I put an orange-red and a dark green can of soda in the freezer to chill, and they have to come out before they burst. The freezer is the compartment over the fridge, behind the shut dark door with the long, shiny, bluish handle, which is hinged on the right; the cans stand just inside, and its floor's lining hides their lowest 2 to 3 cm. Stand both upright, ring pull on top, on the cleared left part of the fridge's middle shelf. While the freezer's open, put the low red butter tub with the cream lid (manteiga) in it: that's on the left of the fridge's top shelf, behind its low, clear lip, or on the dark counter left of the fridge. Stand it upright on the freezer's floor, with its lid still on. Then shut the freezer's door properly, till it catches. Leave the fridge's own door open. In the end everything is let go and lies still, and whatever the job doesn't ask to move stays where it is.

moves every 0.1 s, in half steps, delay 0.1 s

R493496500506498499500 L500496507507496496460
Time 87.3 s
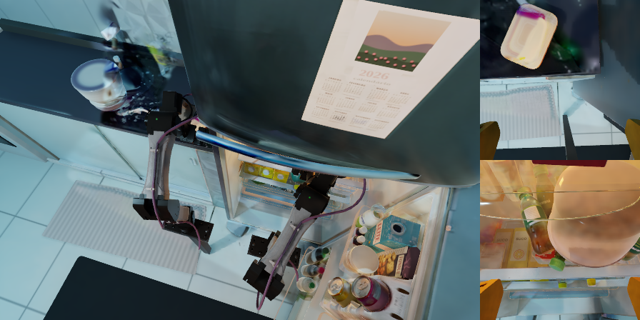C562 R571694352524556579596499472093 L457695383514588545596499472093

R484490500512498497500 L500494512513494495460
R475482501523496496500 L501488525525488487471
R470466504533496492500 L500474532537484485492
R470454508541496490500 L500460539549478480500
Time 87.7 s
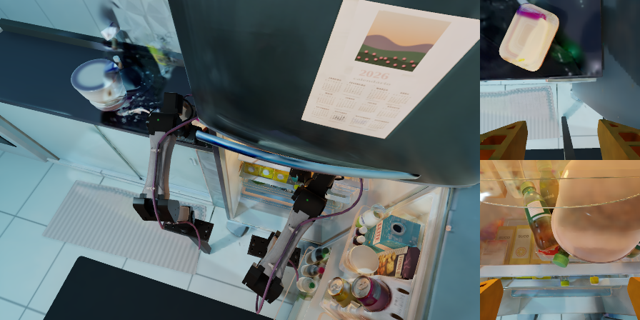C562 R568696351522555581596500474093 L457697384514587547597498474048

R469448511542496489500 L500450547556476476500
R472448512542498492500 L500446551559476474500
R477446512542498492500 L499442554558476473500
R480446509543500491500 L500436551560478472500
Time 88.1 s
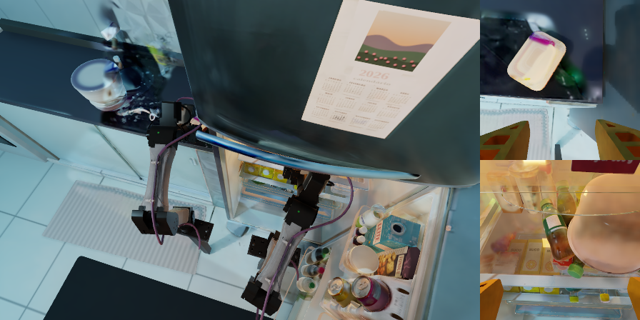C562 R562694351519542589598500479093 L457696388515575564599494484046

R479446508543502491500 L497432546562480471500
R476444507543502491500 L495426535563482470500
R478440506546502491500 L496420528565484468500
R483438503546504491500 L497412523567486467500
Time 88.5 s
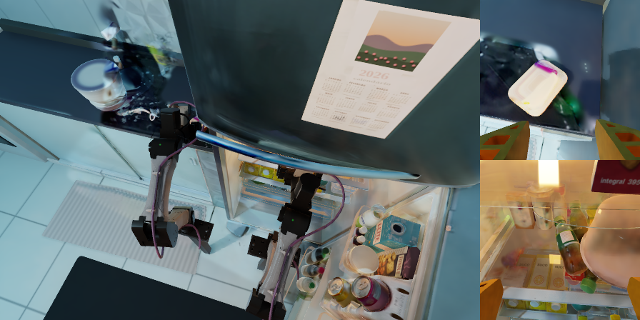C562 R556691352517527595598500483093 L456694393515558580599485493046

R485438502546504491500 L500410519566488466500
R487440501543504493500 L498410513566490466500
R490442499539506495500 L499408505566492466500
R498448497531508498500 L499408494566494466500
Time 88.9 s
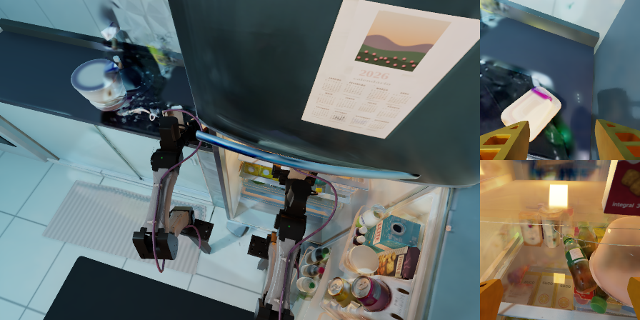C562 R552688353515512598599498485093 L456690395514536592596473496046

R504454495525508499500 L498406485568496466500
R510460494521508499500 L496406474568498466500
R510466494516506500500 L496406465568500466500
R509470495514506501500 L496402458567502465500
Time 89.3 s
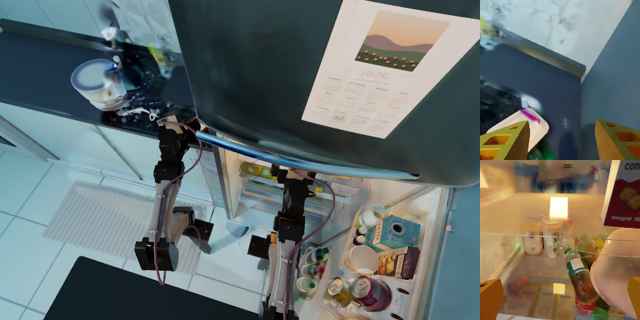C562 R551686353516506599599498484093 L455686393514512598591460492046

R504472495514504501500 L498402453568504466500
R504476495513504502500 L502400445566510466500
R504484495507502500500 L504400437564516467500
R502492499 L511396428560524467500
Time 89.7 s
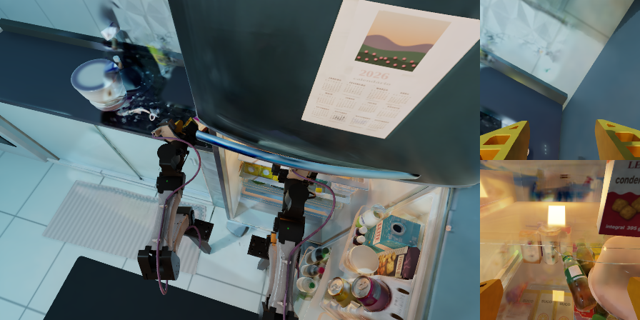C562 R552683352518501598598499482093 L455680389513486598584448481046

L516396421556532469500
L525400416551540472500
L528408414547544474500
L532414413544548476500
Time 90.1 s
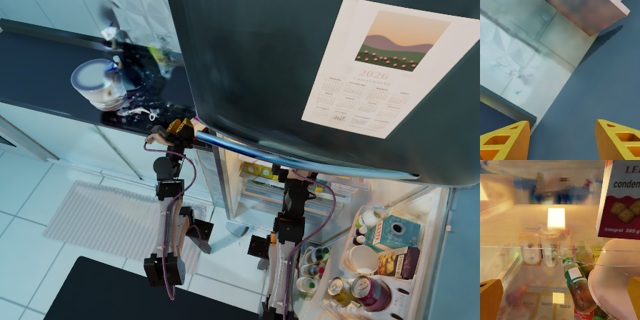C562 R552682352518500598598500482093 L455669380519462591571442461046

L536418411542550477500
L535422410541550478500
L536426407540550481500
L533426403540548481500
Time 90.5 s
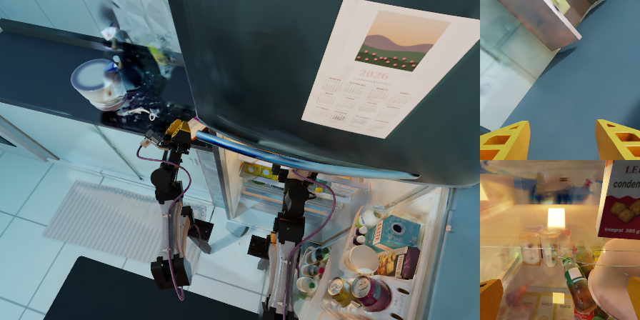C562 R552682352518500598598500482093 L457659371529444578553442438046

L532426402540548481500
L532430402537548480500
L532436404534546480500
L538442408525546480500
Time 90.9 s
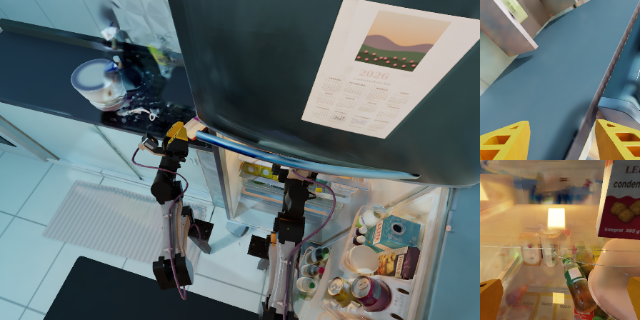C562 R552682352518500598598500482093 L461648359536428560532449420046

L543444407518548480500
L530448422513536483500
L523444426508528482500
L522448436499526482500
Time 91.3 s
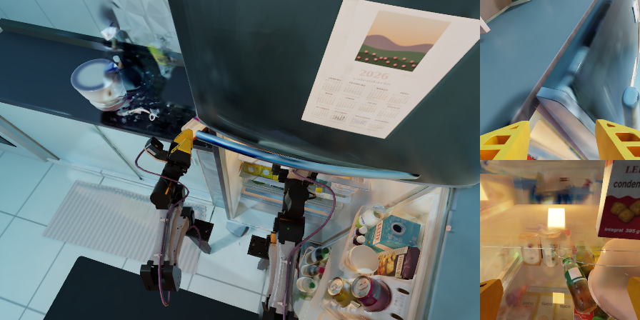C562 R552682352518500598598500482093 L469642346544421541506457410046

L517464458495516487500
L510470473492506491500
L508480490487498494500
L508484490488500495500
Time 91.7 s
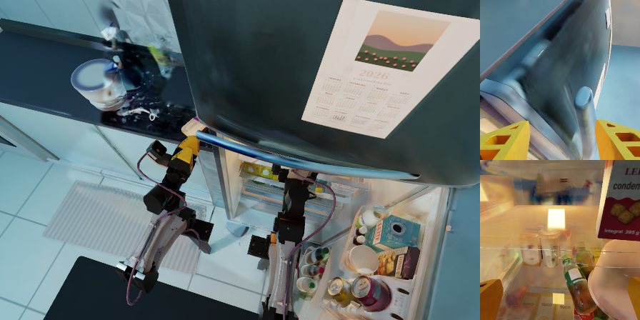C562 R552682352518500598598500482093 L474636337545417532486458410046

L502482487494496497500
L495482491494490497500
L499480487496496498500
L497482488496494498500
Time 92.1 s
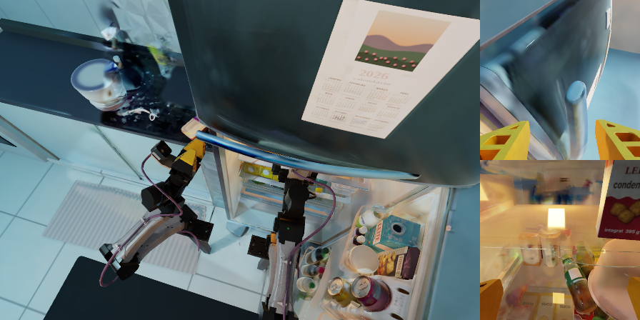C562 R552682352518500598598500482093 L477634333546417532478455413046

L493482492497490499500
L499486494497492499500
L500484493497494499500
L503486494497496502500
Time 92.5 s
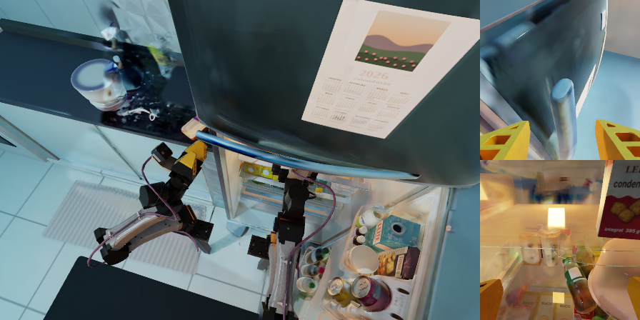C562 R552682352518500598598500482093 L478633331545416531475455414046

L502486496
L501488502499492503500
L502490503499492503500
L503492505499492503500
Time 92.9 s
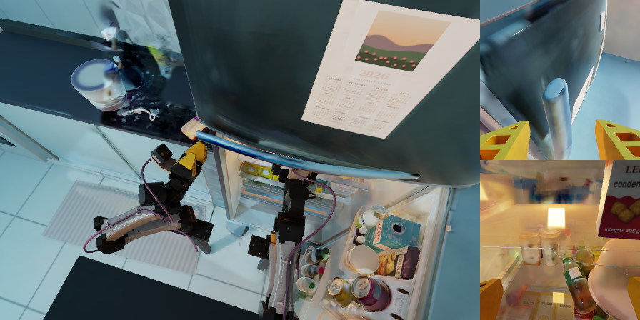C562 R552682352518500598598500482093 L478632330544416532474454415046

L502492503499494503500
L499492503
L498490501
L500492500
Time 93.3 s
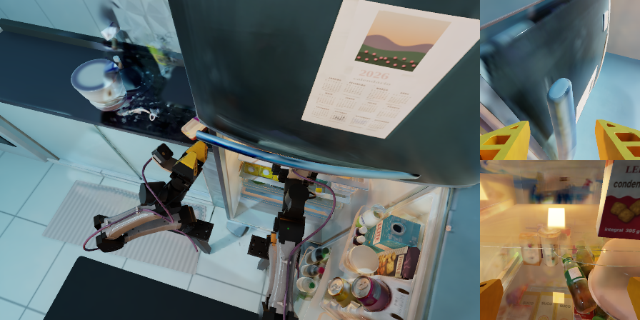C562 R552682352518500598598500482093 L478632330544417534476453415046

L502496499
L504502500
L504502500
hold
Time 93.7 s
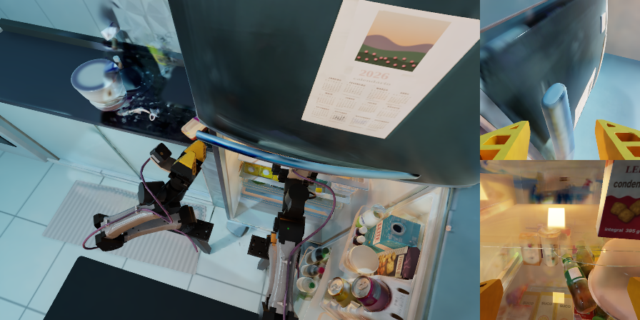C562 R552682352518500598598500482093 L477631330543416533477454414046

hold
hold
hold
L511490507497502502500
L523478515493502504500
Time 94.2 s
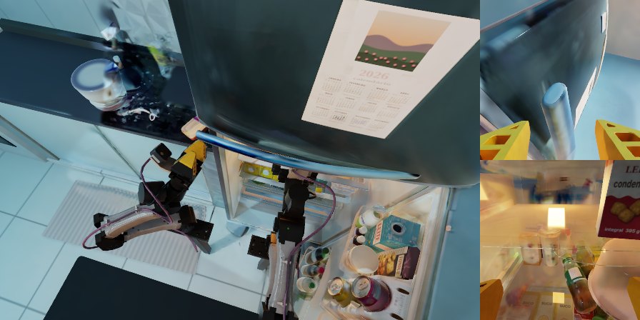C562 R552682352518500598598500482093 L478631330543416534477454414046

L535464524489502504500
L542462528484502505500
L538468529484502505500
L532472523486502504500
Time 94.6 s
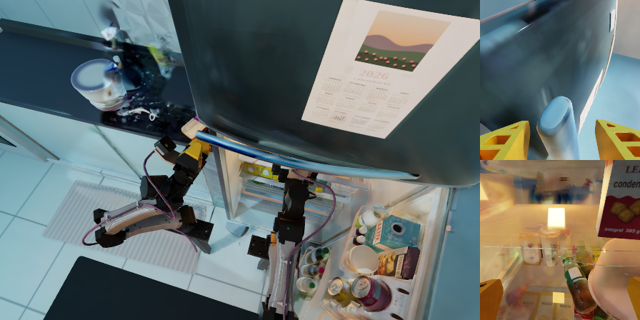C562 R552682352518500598598500482093 L483624333545419537479450416046

L514484515489502502500
L504492507492502498500
L498502504496504498500
L496500500
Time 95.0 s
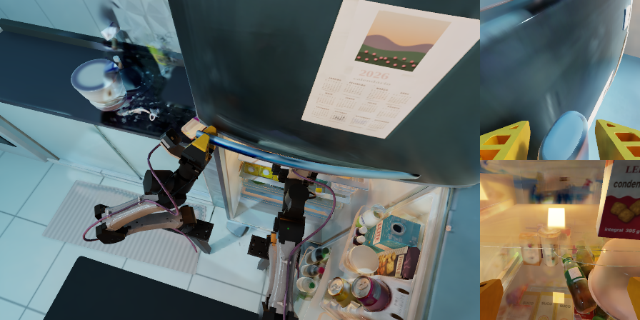C562 R552682352518500598598500482093 L486621335546421541480446418046

L496500500
hold
hold
hold
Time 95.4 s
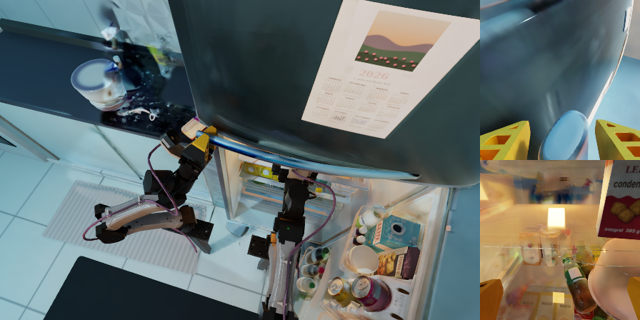C562 R552682352518500598598500482093 L486621335546421541478445419046

hold
hold
L500500496
L500500496
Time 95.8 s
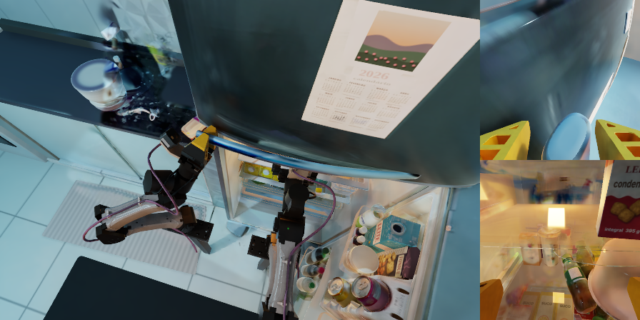C562 R552682352518500598598500482093 L486621336546421541478445420046

hold
hold
L497502495500498500495
L498502492500498500495
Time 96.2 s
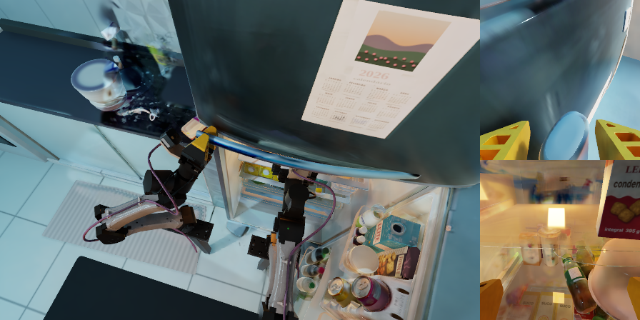C562 R552682352518500598598500482093 L486621335546421541477445419045

L495502487500496500490
L493502483497492499490
L492504486497490499490
L488502484499490498490
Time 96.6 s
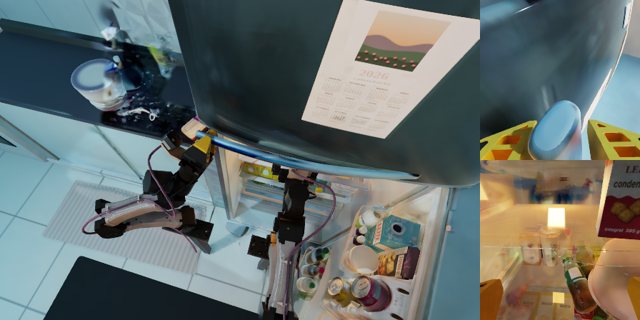C562 R552682352518500598598500482093 L487622334548423542478444420033

L485496479504492495490
L482490473508494493490
L479488468512496493495
L480488466515496494495
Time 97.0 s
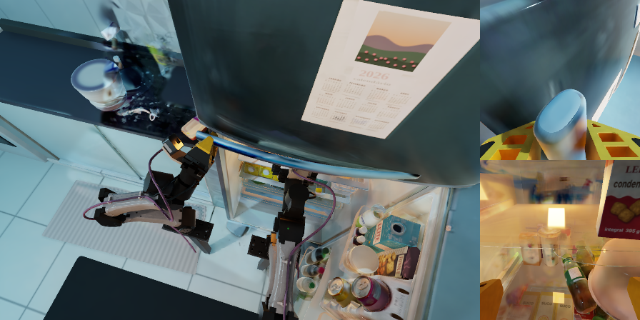C562 R552682352518500598598500482093 L488623333548426547483439422027

L480488458516496495495
L479488452518494494505
L479488441523494496500
L479488433527492495500
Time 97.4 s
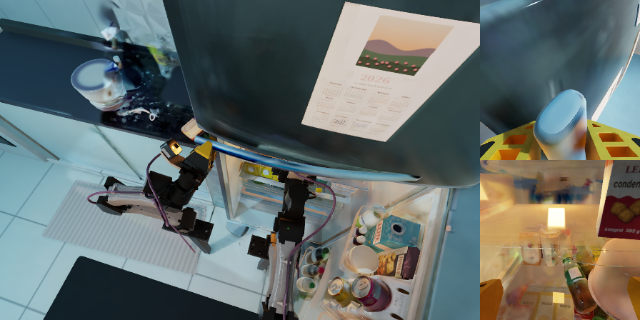C562 R552682352518500598598500482093 L487623329548426547484440422027

L481486428533490497500
L482486430533484497500
L483488424537482496500
L484488410546480499500
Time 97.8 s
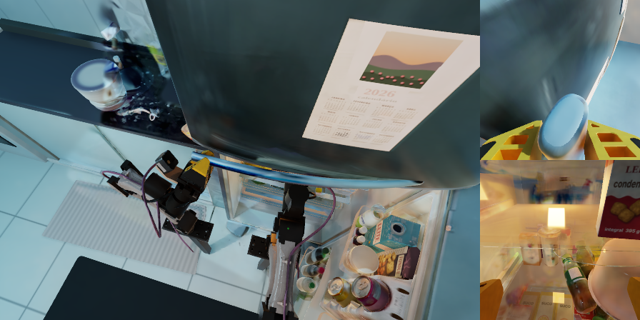C562 R552682352518500598598500482093 L487623318551422537485450415026

L485486400552480497505
L490486392555478495500
L489488414546480491500
L493488406548480490505
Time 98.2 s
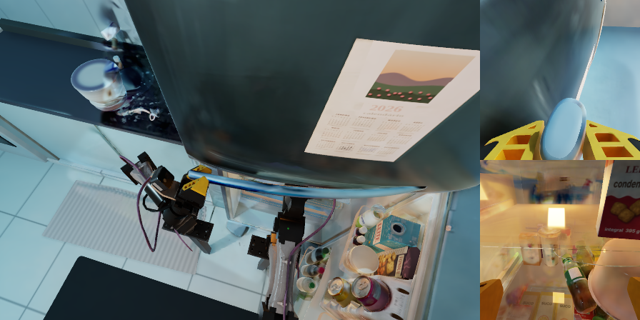C562 R552682352518500598598500482093 L486623307552419526492465407023

L494490396549482489500
L495490405543486491500
L501490395546484491505
L503490391545484494500
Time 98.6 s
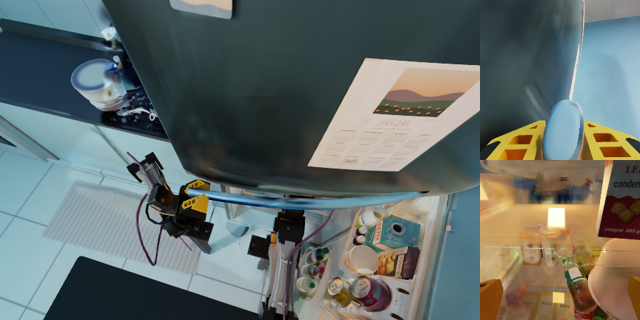C562 R552682352518500598598500482093 L487622297550415516499481402021

L505492402539486495500
L506492404537486496500
L506492413534488498505
L506492424530488499500
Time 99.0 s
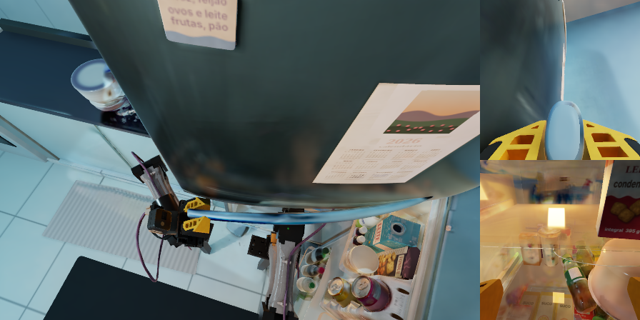C562 R552682352518500598598500482093 L488622285549413506505496400019

L505494434525490499500
L504494444521492499500
L504494449519494500500
L504494451516494500500
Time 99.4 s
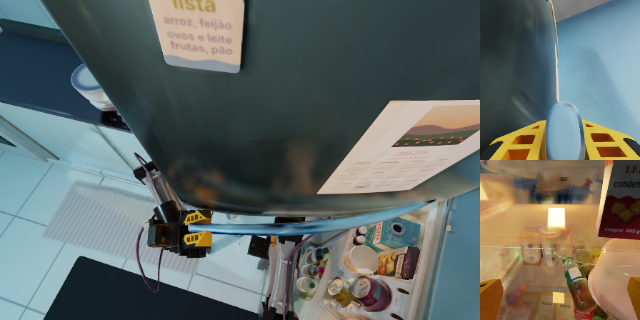C562 R552682352518500598598500482093 L489622279549413501509504400018

L503494454516494500500
L504494451519494500500
L505494450519494500500
L504494451519494500500
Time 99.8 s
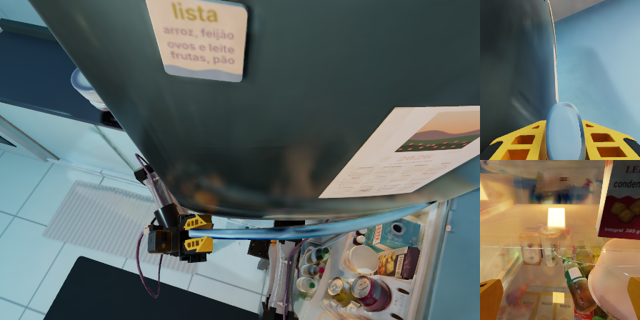C562 R552682352518500598598500482093 L489622277549413501511505401019

L503494454519496500500
L503494459517496501500
L503496461517498501500
L504498460517498501500
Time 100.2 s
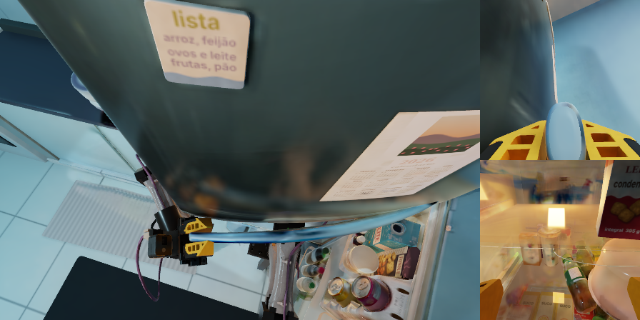C562 R552682352518500598598500482093 L490622275550413500512507401019

L504498460517498501500
L504498460517498501500
L504498463516498500500
L502498468514498501500
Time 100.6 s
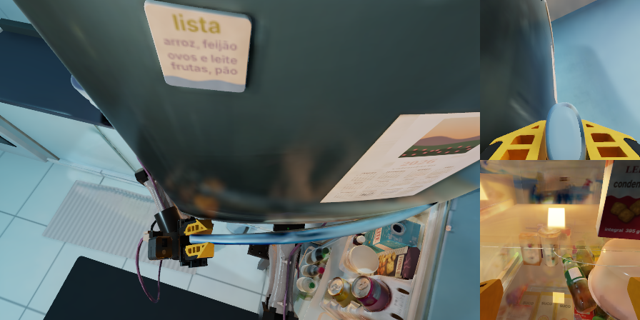C562 R552682352518500598598500482093 L490622273550413499512508401019

L502498476512500500500
L500498484509502499500
L498500489505502497500
L498500492
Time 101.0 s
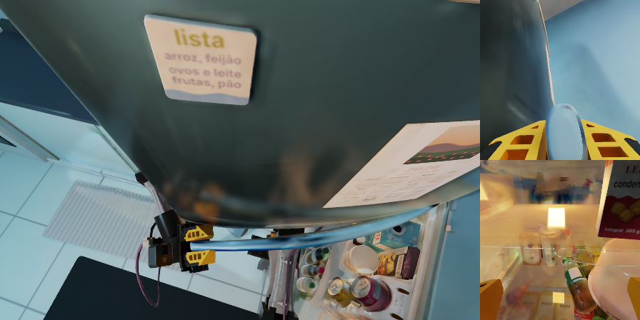C562 R552682352518500598598500482093 L491622271551414495514513402020

L497500495
L496500498
L496500498
L496500498
L496500498
L496500498
L496500498
L496500498
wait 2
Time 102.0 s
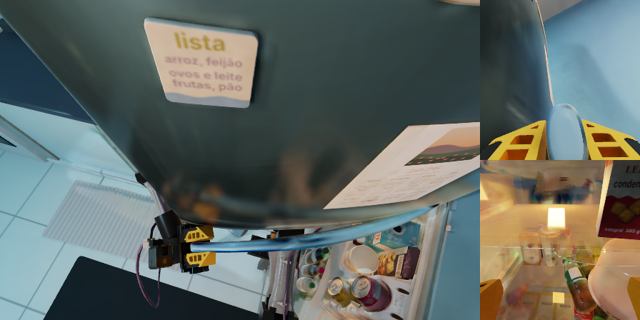C562 R552682352518500598598500482093 L491622270551414495513514402020

hold
L497500499499502498518
L497500499499502498518
L502502508496500505512
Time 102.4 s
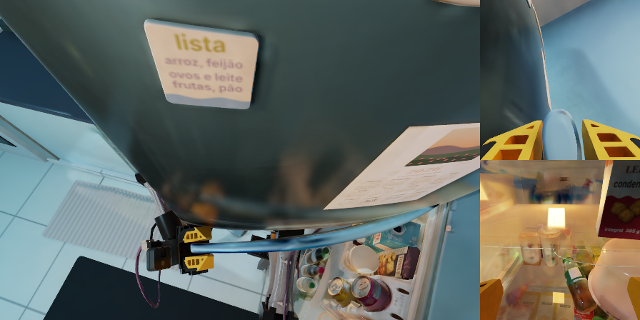C562 R552682352518500598598500482093 L489621268547412490512517402031

L512506523488496512500
L515506526487496513500
L515508526488496514500
L512526521488500519500
L509546515489506525500
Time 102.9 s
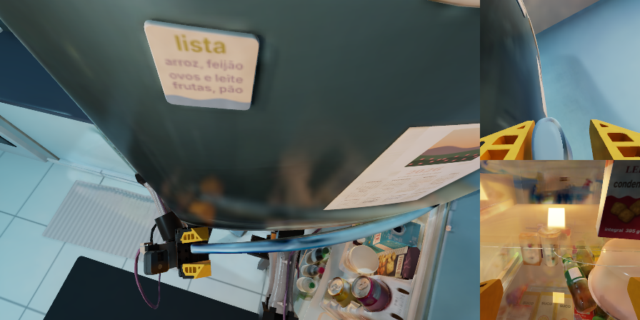C562 R552682352518500598598500482093 L488621267545412488511519402037

L509570511491512528500
L510586506494516534500
L515594510495518538500
L517596518497520541500
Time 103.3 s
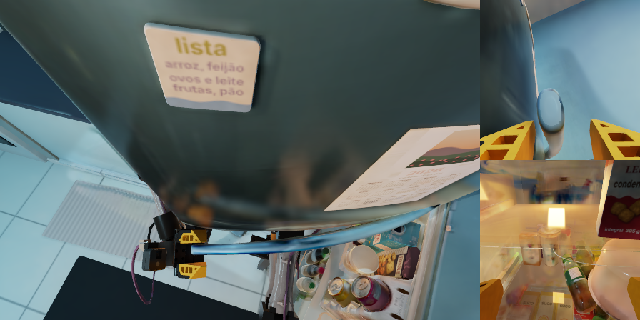C562 R552682352518500598598500482093 L486629266551415484501519402038

L528588546495520543500
L531574577488518542500
L530552575485512534500
L540538576487508529500
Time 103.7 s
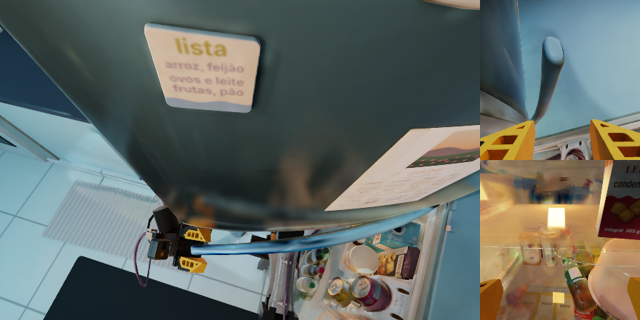C562 R552682352518500598598500482093 L486640271559423476485519403038

L548532574489506525500
L549532564493506520500
L541528562491512517500
L536522565489518513500
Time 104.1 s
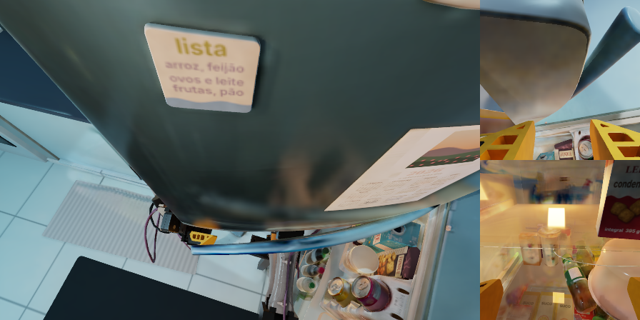C562 R552682352518500598598500482093 L491641285565427480485512402038

L538522564491518512500
L530516563487522510500
L523508558485528506500
L515502561484530505500
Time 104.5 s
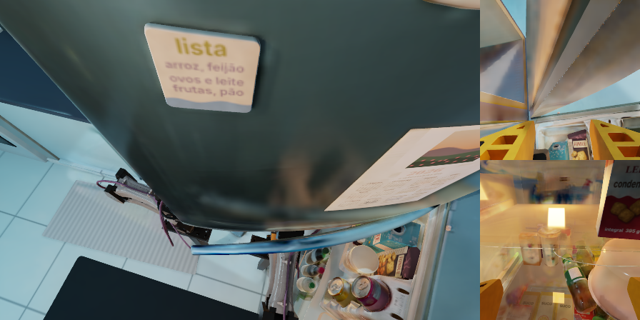C562 R552682352518500598598500482093 L499644298569430483485510402038

L513484562482530501500
L514468559483530499500
L503458540484528493500
L479410515491522485500
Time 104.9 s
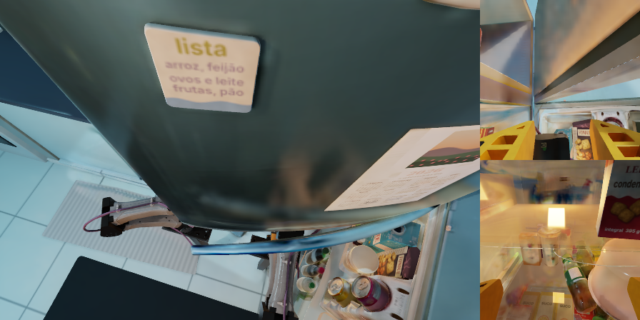C562 R552682352518500598598500482093 L507648311576437483479500402038

L455366492497516476500
L451352476500506472500
L467380475498498480500
L494438474493494492500
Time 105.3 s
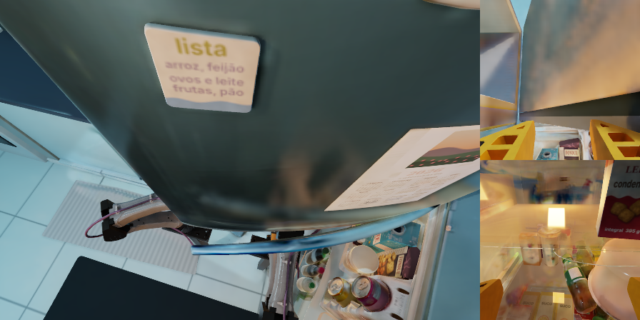C562 R552682352518500598598500482093 L503631307568432473466503406038

L513472478490486499500
L511482468492484498500
L508482463494484497500
L508482455496486498500
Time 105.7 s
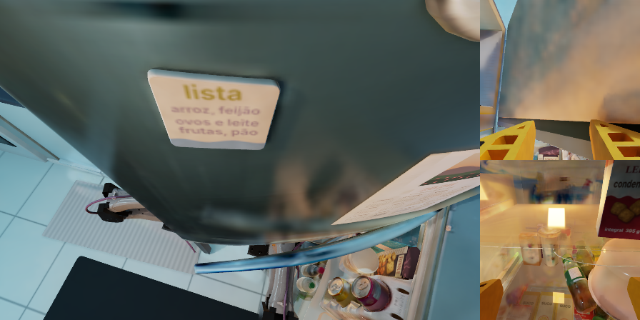C562 R552682352518500598598500482093 L504628297568433469459500409038

L511480452496488498500
L508480474496486498500
L513482474496492498500
L516480468495498499500
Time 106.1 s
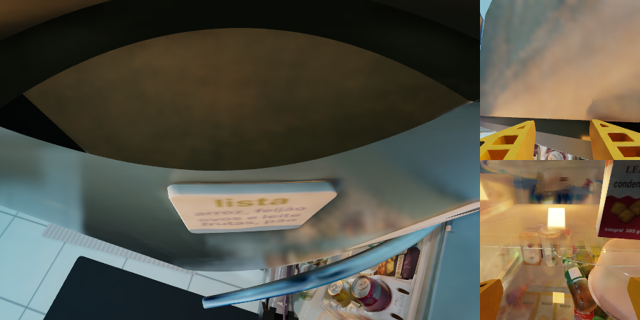C562 R552682352518500598598500482093 L505628284567436462452502412038

L513478467492502498500
L517478455494506497500
L519478449494508497500
L516474456492506495500
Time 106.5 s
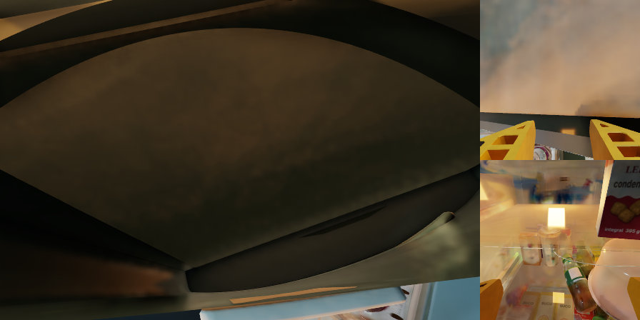C562 R552682352518500598598500482093 L509629274566439456445501416038

L519474449491506493500
L517472450491506493500
L514468461490504492500
L513468467490502492500
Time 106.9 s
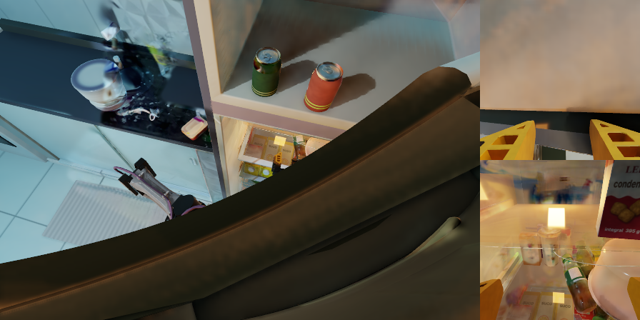C562 R552682352518500598598500482093 L513630261563442448437501422038

L511470475490500492500
L508468482490498492500
L506468487488496491500
L502468499488494491500
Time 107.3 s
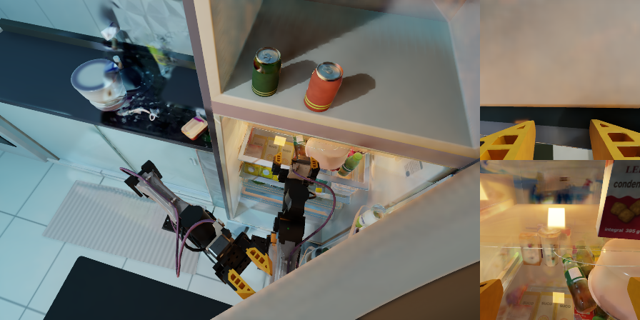C562 R552682352518500598598500482093 L516631253562445444433501426038

L501466506487494489500
L503466510487492489500
L502464508487492489500
L503464505488494491500
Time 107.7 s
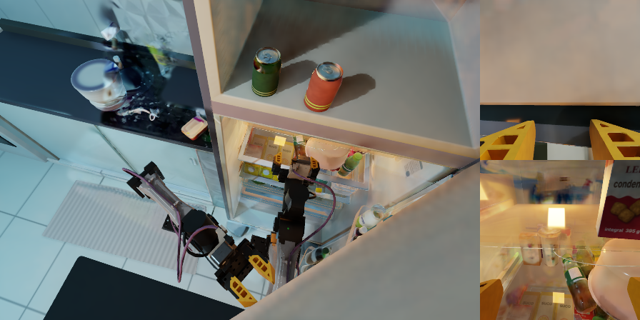C562 R552682352518500598598500482093 L517631250561445443432501427038

L503464505488494491500
L503464505488494491500
L501466509488494491500
L499466514487492489500
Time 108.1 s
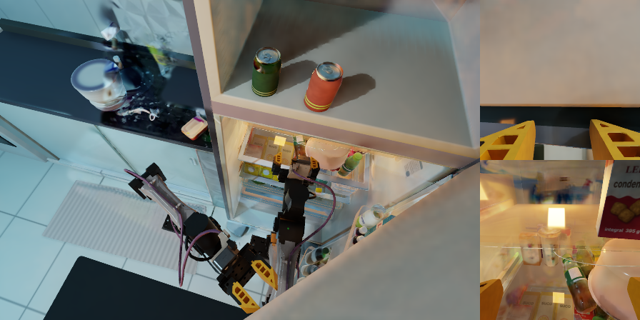C562 R552682352518500598598500482093 L518631247560445442431501428038

L497468518487492489500
L497466518487492489500
L497466518487492489500
L497466518487492489500
L498468520488492491500
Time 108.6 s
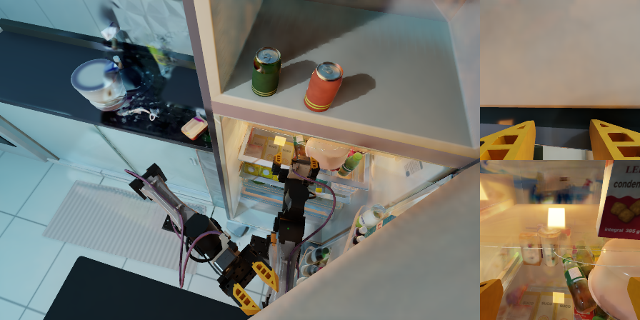C562 R552682352518500598598500482093 L518630247560445442431501428038

L496472521489492493500
L495478519491494493500
L497482518492494495500
L498488513494496497500
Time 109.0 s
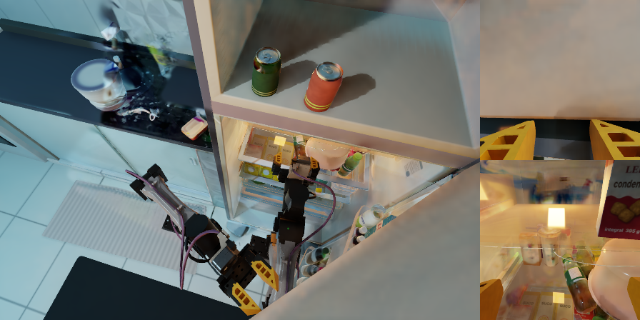C562 R552682352518500598598500482093 L518628247559441444432501427038

L499492510
L501498506
hold
hold
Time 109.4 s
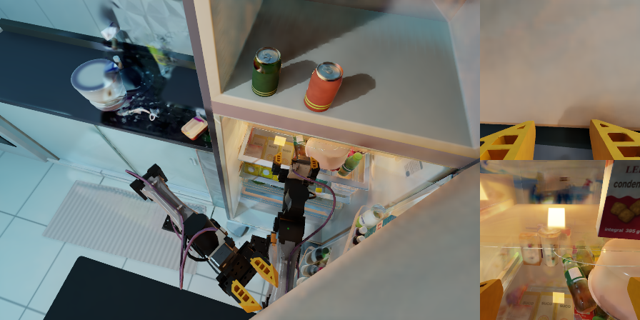C562 R552682352518500598598500482093 L518627249559439447433500426038

hold
L491508519501498502540
L479516538501494502540
R499488491507500500500 L465524563501490502529
R497474483513500499500 L459534580503486501509
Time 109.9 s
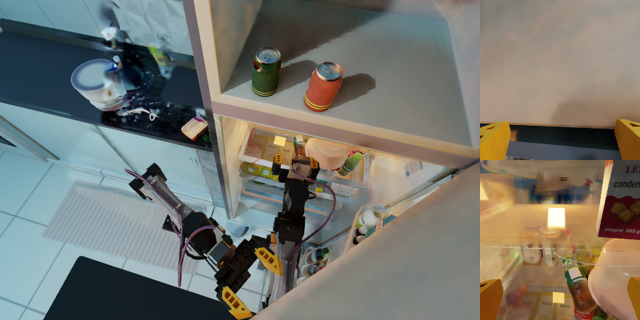C562 R552682352518500598598500482093 L516626251559438447433500426079

R497468479517500497500 L470538571504486502505
R494452471525500495500 L479548566506482506500
R493440465529500494500 L487560561508478509500
R493432460534500494500 L490568566509474511500
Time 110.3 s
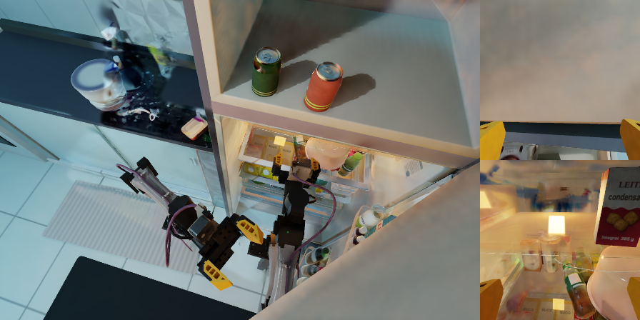C562 R551678349518494598598500482093 L507627264559434454438500421085

R495446468527500495500 L498558548509480511500
R495440468527500495500 L499556549509480511500
R493432465530500496500 L500562551510478513500
R492416456536500495500 L497574562511474514500
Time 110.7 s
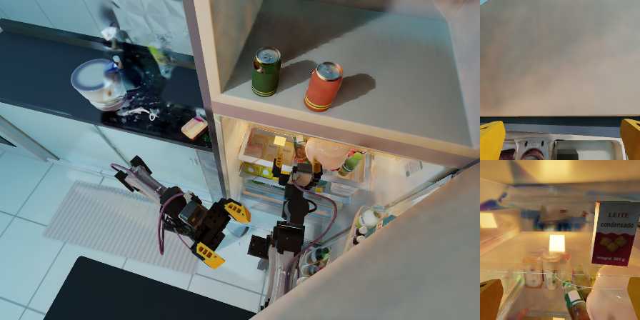C562 R550671345517482597598499482093 L502630275563432461447499415085

R493424460532500495500 L499562545510480513500
R495410461532502495500 L500560547509478511500
R493402465529500494500 L502564550510476513500
R494392462530502496500 L505578560510472517500
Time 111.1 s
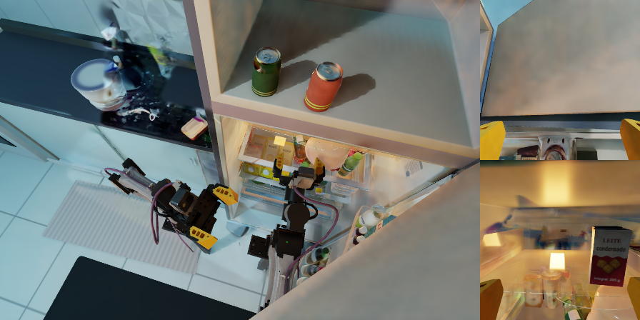C562 R549661341517470594598499482093 L497633286565430470457499410085

R496418474521502497500 L507566543509480515500
R499428487515502498500 L508560537507480517500
R506430494509504499500 L514564536507480519500
R507414496509504499500 L514570547506474522500
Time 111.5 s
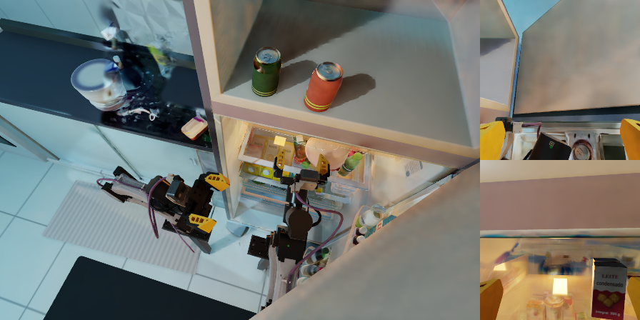C562 R548647336514458590599499484093 L494636297569430480472499404085

R507436496507504500500 L513560534507480519500
R505442497504502500500 L518558527505484520500
R505442501 L526560524504484523500
R505424501501504502500 L526562536504476523500
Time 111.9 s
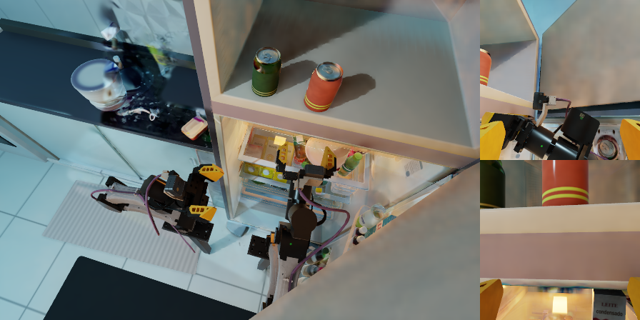C562 R548634334515452586599499483093 L492639305572431491487499401085

R501452506 L523554523502484520500
R504462514486502504500 L522554526502482520500
R508462521475502505500 L521556536501478521500
R511452522473504505500 L520556546501472521500
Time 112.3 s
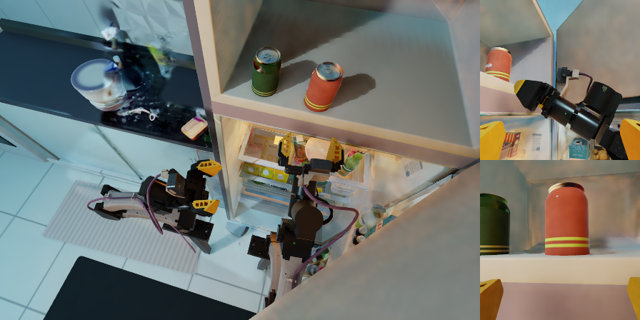C562 R547620332513448585599500484093 L491641311574433500499499400085

R510458529465502507500 L517558557501466521500
R509472534456502508500 L518560562499466522500
R509482539453502507500 L514564566499462522500
R508500542451500508500 L510564564496464521500
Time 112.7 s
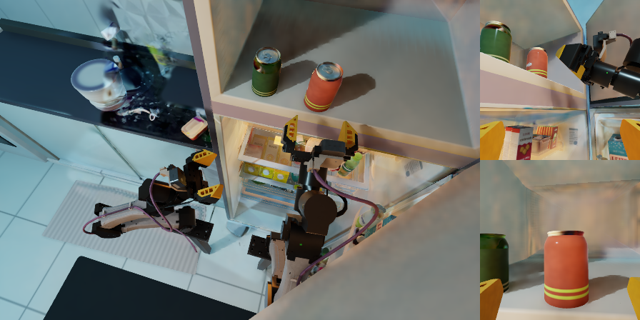C562 R547603331514453587599500484093 L490644322573435520525499403085

R507534540456500508500 L500564558495466519500
R505550536465500507500 L492564558494464517500
R500500500500500500500 L500500500500500500500
R500500500500500500500 L500500500500500500500
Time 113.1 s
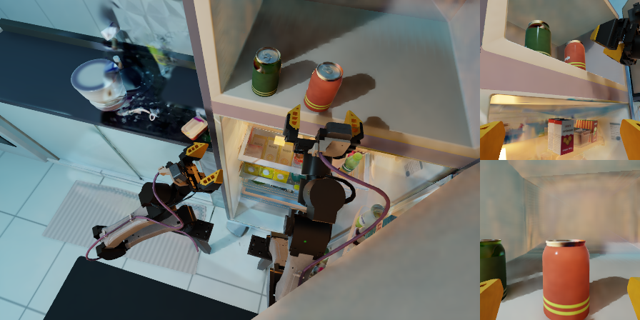C562 R547599334515461591599500484093 L486647332567437538548499412085

R502510508 L504498495
R501516509 L499504510
R500510504 L503506505
R500506500 L504506502
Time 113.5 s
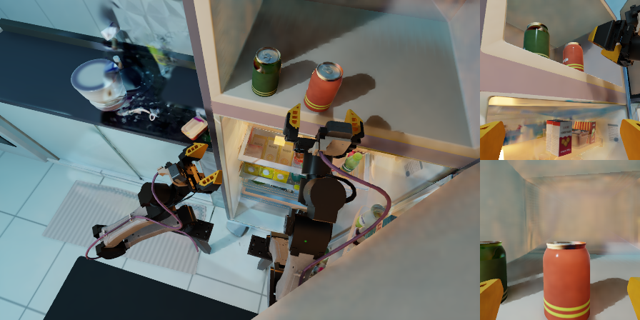C562 R547599334515461591599500484093 L486647331568436536546499411085

R502506499 L505506501
R503506501 L504506502
R502506499 L504504502
L505504501
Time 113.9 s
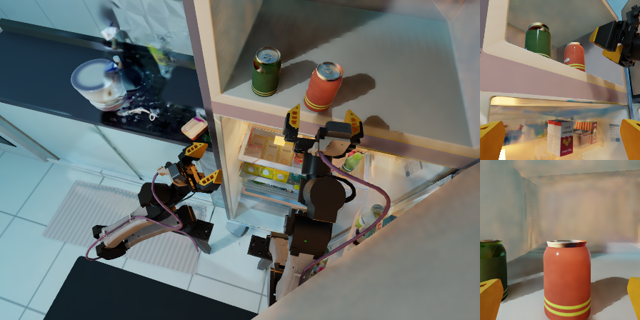C562 R547600334514461591599500484093 L486647331568436537547498412085

L505504501
L505504501
L504504502
L504504502
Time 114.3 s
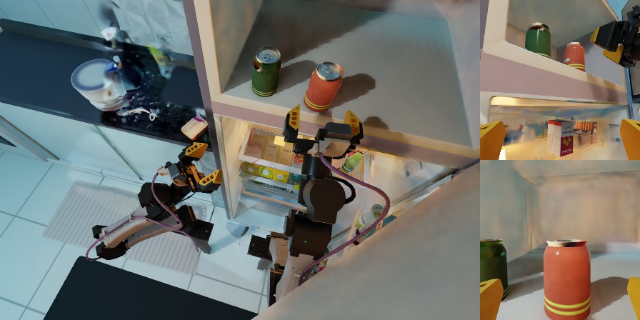C562 R547600334514460591599500484093 L486647331568436537547498412085

L504504502
L504504500
L504504500
R503506505491498501500 L504504500
R505512509485496502500 L504504500
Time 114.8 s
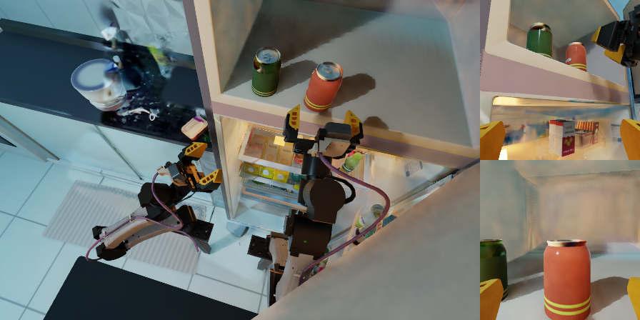C562 R547600334515460591599499484093 L486647332567436537548498412085

R506522515474492504500 L504504500
R503536528465484507500 L506504499
R501554546455478510500 L504504500
R501566557449474516500 L504504500
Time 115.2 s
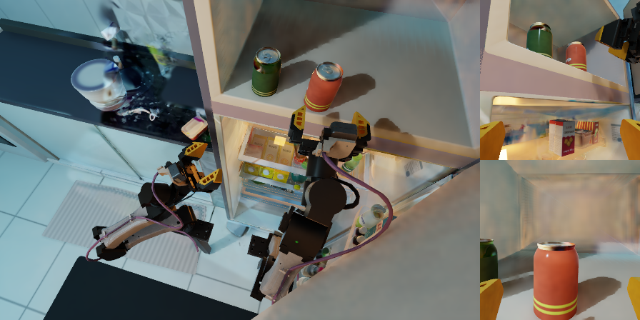C562 R550598332518465592598496480093 L486647332567436538548498412085

R498564580456474517500 L502504499
R497556590465480516500 L502504499
R500548574475488513500
R513532562483502507500
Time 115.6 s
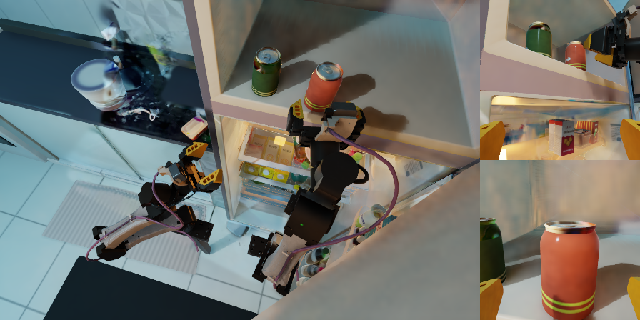C562 R548604343505481598600498495093 L486647332567436537547499412085

R523516547492512502500
R518508543496510500500
R518504538497510499500
R518500531499510498500
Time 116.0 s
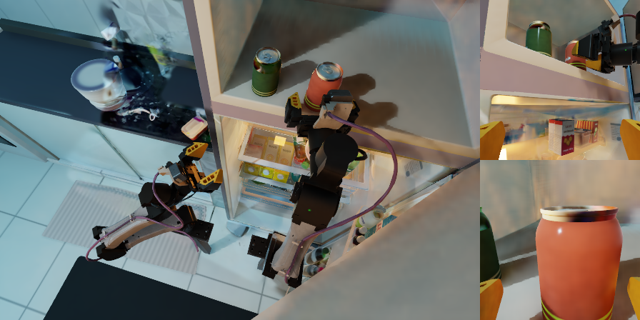C562 R549607350505486599600501496093 L486647332568437537547499412085

R517496529501508497500
R515494526501508497500
R513492525502508496500
R510490524503506498500
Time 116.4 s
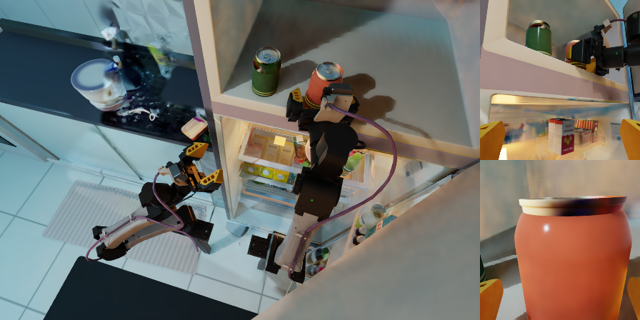C562 R551609356506489599600502494093 L486647332568437537547499412085

R508486518505506497500
R510484517505506497500
R509488515505506497500
R509488511504506495500
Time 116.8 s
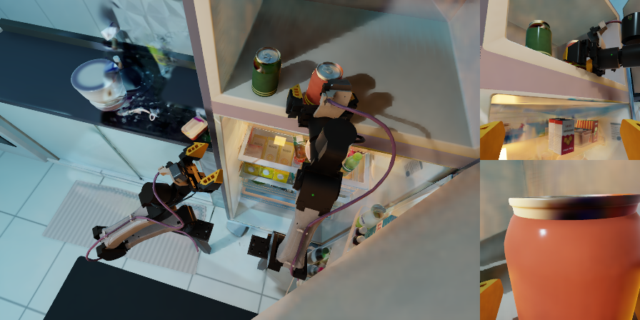C562 R551609358506489599600502494093 L486647332568437537547499412085

R509488507504506495500
R509490507502504496500
R506492506
R506492506
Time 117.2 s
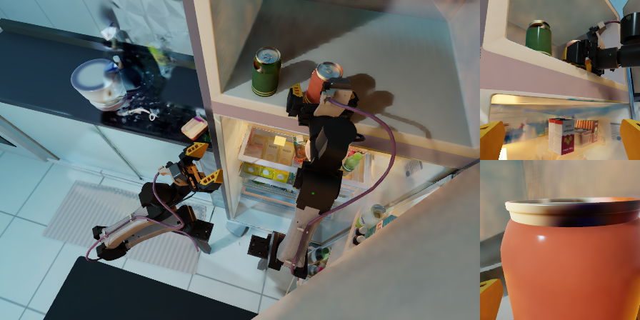C562 R551608359507489599600501493093 L486647332568437537547499412085

R506492503
R504492502
R502494499
R501496497
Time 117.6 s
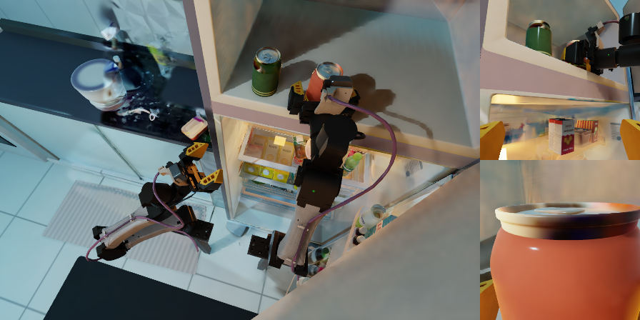C562 R552608359508488599600500492093 L486647332568437537547499412085

hold
hold
hold
hold
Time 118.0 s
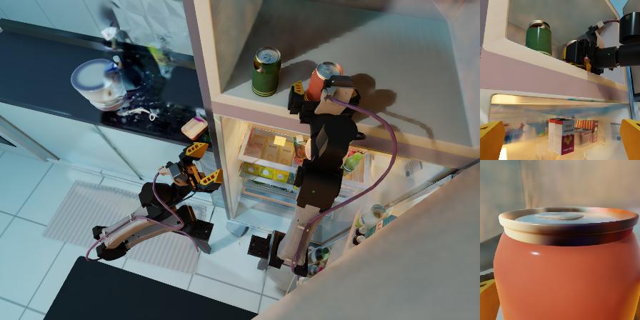C562 R552607359508487599600500492093 L486647332568437537547499412085

hold
R501502502500500500494
R499502503500500500494
R499502503500500500488
R501502502498500501488
R501504502498500501488
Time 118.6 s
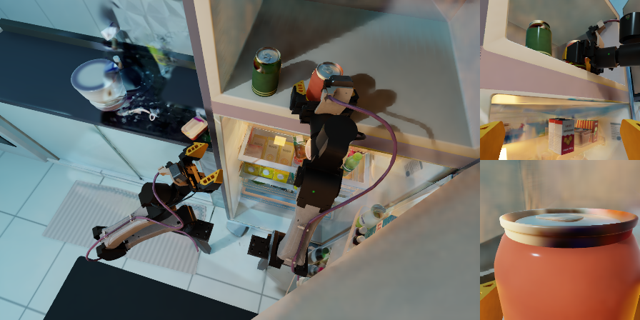C562 R552607359508487599600500492081 L486647332568437537547499412085

R499504503498500501488
R498504501498500501488
R500504500498500501488
R501504502498500501488
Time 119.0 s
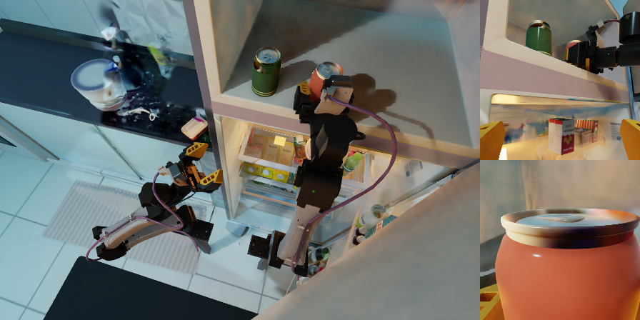C562 R552607359508487599600500492065 L486647332568437537547499412085

R501504502498500501488
R501504502498500501494
R500504500498500501494
R499486491505500501494 L499502505500496500500
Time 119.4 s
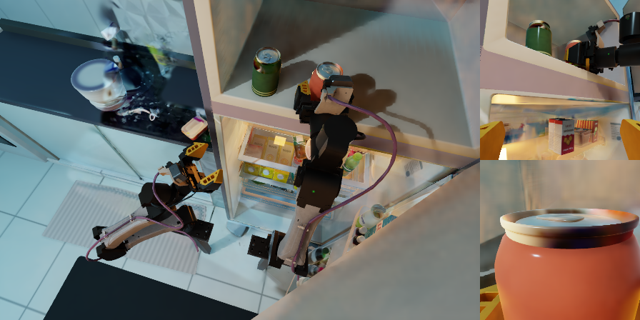C562 R552607359508487599600500492064 L486647332568437537547499412085

R498470480514500501504 L494506510498492501500
R482458469519490500500 L490510518498488501500
R461448458523480500500 L486514524499482503500
R432444447526466501500 L483518534498476504500
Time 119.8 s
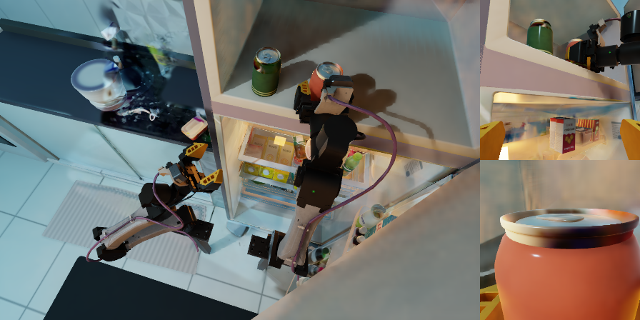C562 R552607359508487599600500492064 L485648333567437539550499413085

R408440436529452502500 L485522534498476504500
R394438423529444502500 L484524535496476505500
R386436417531438501500 L483526538497474506500
R387438411530434499500 L479524538499474505500
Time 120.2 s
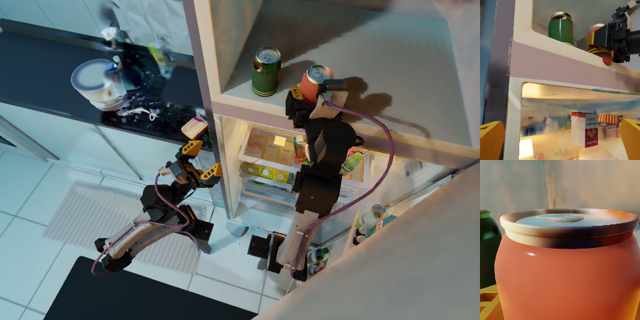C562 R543606356492485599600504509064 L482652339562439550562498422085

R391440406530434499500 L480524537499474505500
R395442402527434498500 L483526534499478505500
R400446399527436498500 L482524529496480505500
R406458400524438497500 L476522530496476505500
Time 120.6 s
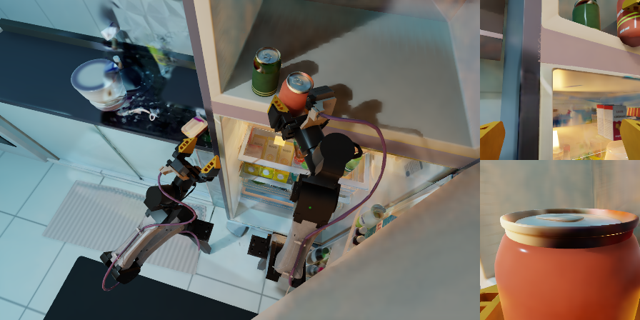C562 R530604348464481591592507538064 L479656346554442561574499433085

R408472403521440497500 L473522530496476505500
R430502421519454493500 L473522530496476505500
R450530439518466492500 L472522528496478505500
R466544455517476493500 L479518519495482503500
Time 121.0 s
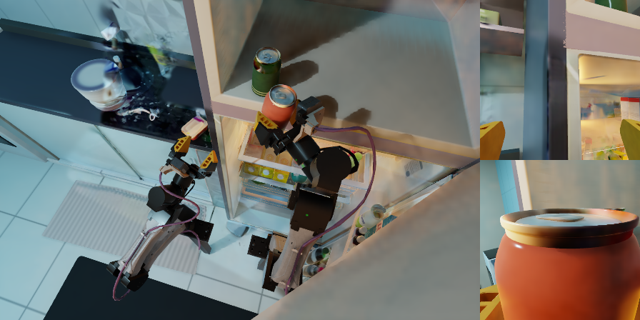C562 R520607339443479579580508560064 L474660351546445569583499444085

R474546464517484493500 L480516517495484503500
R482542469520490491500 L480516517495486503500
R485548471519492489500 L475518520495482503500
R489526474518494492500 L480514517497486502500
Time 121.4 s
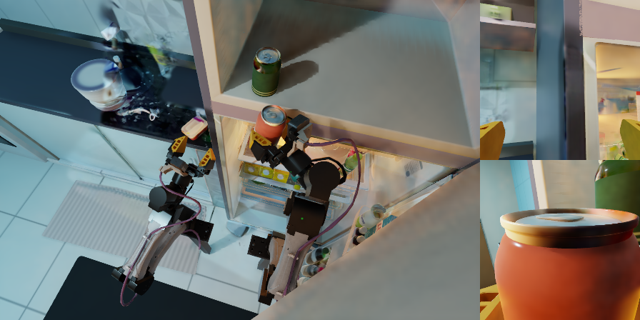C562 R517621338436482575575510566064 L471663353540447575588499452085

R489526474520496491500 L487512513497490502500
R490530471522496489500 L482512513497488502500
R490552476517496490500 L477514516495484503500
R491534477517496490500 L481510511497488502500
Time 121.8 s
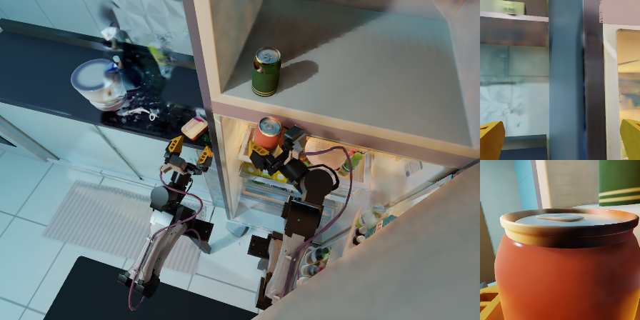C562 R517632338434483573573509568064 L467665356535450579591498459085

R490528476519496489500 L484512512497490502500
R492534479521496488500 L482514513497488502500
R492554482518496487500 L477516516495486503500
R493536481516498488500 L484510512497490502500
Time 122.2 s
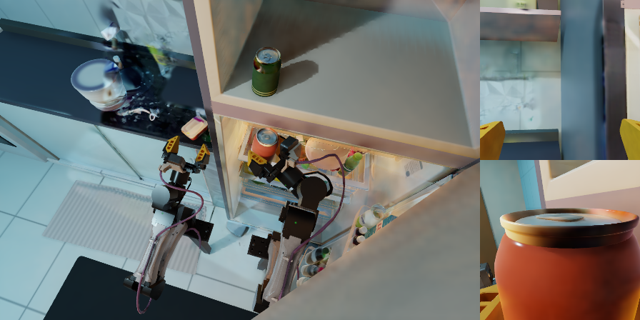C562 R516643338432485572571510569064 L464668358529453583594498466085

R493532483518498487500 L484508512497490502500
R494536485520498486500 L485510514497490502500
R494556490520498486500 L478514518495486503500
R494534490519498489500 L483512515497488502500
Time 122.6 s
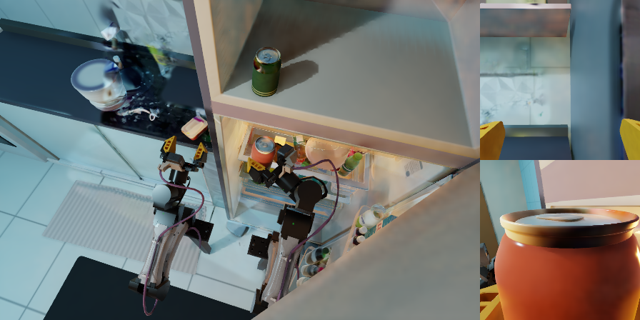C562 R516654339431487571571510570064 L461669360523455586596498473085

R494532494519498489500 L484514516496490505500
R494530497521498488500 L483518522494488506500
R496546500521498488500 L476520526491486508500
R496554509519498489500 L481524530488488512500
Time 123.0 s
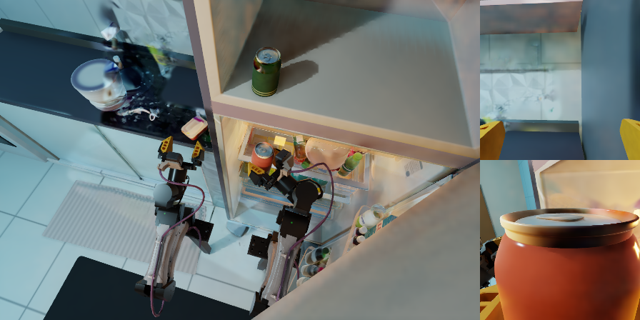C562 R517666342431490572571510570064 L458672362517457589598499480085

R496552514521498488500 L485528534487492513500
R496544514523498488500 L490530538485494514500
R501538521525500487500 L495532538484498516500
R503540528523502488500 L497530539483500519500
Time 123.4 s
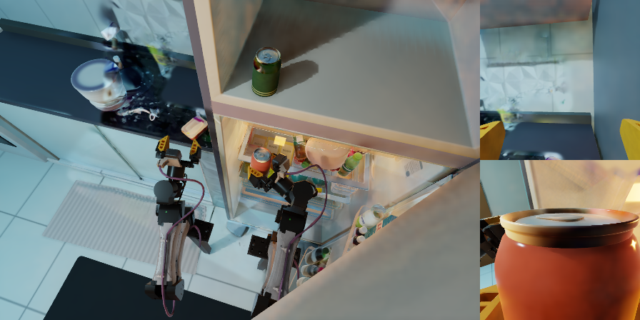C562 R517681346429492570570511571064 L454675366513463592599502487085

R505536532523504488500 L498528536483502519500
R506538534524504490500 L500528535484504521500
R506534534524504490500 L500524535485504523500
R504518526527504491500 L500514528489504521500
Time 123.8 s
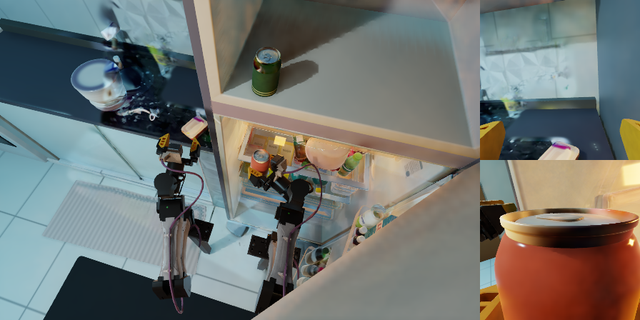C562 R518694352429495570569512571064 L452681371514473595599508488085

R505516527529504490500 L501514530487506522500
R506518529531506489500 L497512530488506523500
R503500521531504489500 L497500523493504520500
R505502527529510490500 L496496521492506518500
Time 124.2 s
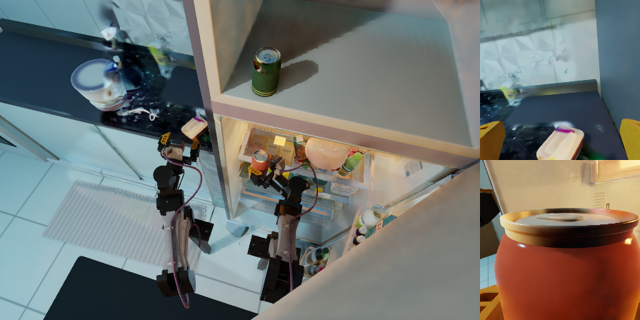C562 R519706358430497571570514570064 L452688377517485597598514485085

R505500536531514489500 L494494522493508520500
R507498535529512490500 L492488518495506519500
R512500548527524491500 L489502525491508517500
R517490560529534490500 L487508526490512518500
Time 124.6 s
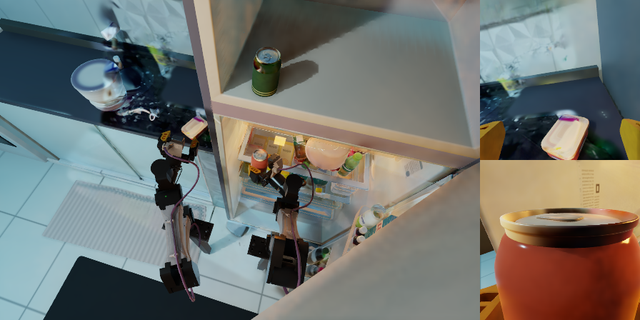C562 R519714364433499574573513567064 L450692380519494598597518482085

R511474547532528491500 L487498522493510516500
R519470552530534492500 L483504522492512514500
R525460557533540492500 L483506522489516513500
R523460570533544492500 L474514527487518513500
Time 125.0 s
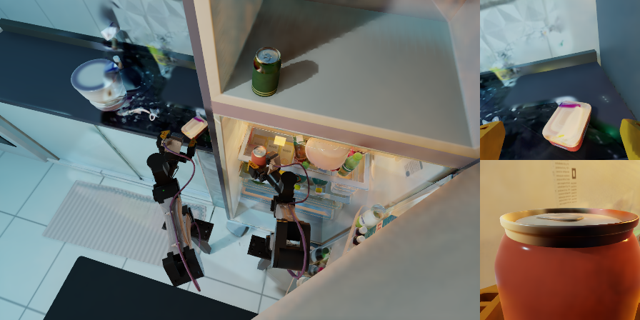C562 R520719372443501582582511556064 L447697384522504597595520478085

R527458577531546493500 L473524530484522512500
R533444583535550493500 L477528528486526508500
R535426586540552493500 L479528524487528505500
R534416594543552493500 L480524521490530503500
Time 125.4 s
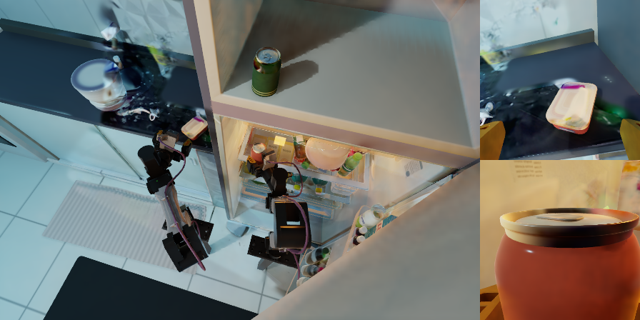C562 R521728382460508591591509539064 L441706388528517594593518469085

R537416599544552495500 L481522518493532500500
R534412573540538497500 L490506511498526501500
R536416572538534498500 L494502510502524499500
R535420575534532498500 L496502509503524498500
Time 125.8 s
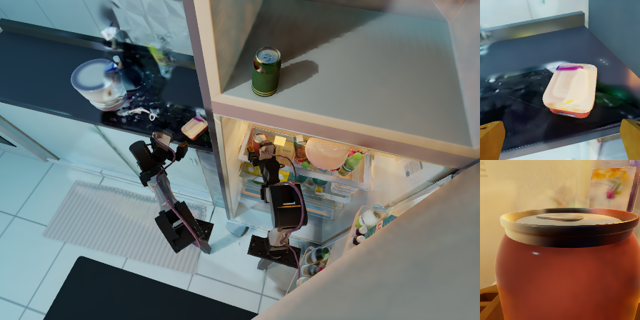C562 R525729394479506598598503521064 L438714391538525589590511458085

R526420575535526500500 L489502513503520498500
R525422578532524500500 L488510512501520495500
R525424578531524501500 L491508512501522495500
R521424571531522501500 L491502512504520495500
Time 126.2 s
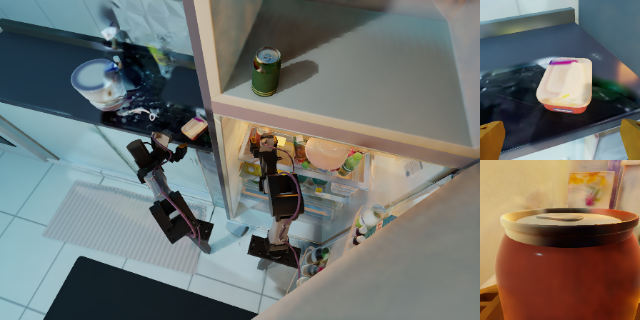C562 R529729405492504600600501508064 L437718393546526585587507451085

R522432573528522500500 L491506512503518494500
R519440568525520499500 L493504509503518494500
R519444568523518500500 L492504510503518494500
R513442546521512499500 L491498508506514494500
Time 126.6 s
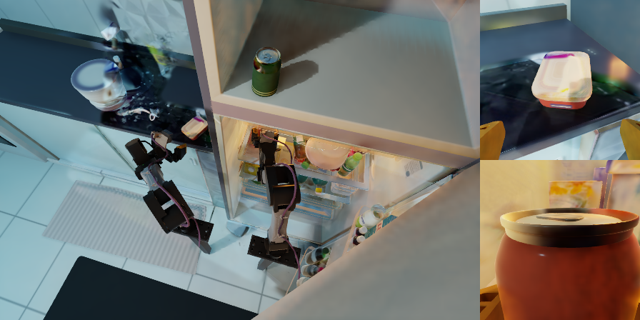C562 R532728416502500600600500498064 L437722394552527581584503445085

R508452530521508499500 L492498507506512494500
R506460522522506501500 L492498507505512492500
R505464525523506500500 L492500510505512492500
R503468521522504501500 L491498508505512492500
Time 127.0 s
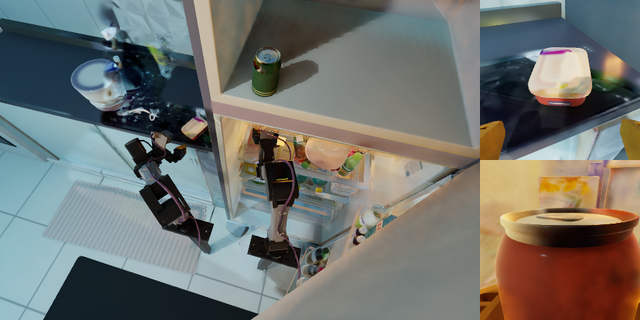C562 R533729420506500600600499494064 L437724395556526579581501442085

R502474515519504500500 L491494505506510494500
R502480511516502500500 L491490505506508494500
R501486509514502501500 L491490505506508494500
R501492509513500499500 L490492506503508494500
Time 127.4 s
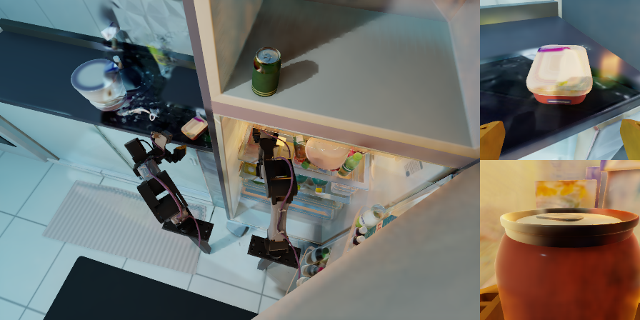C562 R534729422508496600600500492064 L437726395558526577580499440085

R501498509512500500500 L490494506503508494500
R500498507509500499500 L490492506503506494500
R500498507 L490492503504506495500
R500498507 L492488502506506494500
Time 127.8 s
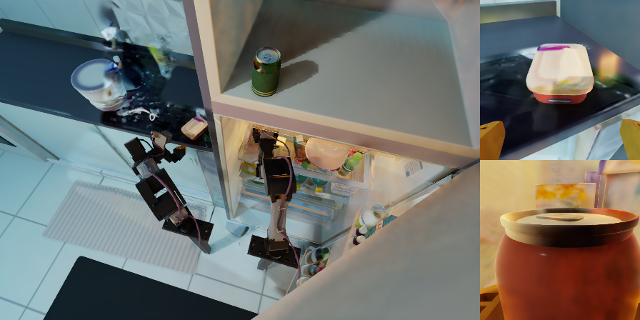C562 R534729422508492599600500492064 L437726396560526576579499439085

R500498507 L490488503506504494500
R500498507 L490488503506504494500
R500498507 L490488503504504495500
R500498504 L493488504504504495500
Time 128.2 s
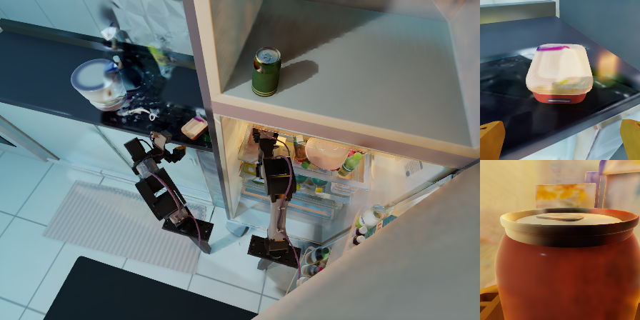C562 R534729423508492599600500492064 L436726396560525576579498438085

L497490502
hold
hold
hold
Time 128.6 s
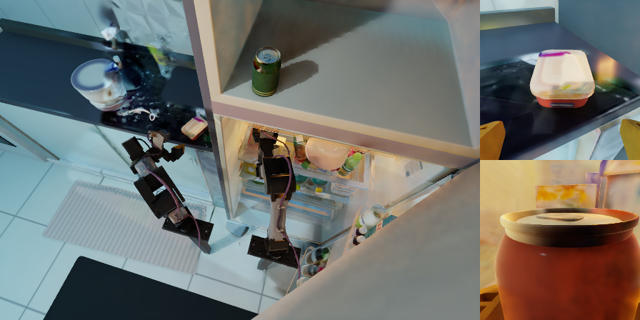C562 R534729423508491599600500492064 L436725396562523575577498437085

hold
hold
R500498500500500500521
R498498501500500500521
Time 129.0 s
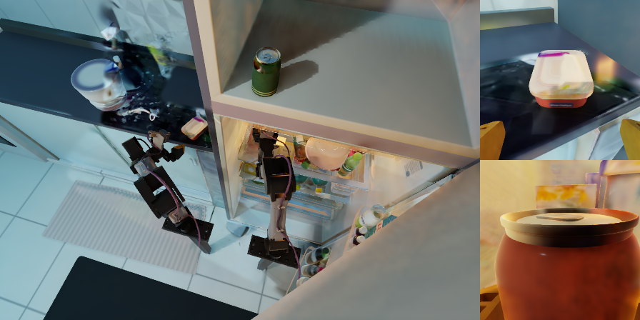C562 R534729423508491599600500492067 L436725396562522575577498437085

R500498500500500500514
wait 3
R497496476496500500500
R496490454494500501500
R496484426491500501500
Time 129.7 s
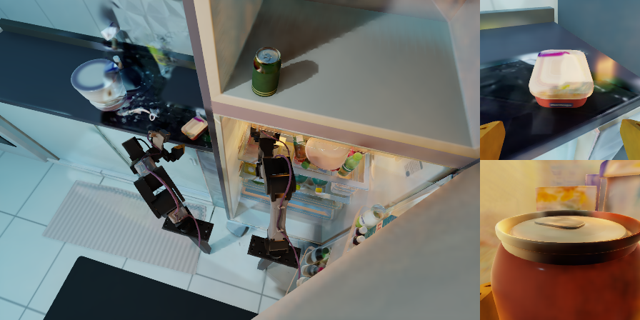C562 R534729422508491599600500492084 L436725396562522575577498437085

R490464408492500502500
R491456422
R488462421495496503500
R486480418489494502500
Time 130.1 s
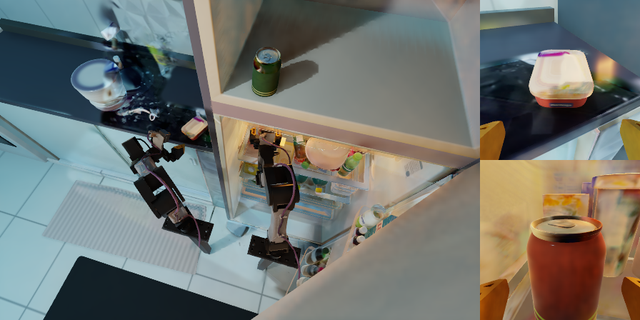C562 R532724411507493599600500493084 L436725396562522575577498437085

R484492410487492501500
R477484407489484502500
R476484408491480501500
R474490406489476502500
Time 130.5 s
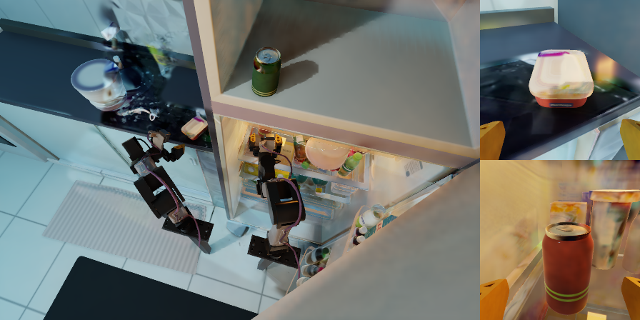C562 R531720398504494600600499496084 L436725396562522575577498437085

R473500430489476502500
R471504427489468502500
R472508421487462501500
R472510414487458501500
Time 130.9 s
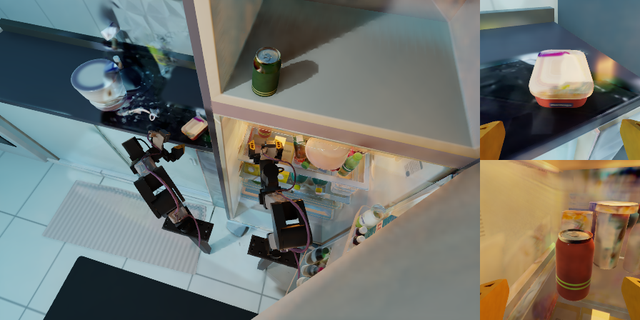C562 R528715387494494600600499506084 L436725396562522575577498437085

R478500411489456502500
R474508409488452503500
R472522417485454502500
R470502406486454504500
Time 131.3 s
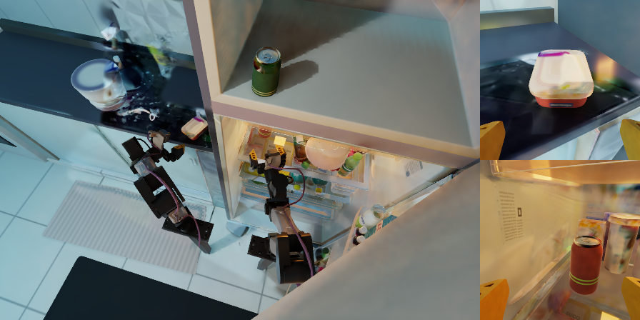C562 R528708374478490597598496522084 L436725396562522575577498437085

R468482396487452505500
R474452392492462510500
R472438402493472511500
R475430419490480515500
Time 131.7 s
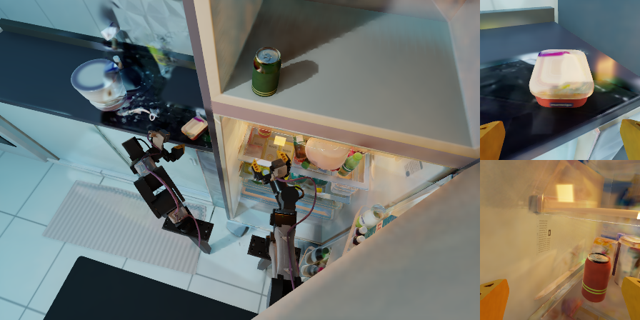C562 R527696359464482591593493536084 L436725396562523575577498437085

R486420429490486515500
R495416436491492517500
R498412441492494518500
R497404448494496517500
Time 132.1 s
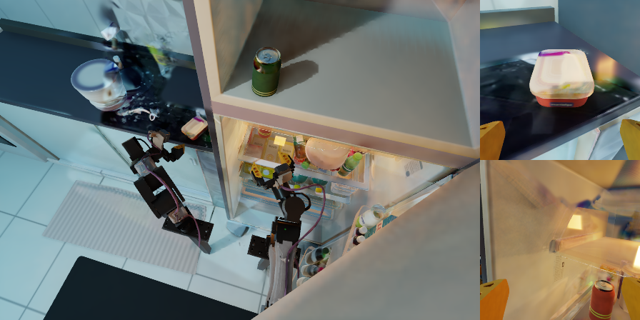C562 R526676347460474588592493539084 L436725396562523575577498437085

R499398454496498516500
R499392463499498517500
R504394475498500515500
R508398490496500516500
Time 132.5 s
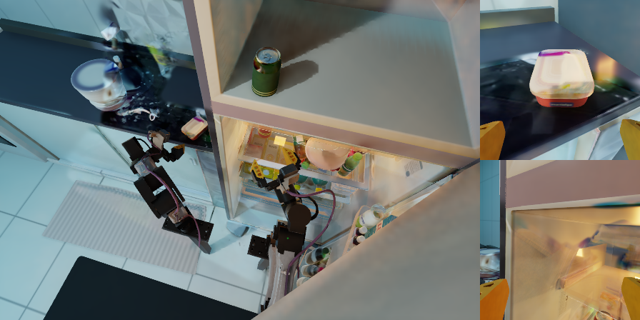C562 R525653338461464585592492539084 L436725396562523575577498437085

R511396496494504517500
R513392495497506518500
R514390492500506519500
R511396507491508517500
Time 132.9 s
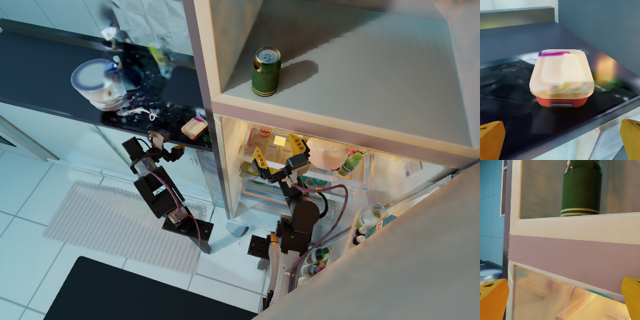C562 R525630335463457582592492538084 L436725396562523575577498437085

R510402524482510513500
R501432557466514506500
R502470585451522499500
R499506600440526493500
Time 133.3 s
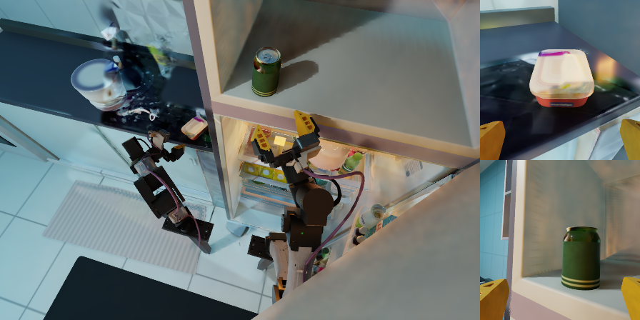C562 R523606335464453580592495538084 L436725396562523575577498437085

R504526605436532489500
R508542588441530486500
R511546566447526485500
R516554535458520488500
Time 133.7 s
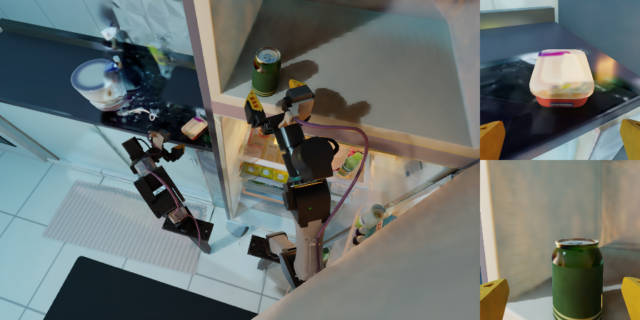C562 R521599350471471591595500531084 L436725396562523575577498437085

R513552511470512492500
R511548491478508494500
R507532484486504496500
R506522483491502496500
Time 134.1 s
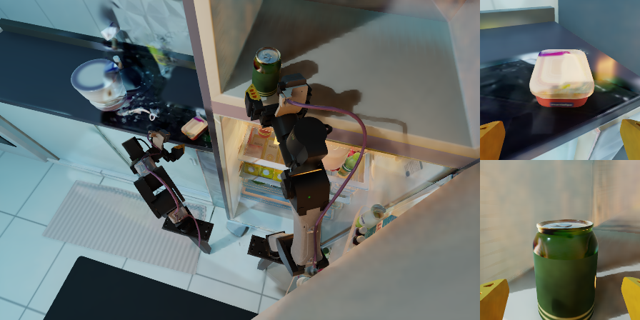C562 R522603356476483595597500525084 L436725396562523575577498437085

R508516482494502497500
R506512483
R505508488
R502506496
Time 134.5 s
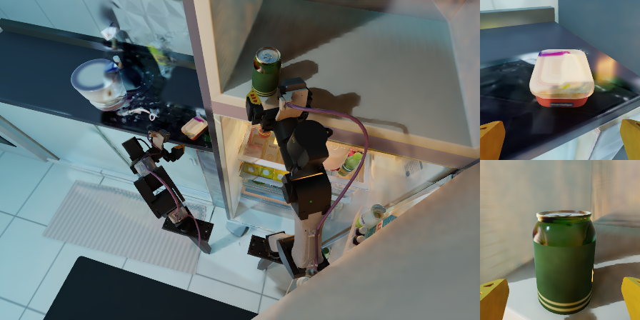C562 R523605354476486596597500524084 L436725396562523575577498437085

R497508506
R495508512
R495506512
R496502509
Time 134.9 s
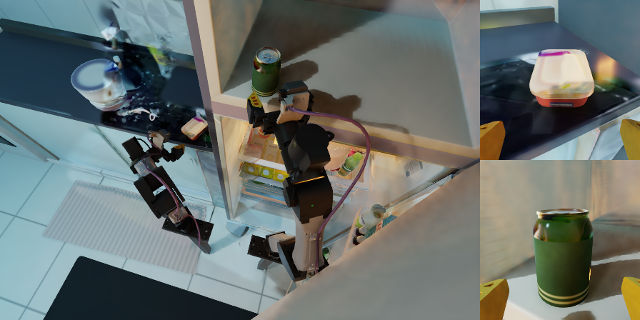C562 R523605353476486596597500524084 L436725396562523575577498437085

R498502508
R497500506
R498500504
hold
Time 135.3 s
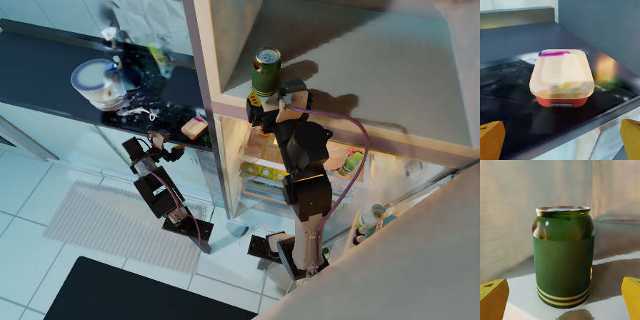C562 R523606354476487596597500524084 L436725396562523575577498437085

hold
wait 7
R496496516501500502509
R491496536501500502509
R487496552501500502505
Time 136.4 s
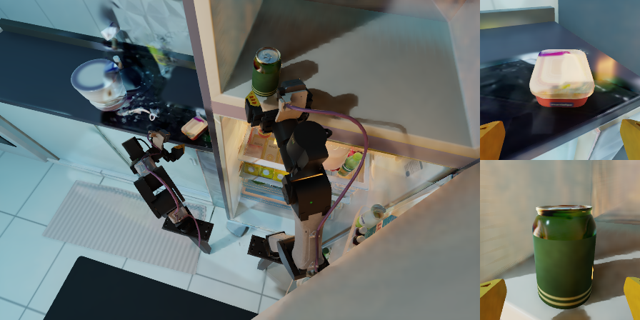C562 R522606354476488596597500524090 L436725396562523575577498437085

R488490554
R489486548
R493480535506500503500
R499470510512500505500
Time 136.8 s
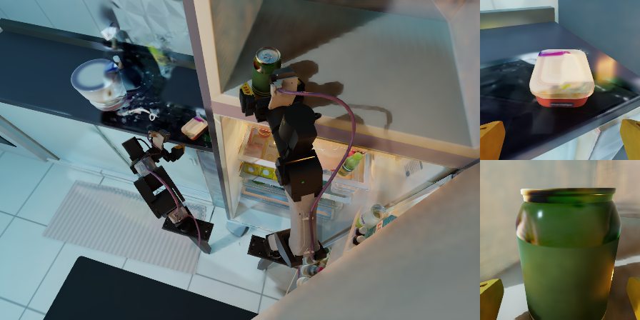C562 R519610365476493597597500524092 L436725396562523575577498437085

R502462499515500505500
R501466502512500505500
R500472507509500504500
R498476513509500504500
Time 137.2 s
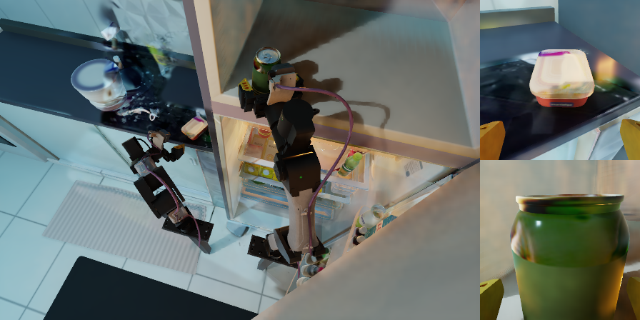C562 R519608367476491597597500524092 L436725396562523575577498437085

R498482515506500503500
R498482513506500503500
R501482509506500503500
R501482502506500503500
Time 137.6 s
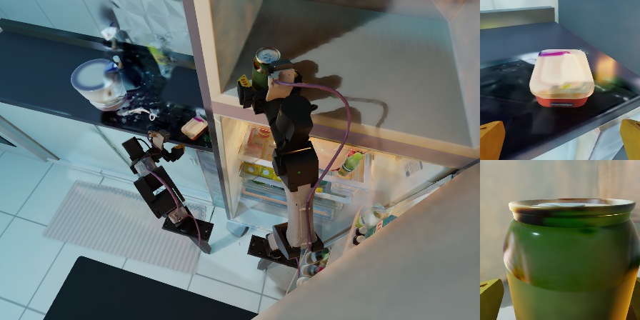C562 R518608369476491597597500524092 L436725396562523575577498437085

R502478496509500504500
R504478495509500504500
R504478495509500504500
R502484496506500503500
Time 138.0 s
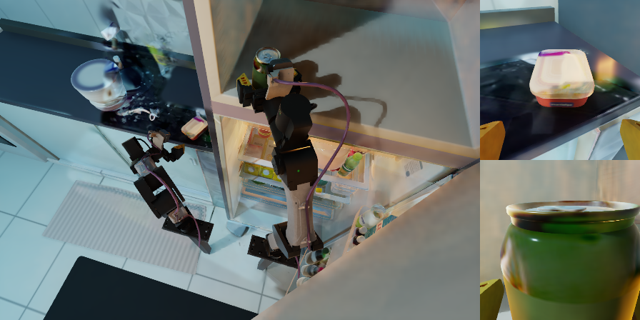C562 R518608370476489596597500524092 L436725396562523575578498437085

R500490496
R501494497
R501496497
R501500497
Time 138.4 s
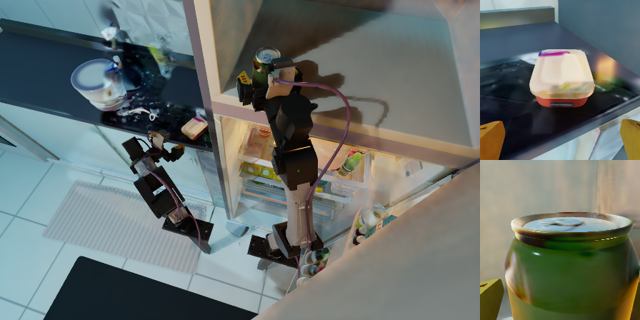C562 R518606370476487596597500524092 L436725396562523575578498437085

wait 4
R501500497498500501494
R501500497498500501494
R501500497498500501488
R502502499498500501488
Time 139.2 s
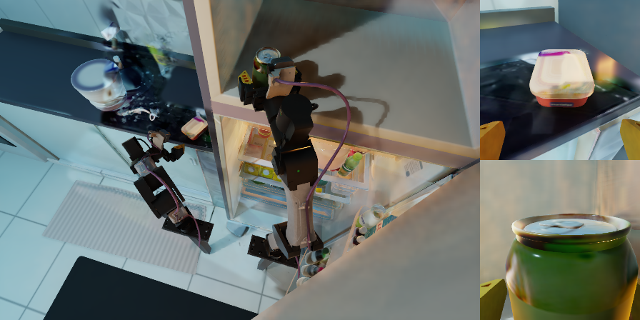C562 R518606369476486596597500524085 L436725396562523575578498437085

R500502500497500499488
R500504500497500499488
R498506501497500499488
R497514511495500499488
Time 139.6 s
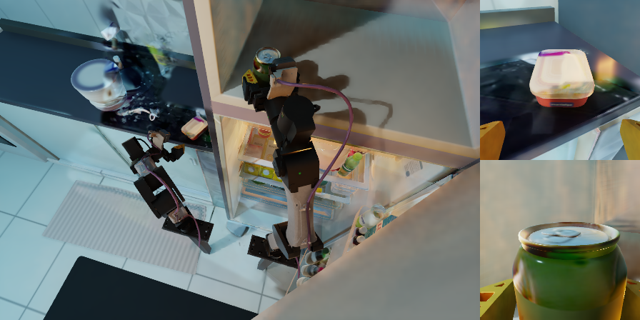C562 R519604368476484596597500524067 L436725396562523575578498437085

R497516511495500499488
R497516511495500499488
R497516511495500499494
R497516511495500499494
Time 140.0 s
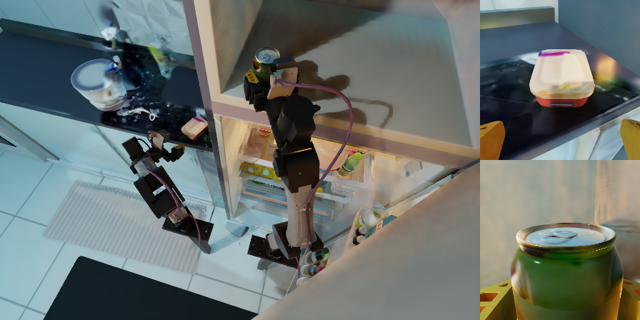C562 R519604368476484596597500524064 L436725396562523575578498437085

R500496500502500499494
R503478489508500502504
R502470460511488503500
R499462431516478504500
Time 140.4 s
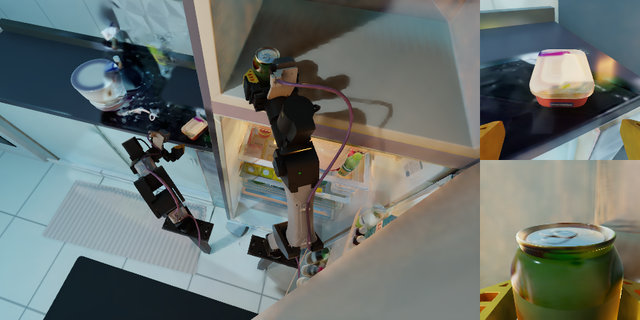C562 R519604368476484596597500524064 L436725396562523575578498437085

R498460427516478504500
R495458401516470504500
R488456386516462504500
R488456389517462506500
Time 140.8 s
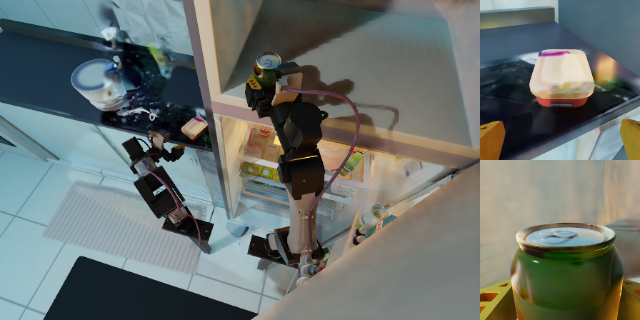C562 R519604362469484594595502532064 L436725396562523575578498437085

R482454376520456507500
R475452368522452506500
R475452391523460503500
R468454396523460503500
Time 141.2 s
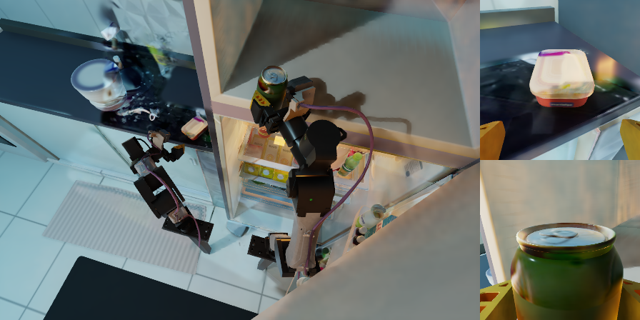C562 R520604351456483588589506545064 L436725396562523575578498437085

R468456398524458502500
R475468403528464500500
R473468400535468496500
R463484406539472491500
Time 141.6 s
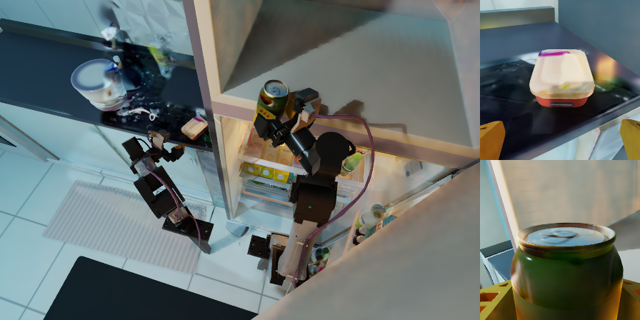C562 R521609345446486583582515556064 L436725396562523575578498437085

R462496416540476485500
R466496432539484484500
R477504446537490485500
R482510455535494484500
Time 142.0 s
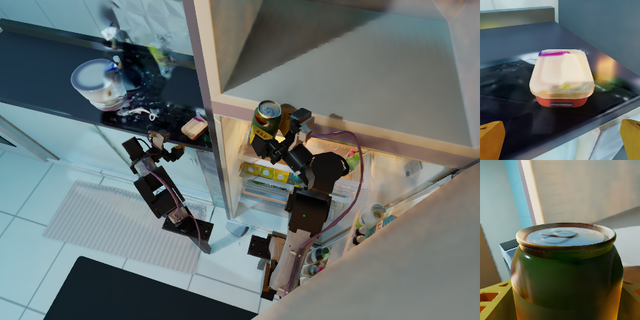C562 R517618340437485576575515565064 L436725396562523575578498437085

R488526463531496486500
R488502463533498485500
R487502462535498484500
R485504460536498483500
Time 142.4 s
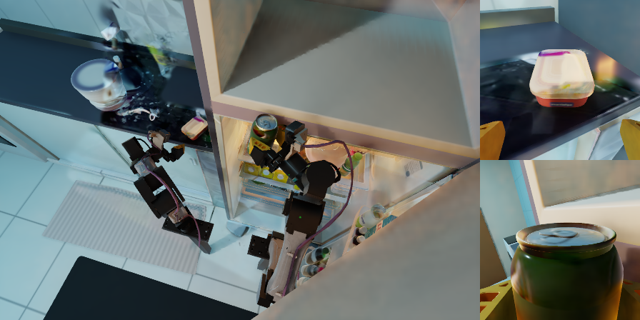C562 R517631340435487575573517567064 L436725396562523575578498437085

R488526463534498482500
R489506465535498484500
R490504467535498481500
R490504467539498479500
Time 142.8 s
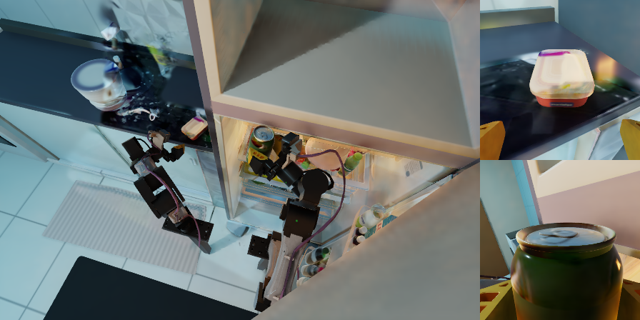C562 R516642340433488573571518568064 L436725396562523575578498437085

R490524471535498481500
R490508471534498482500
R490506476535498481500
R491506477537500480500
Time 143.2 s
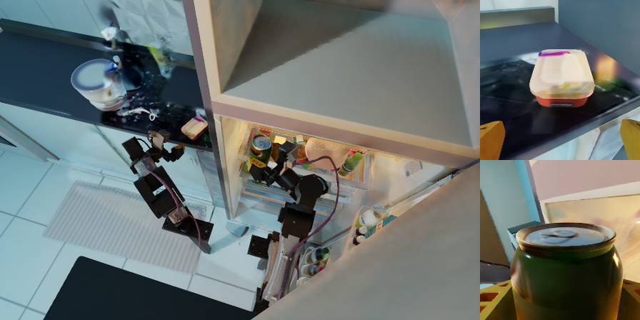C562 R516654340431490572570518569064 L436725396562523575578498437085

R493524481536500479500
R492504479535500481500
R493502483535500481500
R494504490537500480500
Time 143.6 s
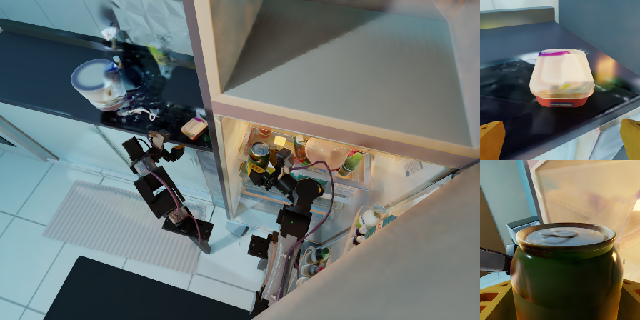C562 R517665341431492572570518570064 L436725396562523575578498437085

R495520496535500481500
R498526504535500481500
R499524510535500481500
R497514511540500481500
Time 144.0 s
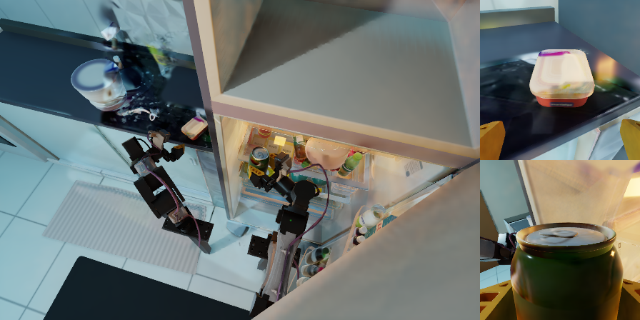C562 R518679345431495572570519569064 L436725396562523575578498437085

R499510517540500481500
R501512525540502481500
R505508527538502482500
R506508529539504484500
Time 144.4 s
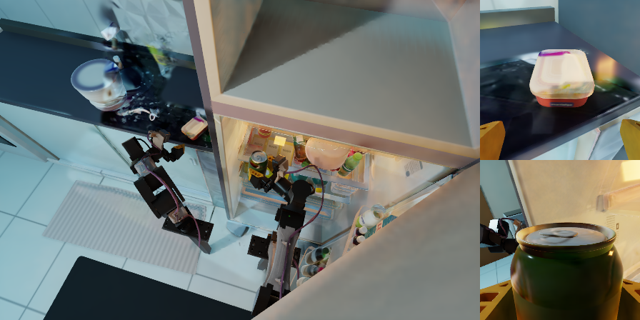C562 R518692349429497571569518570064 L436725396562523575578498437085

R507504531541504483500
R504488523544504483500
R505486527545506482500
R507488531545506482500
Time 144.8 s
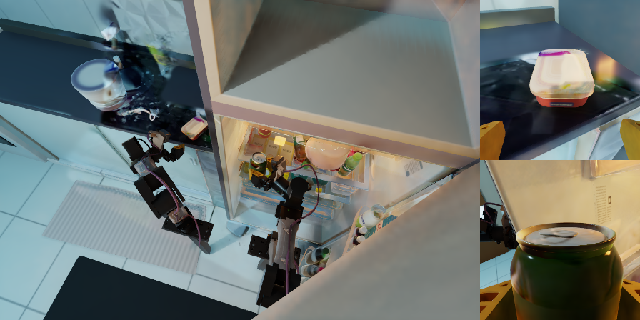C562 R519705355429499571569521569064 L436725396562523575578498437085

R505472525545506482500
R509476534543512482500
R510474545544518481500
R509472546544518481500
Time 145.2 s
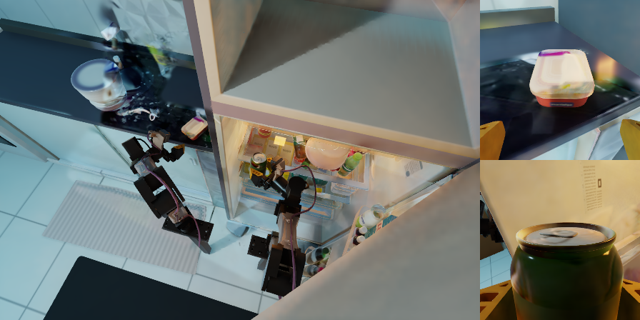C562 R520713360431500572571519568064 L436725396562523575578498437085

R513470553541528483500
R519454559544536483500
R520442565545544482500
R525440569544548483500
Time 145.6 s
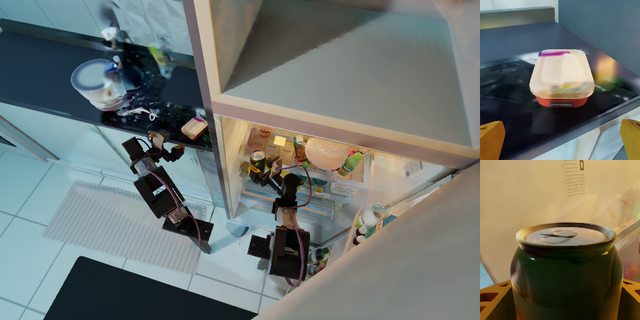C562 R520721367439504579578517560064 L436725396562523575578498437085

R528434572544550483500
R532428574545552485500
R534418577546552487500
R535404582548552488500
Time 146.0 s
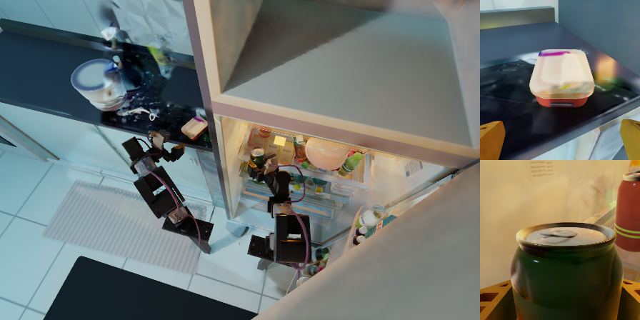C562 R521729375455511589589514544064 L436725396562523575578498437085

R538388587554554489500
R546378577555550491500
R556378562553544492500
R565384566550552491500
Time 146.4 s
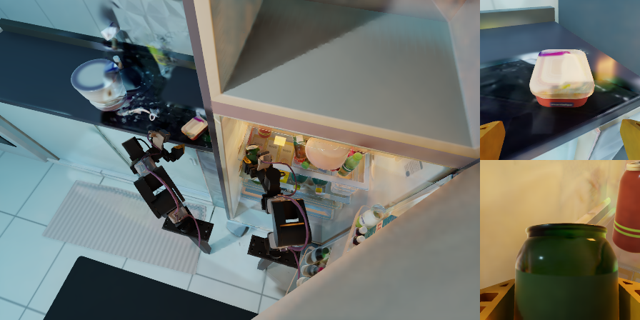C562 R518731381463511592593510536064 L436725396562523575578498437085

R563394579548558490500
R556406587543562491500
R566422596538568489500
R560438581531564493500
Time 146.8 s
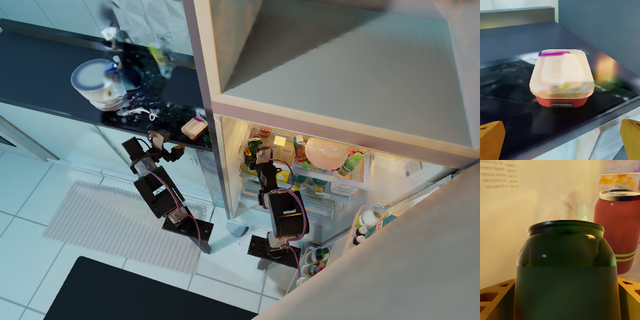C562 R522727390481504598598504519064 L436725396562523575578498437085

R539438551529546494500
R525450534527530495500
R520462523526522496500
R516470523524518497500
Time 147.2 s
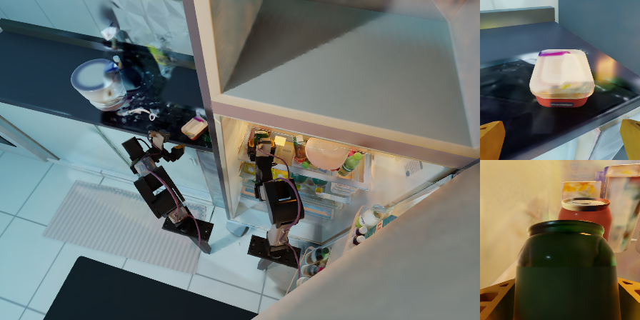C562 R527727397501500600600501499064 L436725396562523575578498437085

R511478519520514498500
R506484515514510496500
R504492511511506496500
R503498512510506497500
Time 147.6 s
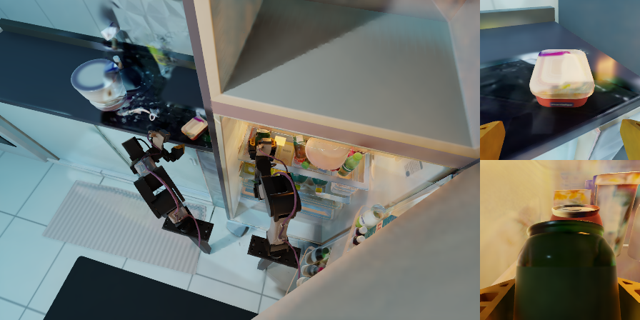C562 R528726399506494600600501494064 L436725396562523575578498437085

R503504512507504496500
R503510512504504495500
R501512513501504495500
R501512513500504496500
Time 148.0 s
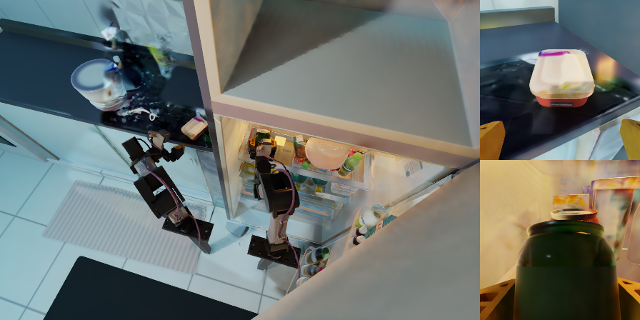C562 R529726399507490599600502494064 L436725396562523575578498437085

R502512511497504495500
R502512511497504495500
R502512511497504495500
R502512511497504495500
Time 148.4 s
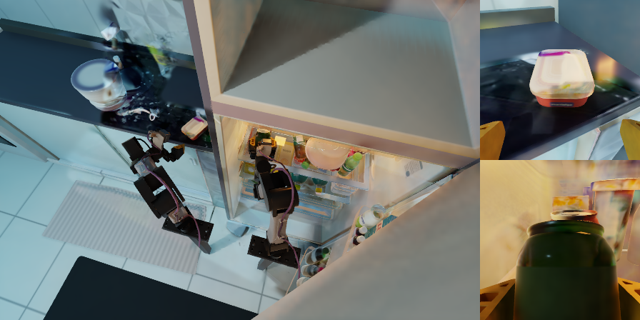C562 R529726399507489599600502493064 L436725396562523575578498437085

R501512509495502496500
R500512504495502496500
R499512503494502497500
R499512503
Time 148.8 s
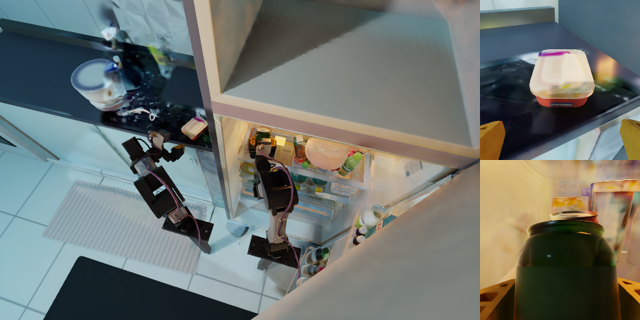C562 R529726400508488599600501492064 L436725396562523575578498437085

R501512502
R501512502
R500512500
R500510500
R500508500
R500508500
R500508500
R500508500
R500508500
R500508500
R500508500
R500508500
R500508500
R500508500
R500508500497498499509
R500508500
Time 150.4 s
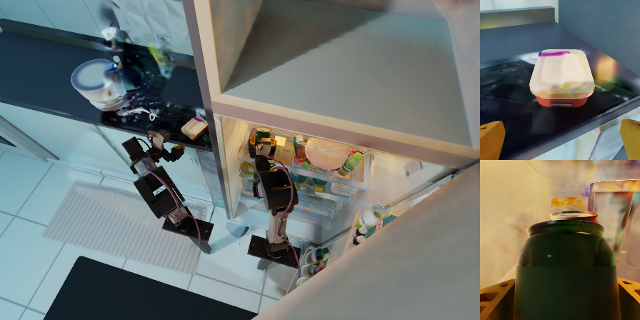C562 R529726401508488599600500492064 L436725396562523575578498437085

R500506500
R497508499
R497508499
R496506489
R495506480
R496506470496498500500
R496506463
R496508458496500500500
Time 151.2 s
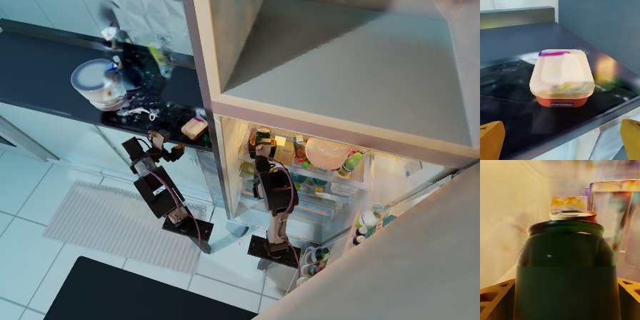C562 R529726399508489599600500492064 L436725396562523575578498437085

R494508459496500500500
R497508467
R498508469
R499508470496500500500
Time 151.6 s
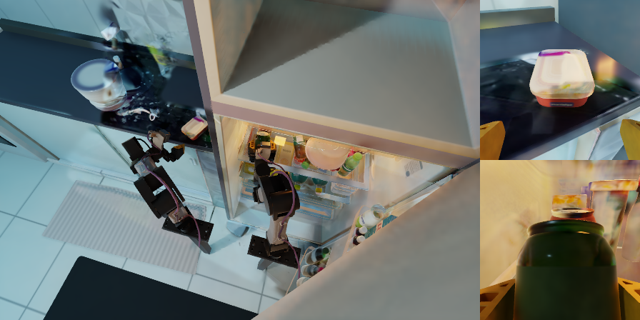C562 R528726395508490599600500492064 L436725396562523575578498437085

R497508467
R498510466494500501500
R498510469
R498510469
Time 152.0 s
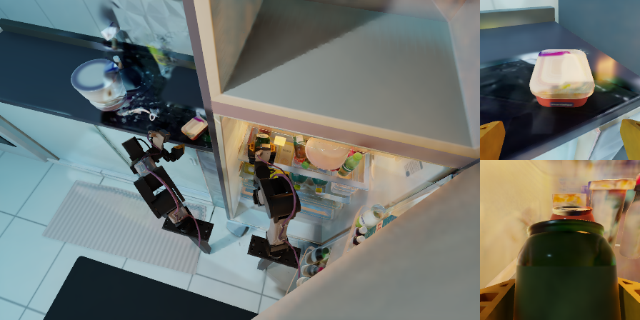C562 R528726393508491599600500492064 L436725396562523575578498437085

R499510475
R499510479
R499510482
R500510484
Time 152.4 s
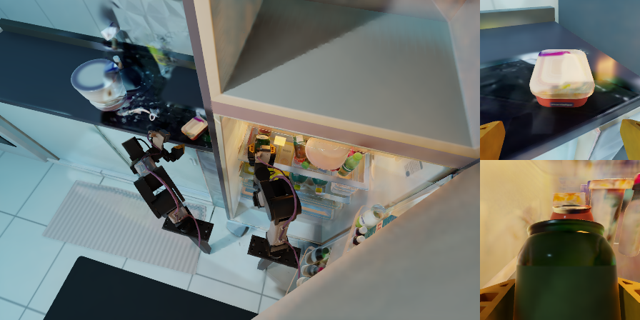C562 R528726391508492599600500492064 L436725396562523575578498437085

R500510484
R500510484
R500510484
R500508484
R499506487
R499500491
R499480498506500503500
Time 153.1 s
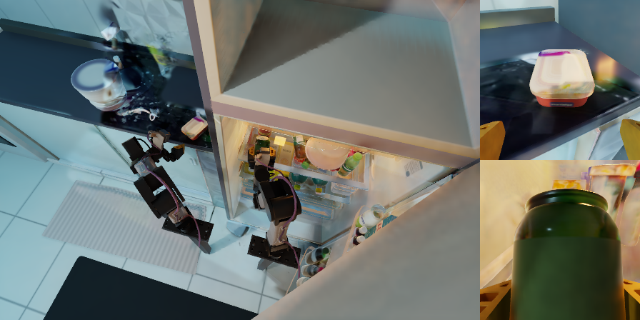C562 R528730389508497600600498492064 L436725396562523575578498437085

R499476498509500504500
R499478498508500505500
R499480498508500505500
R499480498508500505500
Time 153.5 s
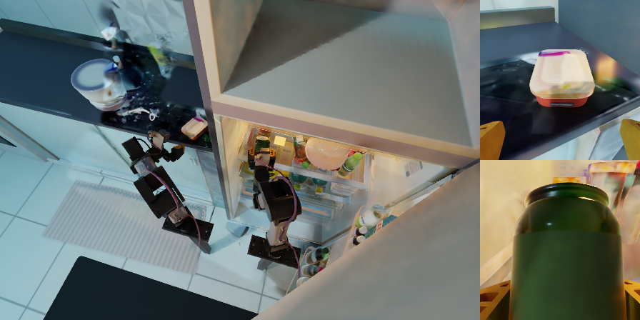C562 R528731389508498600600498492064 L436725396562523575578498437085

R498480501508500505500
R498480501508500502500
R499480503508500502500
R499464491506498503500
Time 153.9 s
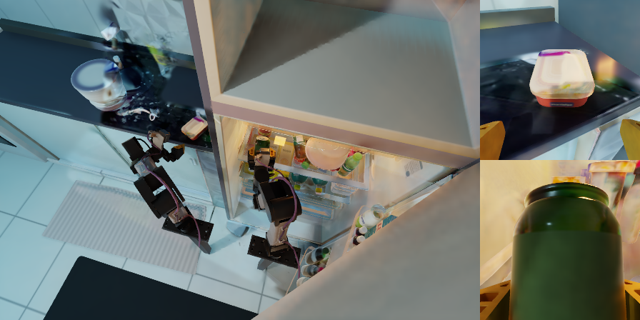C562 R528731389509498600600498491064 L436725396562523575578498437085

R500448481504496502500
R501432469504496502500
R500416465508494505500
R497406460515492505500
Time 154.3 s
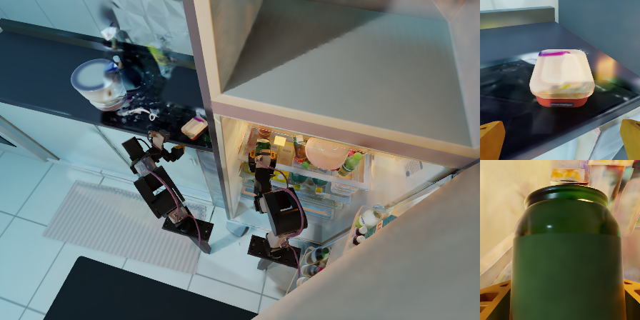C562 R529730384508505600600496492063 L436725396562523575578498437085

R497408455515490505500
R498412453515492505500
R497412455515492505500
R497410460517492506500
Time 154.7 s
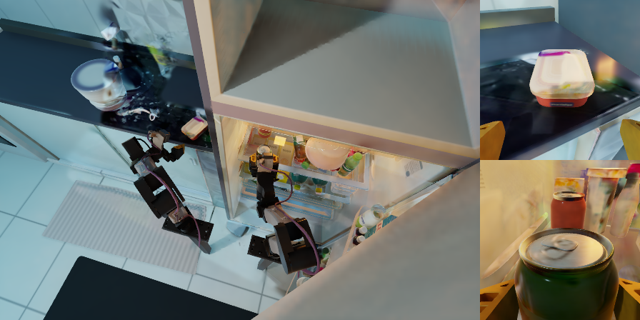C562 R529723376504508600600497496064 L436725396562523575578498437085

R497408464517492506500
R498398473517492506500
R497388479517492506500
R496362489522492506500
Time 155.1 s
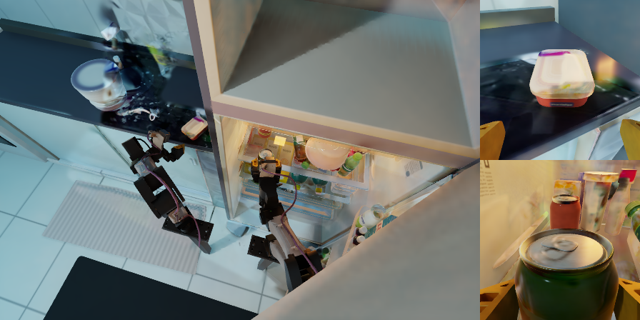C562 R530720368503512599600496497064 L436725396562523575578498437085

R497330499528494509500
R496336505534494510500
R498340504534496510500
R501350502533496508500
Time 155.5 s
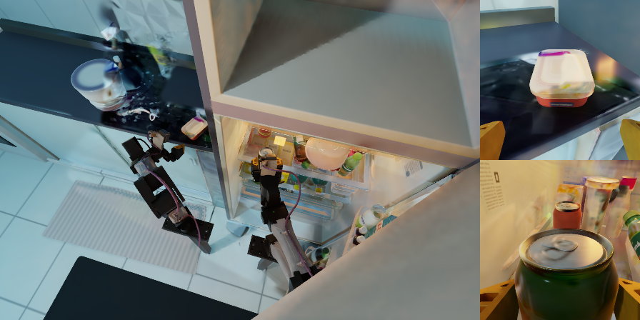C562 R530712366501515599600496500064 L436725396562523575578498437085

R502362503533498508500
R500364504537498511500
R502372503539498512500
R502374503539498512500
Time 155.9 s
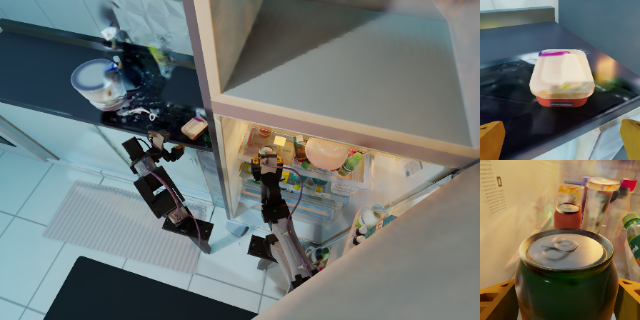C562 R529710366501519598600495500064 L436725396562523575578498437085

R501370506541498511500
R501366506544498511500
R501372506544498511500
R500394504538498510500
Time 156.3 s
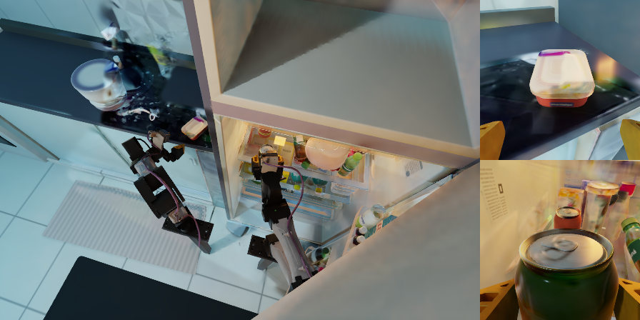C562 R530706366500516599600496501064 L436725396562523575578498437085

R498420504532498507500
R498444504524500505500
R498460504518500503500
R499468503514500504500
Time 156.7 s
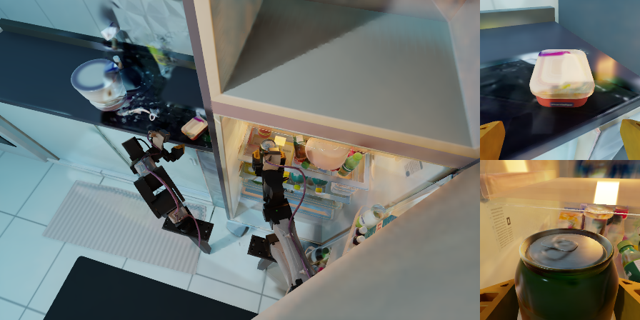C562 R530698367499507600600499501064 L436725396562523575578498437085

R499476503510500501500
R498484501507500500500
R498494501
hold
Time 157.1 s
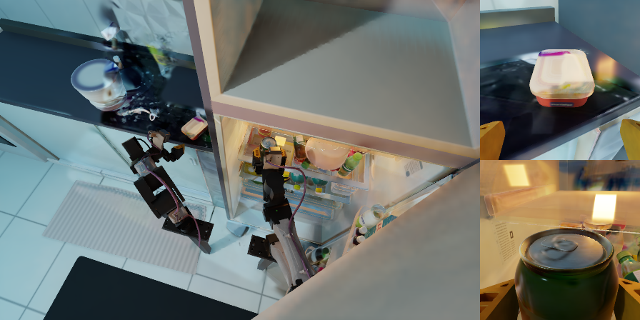C562 R530694367499501600600500501064 L436725396562523575578498437085

R501506502
R501508502
R498510501
R498508501
R501510502
R503508501
R501508502
R500508500
R500506500
R500506500
R500506500
R500520504498500501504
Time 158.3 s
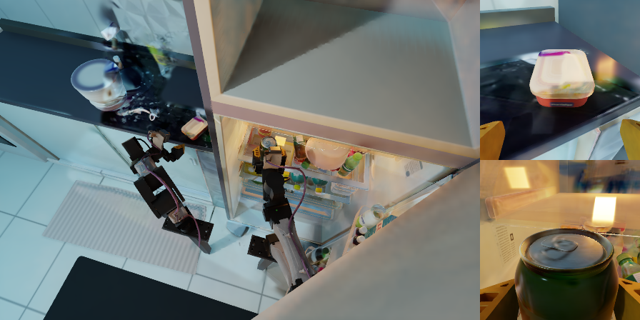C562 R530693367499500600600500501064 L436725396562523575578498437085

R499534510500500500500
R498548515
R499558517503500501500
R500552519
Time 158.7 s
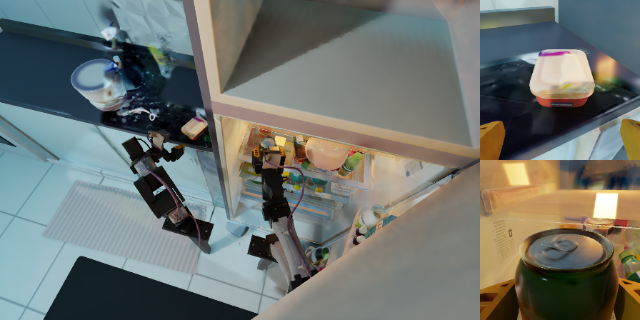C562 R529697369499501600600500501063 L436725396562523575578498437085

R501540521507500500500
R503524524513502502500
R502518527513502502500
R503516533513502502500
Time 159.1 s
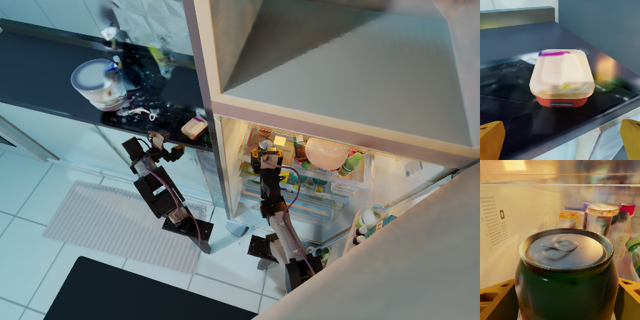C562 R529705373500502600600499500063 L436725396562523575578498437085

R505514536511504503500
R507514543511504503500
R504514546511504503500
R506508553513506502500
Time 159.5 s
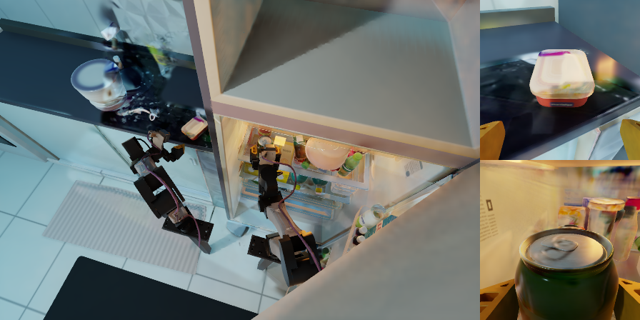C562 R529711380502502600600499498063 L436725396562523575578498437085

R505498560515506502500
R506488561520506502500
R507484559523506503500
R508478537521506504500
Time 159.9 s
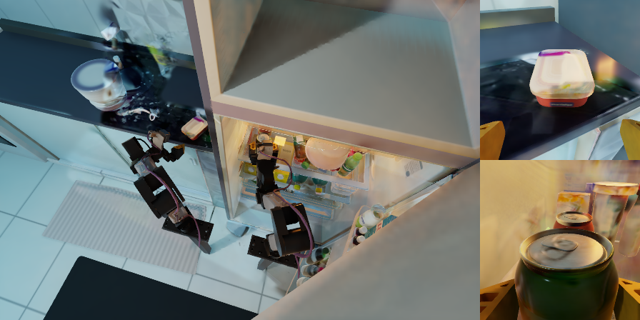C562 R528719390503504600600498497063 L436725396562523575578498437085

R508486525518504503500
R509490515516504504500
R510492513514504504500
R509500511511504503500
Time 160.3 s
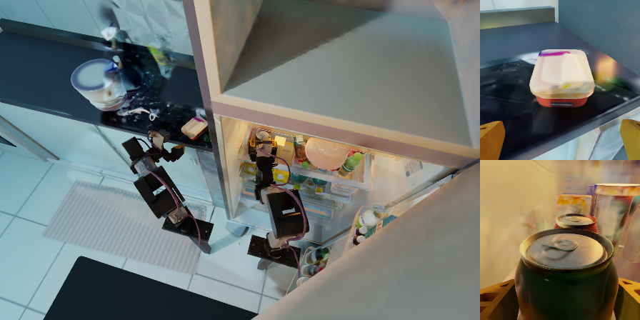C562 R528721394504500600600498496063 L436725396562523575578498437085

R509498507511504503500
R510500506511504503500
R509498504508504502500
R511498503508504502500
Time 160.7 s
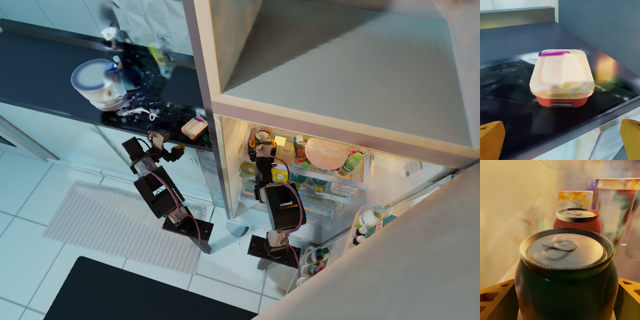C562 R528724395504499600600499496063 L436725396562523575578498437085

R510502501508504502500
R511508503505504501500
R510512501
R512510500
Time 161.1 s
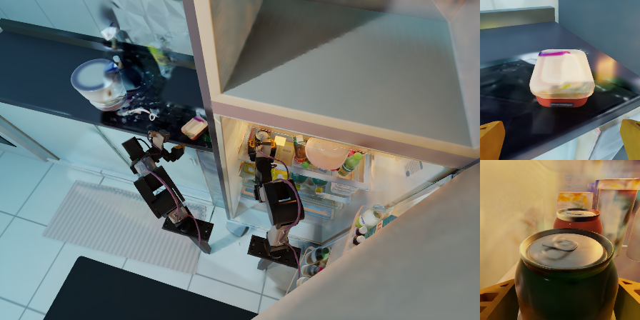C562 R528724396504496600600499496063 L436725396562523575578498437085

R511510498
R511510498
R511510498
R511510498
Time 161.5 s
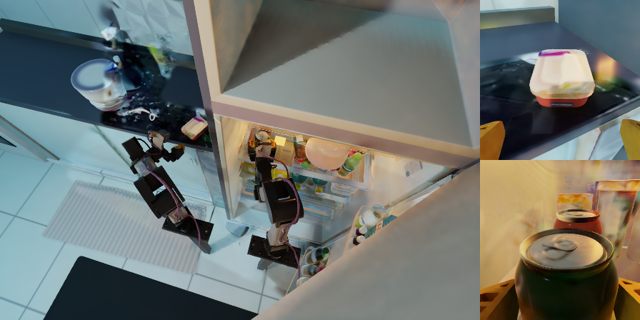C562 R528724396504495600600500496063 L436725396562523575578498437085

R511510498
R511510498
R508510498
R505510497
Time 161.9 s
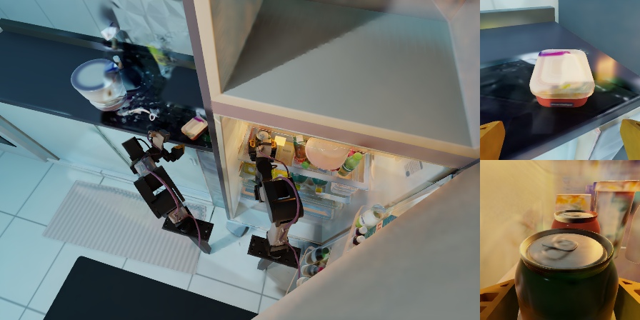C562 R528724396505494600600500495063 L436725396562523575578498437085

R503510498
R502510496
R502510496
R502510496
R501510497
R501510497
R501508497
R501510497
R501508497
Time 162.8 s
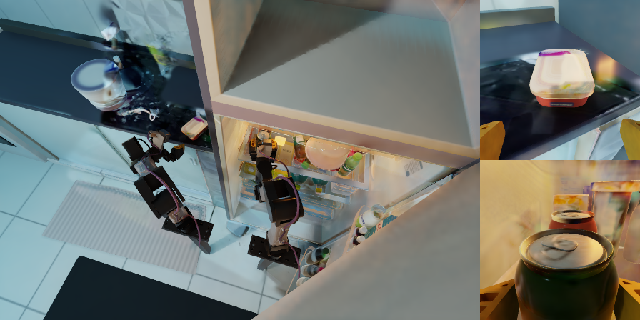C562 R529724396506494600600500494063 L436725396562523575578498437085

R501508497
R500508500
R500508500
R500508500497500499522 L500500500500500500507
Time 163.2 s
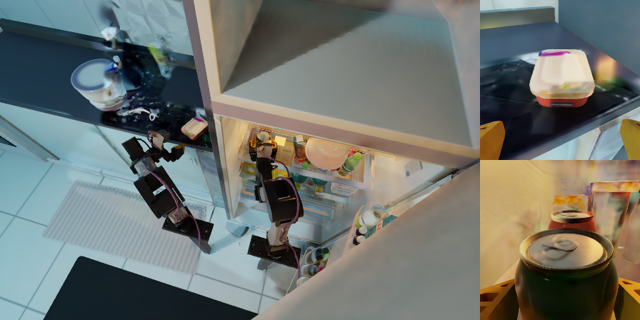C562 R529724396506494600600500494063 L436725396562523575578498437085

R500508500497500499522 L500500500500500500507
R500510500496500500514
R500512500
R500512500
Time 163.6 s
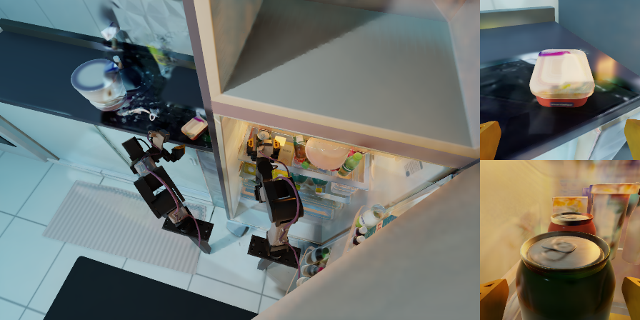C562 R529724396506493600600500494084 L436725396562523575578498437092

R500512500
R498508485 L510508513503500498500
R498504469495500499500 L522516526507500496500
R496492446 L531522537507500496500
R493472432498498501500 L537522548507502496500
R490462424498496501500 L530508554506498499500
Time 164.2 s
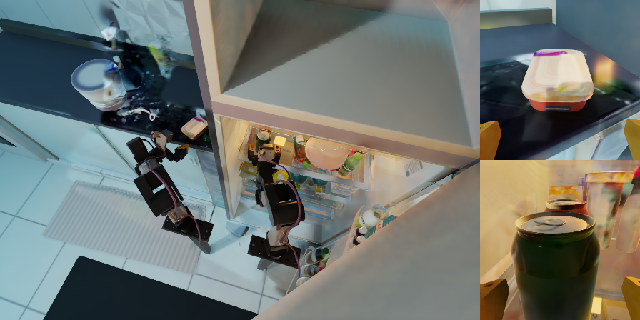C562 R531726390507497600600499493084 L439728399564520574576496436092

R487470419496492500500 L524500553507496500500
R494492422488486500500 L524498549506494503500
R498514434481482500500 L521502543504492502500
R495524452478480499500 L516504535504492502500
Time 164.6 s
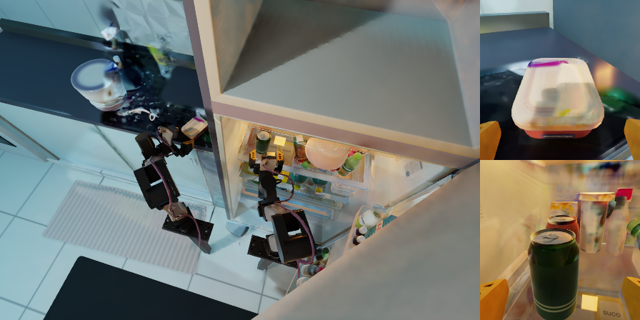C562 R531718377505494600600500495084 L444728405565518574575497434092

R492532463477476500500 L515504533502492503500
R488536468477474500500 L514504531502494503500
R487536470479474501500 L514504531502494503500
R481530476482476501500 L510502529502494503500
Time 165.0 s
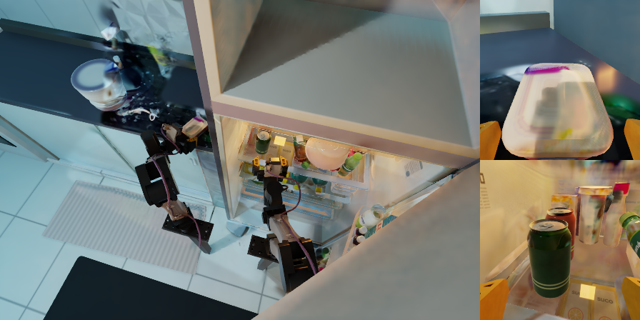C562 R534719370500500600600499500084 L447729409565518574576496435092

R479526480485478502500 L506498529505494504500
R478522483487480501500 L507494531505494504500
R482516485489482502500 L508492533506494503500
R485514486489482502500 L508490533508496505500
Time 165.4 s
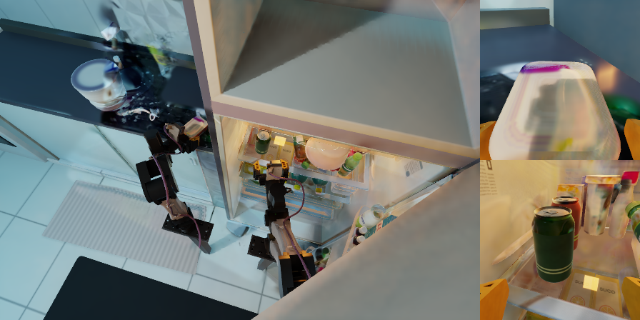C562 R534721368495505600600499505084 L449731410564519574576495435092

R485512486492484502500 L508488533508496505500
R484508489494486501500 L505486527508496505500
R482506492497486502500 L500486523508494505500
R483504494497488502500 L498488520508494505500
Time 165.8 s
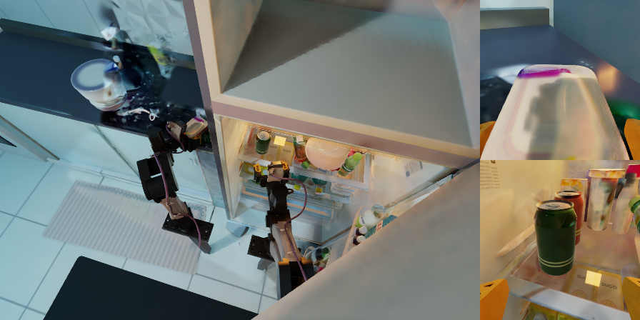C562 R534722366492508599600499508084 L451731412565519574576495435092

R485502495498490501500 L498488520508496505500
R485500495498492501500 L500488519508496505500
R488498495499492503500 L500488519508496505500
R492498498 L499490514506496503500
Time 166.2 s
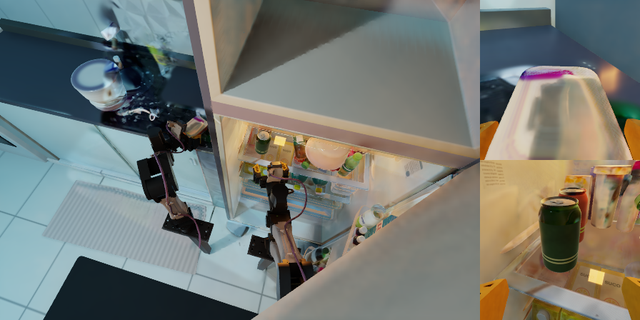C562 R533723366489509599599499511084 L451730413564519575577496436092

R493500500 L497494511
L499496505
hold
hold
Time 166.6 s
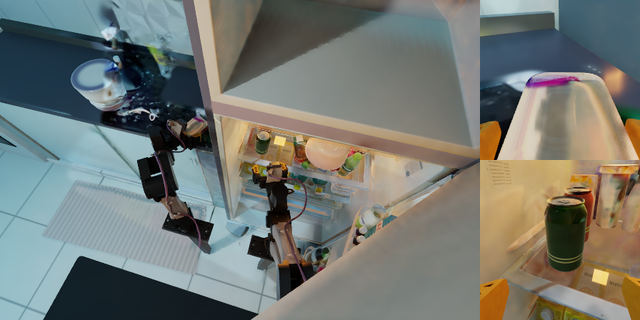C562 R532723365486510599599500514084 L450729415562518576578498437092

hold
hold
L499500498500502500493
L499500498500502500493
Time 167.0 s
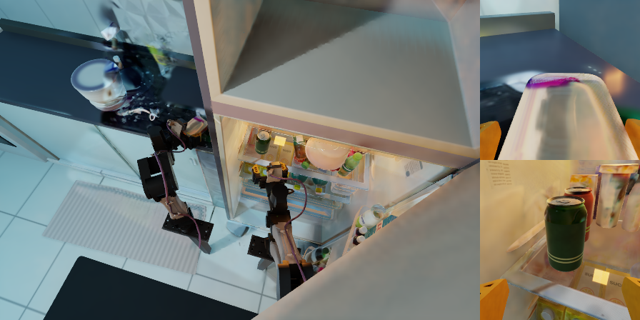C562 R532723365486510599599501514084 L450729415562518576578498437091

L501500497500502500486
L501500497500502500486
L501502497500502500486
L501502497500502500493
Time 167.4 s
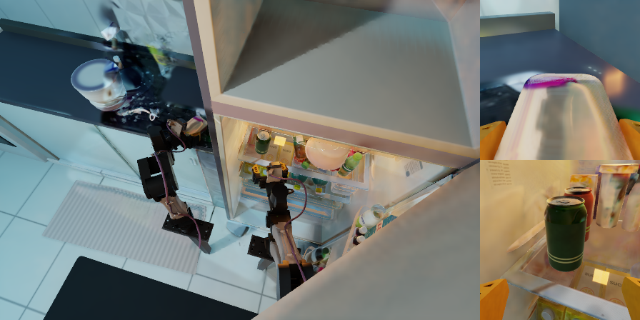C562 R532723365486510599599501514084 L450729415562518576578498437081

L501500497500502500493
L501486497500502500493
L501472497
L501456497
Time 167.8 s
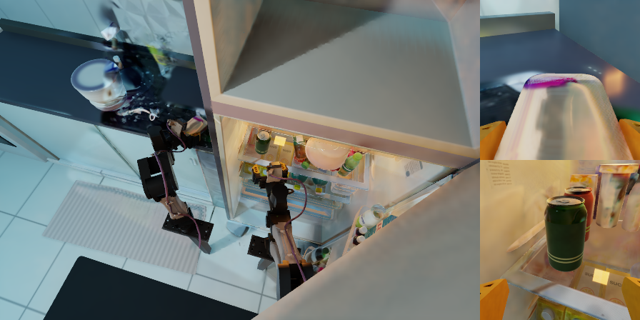C562 R532723365486510599599501514084 L450729415562518576578498437081

L502438496
L501428495
L501422495508500502490
L501434495511500503490
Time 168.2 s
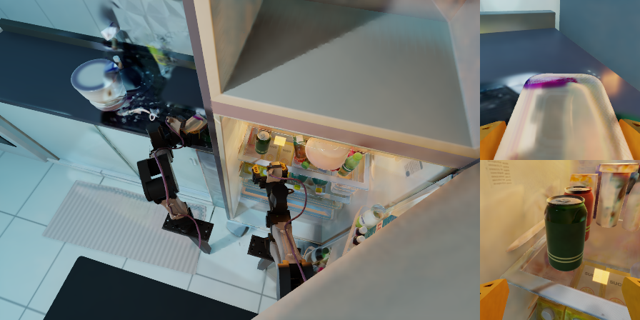C562 R532723365486510599599501514084 L450726416563521575578494437081

L502450492509500504490
L501460495508500502490
L501460495509500504490
L501456497512500505490
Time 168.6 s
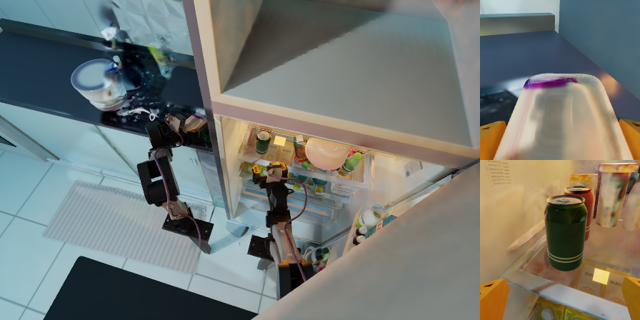C562 R532723365486510599599501514084 L450724415563521575578493437081

L501454497514500504490
L500456500515500505490
L500470500511500503490
L498486501
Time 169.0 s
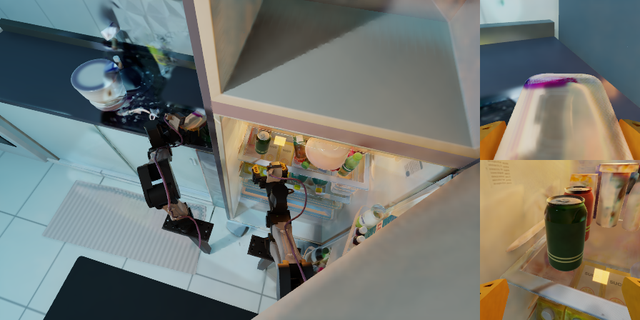C562 R532723365486510599599501514084 L451720415562519576578496437081

hold
hold
hold
L497496488498494501490
L495496475495486503490
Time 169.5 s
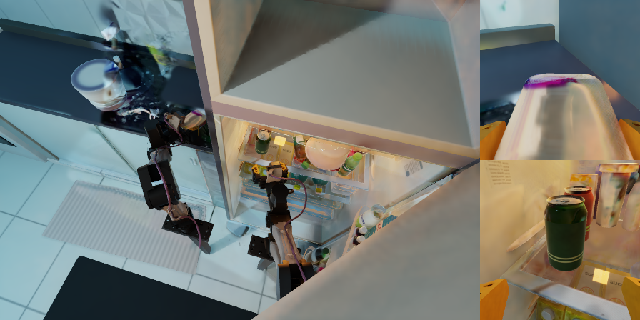C562 R532723365486510599599501514084 L451718415562518576578498437081

L489494453489472504490
L484506433480462502490
L477524423469452499490
L472538421461446497490
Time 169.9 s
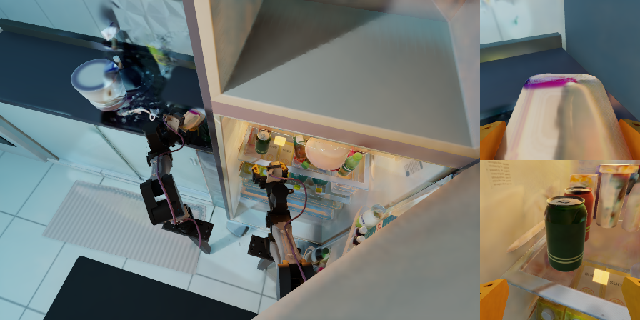C562 R532723365486510599599501514084 L450710408553517583584505445081

L468548422457442495490
L465556421455440494490
L468562422455440494490
L466564423453442495490
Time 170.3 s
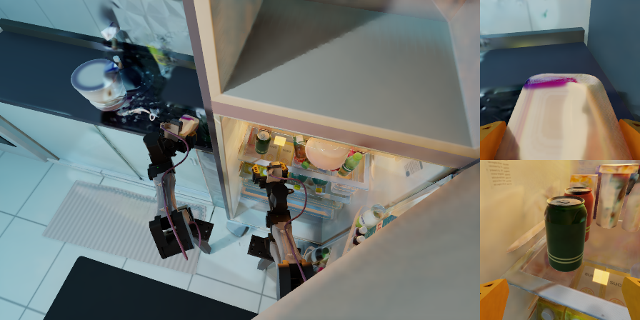C562 R532723365486510599599501514084 L447705396531523592594503467081

L463566422453442495490
L459564419452442498490
L467554420453448500490
L469538421457454502490
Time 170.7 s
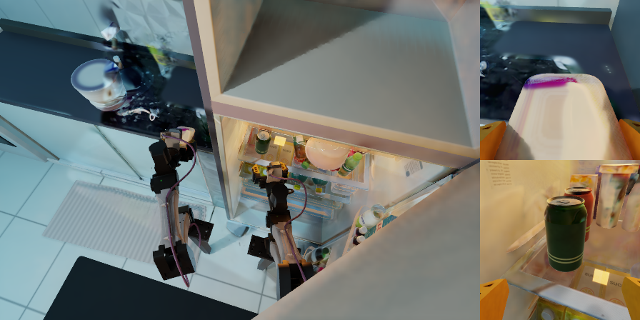C562 R532723365486510599599501514084 L445708384511536593599499489081

L475522419460464503490
L480520419460472503490
L491522417455482503490
L498528415453490502490
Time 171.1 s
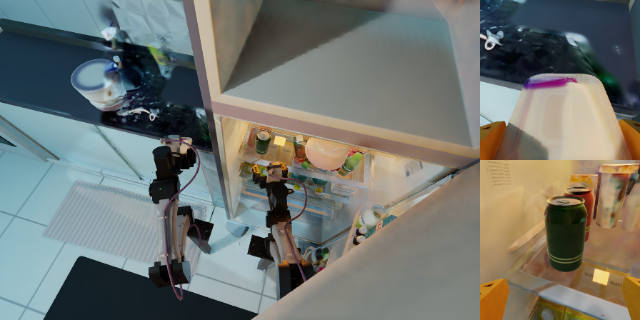C562 R532723365486510599599501514084 L445707373500548588600499501081

L507530410451498503490
L510530408448502503490
L523530405449512505490
L531526403450520506490
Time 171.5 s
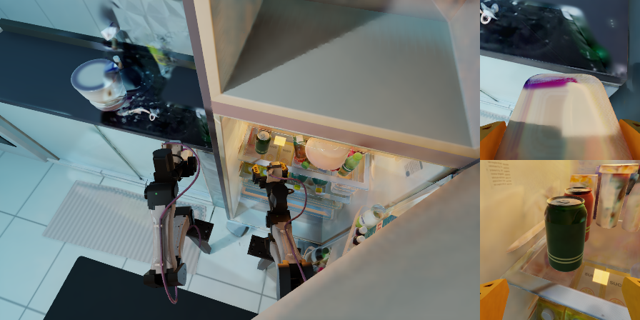C562 R532723365486510599599501514084 L448706361502561579600499499081

L542532417456530508490
L544534432464536510490
L544534448469538511490
L542528457475538513490
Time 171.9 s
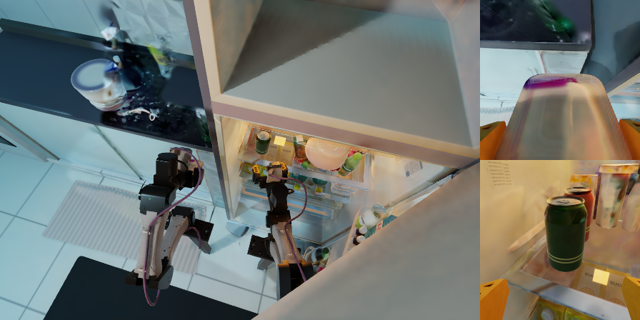C562 R532723365486510599599501514084 L457705351518570569597498477081

L541520464481540511490
L540516469484540512490
L541514471487540513490
L546510468491544512490
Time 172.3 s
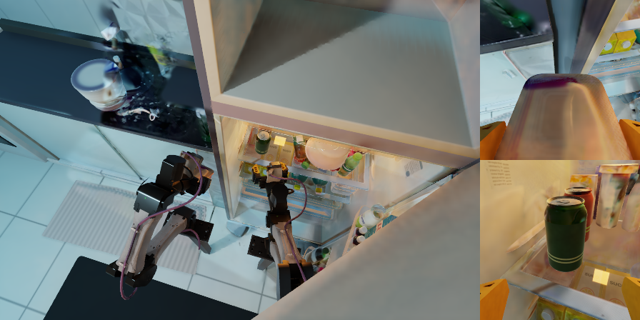C562 R532723365486510599599501514084 L466705345534572560588498453081

L547504465494544510490
L543500467496540509490
L542494473500536507490
L542492477502536508490
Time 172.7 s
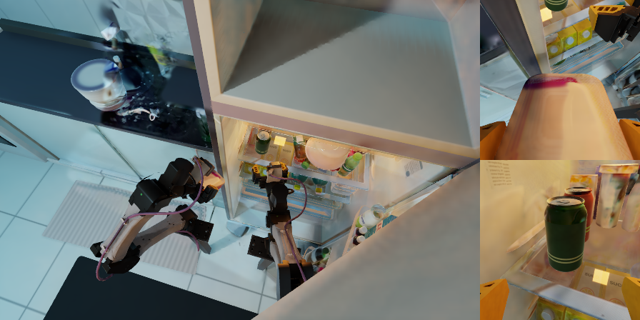C562 R532723365486510599599501514084 L476703337552571547569497428081

L551480479505534501490
L559466481509534495490
L569444483514532485490
L576426487516528476490
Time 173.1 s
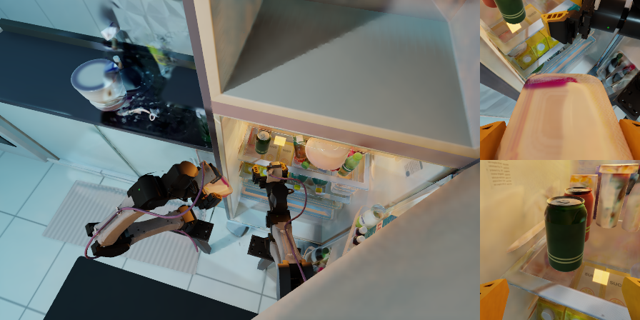C562 R532723365486510599599501514084 L484699330564569534549497413081

L582414489517524469490
L585408491517522466490
L588402492518520464490
L591396493519520461490
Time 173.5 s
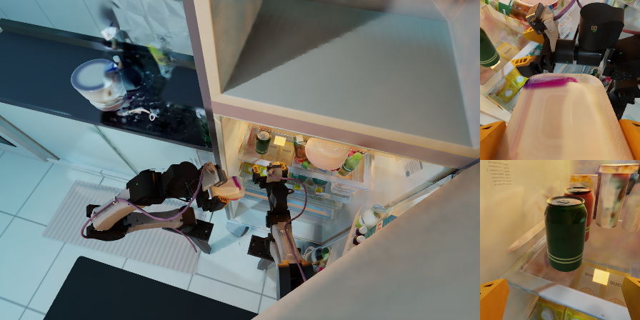C562 R532723365486510599599501514084 L493687325580556523530496405081

L589380501520514456490
L587364506520512451490
L580348513520508447490
L575338516520506444490
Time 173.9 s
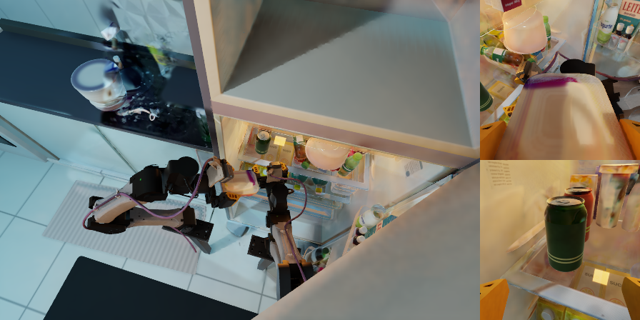C562 R532723365486510599599501514084 L504671323591538519522497403081

L567334519517502443490
L560330523517498443490
L551328523515496447490
L544328523514496450490
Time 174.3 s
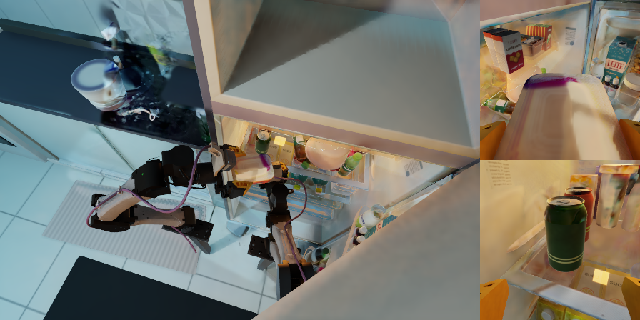C562 R532723365486510599599501514084 L512649325597513519519498402081

L534328522513494455490
L527332519512494461490
L524340525509492464490
L524352532509488469490
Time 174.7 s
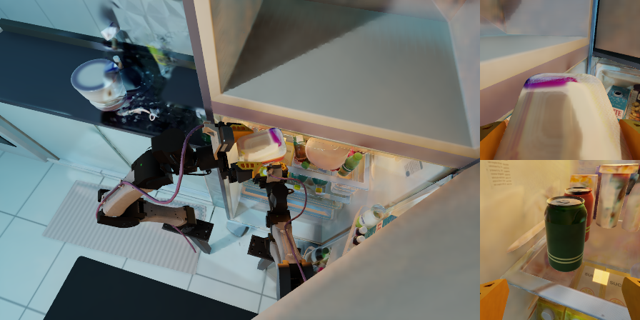C562 R532723365486510599599501514084 L515622326598491520520499402081

L533394555506476478490
L542434575505468488490
L548480576499468498490
L546500594499458503490
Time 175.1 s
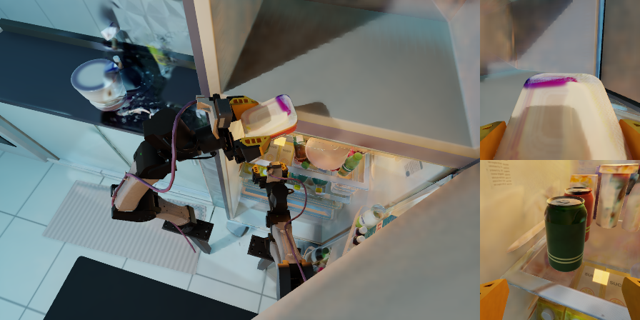C562 R532723365486510599599501514084 L518603331594476525525500403081

L541506601499452503490
L531504584501460502490
L532502593502456499490
L533498599502452499490
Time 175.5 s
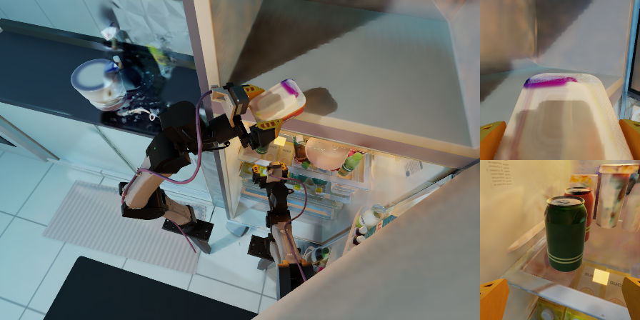C562 R532723366486510599599501514084 L523604341590479539539500408081

L532494609503448498490
L533496615502446499490
L528506611499450503490
L522508603498454504490
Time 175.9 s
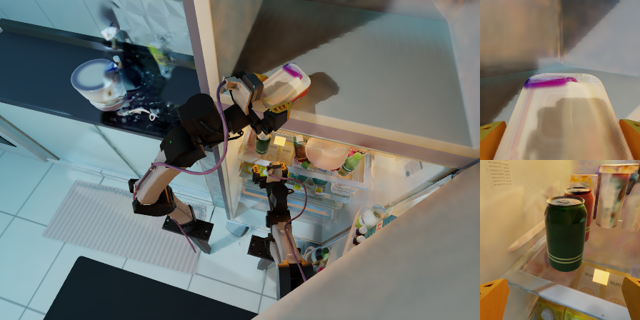C562 R532723366486510599599501514084 L527604353581480555556500417081

L513508576498464504490
L512516567495468508490
L512526563493470511490
L516534563492472514490
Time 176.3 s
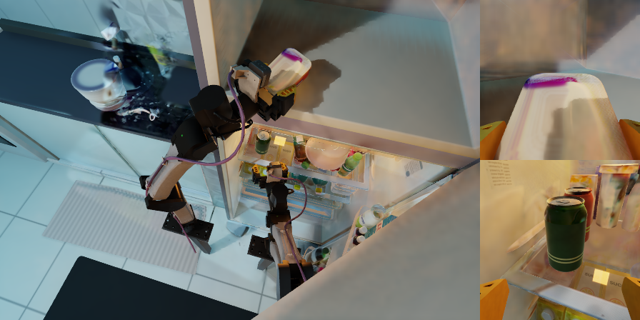C562 R532723366486510599599501514084 L528602362573478565567498425081

L521552555488476519490
L525564546485482523490
L523564540484486524490
L520556534486488520490
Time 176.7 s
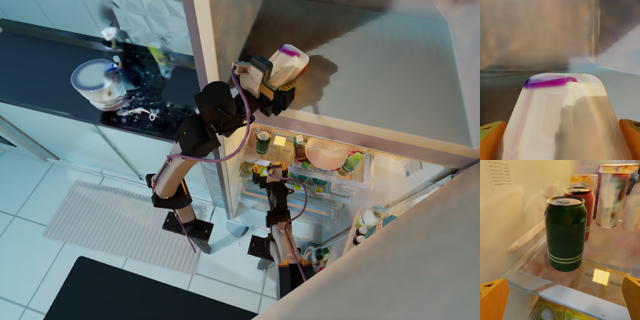C562 R532723366486510599599501514084 L528603365569482570571499430081

L518552534487488517490
L519556533485488518490
L518556534485490518490
L519550533487490517490
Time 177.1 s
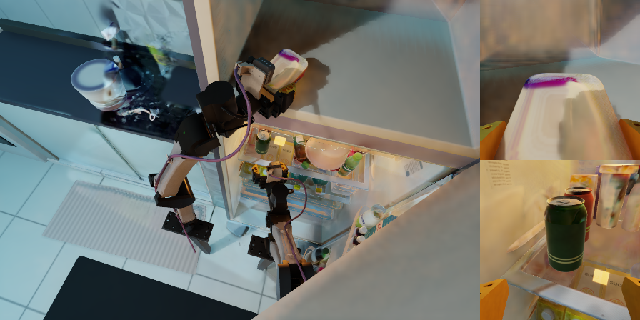C562 R532723366486510599599501514084 L528606366569488571572500430081

L519550533489490516490
L523546531489490513490
L523544531491490512490
L523540531493490511490
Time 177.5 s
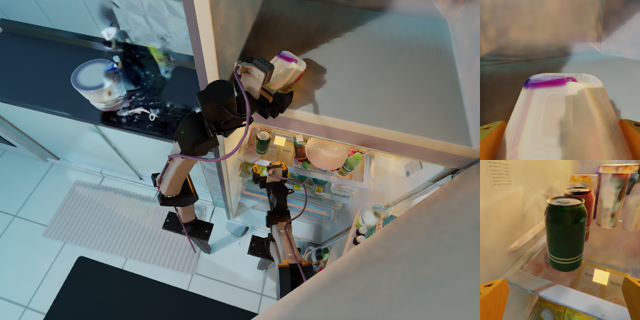C562 R532723366486510599599501514084 L527607366569491572572500431081

L523538531493490511490
L521534527494492510490
L517526520495494508490
L506514510498496504490
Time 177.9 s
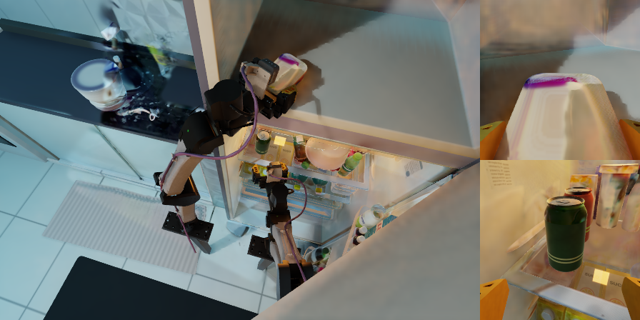C562 R532723366486510599599501514084 L530611369567495574574501433081

hold
L497496499
L496492498
L496492498
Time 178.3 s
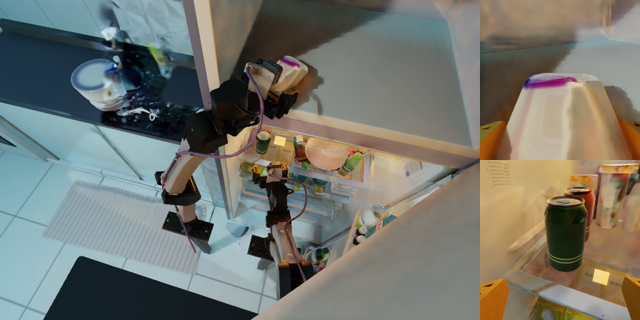C562 R532723366486510599599501514084 L531613370566497575575501434081

L495492496
L496492498
L496492498
L496494498
L496494498
L499496498
L499496498
L498496497502500499514
L499496498502500499512
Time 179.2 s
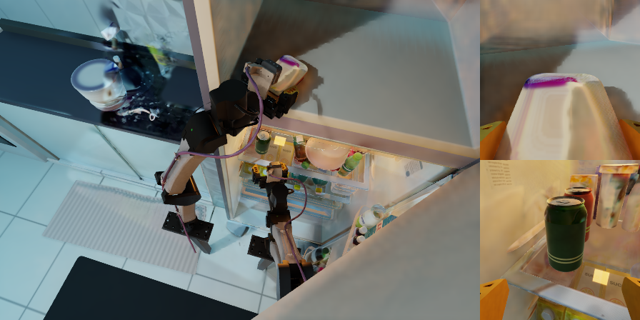C562 R532723366486510599599501514084 L530613370566497575575501434082

L499496498500500500509
L499508498
L502516499497500506500
L518540508493500516500
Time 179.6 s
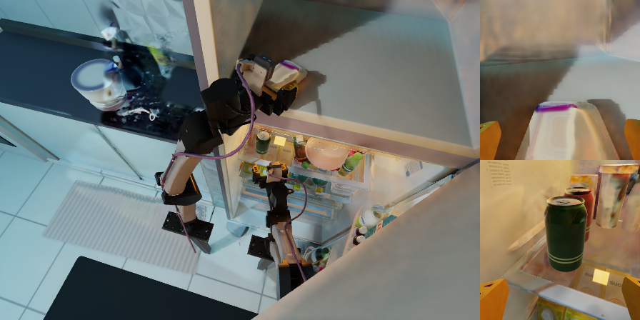C562 R532723366486510599599501514084 L528607369565490575575498434092

L509532495495502512500
L486504476501502502500
L469492463505500497500
L451460448511500487500
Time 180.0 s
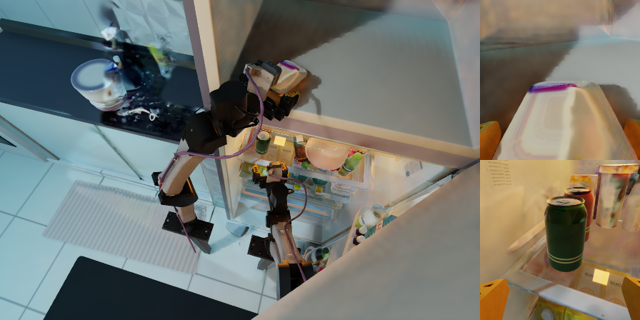C562 R532723366486510599599501514084 L530614370566498575575502434092

L444450438516504484500
L446444437517506481500
L463454434516514479500
L480458435516520479500
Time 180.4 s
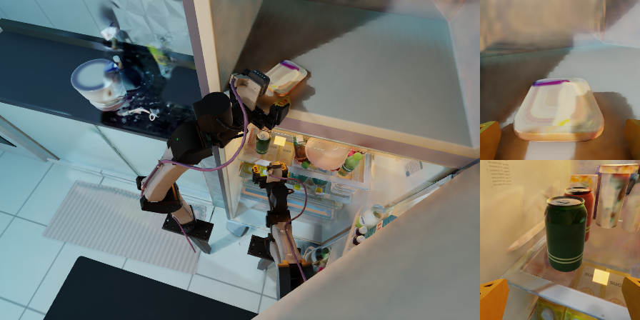C562 R532723366486510599599501514084 L523611360568493573573502432092

L492466451513518483500
L500468456513518483500
L503470459511520484500
L504474456511522487500
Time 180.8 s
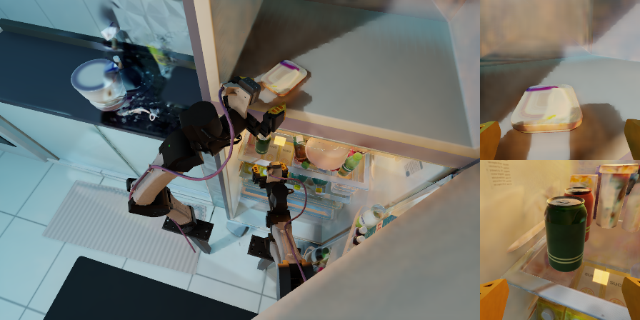C562 R532723366486510599599501514084 L522609354571486569569501428092

L500470456511522487500
L499470459511520487500
L497474460509520488500
L500474461510520489500
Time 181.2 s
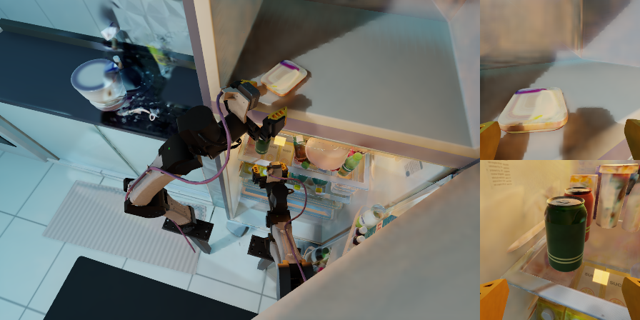C562 R532723366486510599599501514084 L522608351575482564565500424092

L500476461510520489500
L499478463508518490500
L499480470508514493500
L497480476508512493500
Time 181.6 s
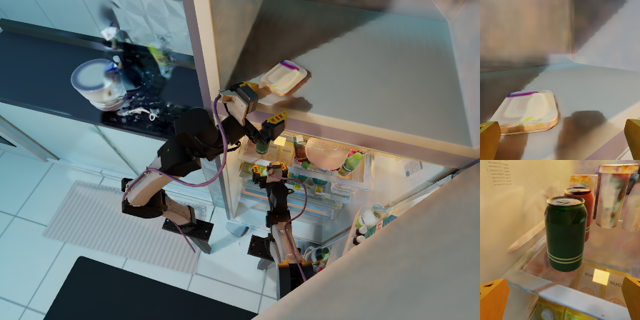C562 R532723366486510599599501514084 L523607348577480560562500421092

L497482479506510494500
L497482479506510494500
L497484479506510494500
L496484481506510494500
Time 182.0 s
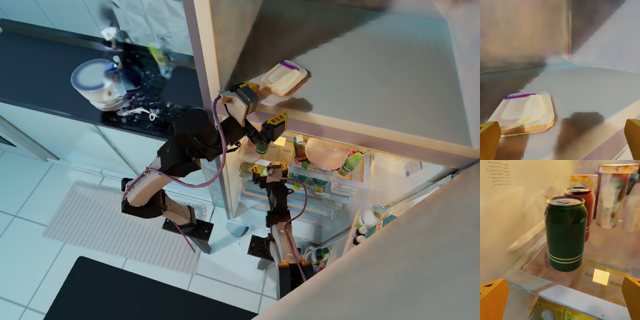C562 R532723366486510599599501514084 L523607347578479559560500420092

L496488489504506495500
L499494494
hold
L505506501
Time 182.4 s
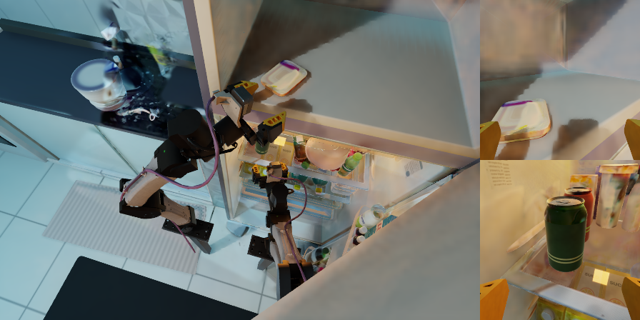C562 R532723366486510599599501514084 L522604345579475556558500418092

L505506501
L504504502
L504504502
L504504502
L504504502
L504504502
L504504502
L504504502
L502506492502506499500
L500506481502514496500
L495510456507526489500
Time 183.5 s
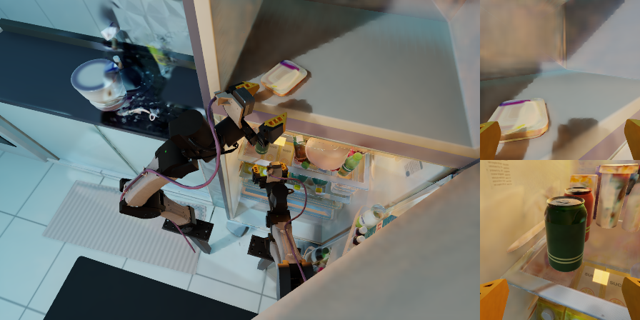C562 R532723366486510599599501514084 L523606345580476555557501418092

L478498436511534479500
L459494419520536472500
L445486412526534466500
L447482427526526469500
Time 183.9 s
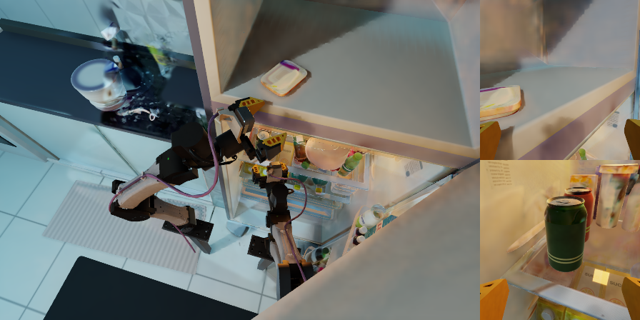C562 R532723366486510599599501514084 L524614337587473541544504410092

L447484429530522468500
L449492430533520469500
L457502435530518475500
L451500434531518474500
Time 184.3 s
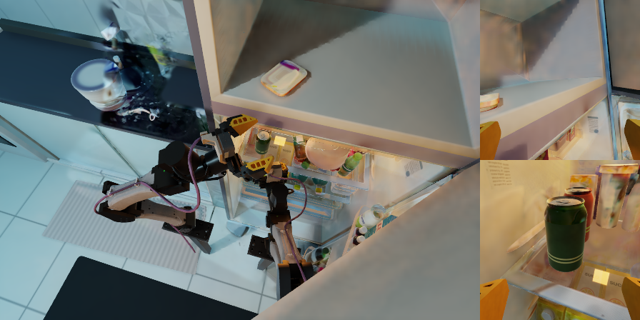C562 R532723366486510599599501514084 L518617326588460525532512406092

L446500432532518472500
L449506437530516475500
L448508436531516474500
L447508434531514474500
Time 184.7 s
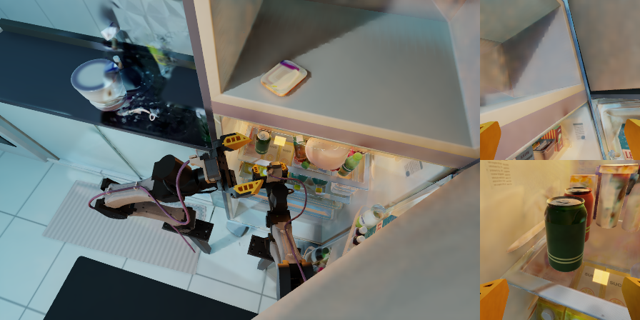C562 R532723366486510599599501514084 L513622315586450509524523406092

L453512440529514478500
L454512439531512477500
L453510437530510473500
L461514437528510476500
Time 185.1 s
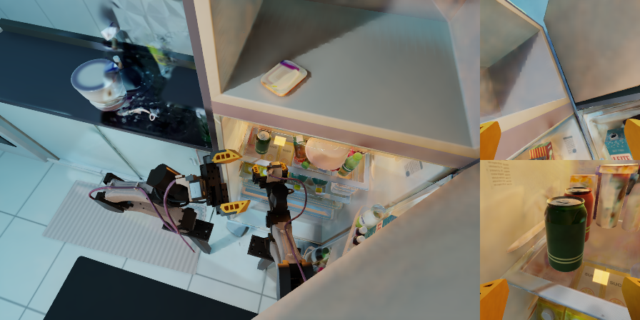C562 R532723366486510599599501514084 L506626304581442493517535408092

L467514433527508475500
L469508432525504471500
L470506434524502470500
L478502436521496469500
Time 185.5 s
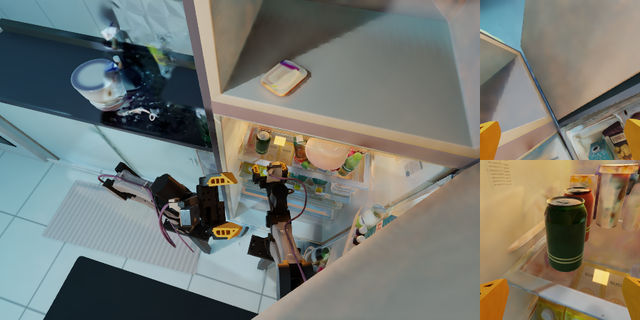C562 R532723366486510599599501514084 L503630290573437474510547412092

L492498435518492468500
L503502426518492471500
L511504424516490472500
L511500428515488470500
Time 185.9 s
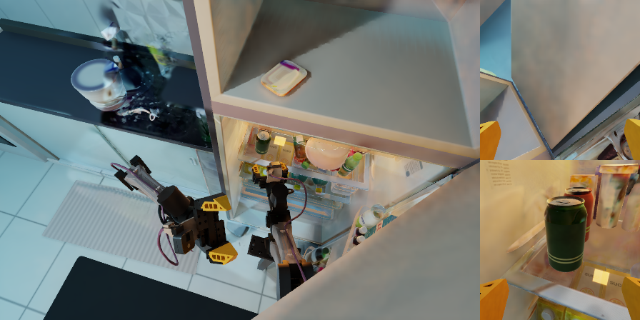C562 R532723366486510599599501514084 L501631275561430463514556418092

L508494430511490468500
L501492458506490475500
L495488456505494474500
L491482450508496470500
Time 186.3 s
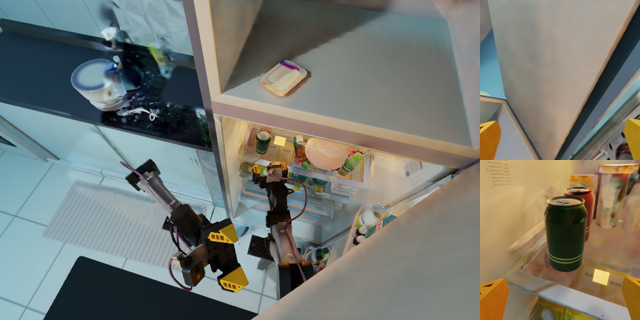C562 R532723366486510599599501514084 L505635262556428458522561424092

L493478432509500464500
L494478447507500473500
L491476454505500474500
L486468464503500473500
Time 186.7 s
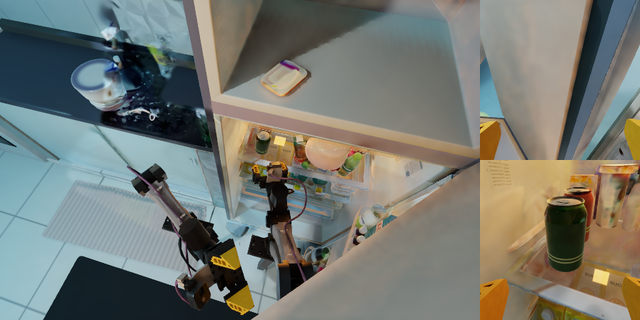C562 R532723366486510599599501514084 L506637251548426452529564429092

L488468460503500473500
L496478458504500479500
L496484465504500484500
L495482480502500487500
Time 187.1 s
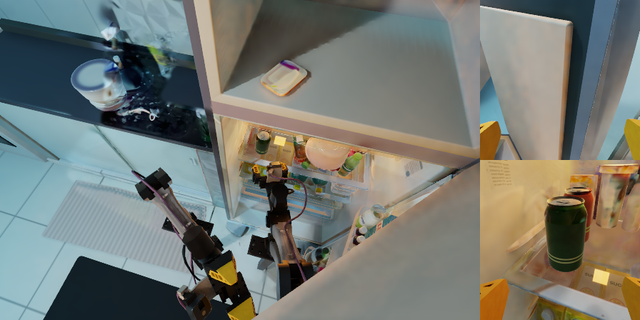C562 R532723366486510599599501514084 L506635244539423450535563431092

L495482484500500488500
L498482485499500491500
L502486480502502492500
L503488477503502494500
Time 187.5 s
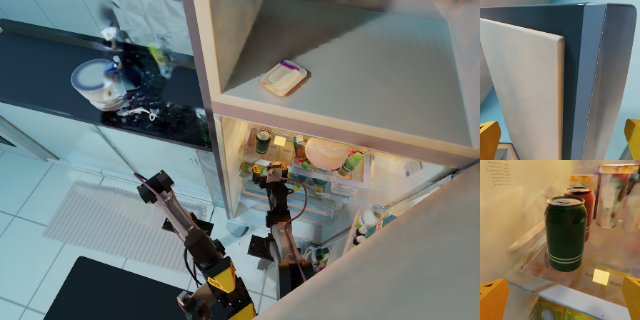C562 R532723366486510599599501514084 L505634241535422449538562431092

L504488479503500494500
L504490479501500495500
L504490484
L503490489
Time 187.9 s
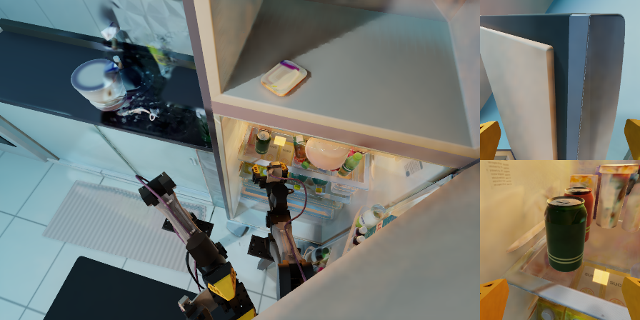C562 R532723366486510599599501514084 L505634239533422447539562432092

L504488495
L502488496
L502488496
L502488496
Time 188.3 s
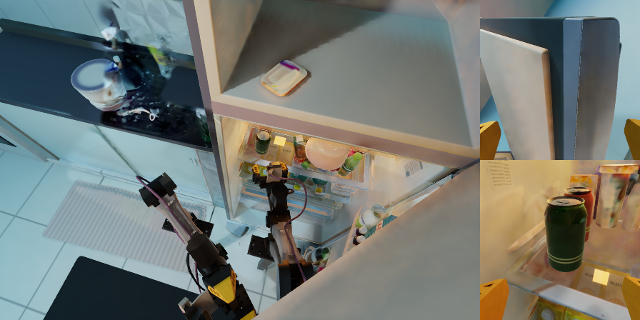C562 R532723366486510599599501514084 L505634238532422447540562432092

L503492498
L505498497
L505502497
L505504497
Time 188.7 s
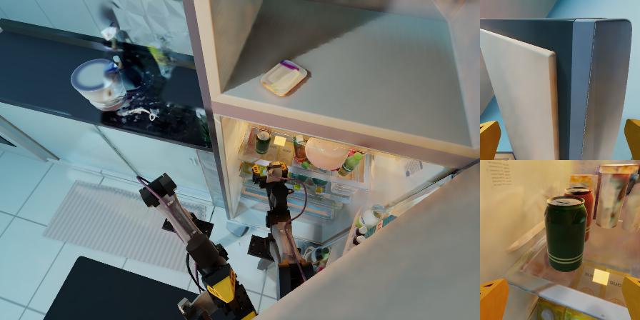C562 R532723366486510599599501514084 L505632238531421448540561432092

L503502498
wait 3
L503502498
L503502498
L503502498
L503502498
L503504498
L509506476496500498500
L514510457491500493500
L514498445485500490500
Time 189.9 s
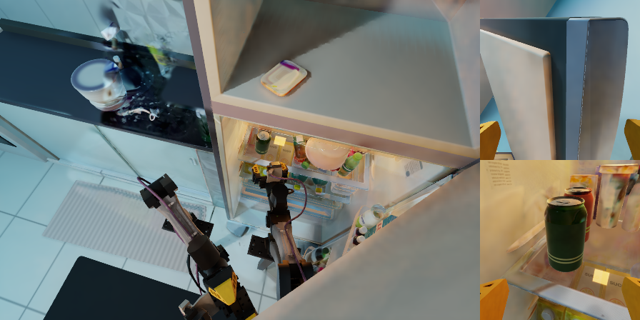C562 R532723366486510599599501514084 L506633236531421447540561432092

L506482455477500485500
L495442487468498482500
L490420506465496481500
L482432529470498488500
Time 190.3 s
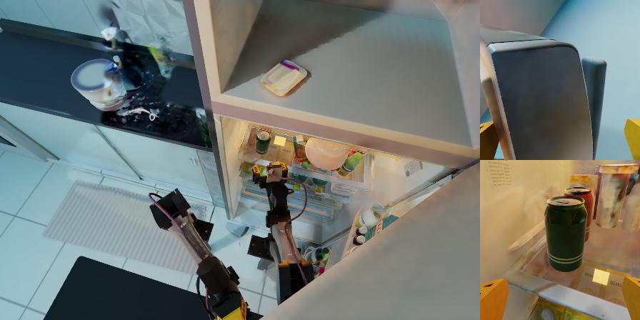C562 R532723366486510599599501514084 L510631225525416451542555427092

L479452543476502495500
L471478561482506501500
L462484578484508505500
L450484604482510508500
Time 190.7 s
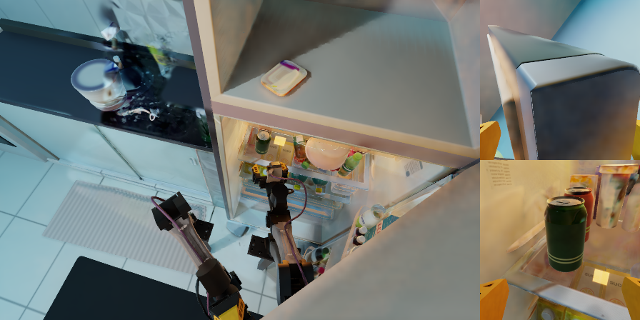C562 R532723366486510599599501514084 L508626227522413456542549424092

L444476621477510509500
L450472611476508507500
L448466619472508507500
L447468627470506508500
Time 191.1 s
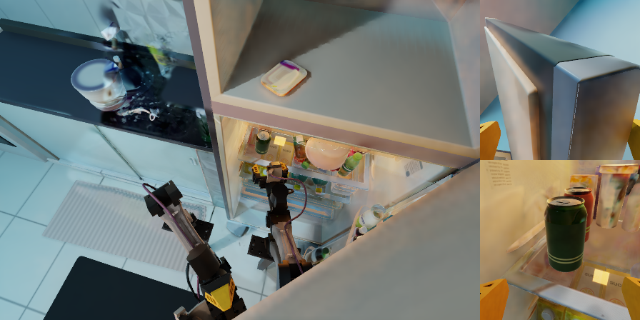C562 R532723366486510599599501514084 L503628235525414455535551422092

L448470628470506508500
L446470637467506508500
L448472640466506509500
L450472636463504508500
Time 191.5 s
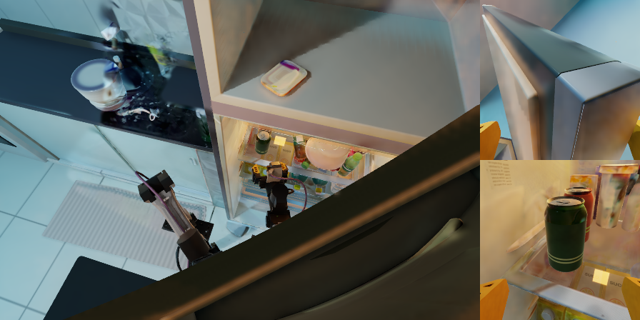C562 R532723366486510599599501514084 L498628246530414458528550418092

L451474641461504509500
L453476644459504510500
L455478640461504509500
L458480646457504509500
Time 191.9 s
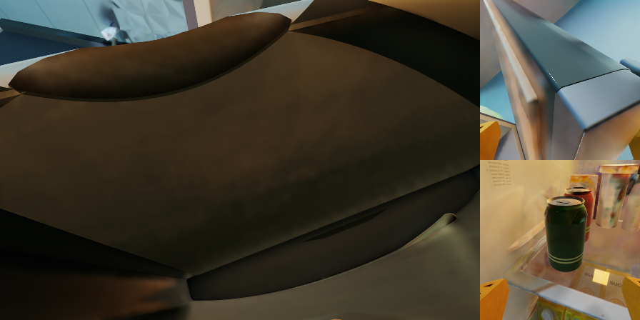C562 R532723366486510599599501514084 L493627258535414463521546414092

L460484649452506510500
L465486641452504510500
L467490648450504509500
L468492649448504510500
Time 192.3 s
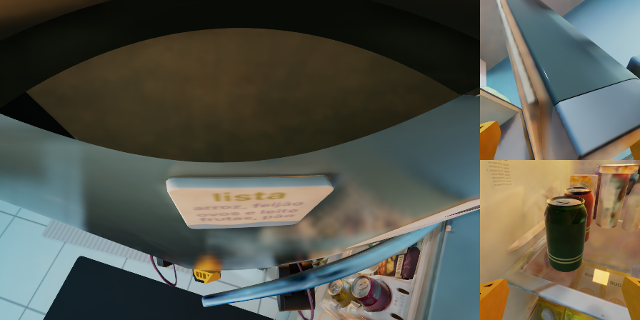C562 R532723366486510599599501514084 L490628271539413470515538409092

L471494640450504509500
L475498638447504508500
L477502634444506508500
L481512625444510508500
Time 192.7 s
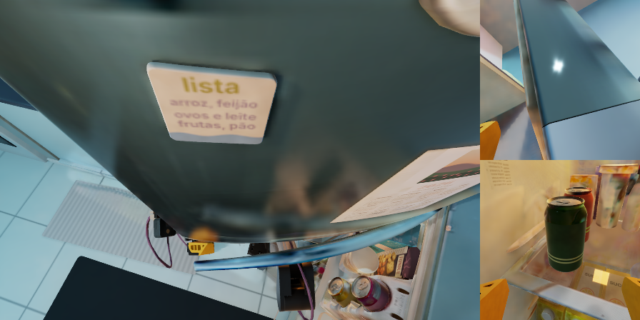C562 R532723366486510599599501514084 L487627286543411482510525404092

L484516619446510507500
L488518605447512506500
L491520594452512505500
L493522583456512505500
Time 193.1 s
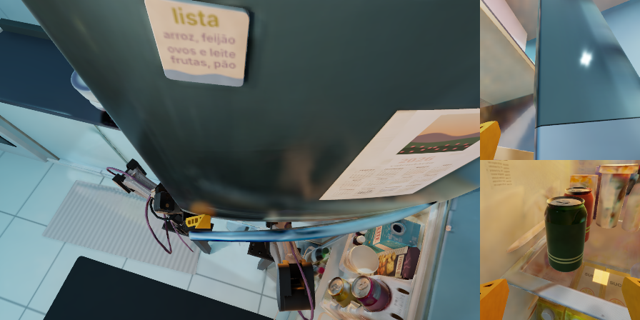C562 R532723366486510599599501514084 L485627300545411499507505400092

L496524572460512503500
L491536556467512503500
L486550543474510504500
L478560525486506504500
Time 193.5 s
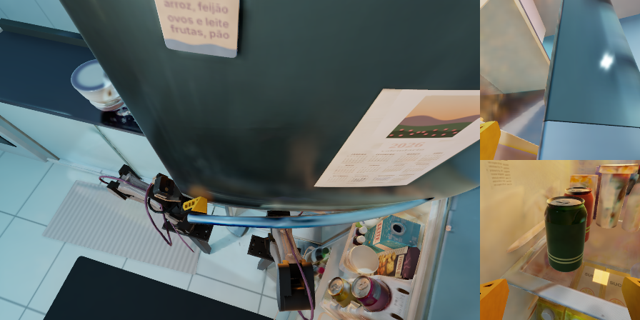C562 R532723366486510599599501514084 L484629308544411509501490401092

L478560513495500503500
L480554505499496503500
L482548501503494501500
L481540500504492500500
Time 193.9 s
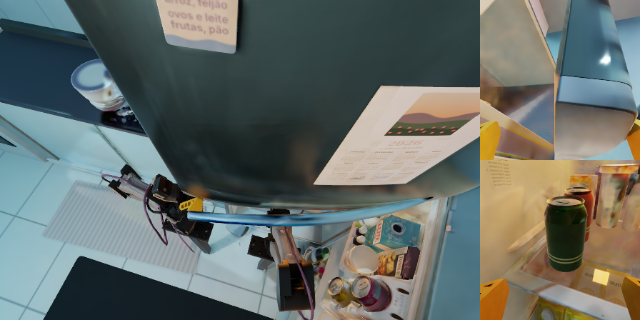C562 R532723366486510599599501514084 L481636309546412510498488401093

L480534502503492498500
L481530504503492498500
L482530506502492499500
L482530506502492499500
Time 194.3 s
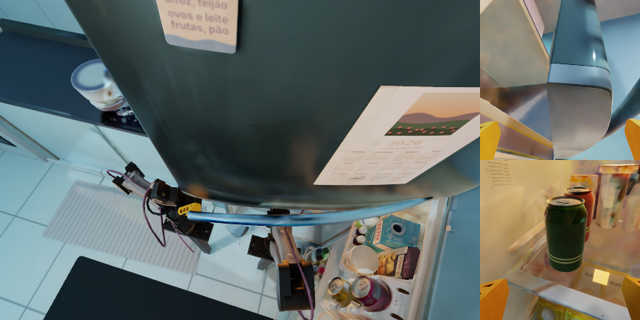C562 R532723366486510599599501514084 L480639308546411507499491400093

L483530503502494499500
L488526507502492499500
L492522510500492500500
L494518510498494501500
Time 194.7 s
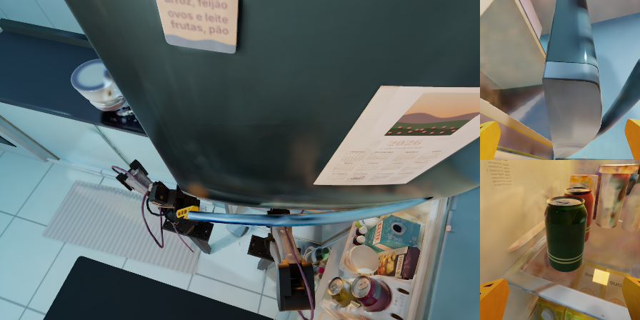C562 R532723366486510599599501514084 L478641307545411506500493400093

L494518510
L496518509
L496518509
L497514506
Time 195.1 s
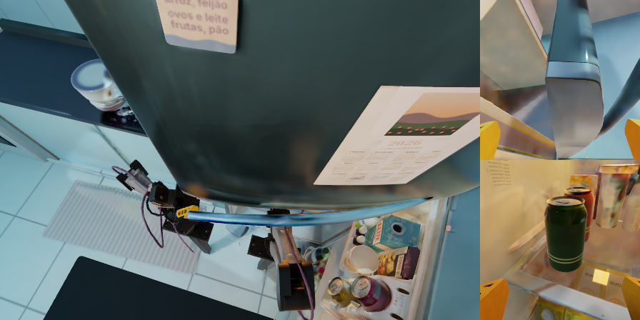C562 R532723366486510599599501514084 L478642307545411506501494400093

L498508504
L498504504
L499500503
hold
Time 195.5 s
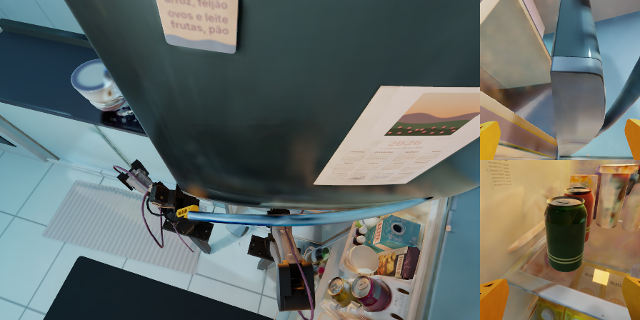C562 R532723366486510599599501514084 L477643308545411507502493400093

hold
hold
L501496478506500499493
L501492458513500499493
L501488434521498499486
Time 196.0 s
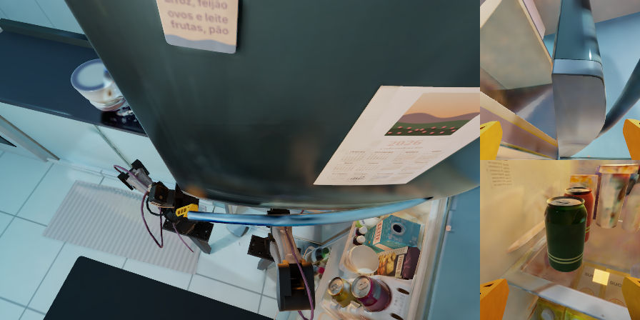C562 R532723366486510599599501514084 L477643307545411507501493400088

L505486423524492502486
L501480423526486501486
L494472431524482497486
L495454449519482496486
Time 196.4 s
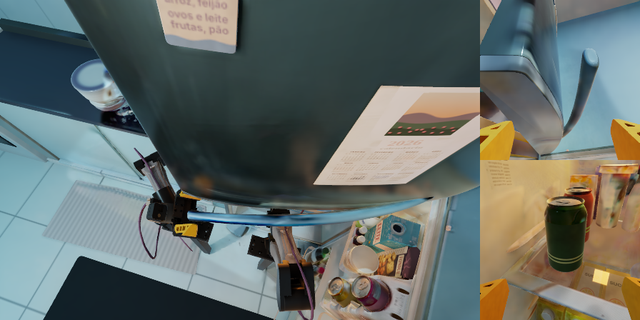C562 R532723366486510599599501514084 L478643293547412491496508400068

L503444459516482495486
L517432474507486496486
L527426479505492497486
L537426476506496499491
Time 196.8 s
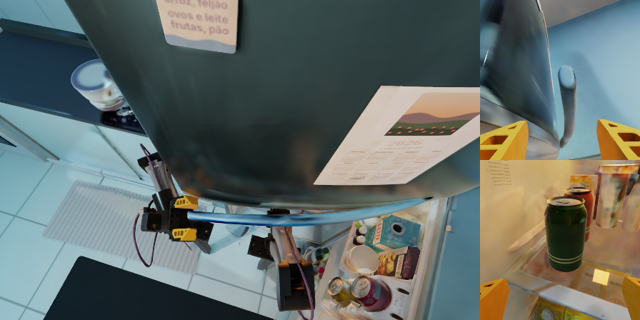C562 R532723366486510599599501514084 L478635288546412491503512401046

L539428468509502499500
L532430472506508499500
L523430480502510496500
L514452485501508497500
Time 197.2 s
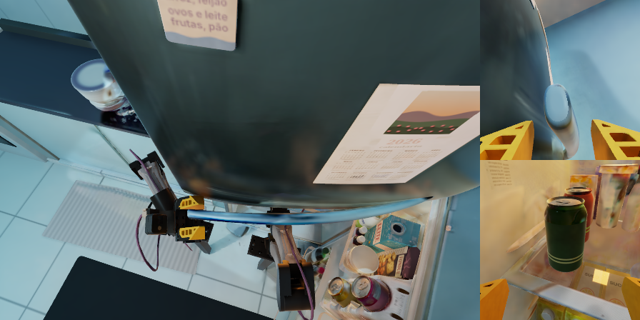C562 R532723366486510599599501514084 L484626285547412490507515401040

L507470489502508499500
L503484489502506499500
L501486490
L501486490
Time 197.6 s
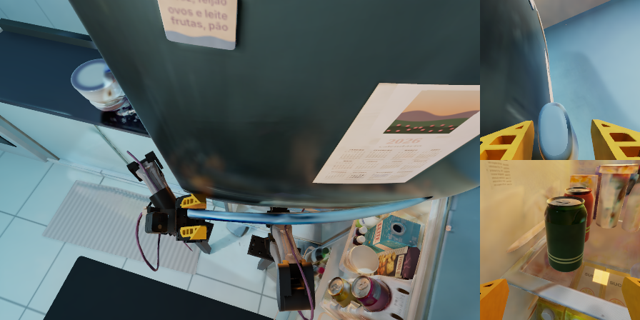C562 R532723366486510599599501514084 L485623285546412490506514401040

L501486490
L501490490
L502494492
L504500491
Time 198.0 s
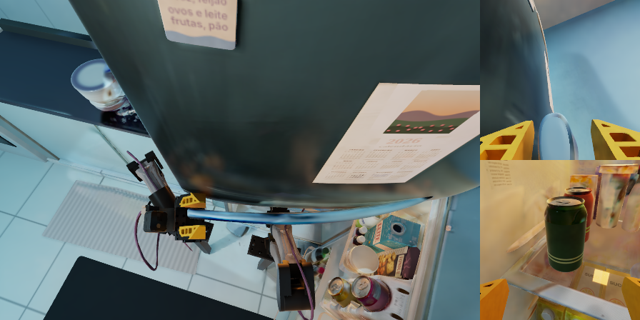C562 R532723366486510599599501514084 L485621285546412490504514401040

L503502494
L503502494
hold
hold
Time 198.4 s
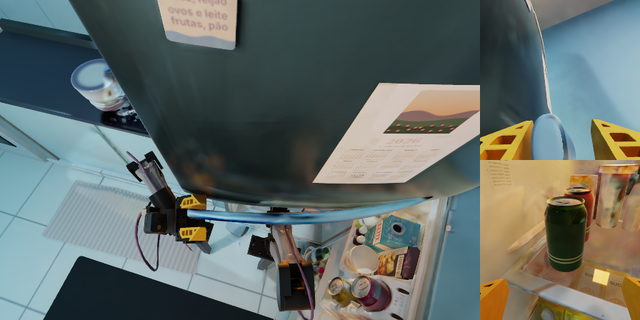C562 R532723366486510599599501514084 L486621284546412488504515401040

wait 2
L498500501500500500494
L498500501500500500494
L498500501500500500488
L500500500500500500488
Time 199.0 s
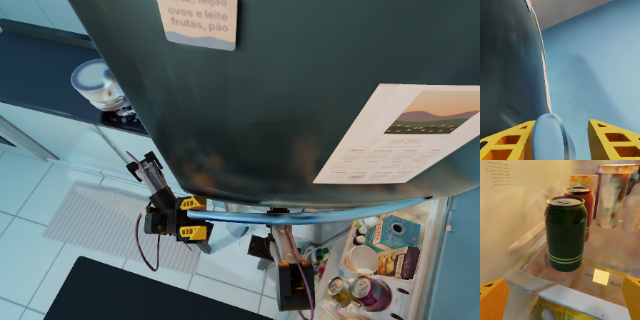C562 R532723366486510599599501514084 L486621284546412488504515401032

L499502498500500500488
L499502498502500499488
L499502498502500499488
L499502498502500499489
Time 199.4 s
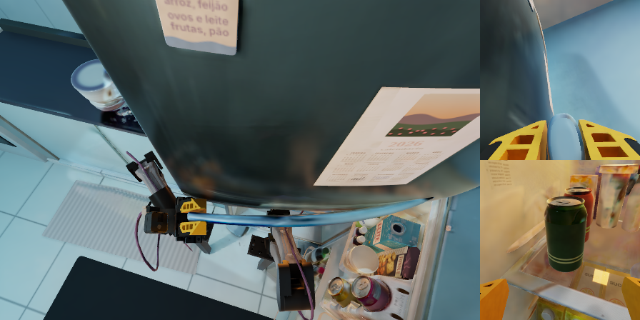C562 R532723366486510599599501514084 L486621284546412489504515401019

L499502498502500499494
L499502498502500499494
L501502506499502498494
L502502515495504499504
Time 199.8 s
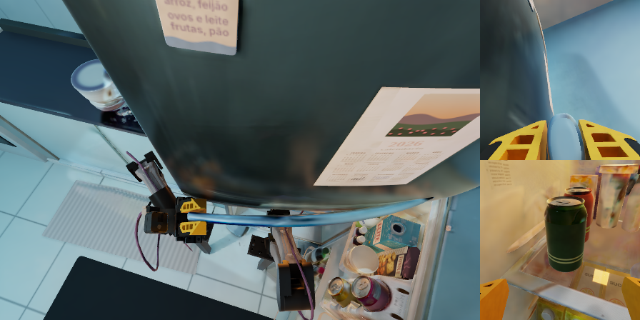C562 R532723366486510599599501514084 L486621284546412489504515401019

L501502530489506497500
L500502544485508498500
L500502558475508501500
L499502566470510504500
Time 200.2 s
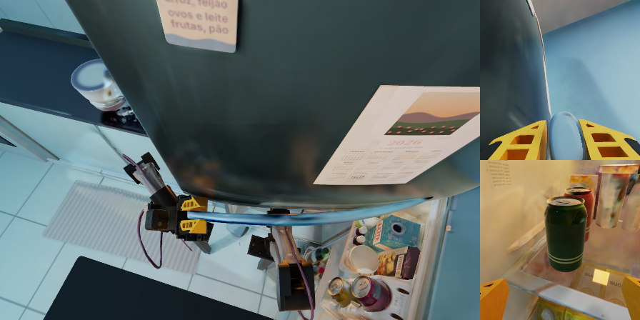C562 R532723366486510599599501514084 L485621285542410487501515401020

L501502572462510506500
L501502581453512507500
L502504585447514508500
L499502596440516508500
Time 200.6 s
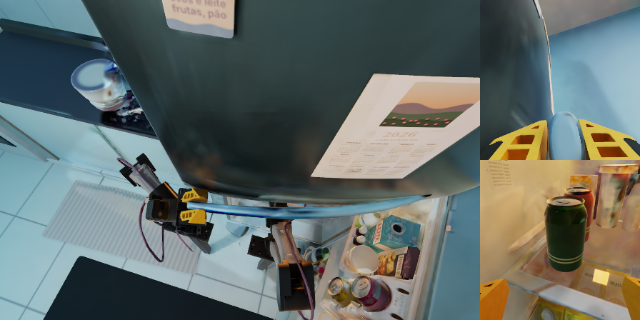C562 R532723366486510599599501514084 L485621290541409492499509400019

L500504602435516508500
L499504608432518507500
L500504609430520507500
L500504609427520506500
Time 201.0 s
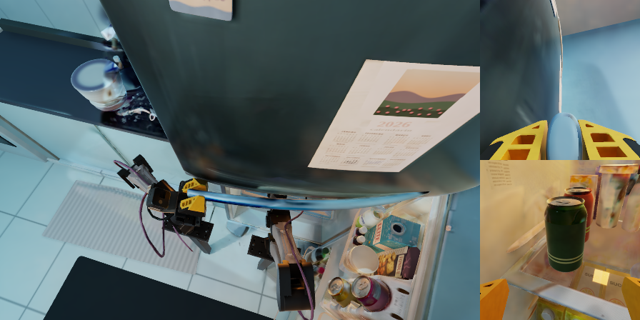C562 R532723366486510599599501514084 L484620298541409502496496400018

L501506611427520506500
L502506613426520504500
L502506617424520505500
L504506616424520505500
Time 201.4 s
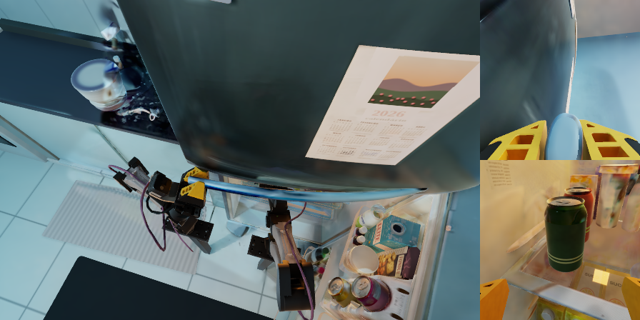C562 R532723366486510599599501514084 L484620306541410514492481402020

L505508618428520503500
L506508620432518503500
L508508616438518502500
L509508609445520502504
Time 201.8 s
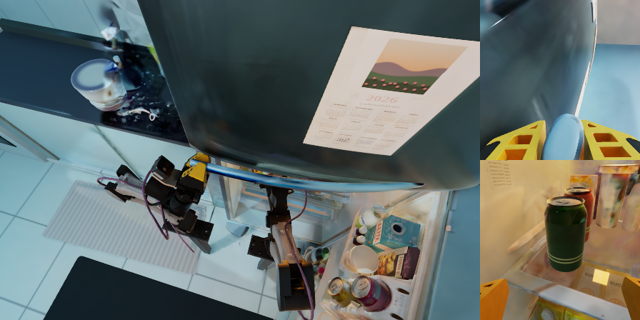C562 R532723366486510599599501514084 L484620317542413526488466407022

L510508599453522500500
L511508589458522499500
L511508573462520499500
L510508568462518499500
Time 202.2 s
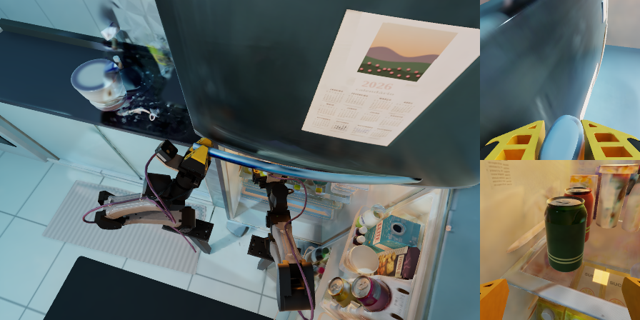C562 R532723366486510599599501514084 L485620327545415529483460410023

L507508568461514497500
L509508567461512497500
L508508565463508496500
L508508560465506495504
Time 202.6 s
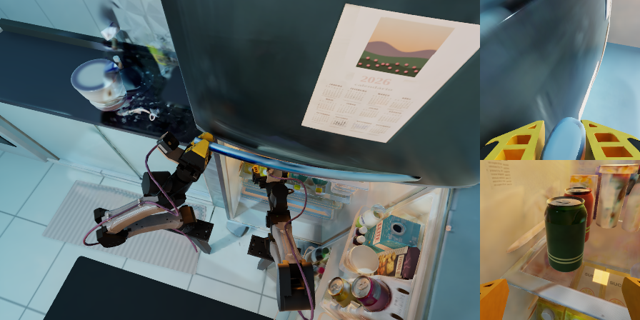C562 R532723366486510599599501514084 L486620331548417528479458412023

L506508550468504493500
L505508536474506495500
L501508518479504496500
L500508512479504496500
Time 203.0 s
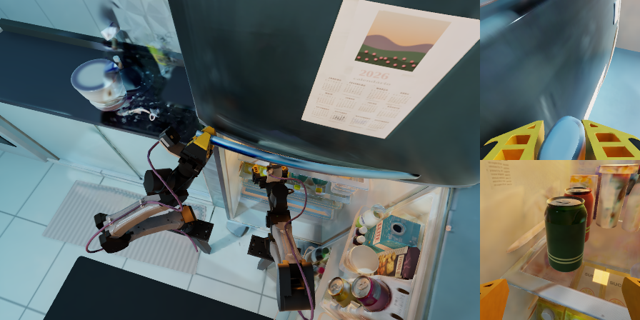C562 R532723366486510599599501514084 L486620335547419534480453414024

L500508507479504496500
L500508507482504497500
L499508510482504497500
L501506509485504498500
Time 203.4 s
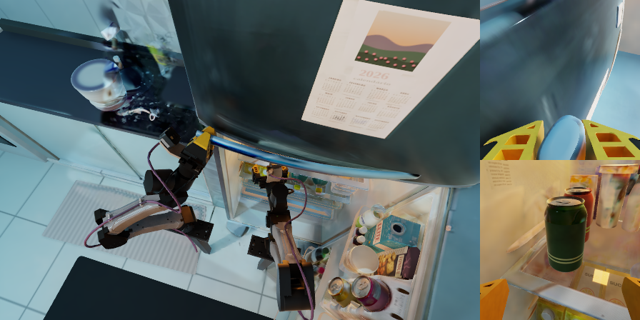C562 R532723366486510599599501514084 L486621335546419537480450415024

L499506510485506498500
L501506509487506498500
L500506507487506498504
L500506507487506498500
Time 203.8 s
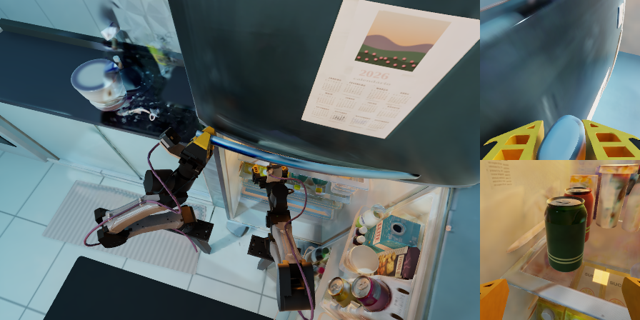C562 R532723366486510599599501514084 L486621335546419537481450416024

L501506506487506498500
L501506506490504499500
L501506506493504500500
L500506504
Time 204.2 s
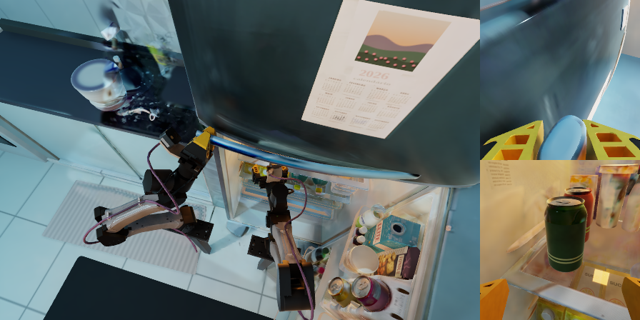C562 R532723366486510599599501514084 L486621335547421539479447418025

L500506504
L500504504
L500504504
L500504504
L500504504
L500504504
L500504504
L500504504497500499521
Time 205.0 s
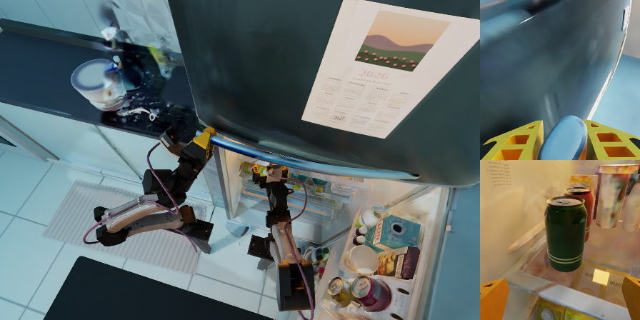C562 R532723366486510599599501514084 L486621336547421540478446419025

L500504504497500499521
L498502501503494501514
L491494493511490498500
L491492493513490499500
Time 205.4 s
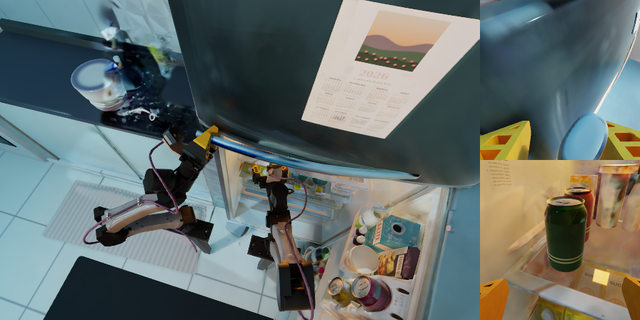C562 R532723366486510599599501514084 L487622337549424543475441424045

L492494495512490500500
L483508487513492499500
L476522479517494497500
L469532474517496497500
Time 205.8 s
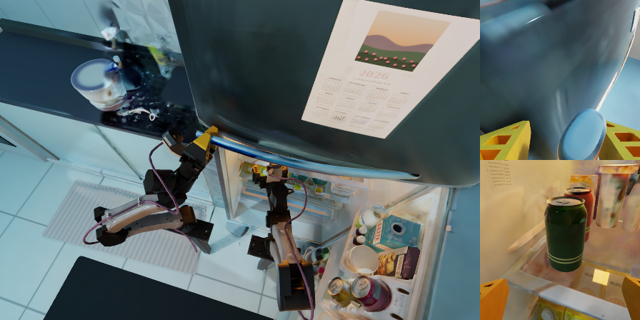C562 R532723366486510599599501514084 L487624337548423542477443421045

L471530475516496495500
L475524478514496496500
L475512478516498495500
L472500477515500494500
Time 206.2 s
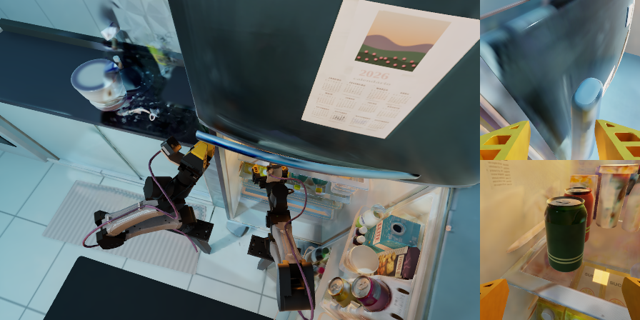C562 R532723366486510599599501514084 L484631335548422541479445419045

L474496476514502492500
L477496477514502492500
L478498478515500494500
L477498477515500494500
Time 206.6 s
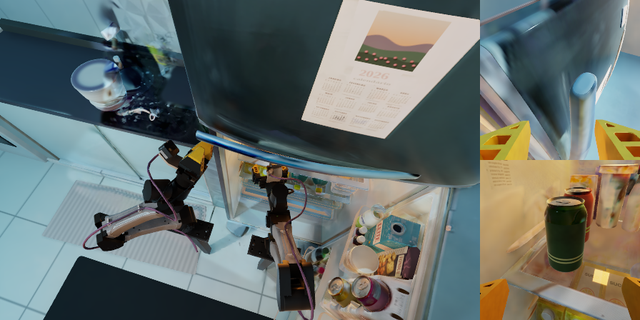C562 R532723366486510599599501514084 L482634334547421539478447418045

L476496475515500494500
L478492478513500495500
L483490480513502495500
L487488482511502496500
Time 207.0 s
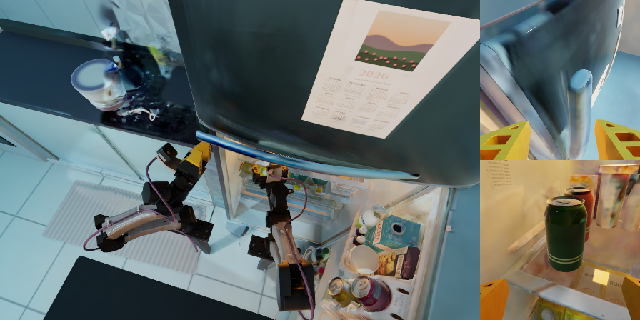C562 R532723366486510599599501514084 L481635333546420538479448417045

L488488484511502496500
L488486484509502495500
L486486485509502495500
L487488487509502495500
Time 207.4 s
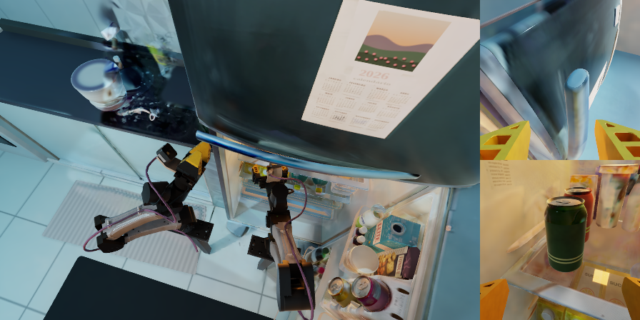C562 R532723366486510599599501514084 L480635332546419537479450416045

L489490490507500496500
L494492494
L498496497
hold
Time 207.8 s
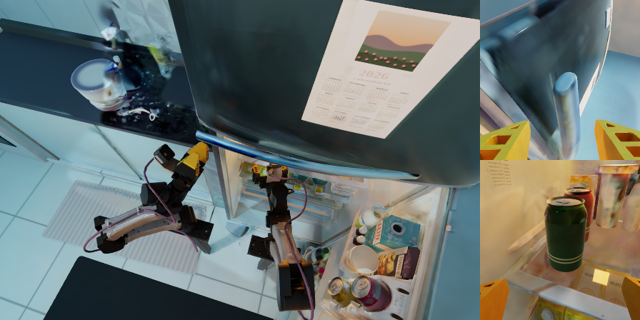C562 R532723366486510599599501514084 L479634331545417534477453415045

hold
hold
hold
hold
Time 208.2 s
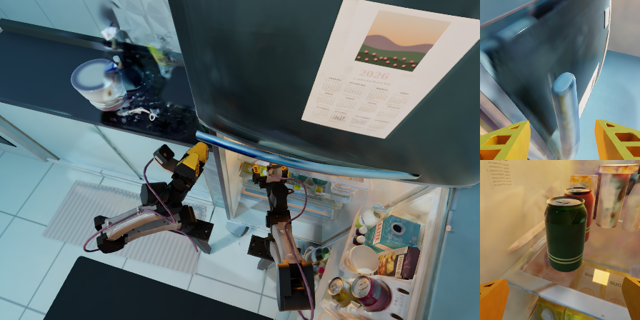C562 R532723366486510599599501514084 L479634330545417533477454414045

hold
hold
L500500504
L499500505
L500500504
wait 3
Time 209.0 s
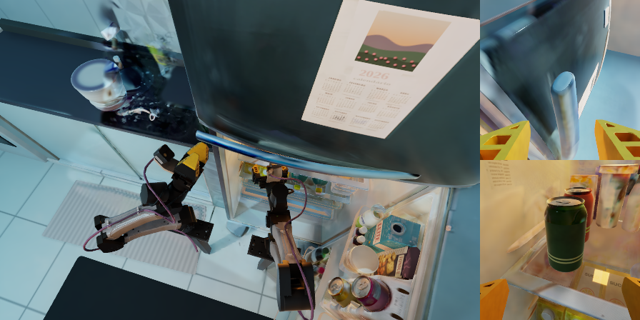C562 R532723366486510599599501514084 L479634330545417533477454414045

hold
hold
hold
hold
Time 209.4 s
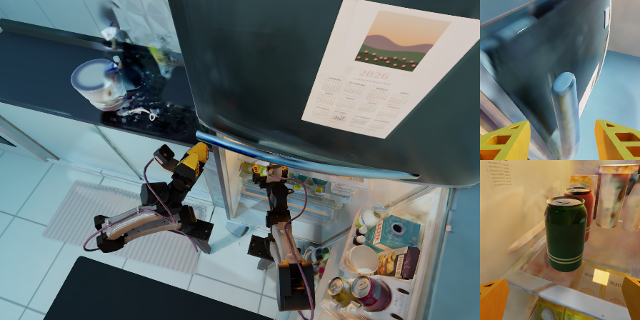C562 R532723366486510599599501514084 L479634330545417533477453414045

done
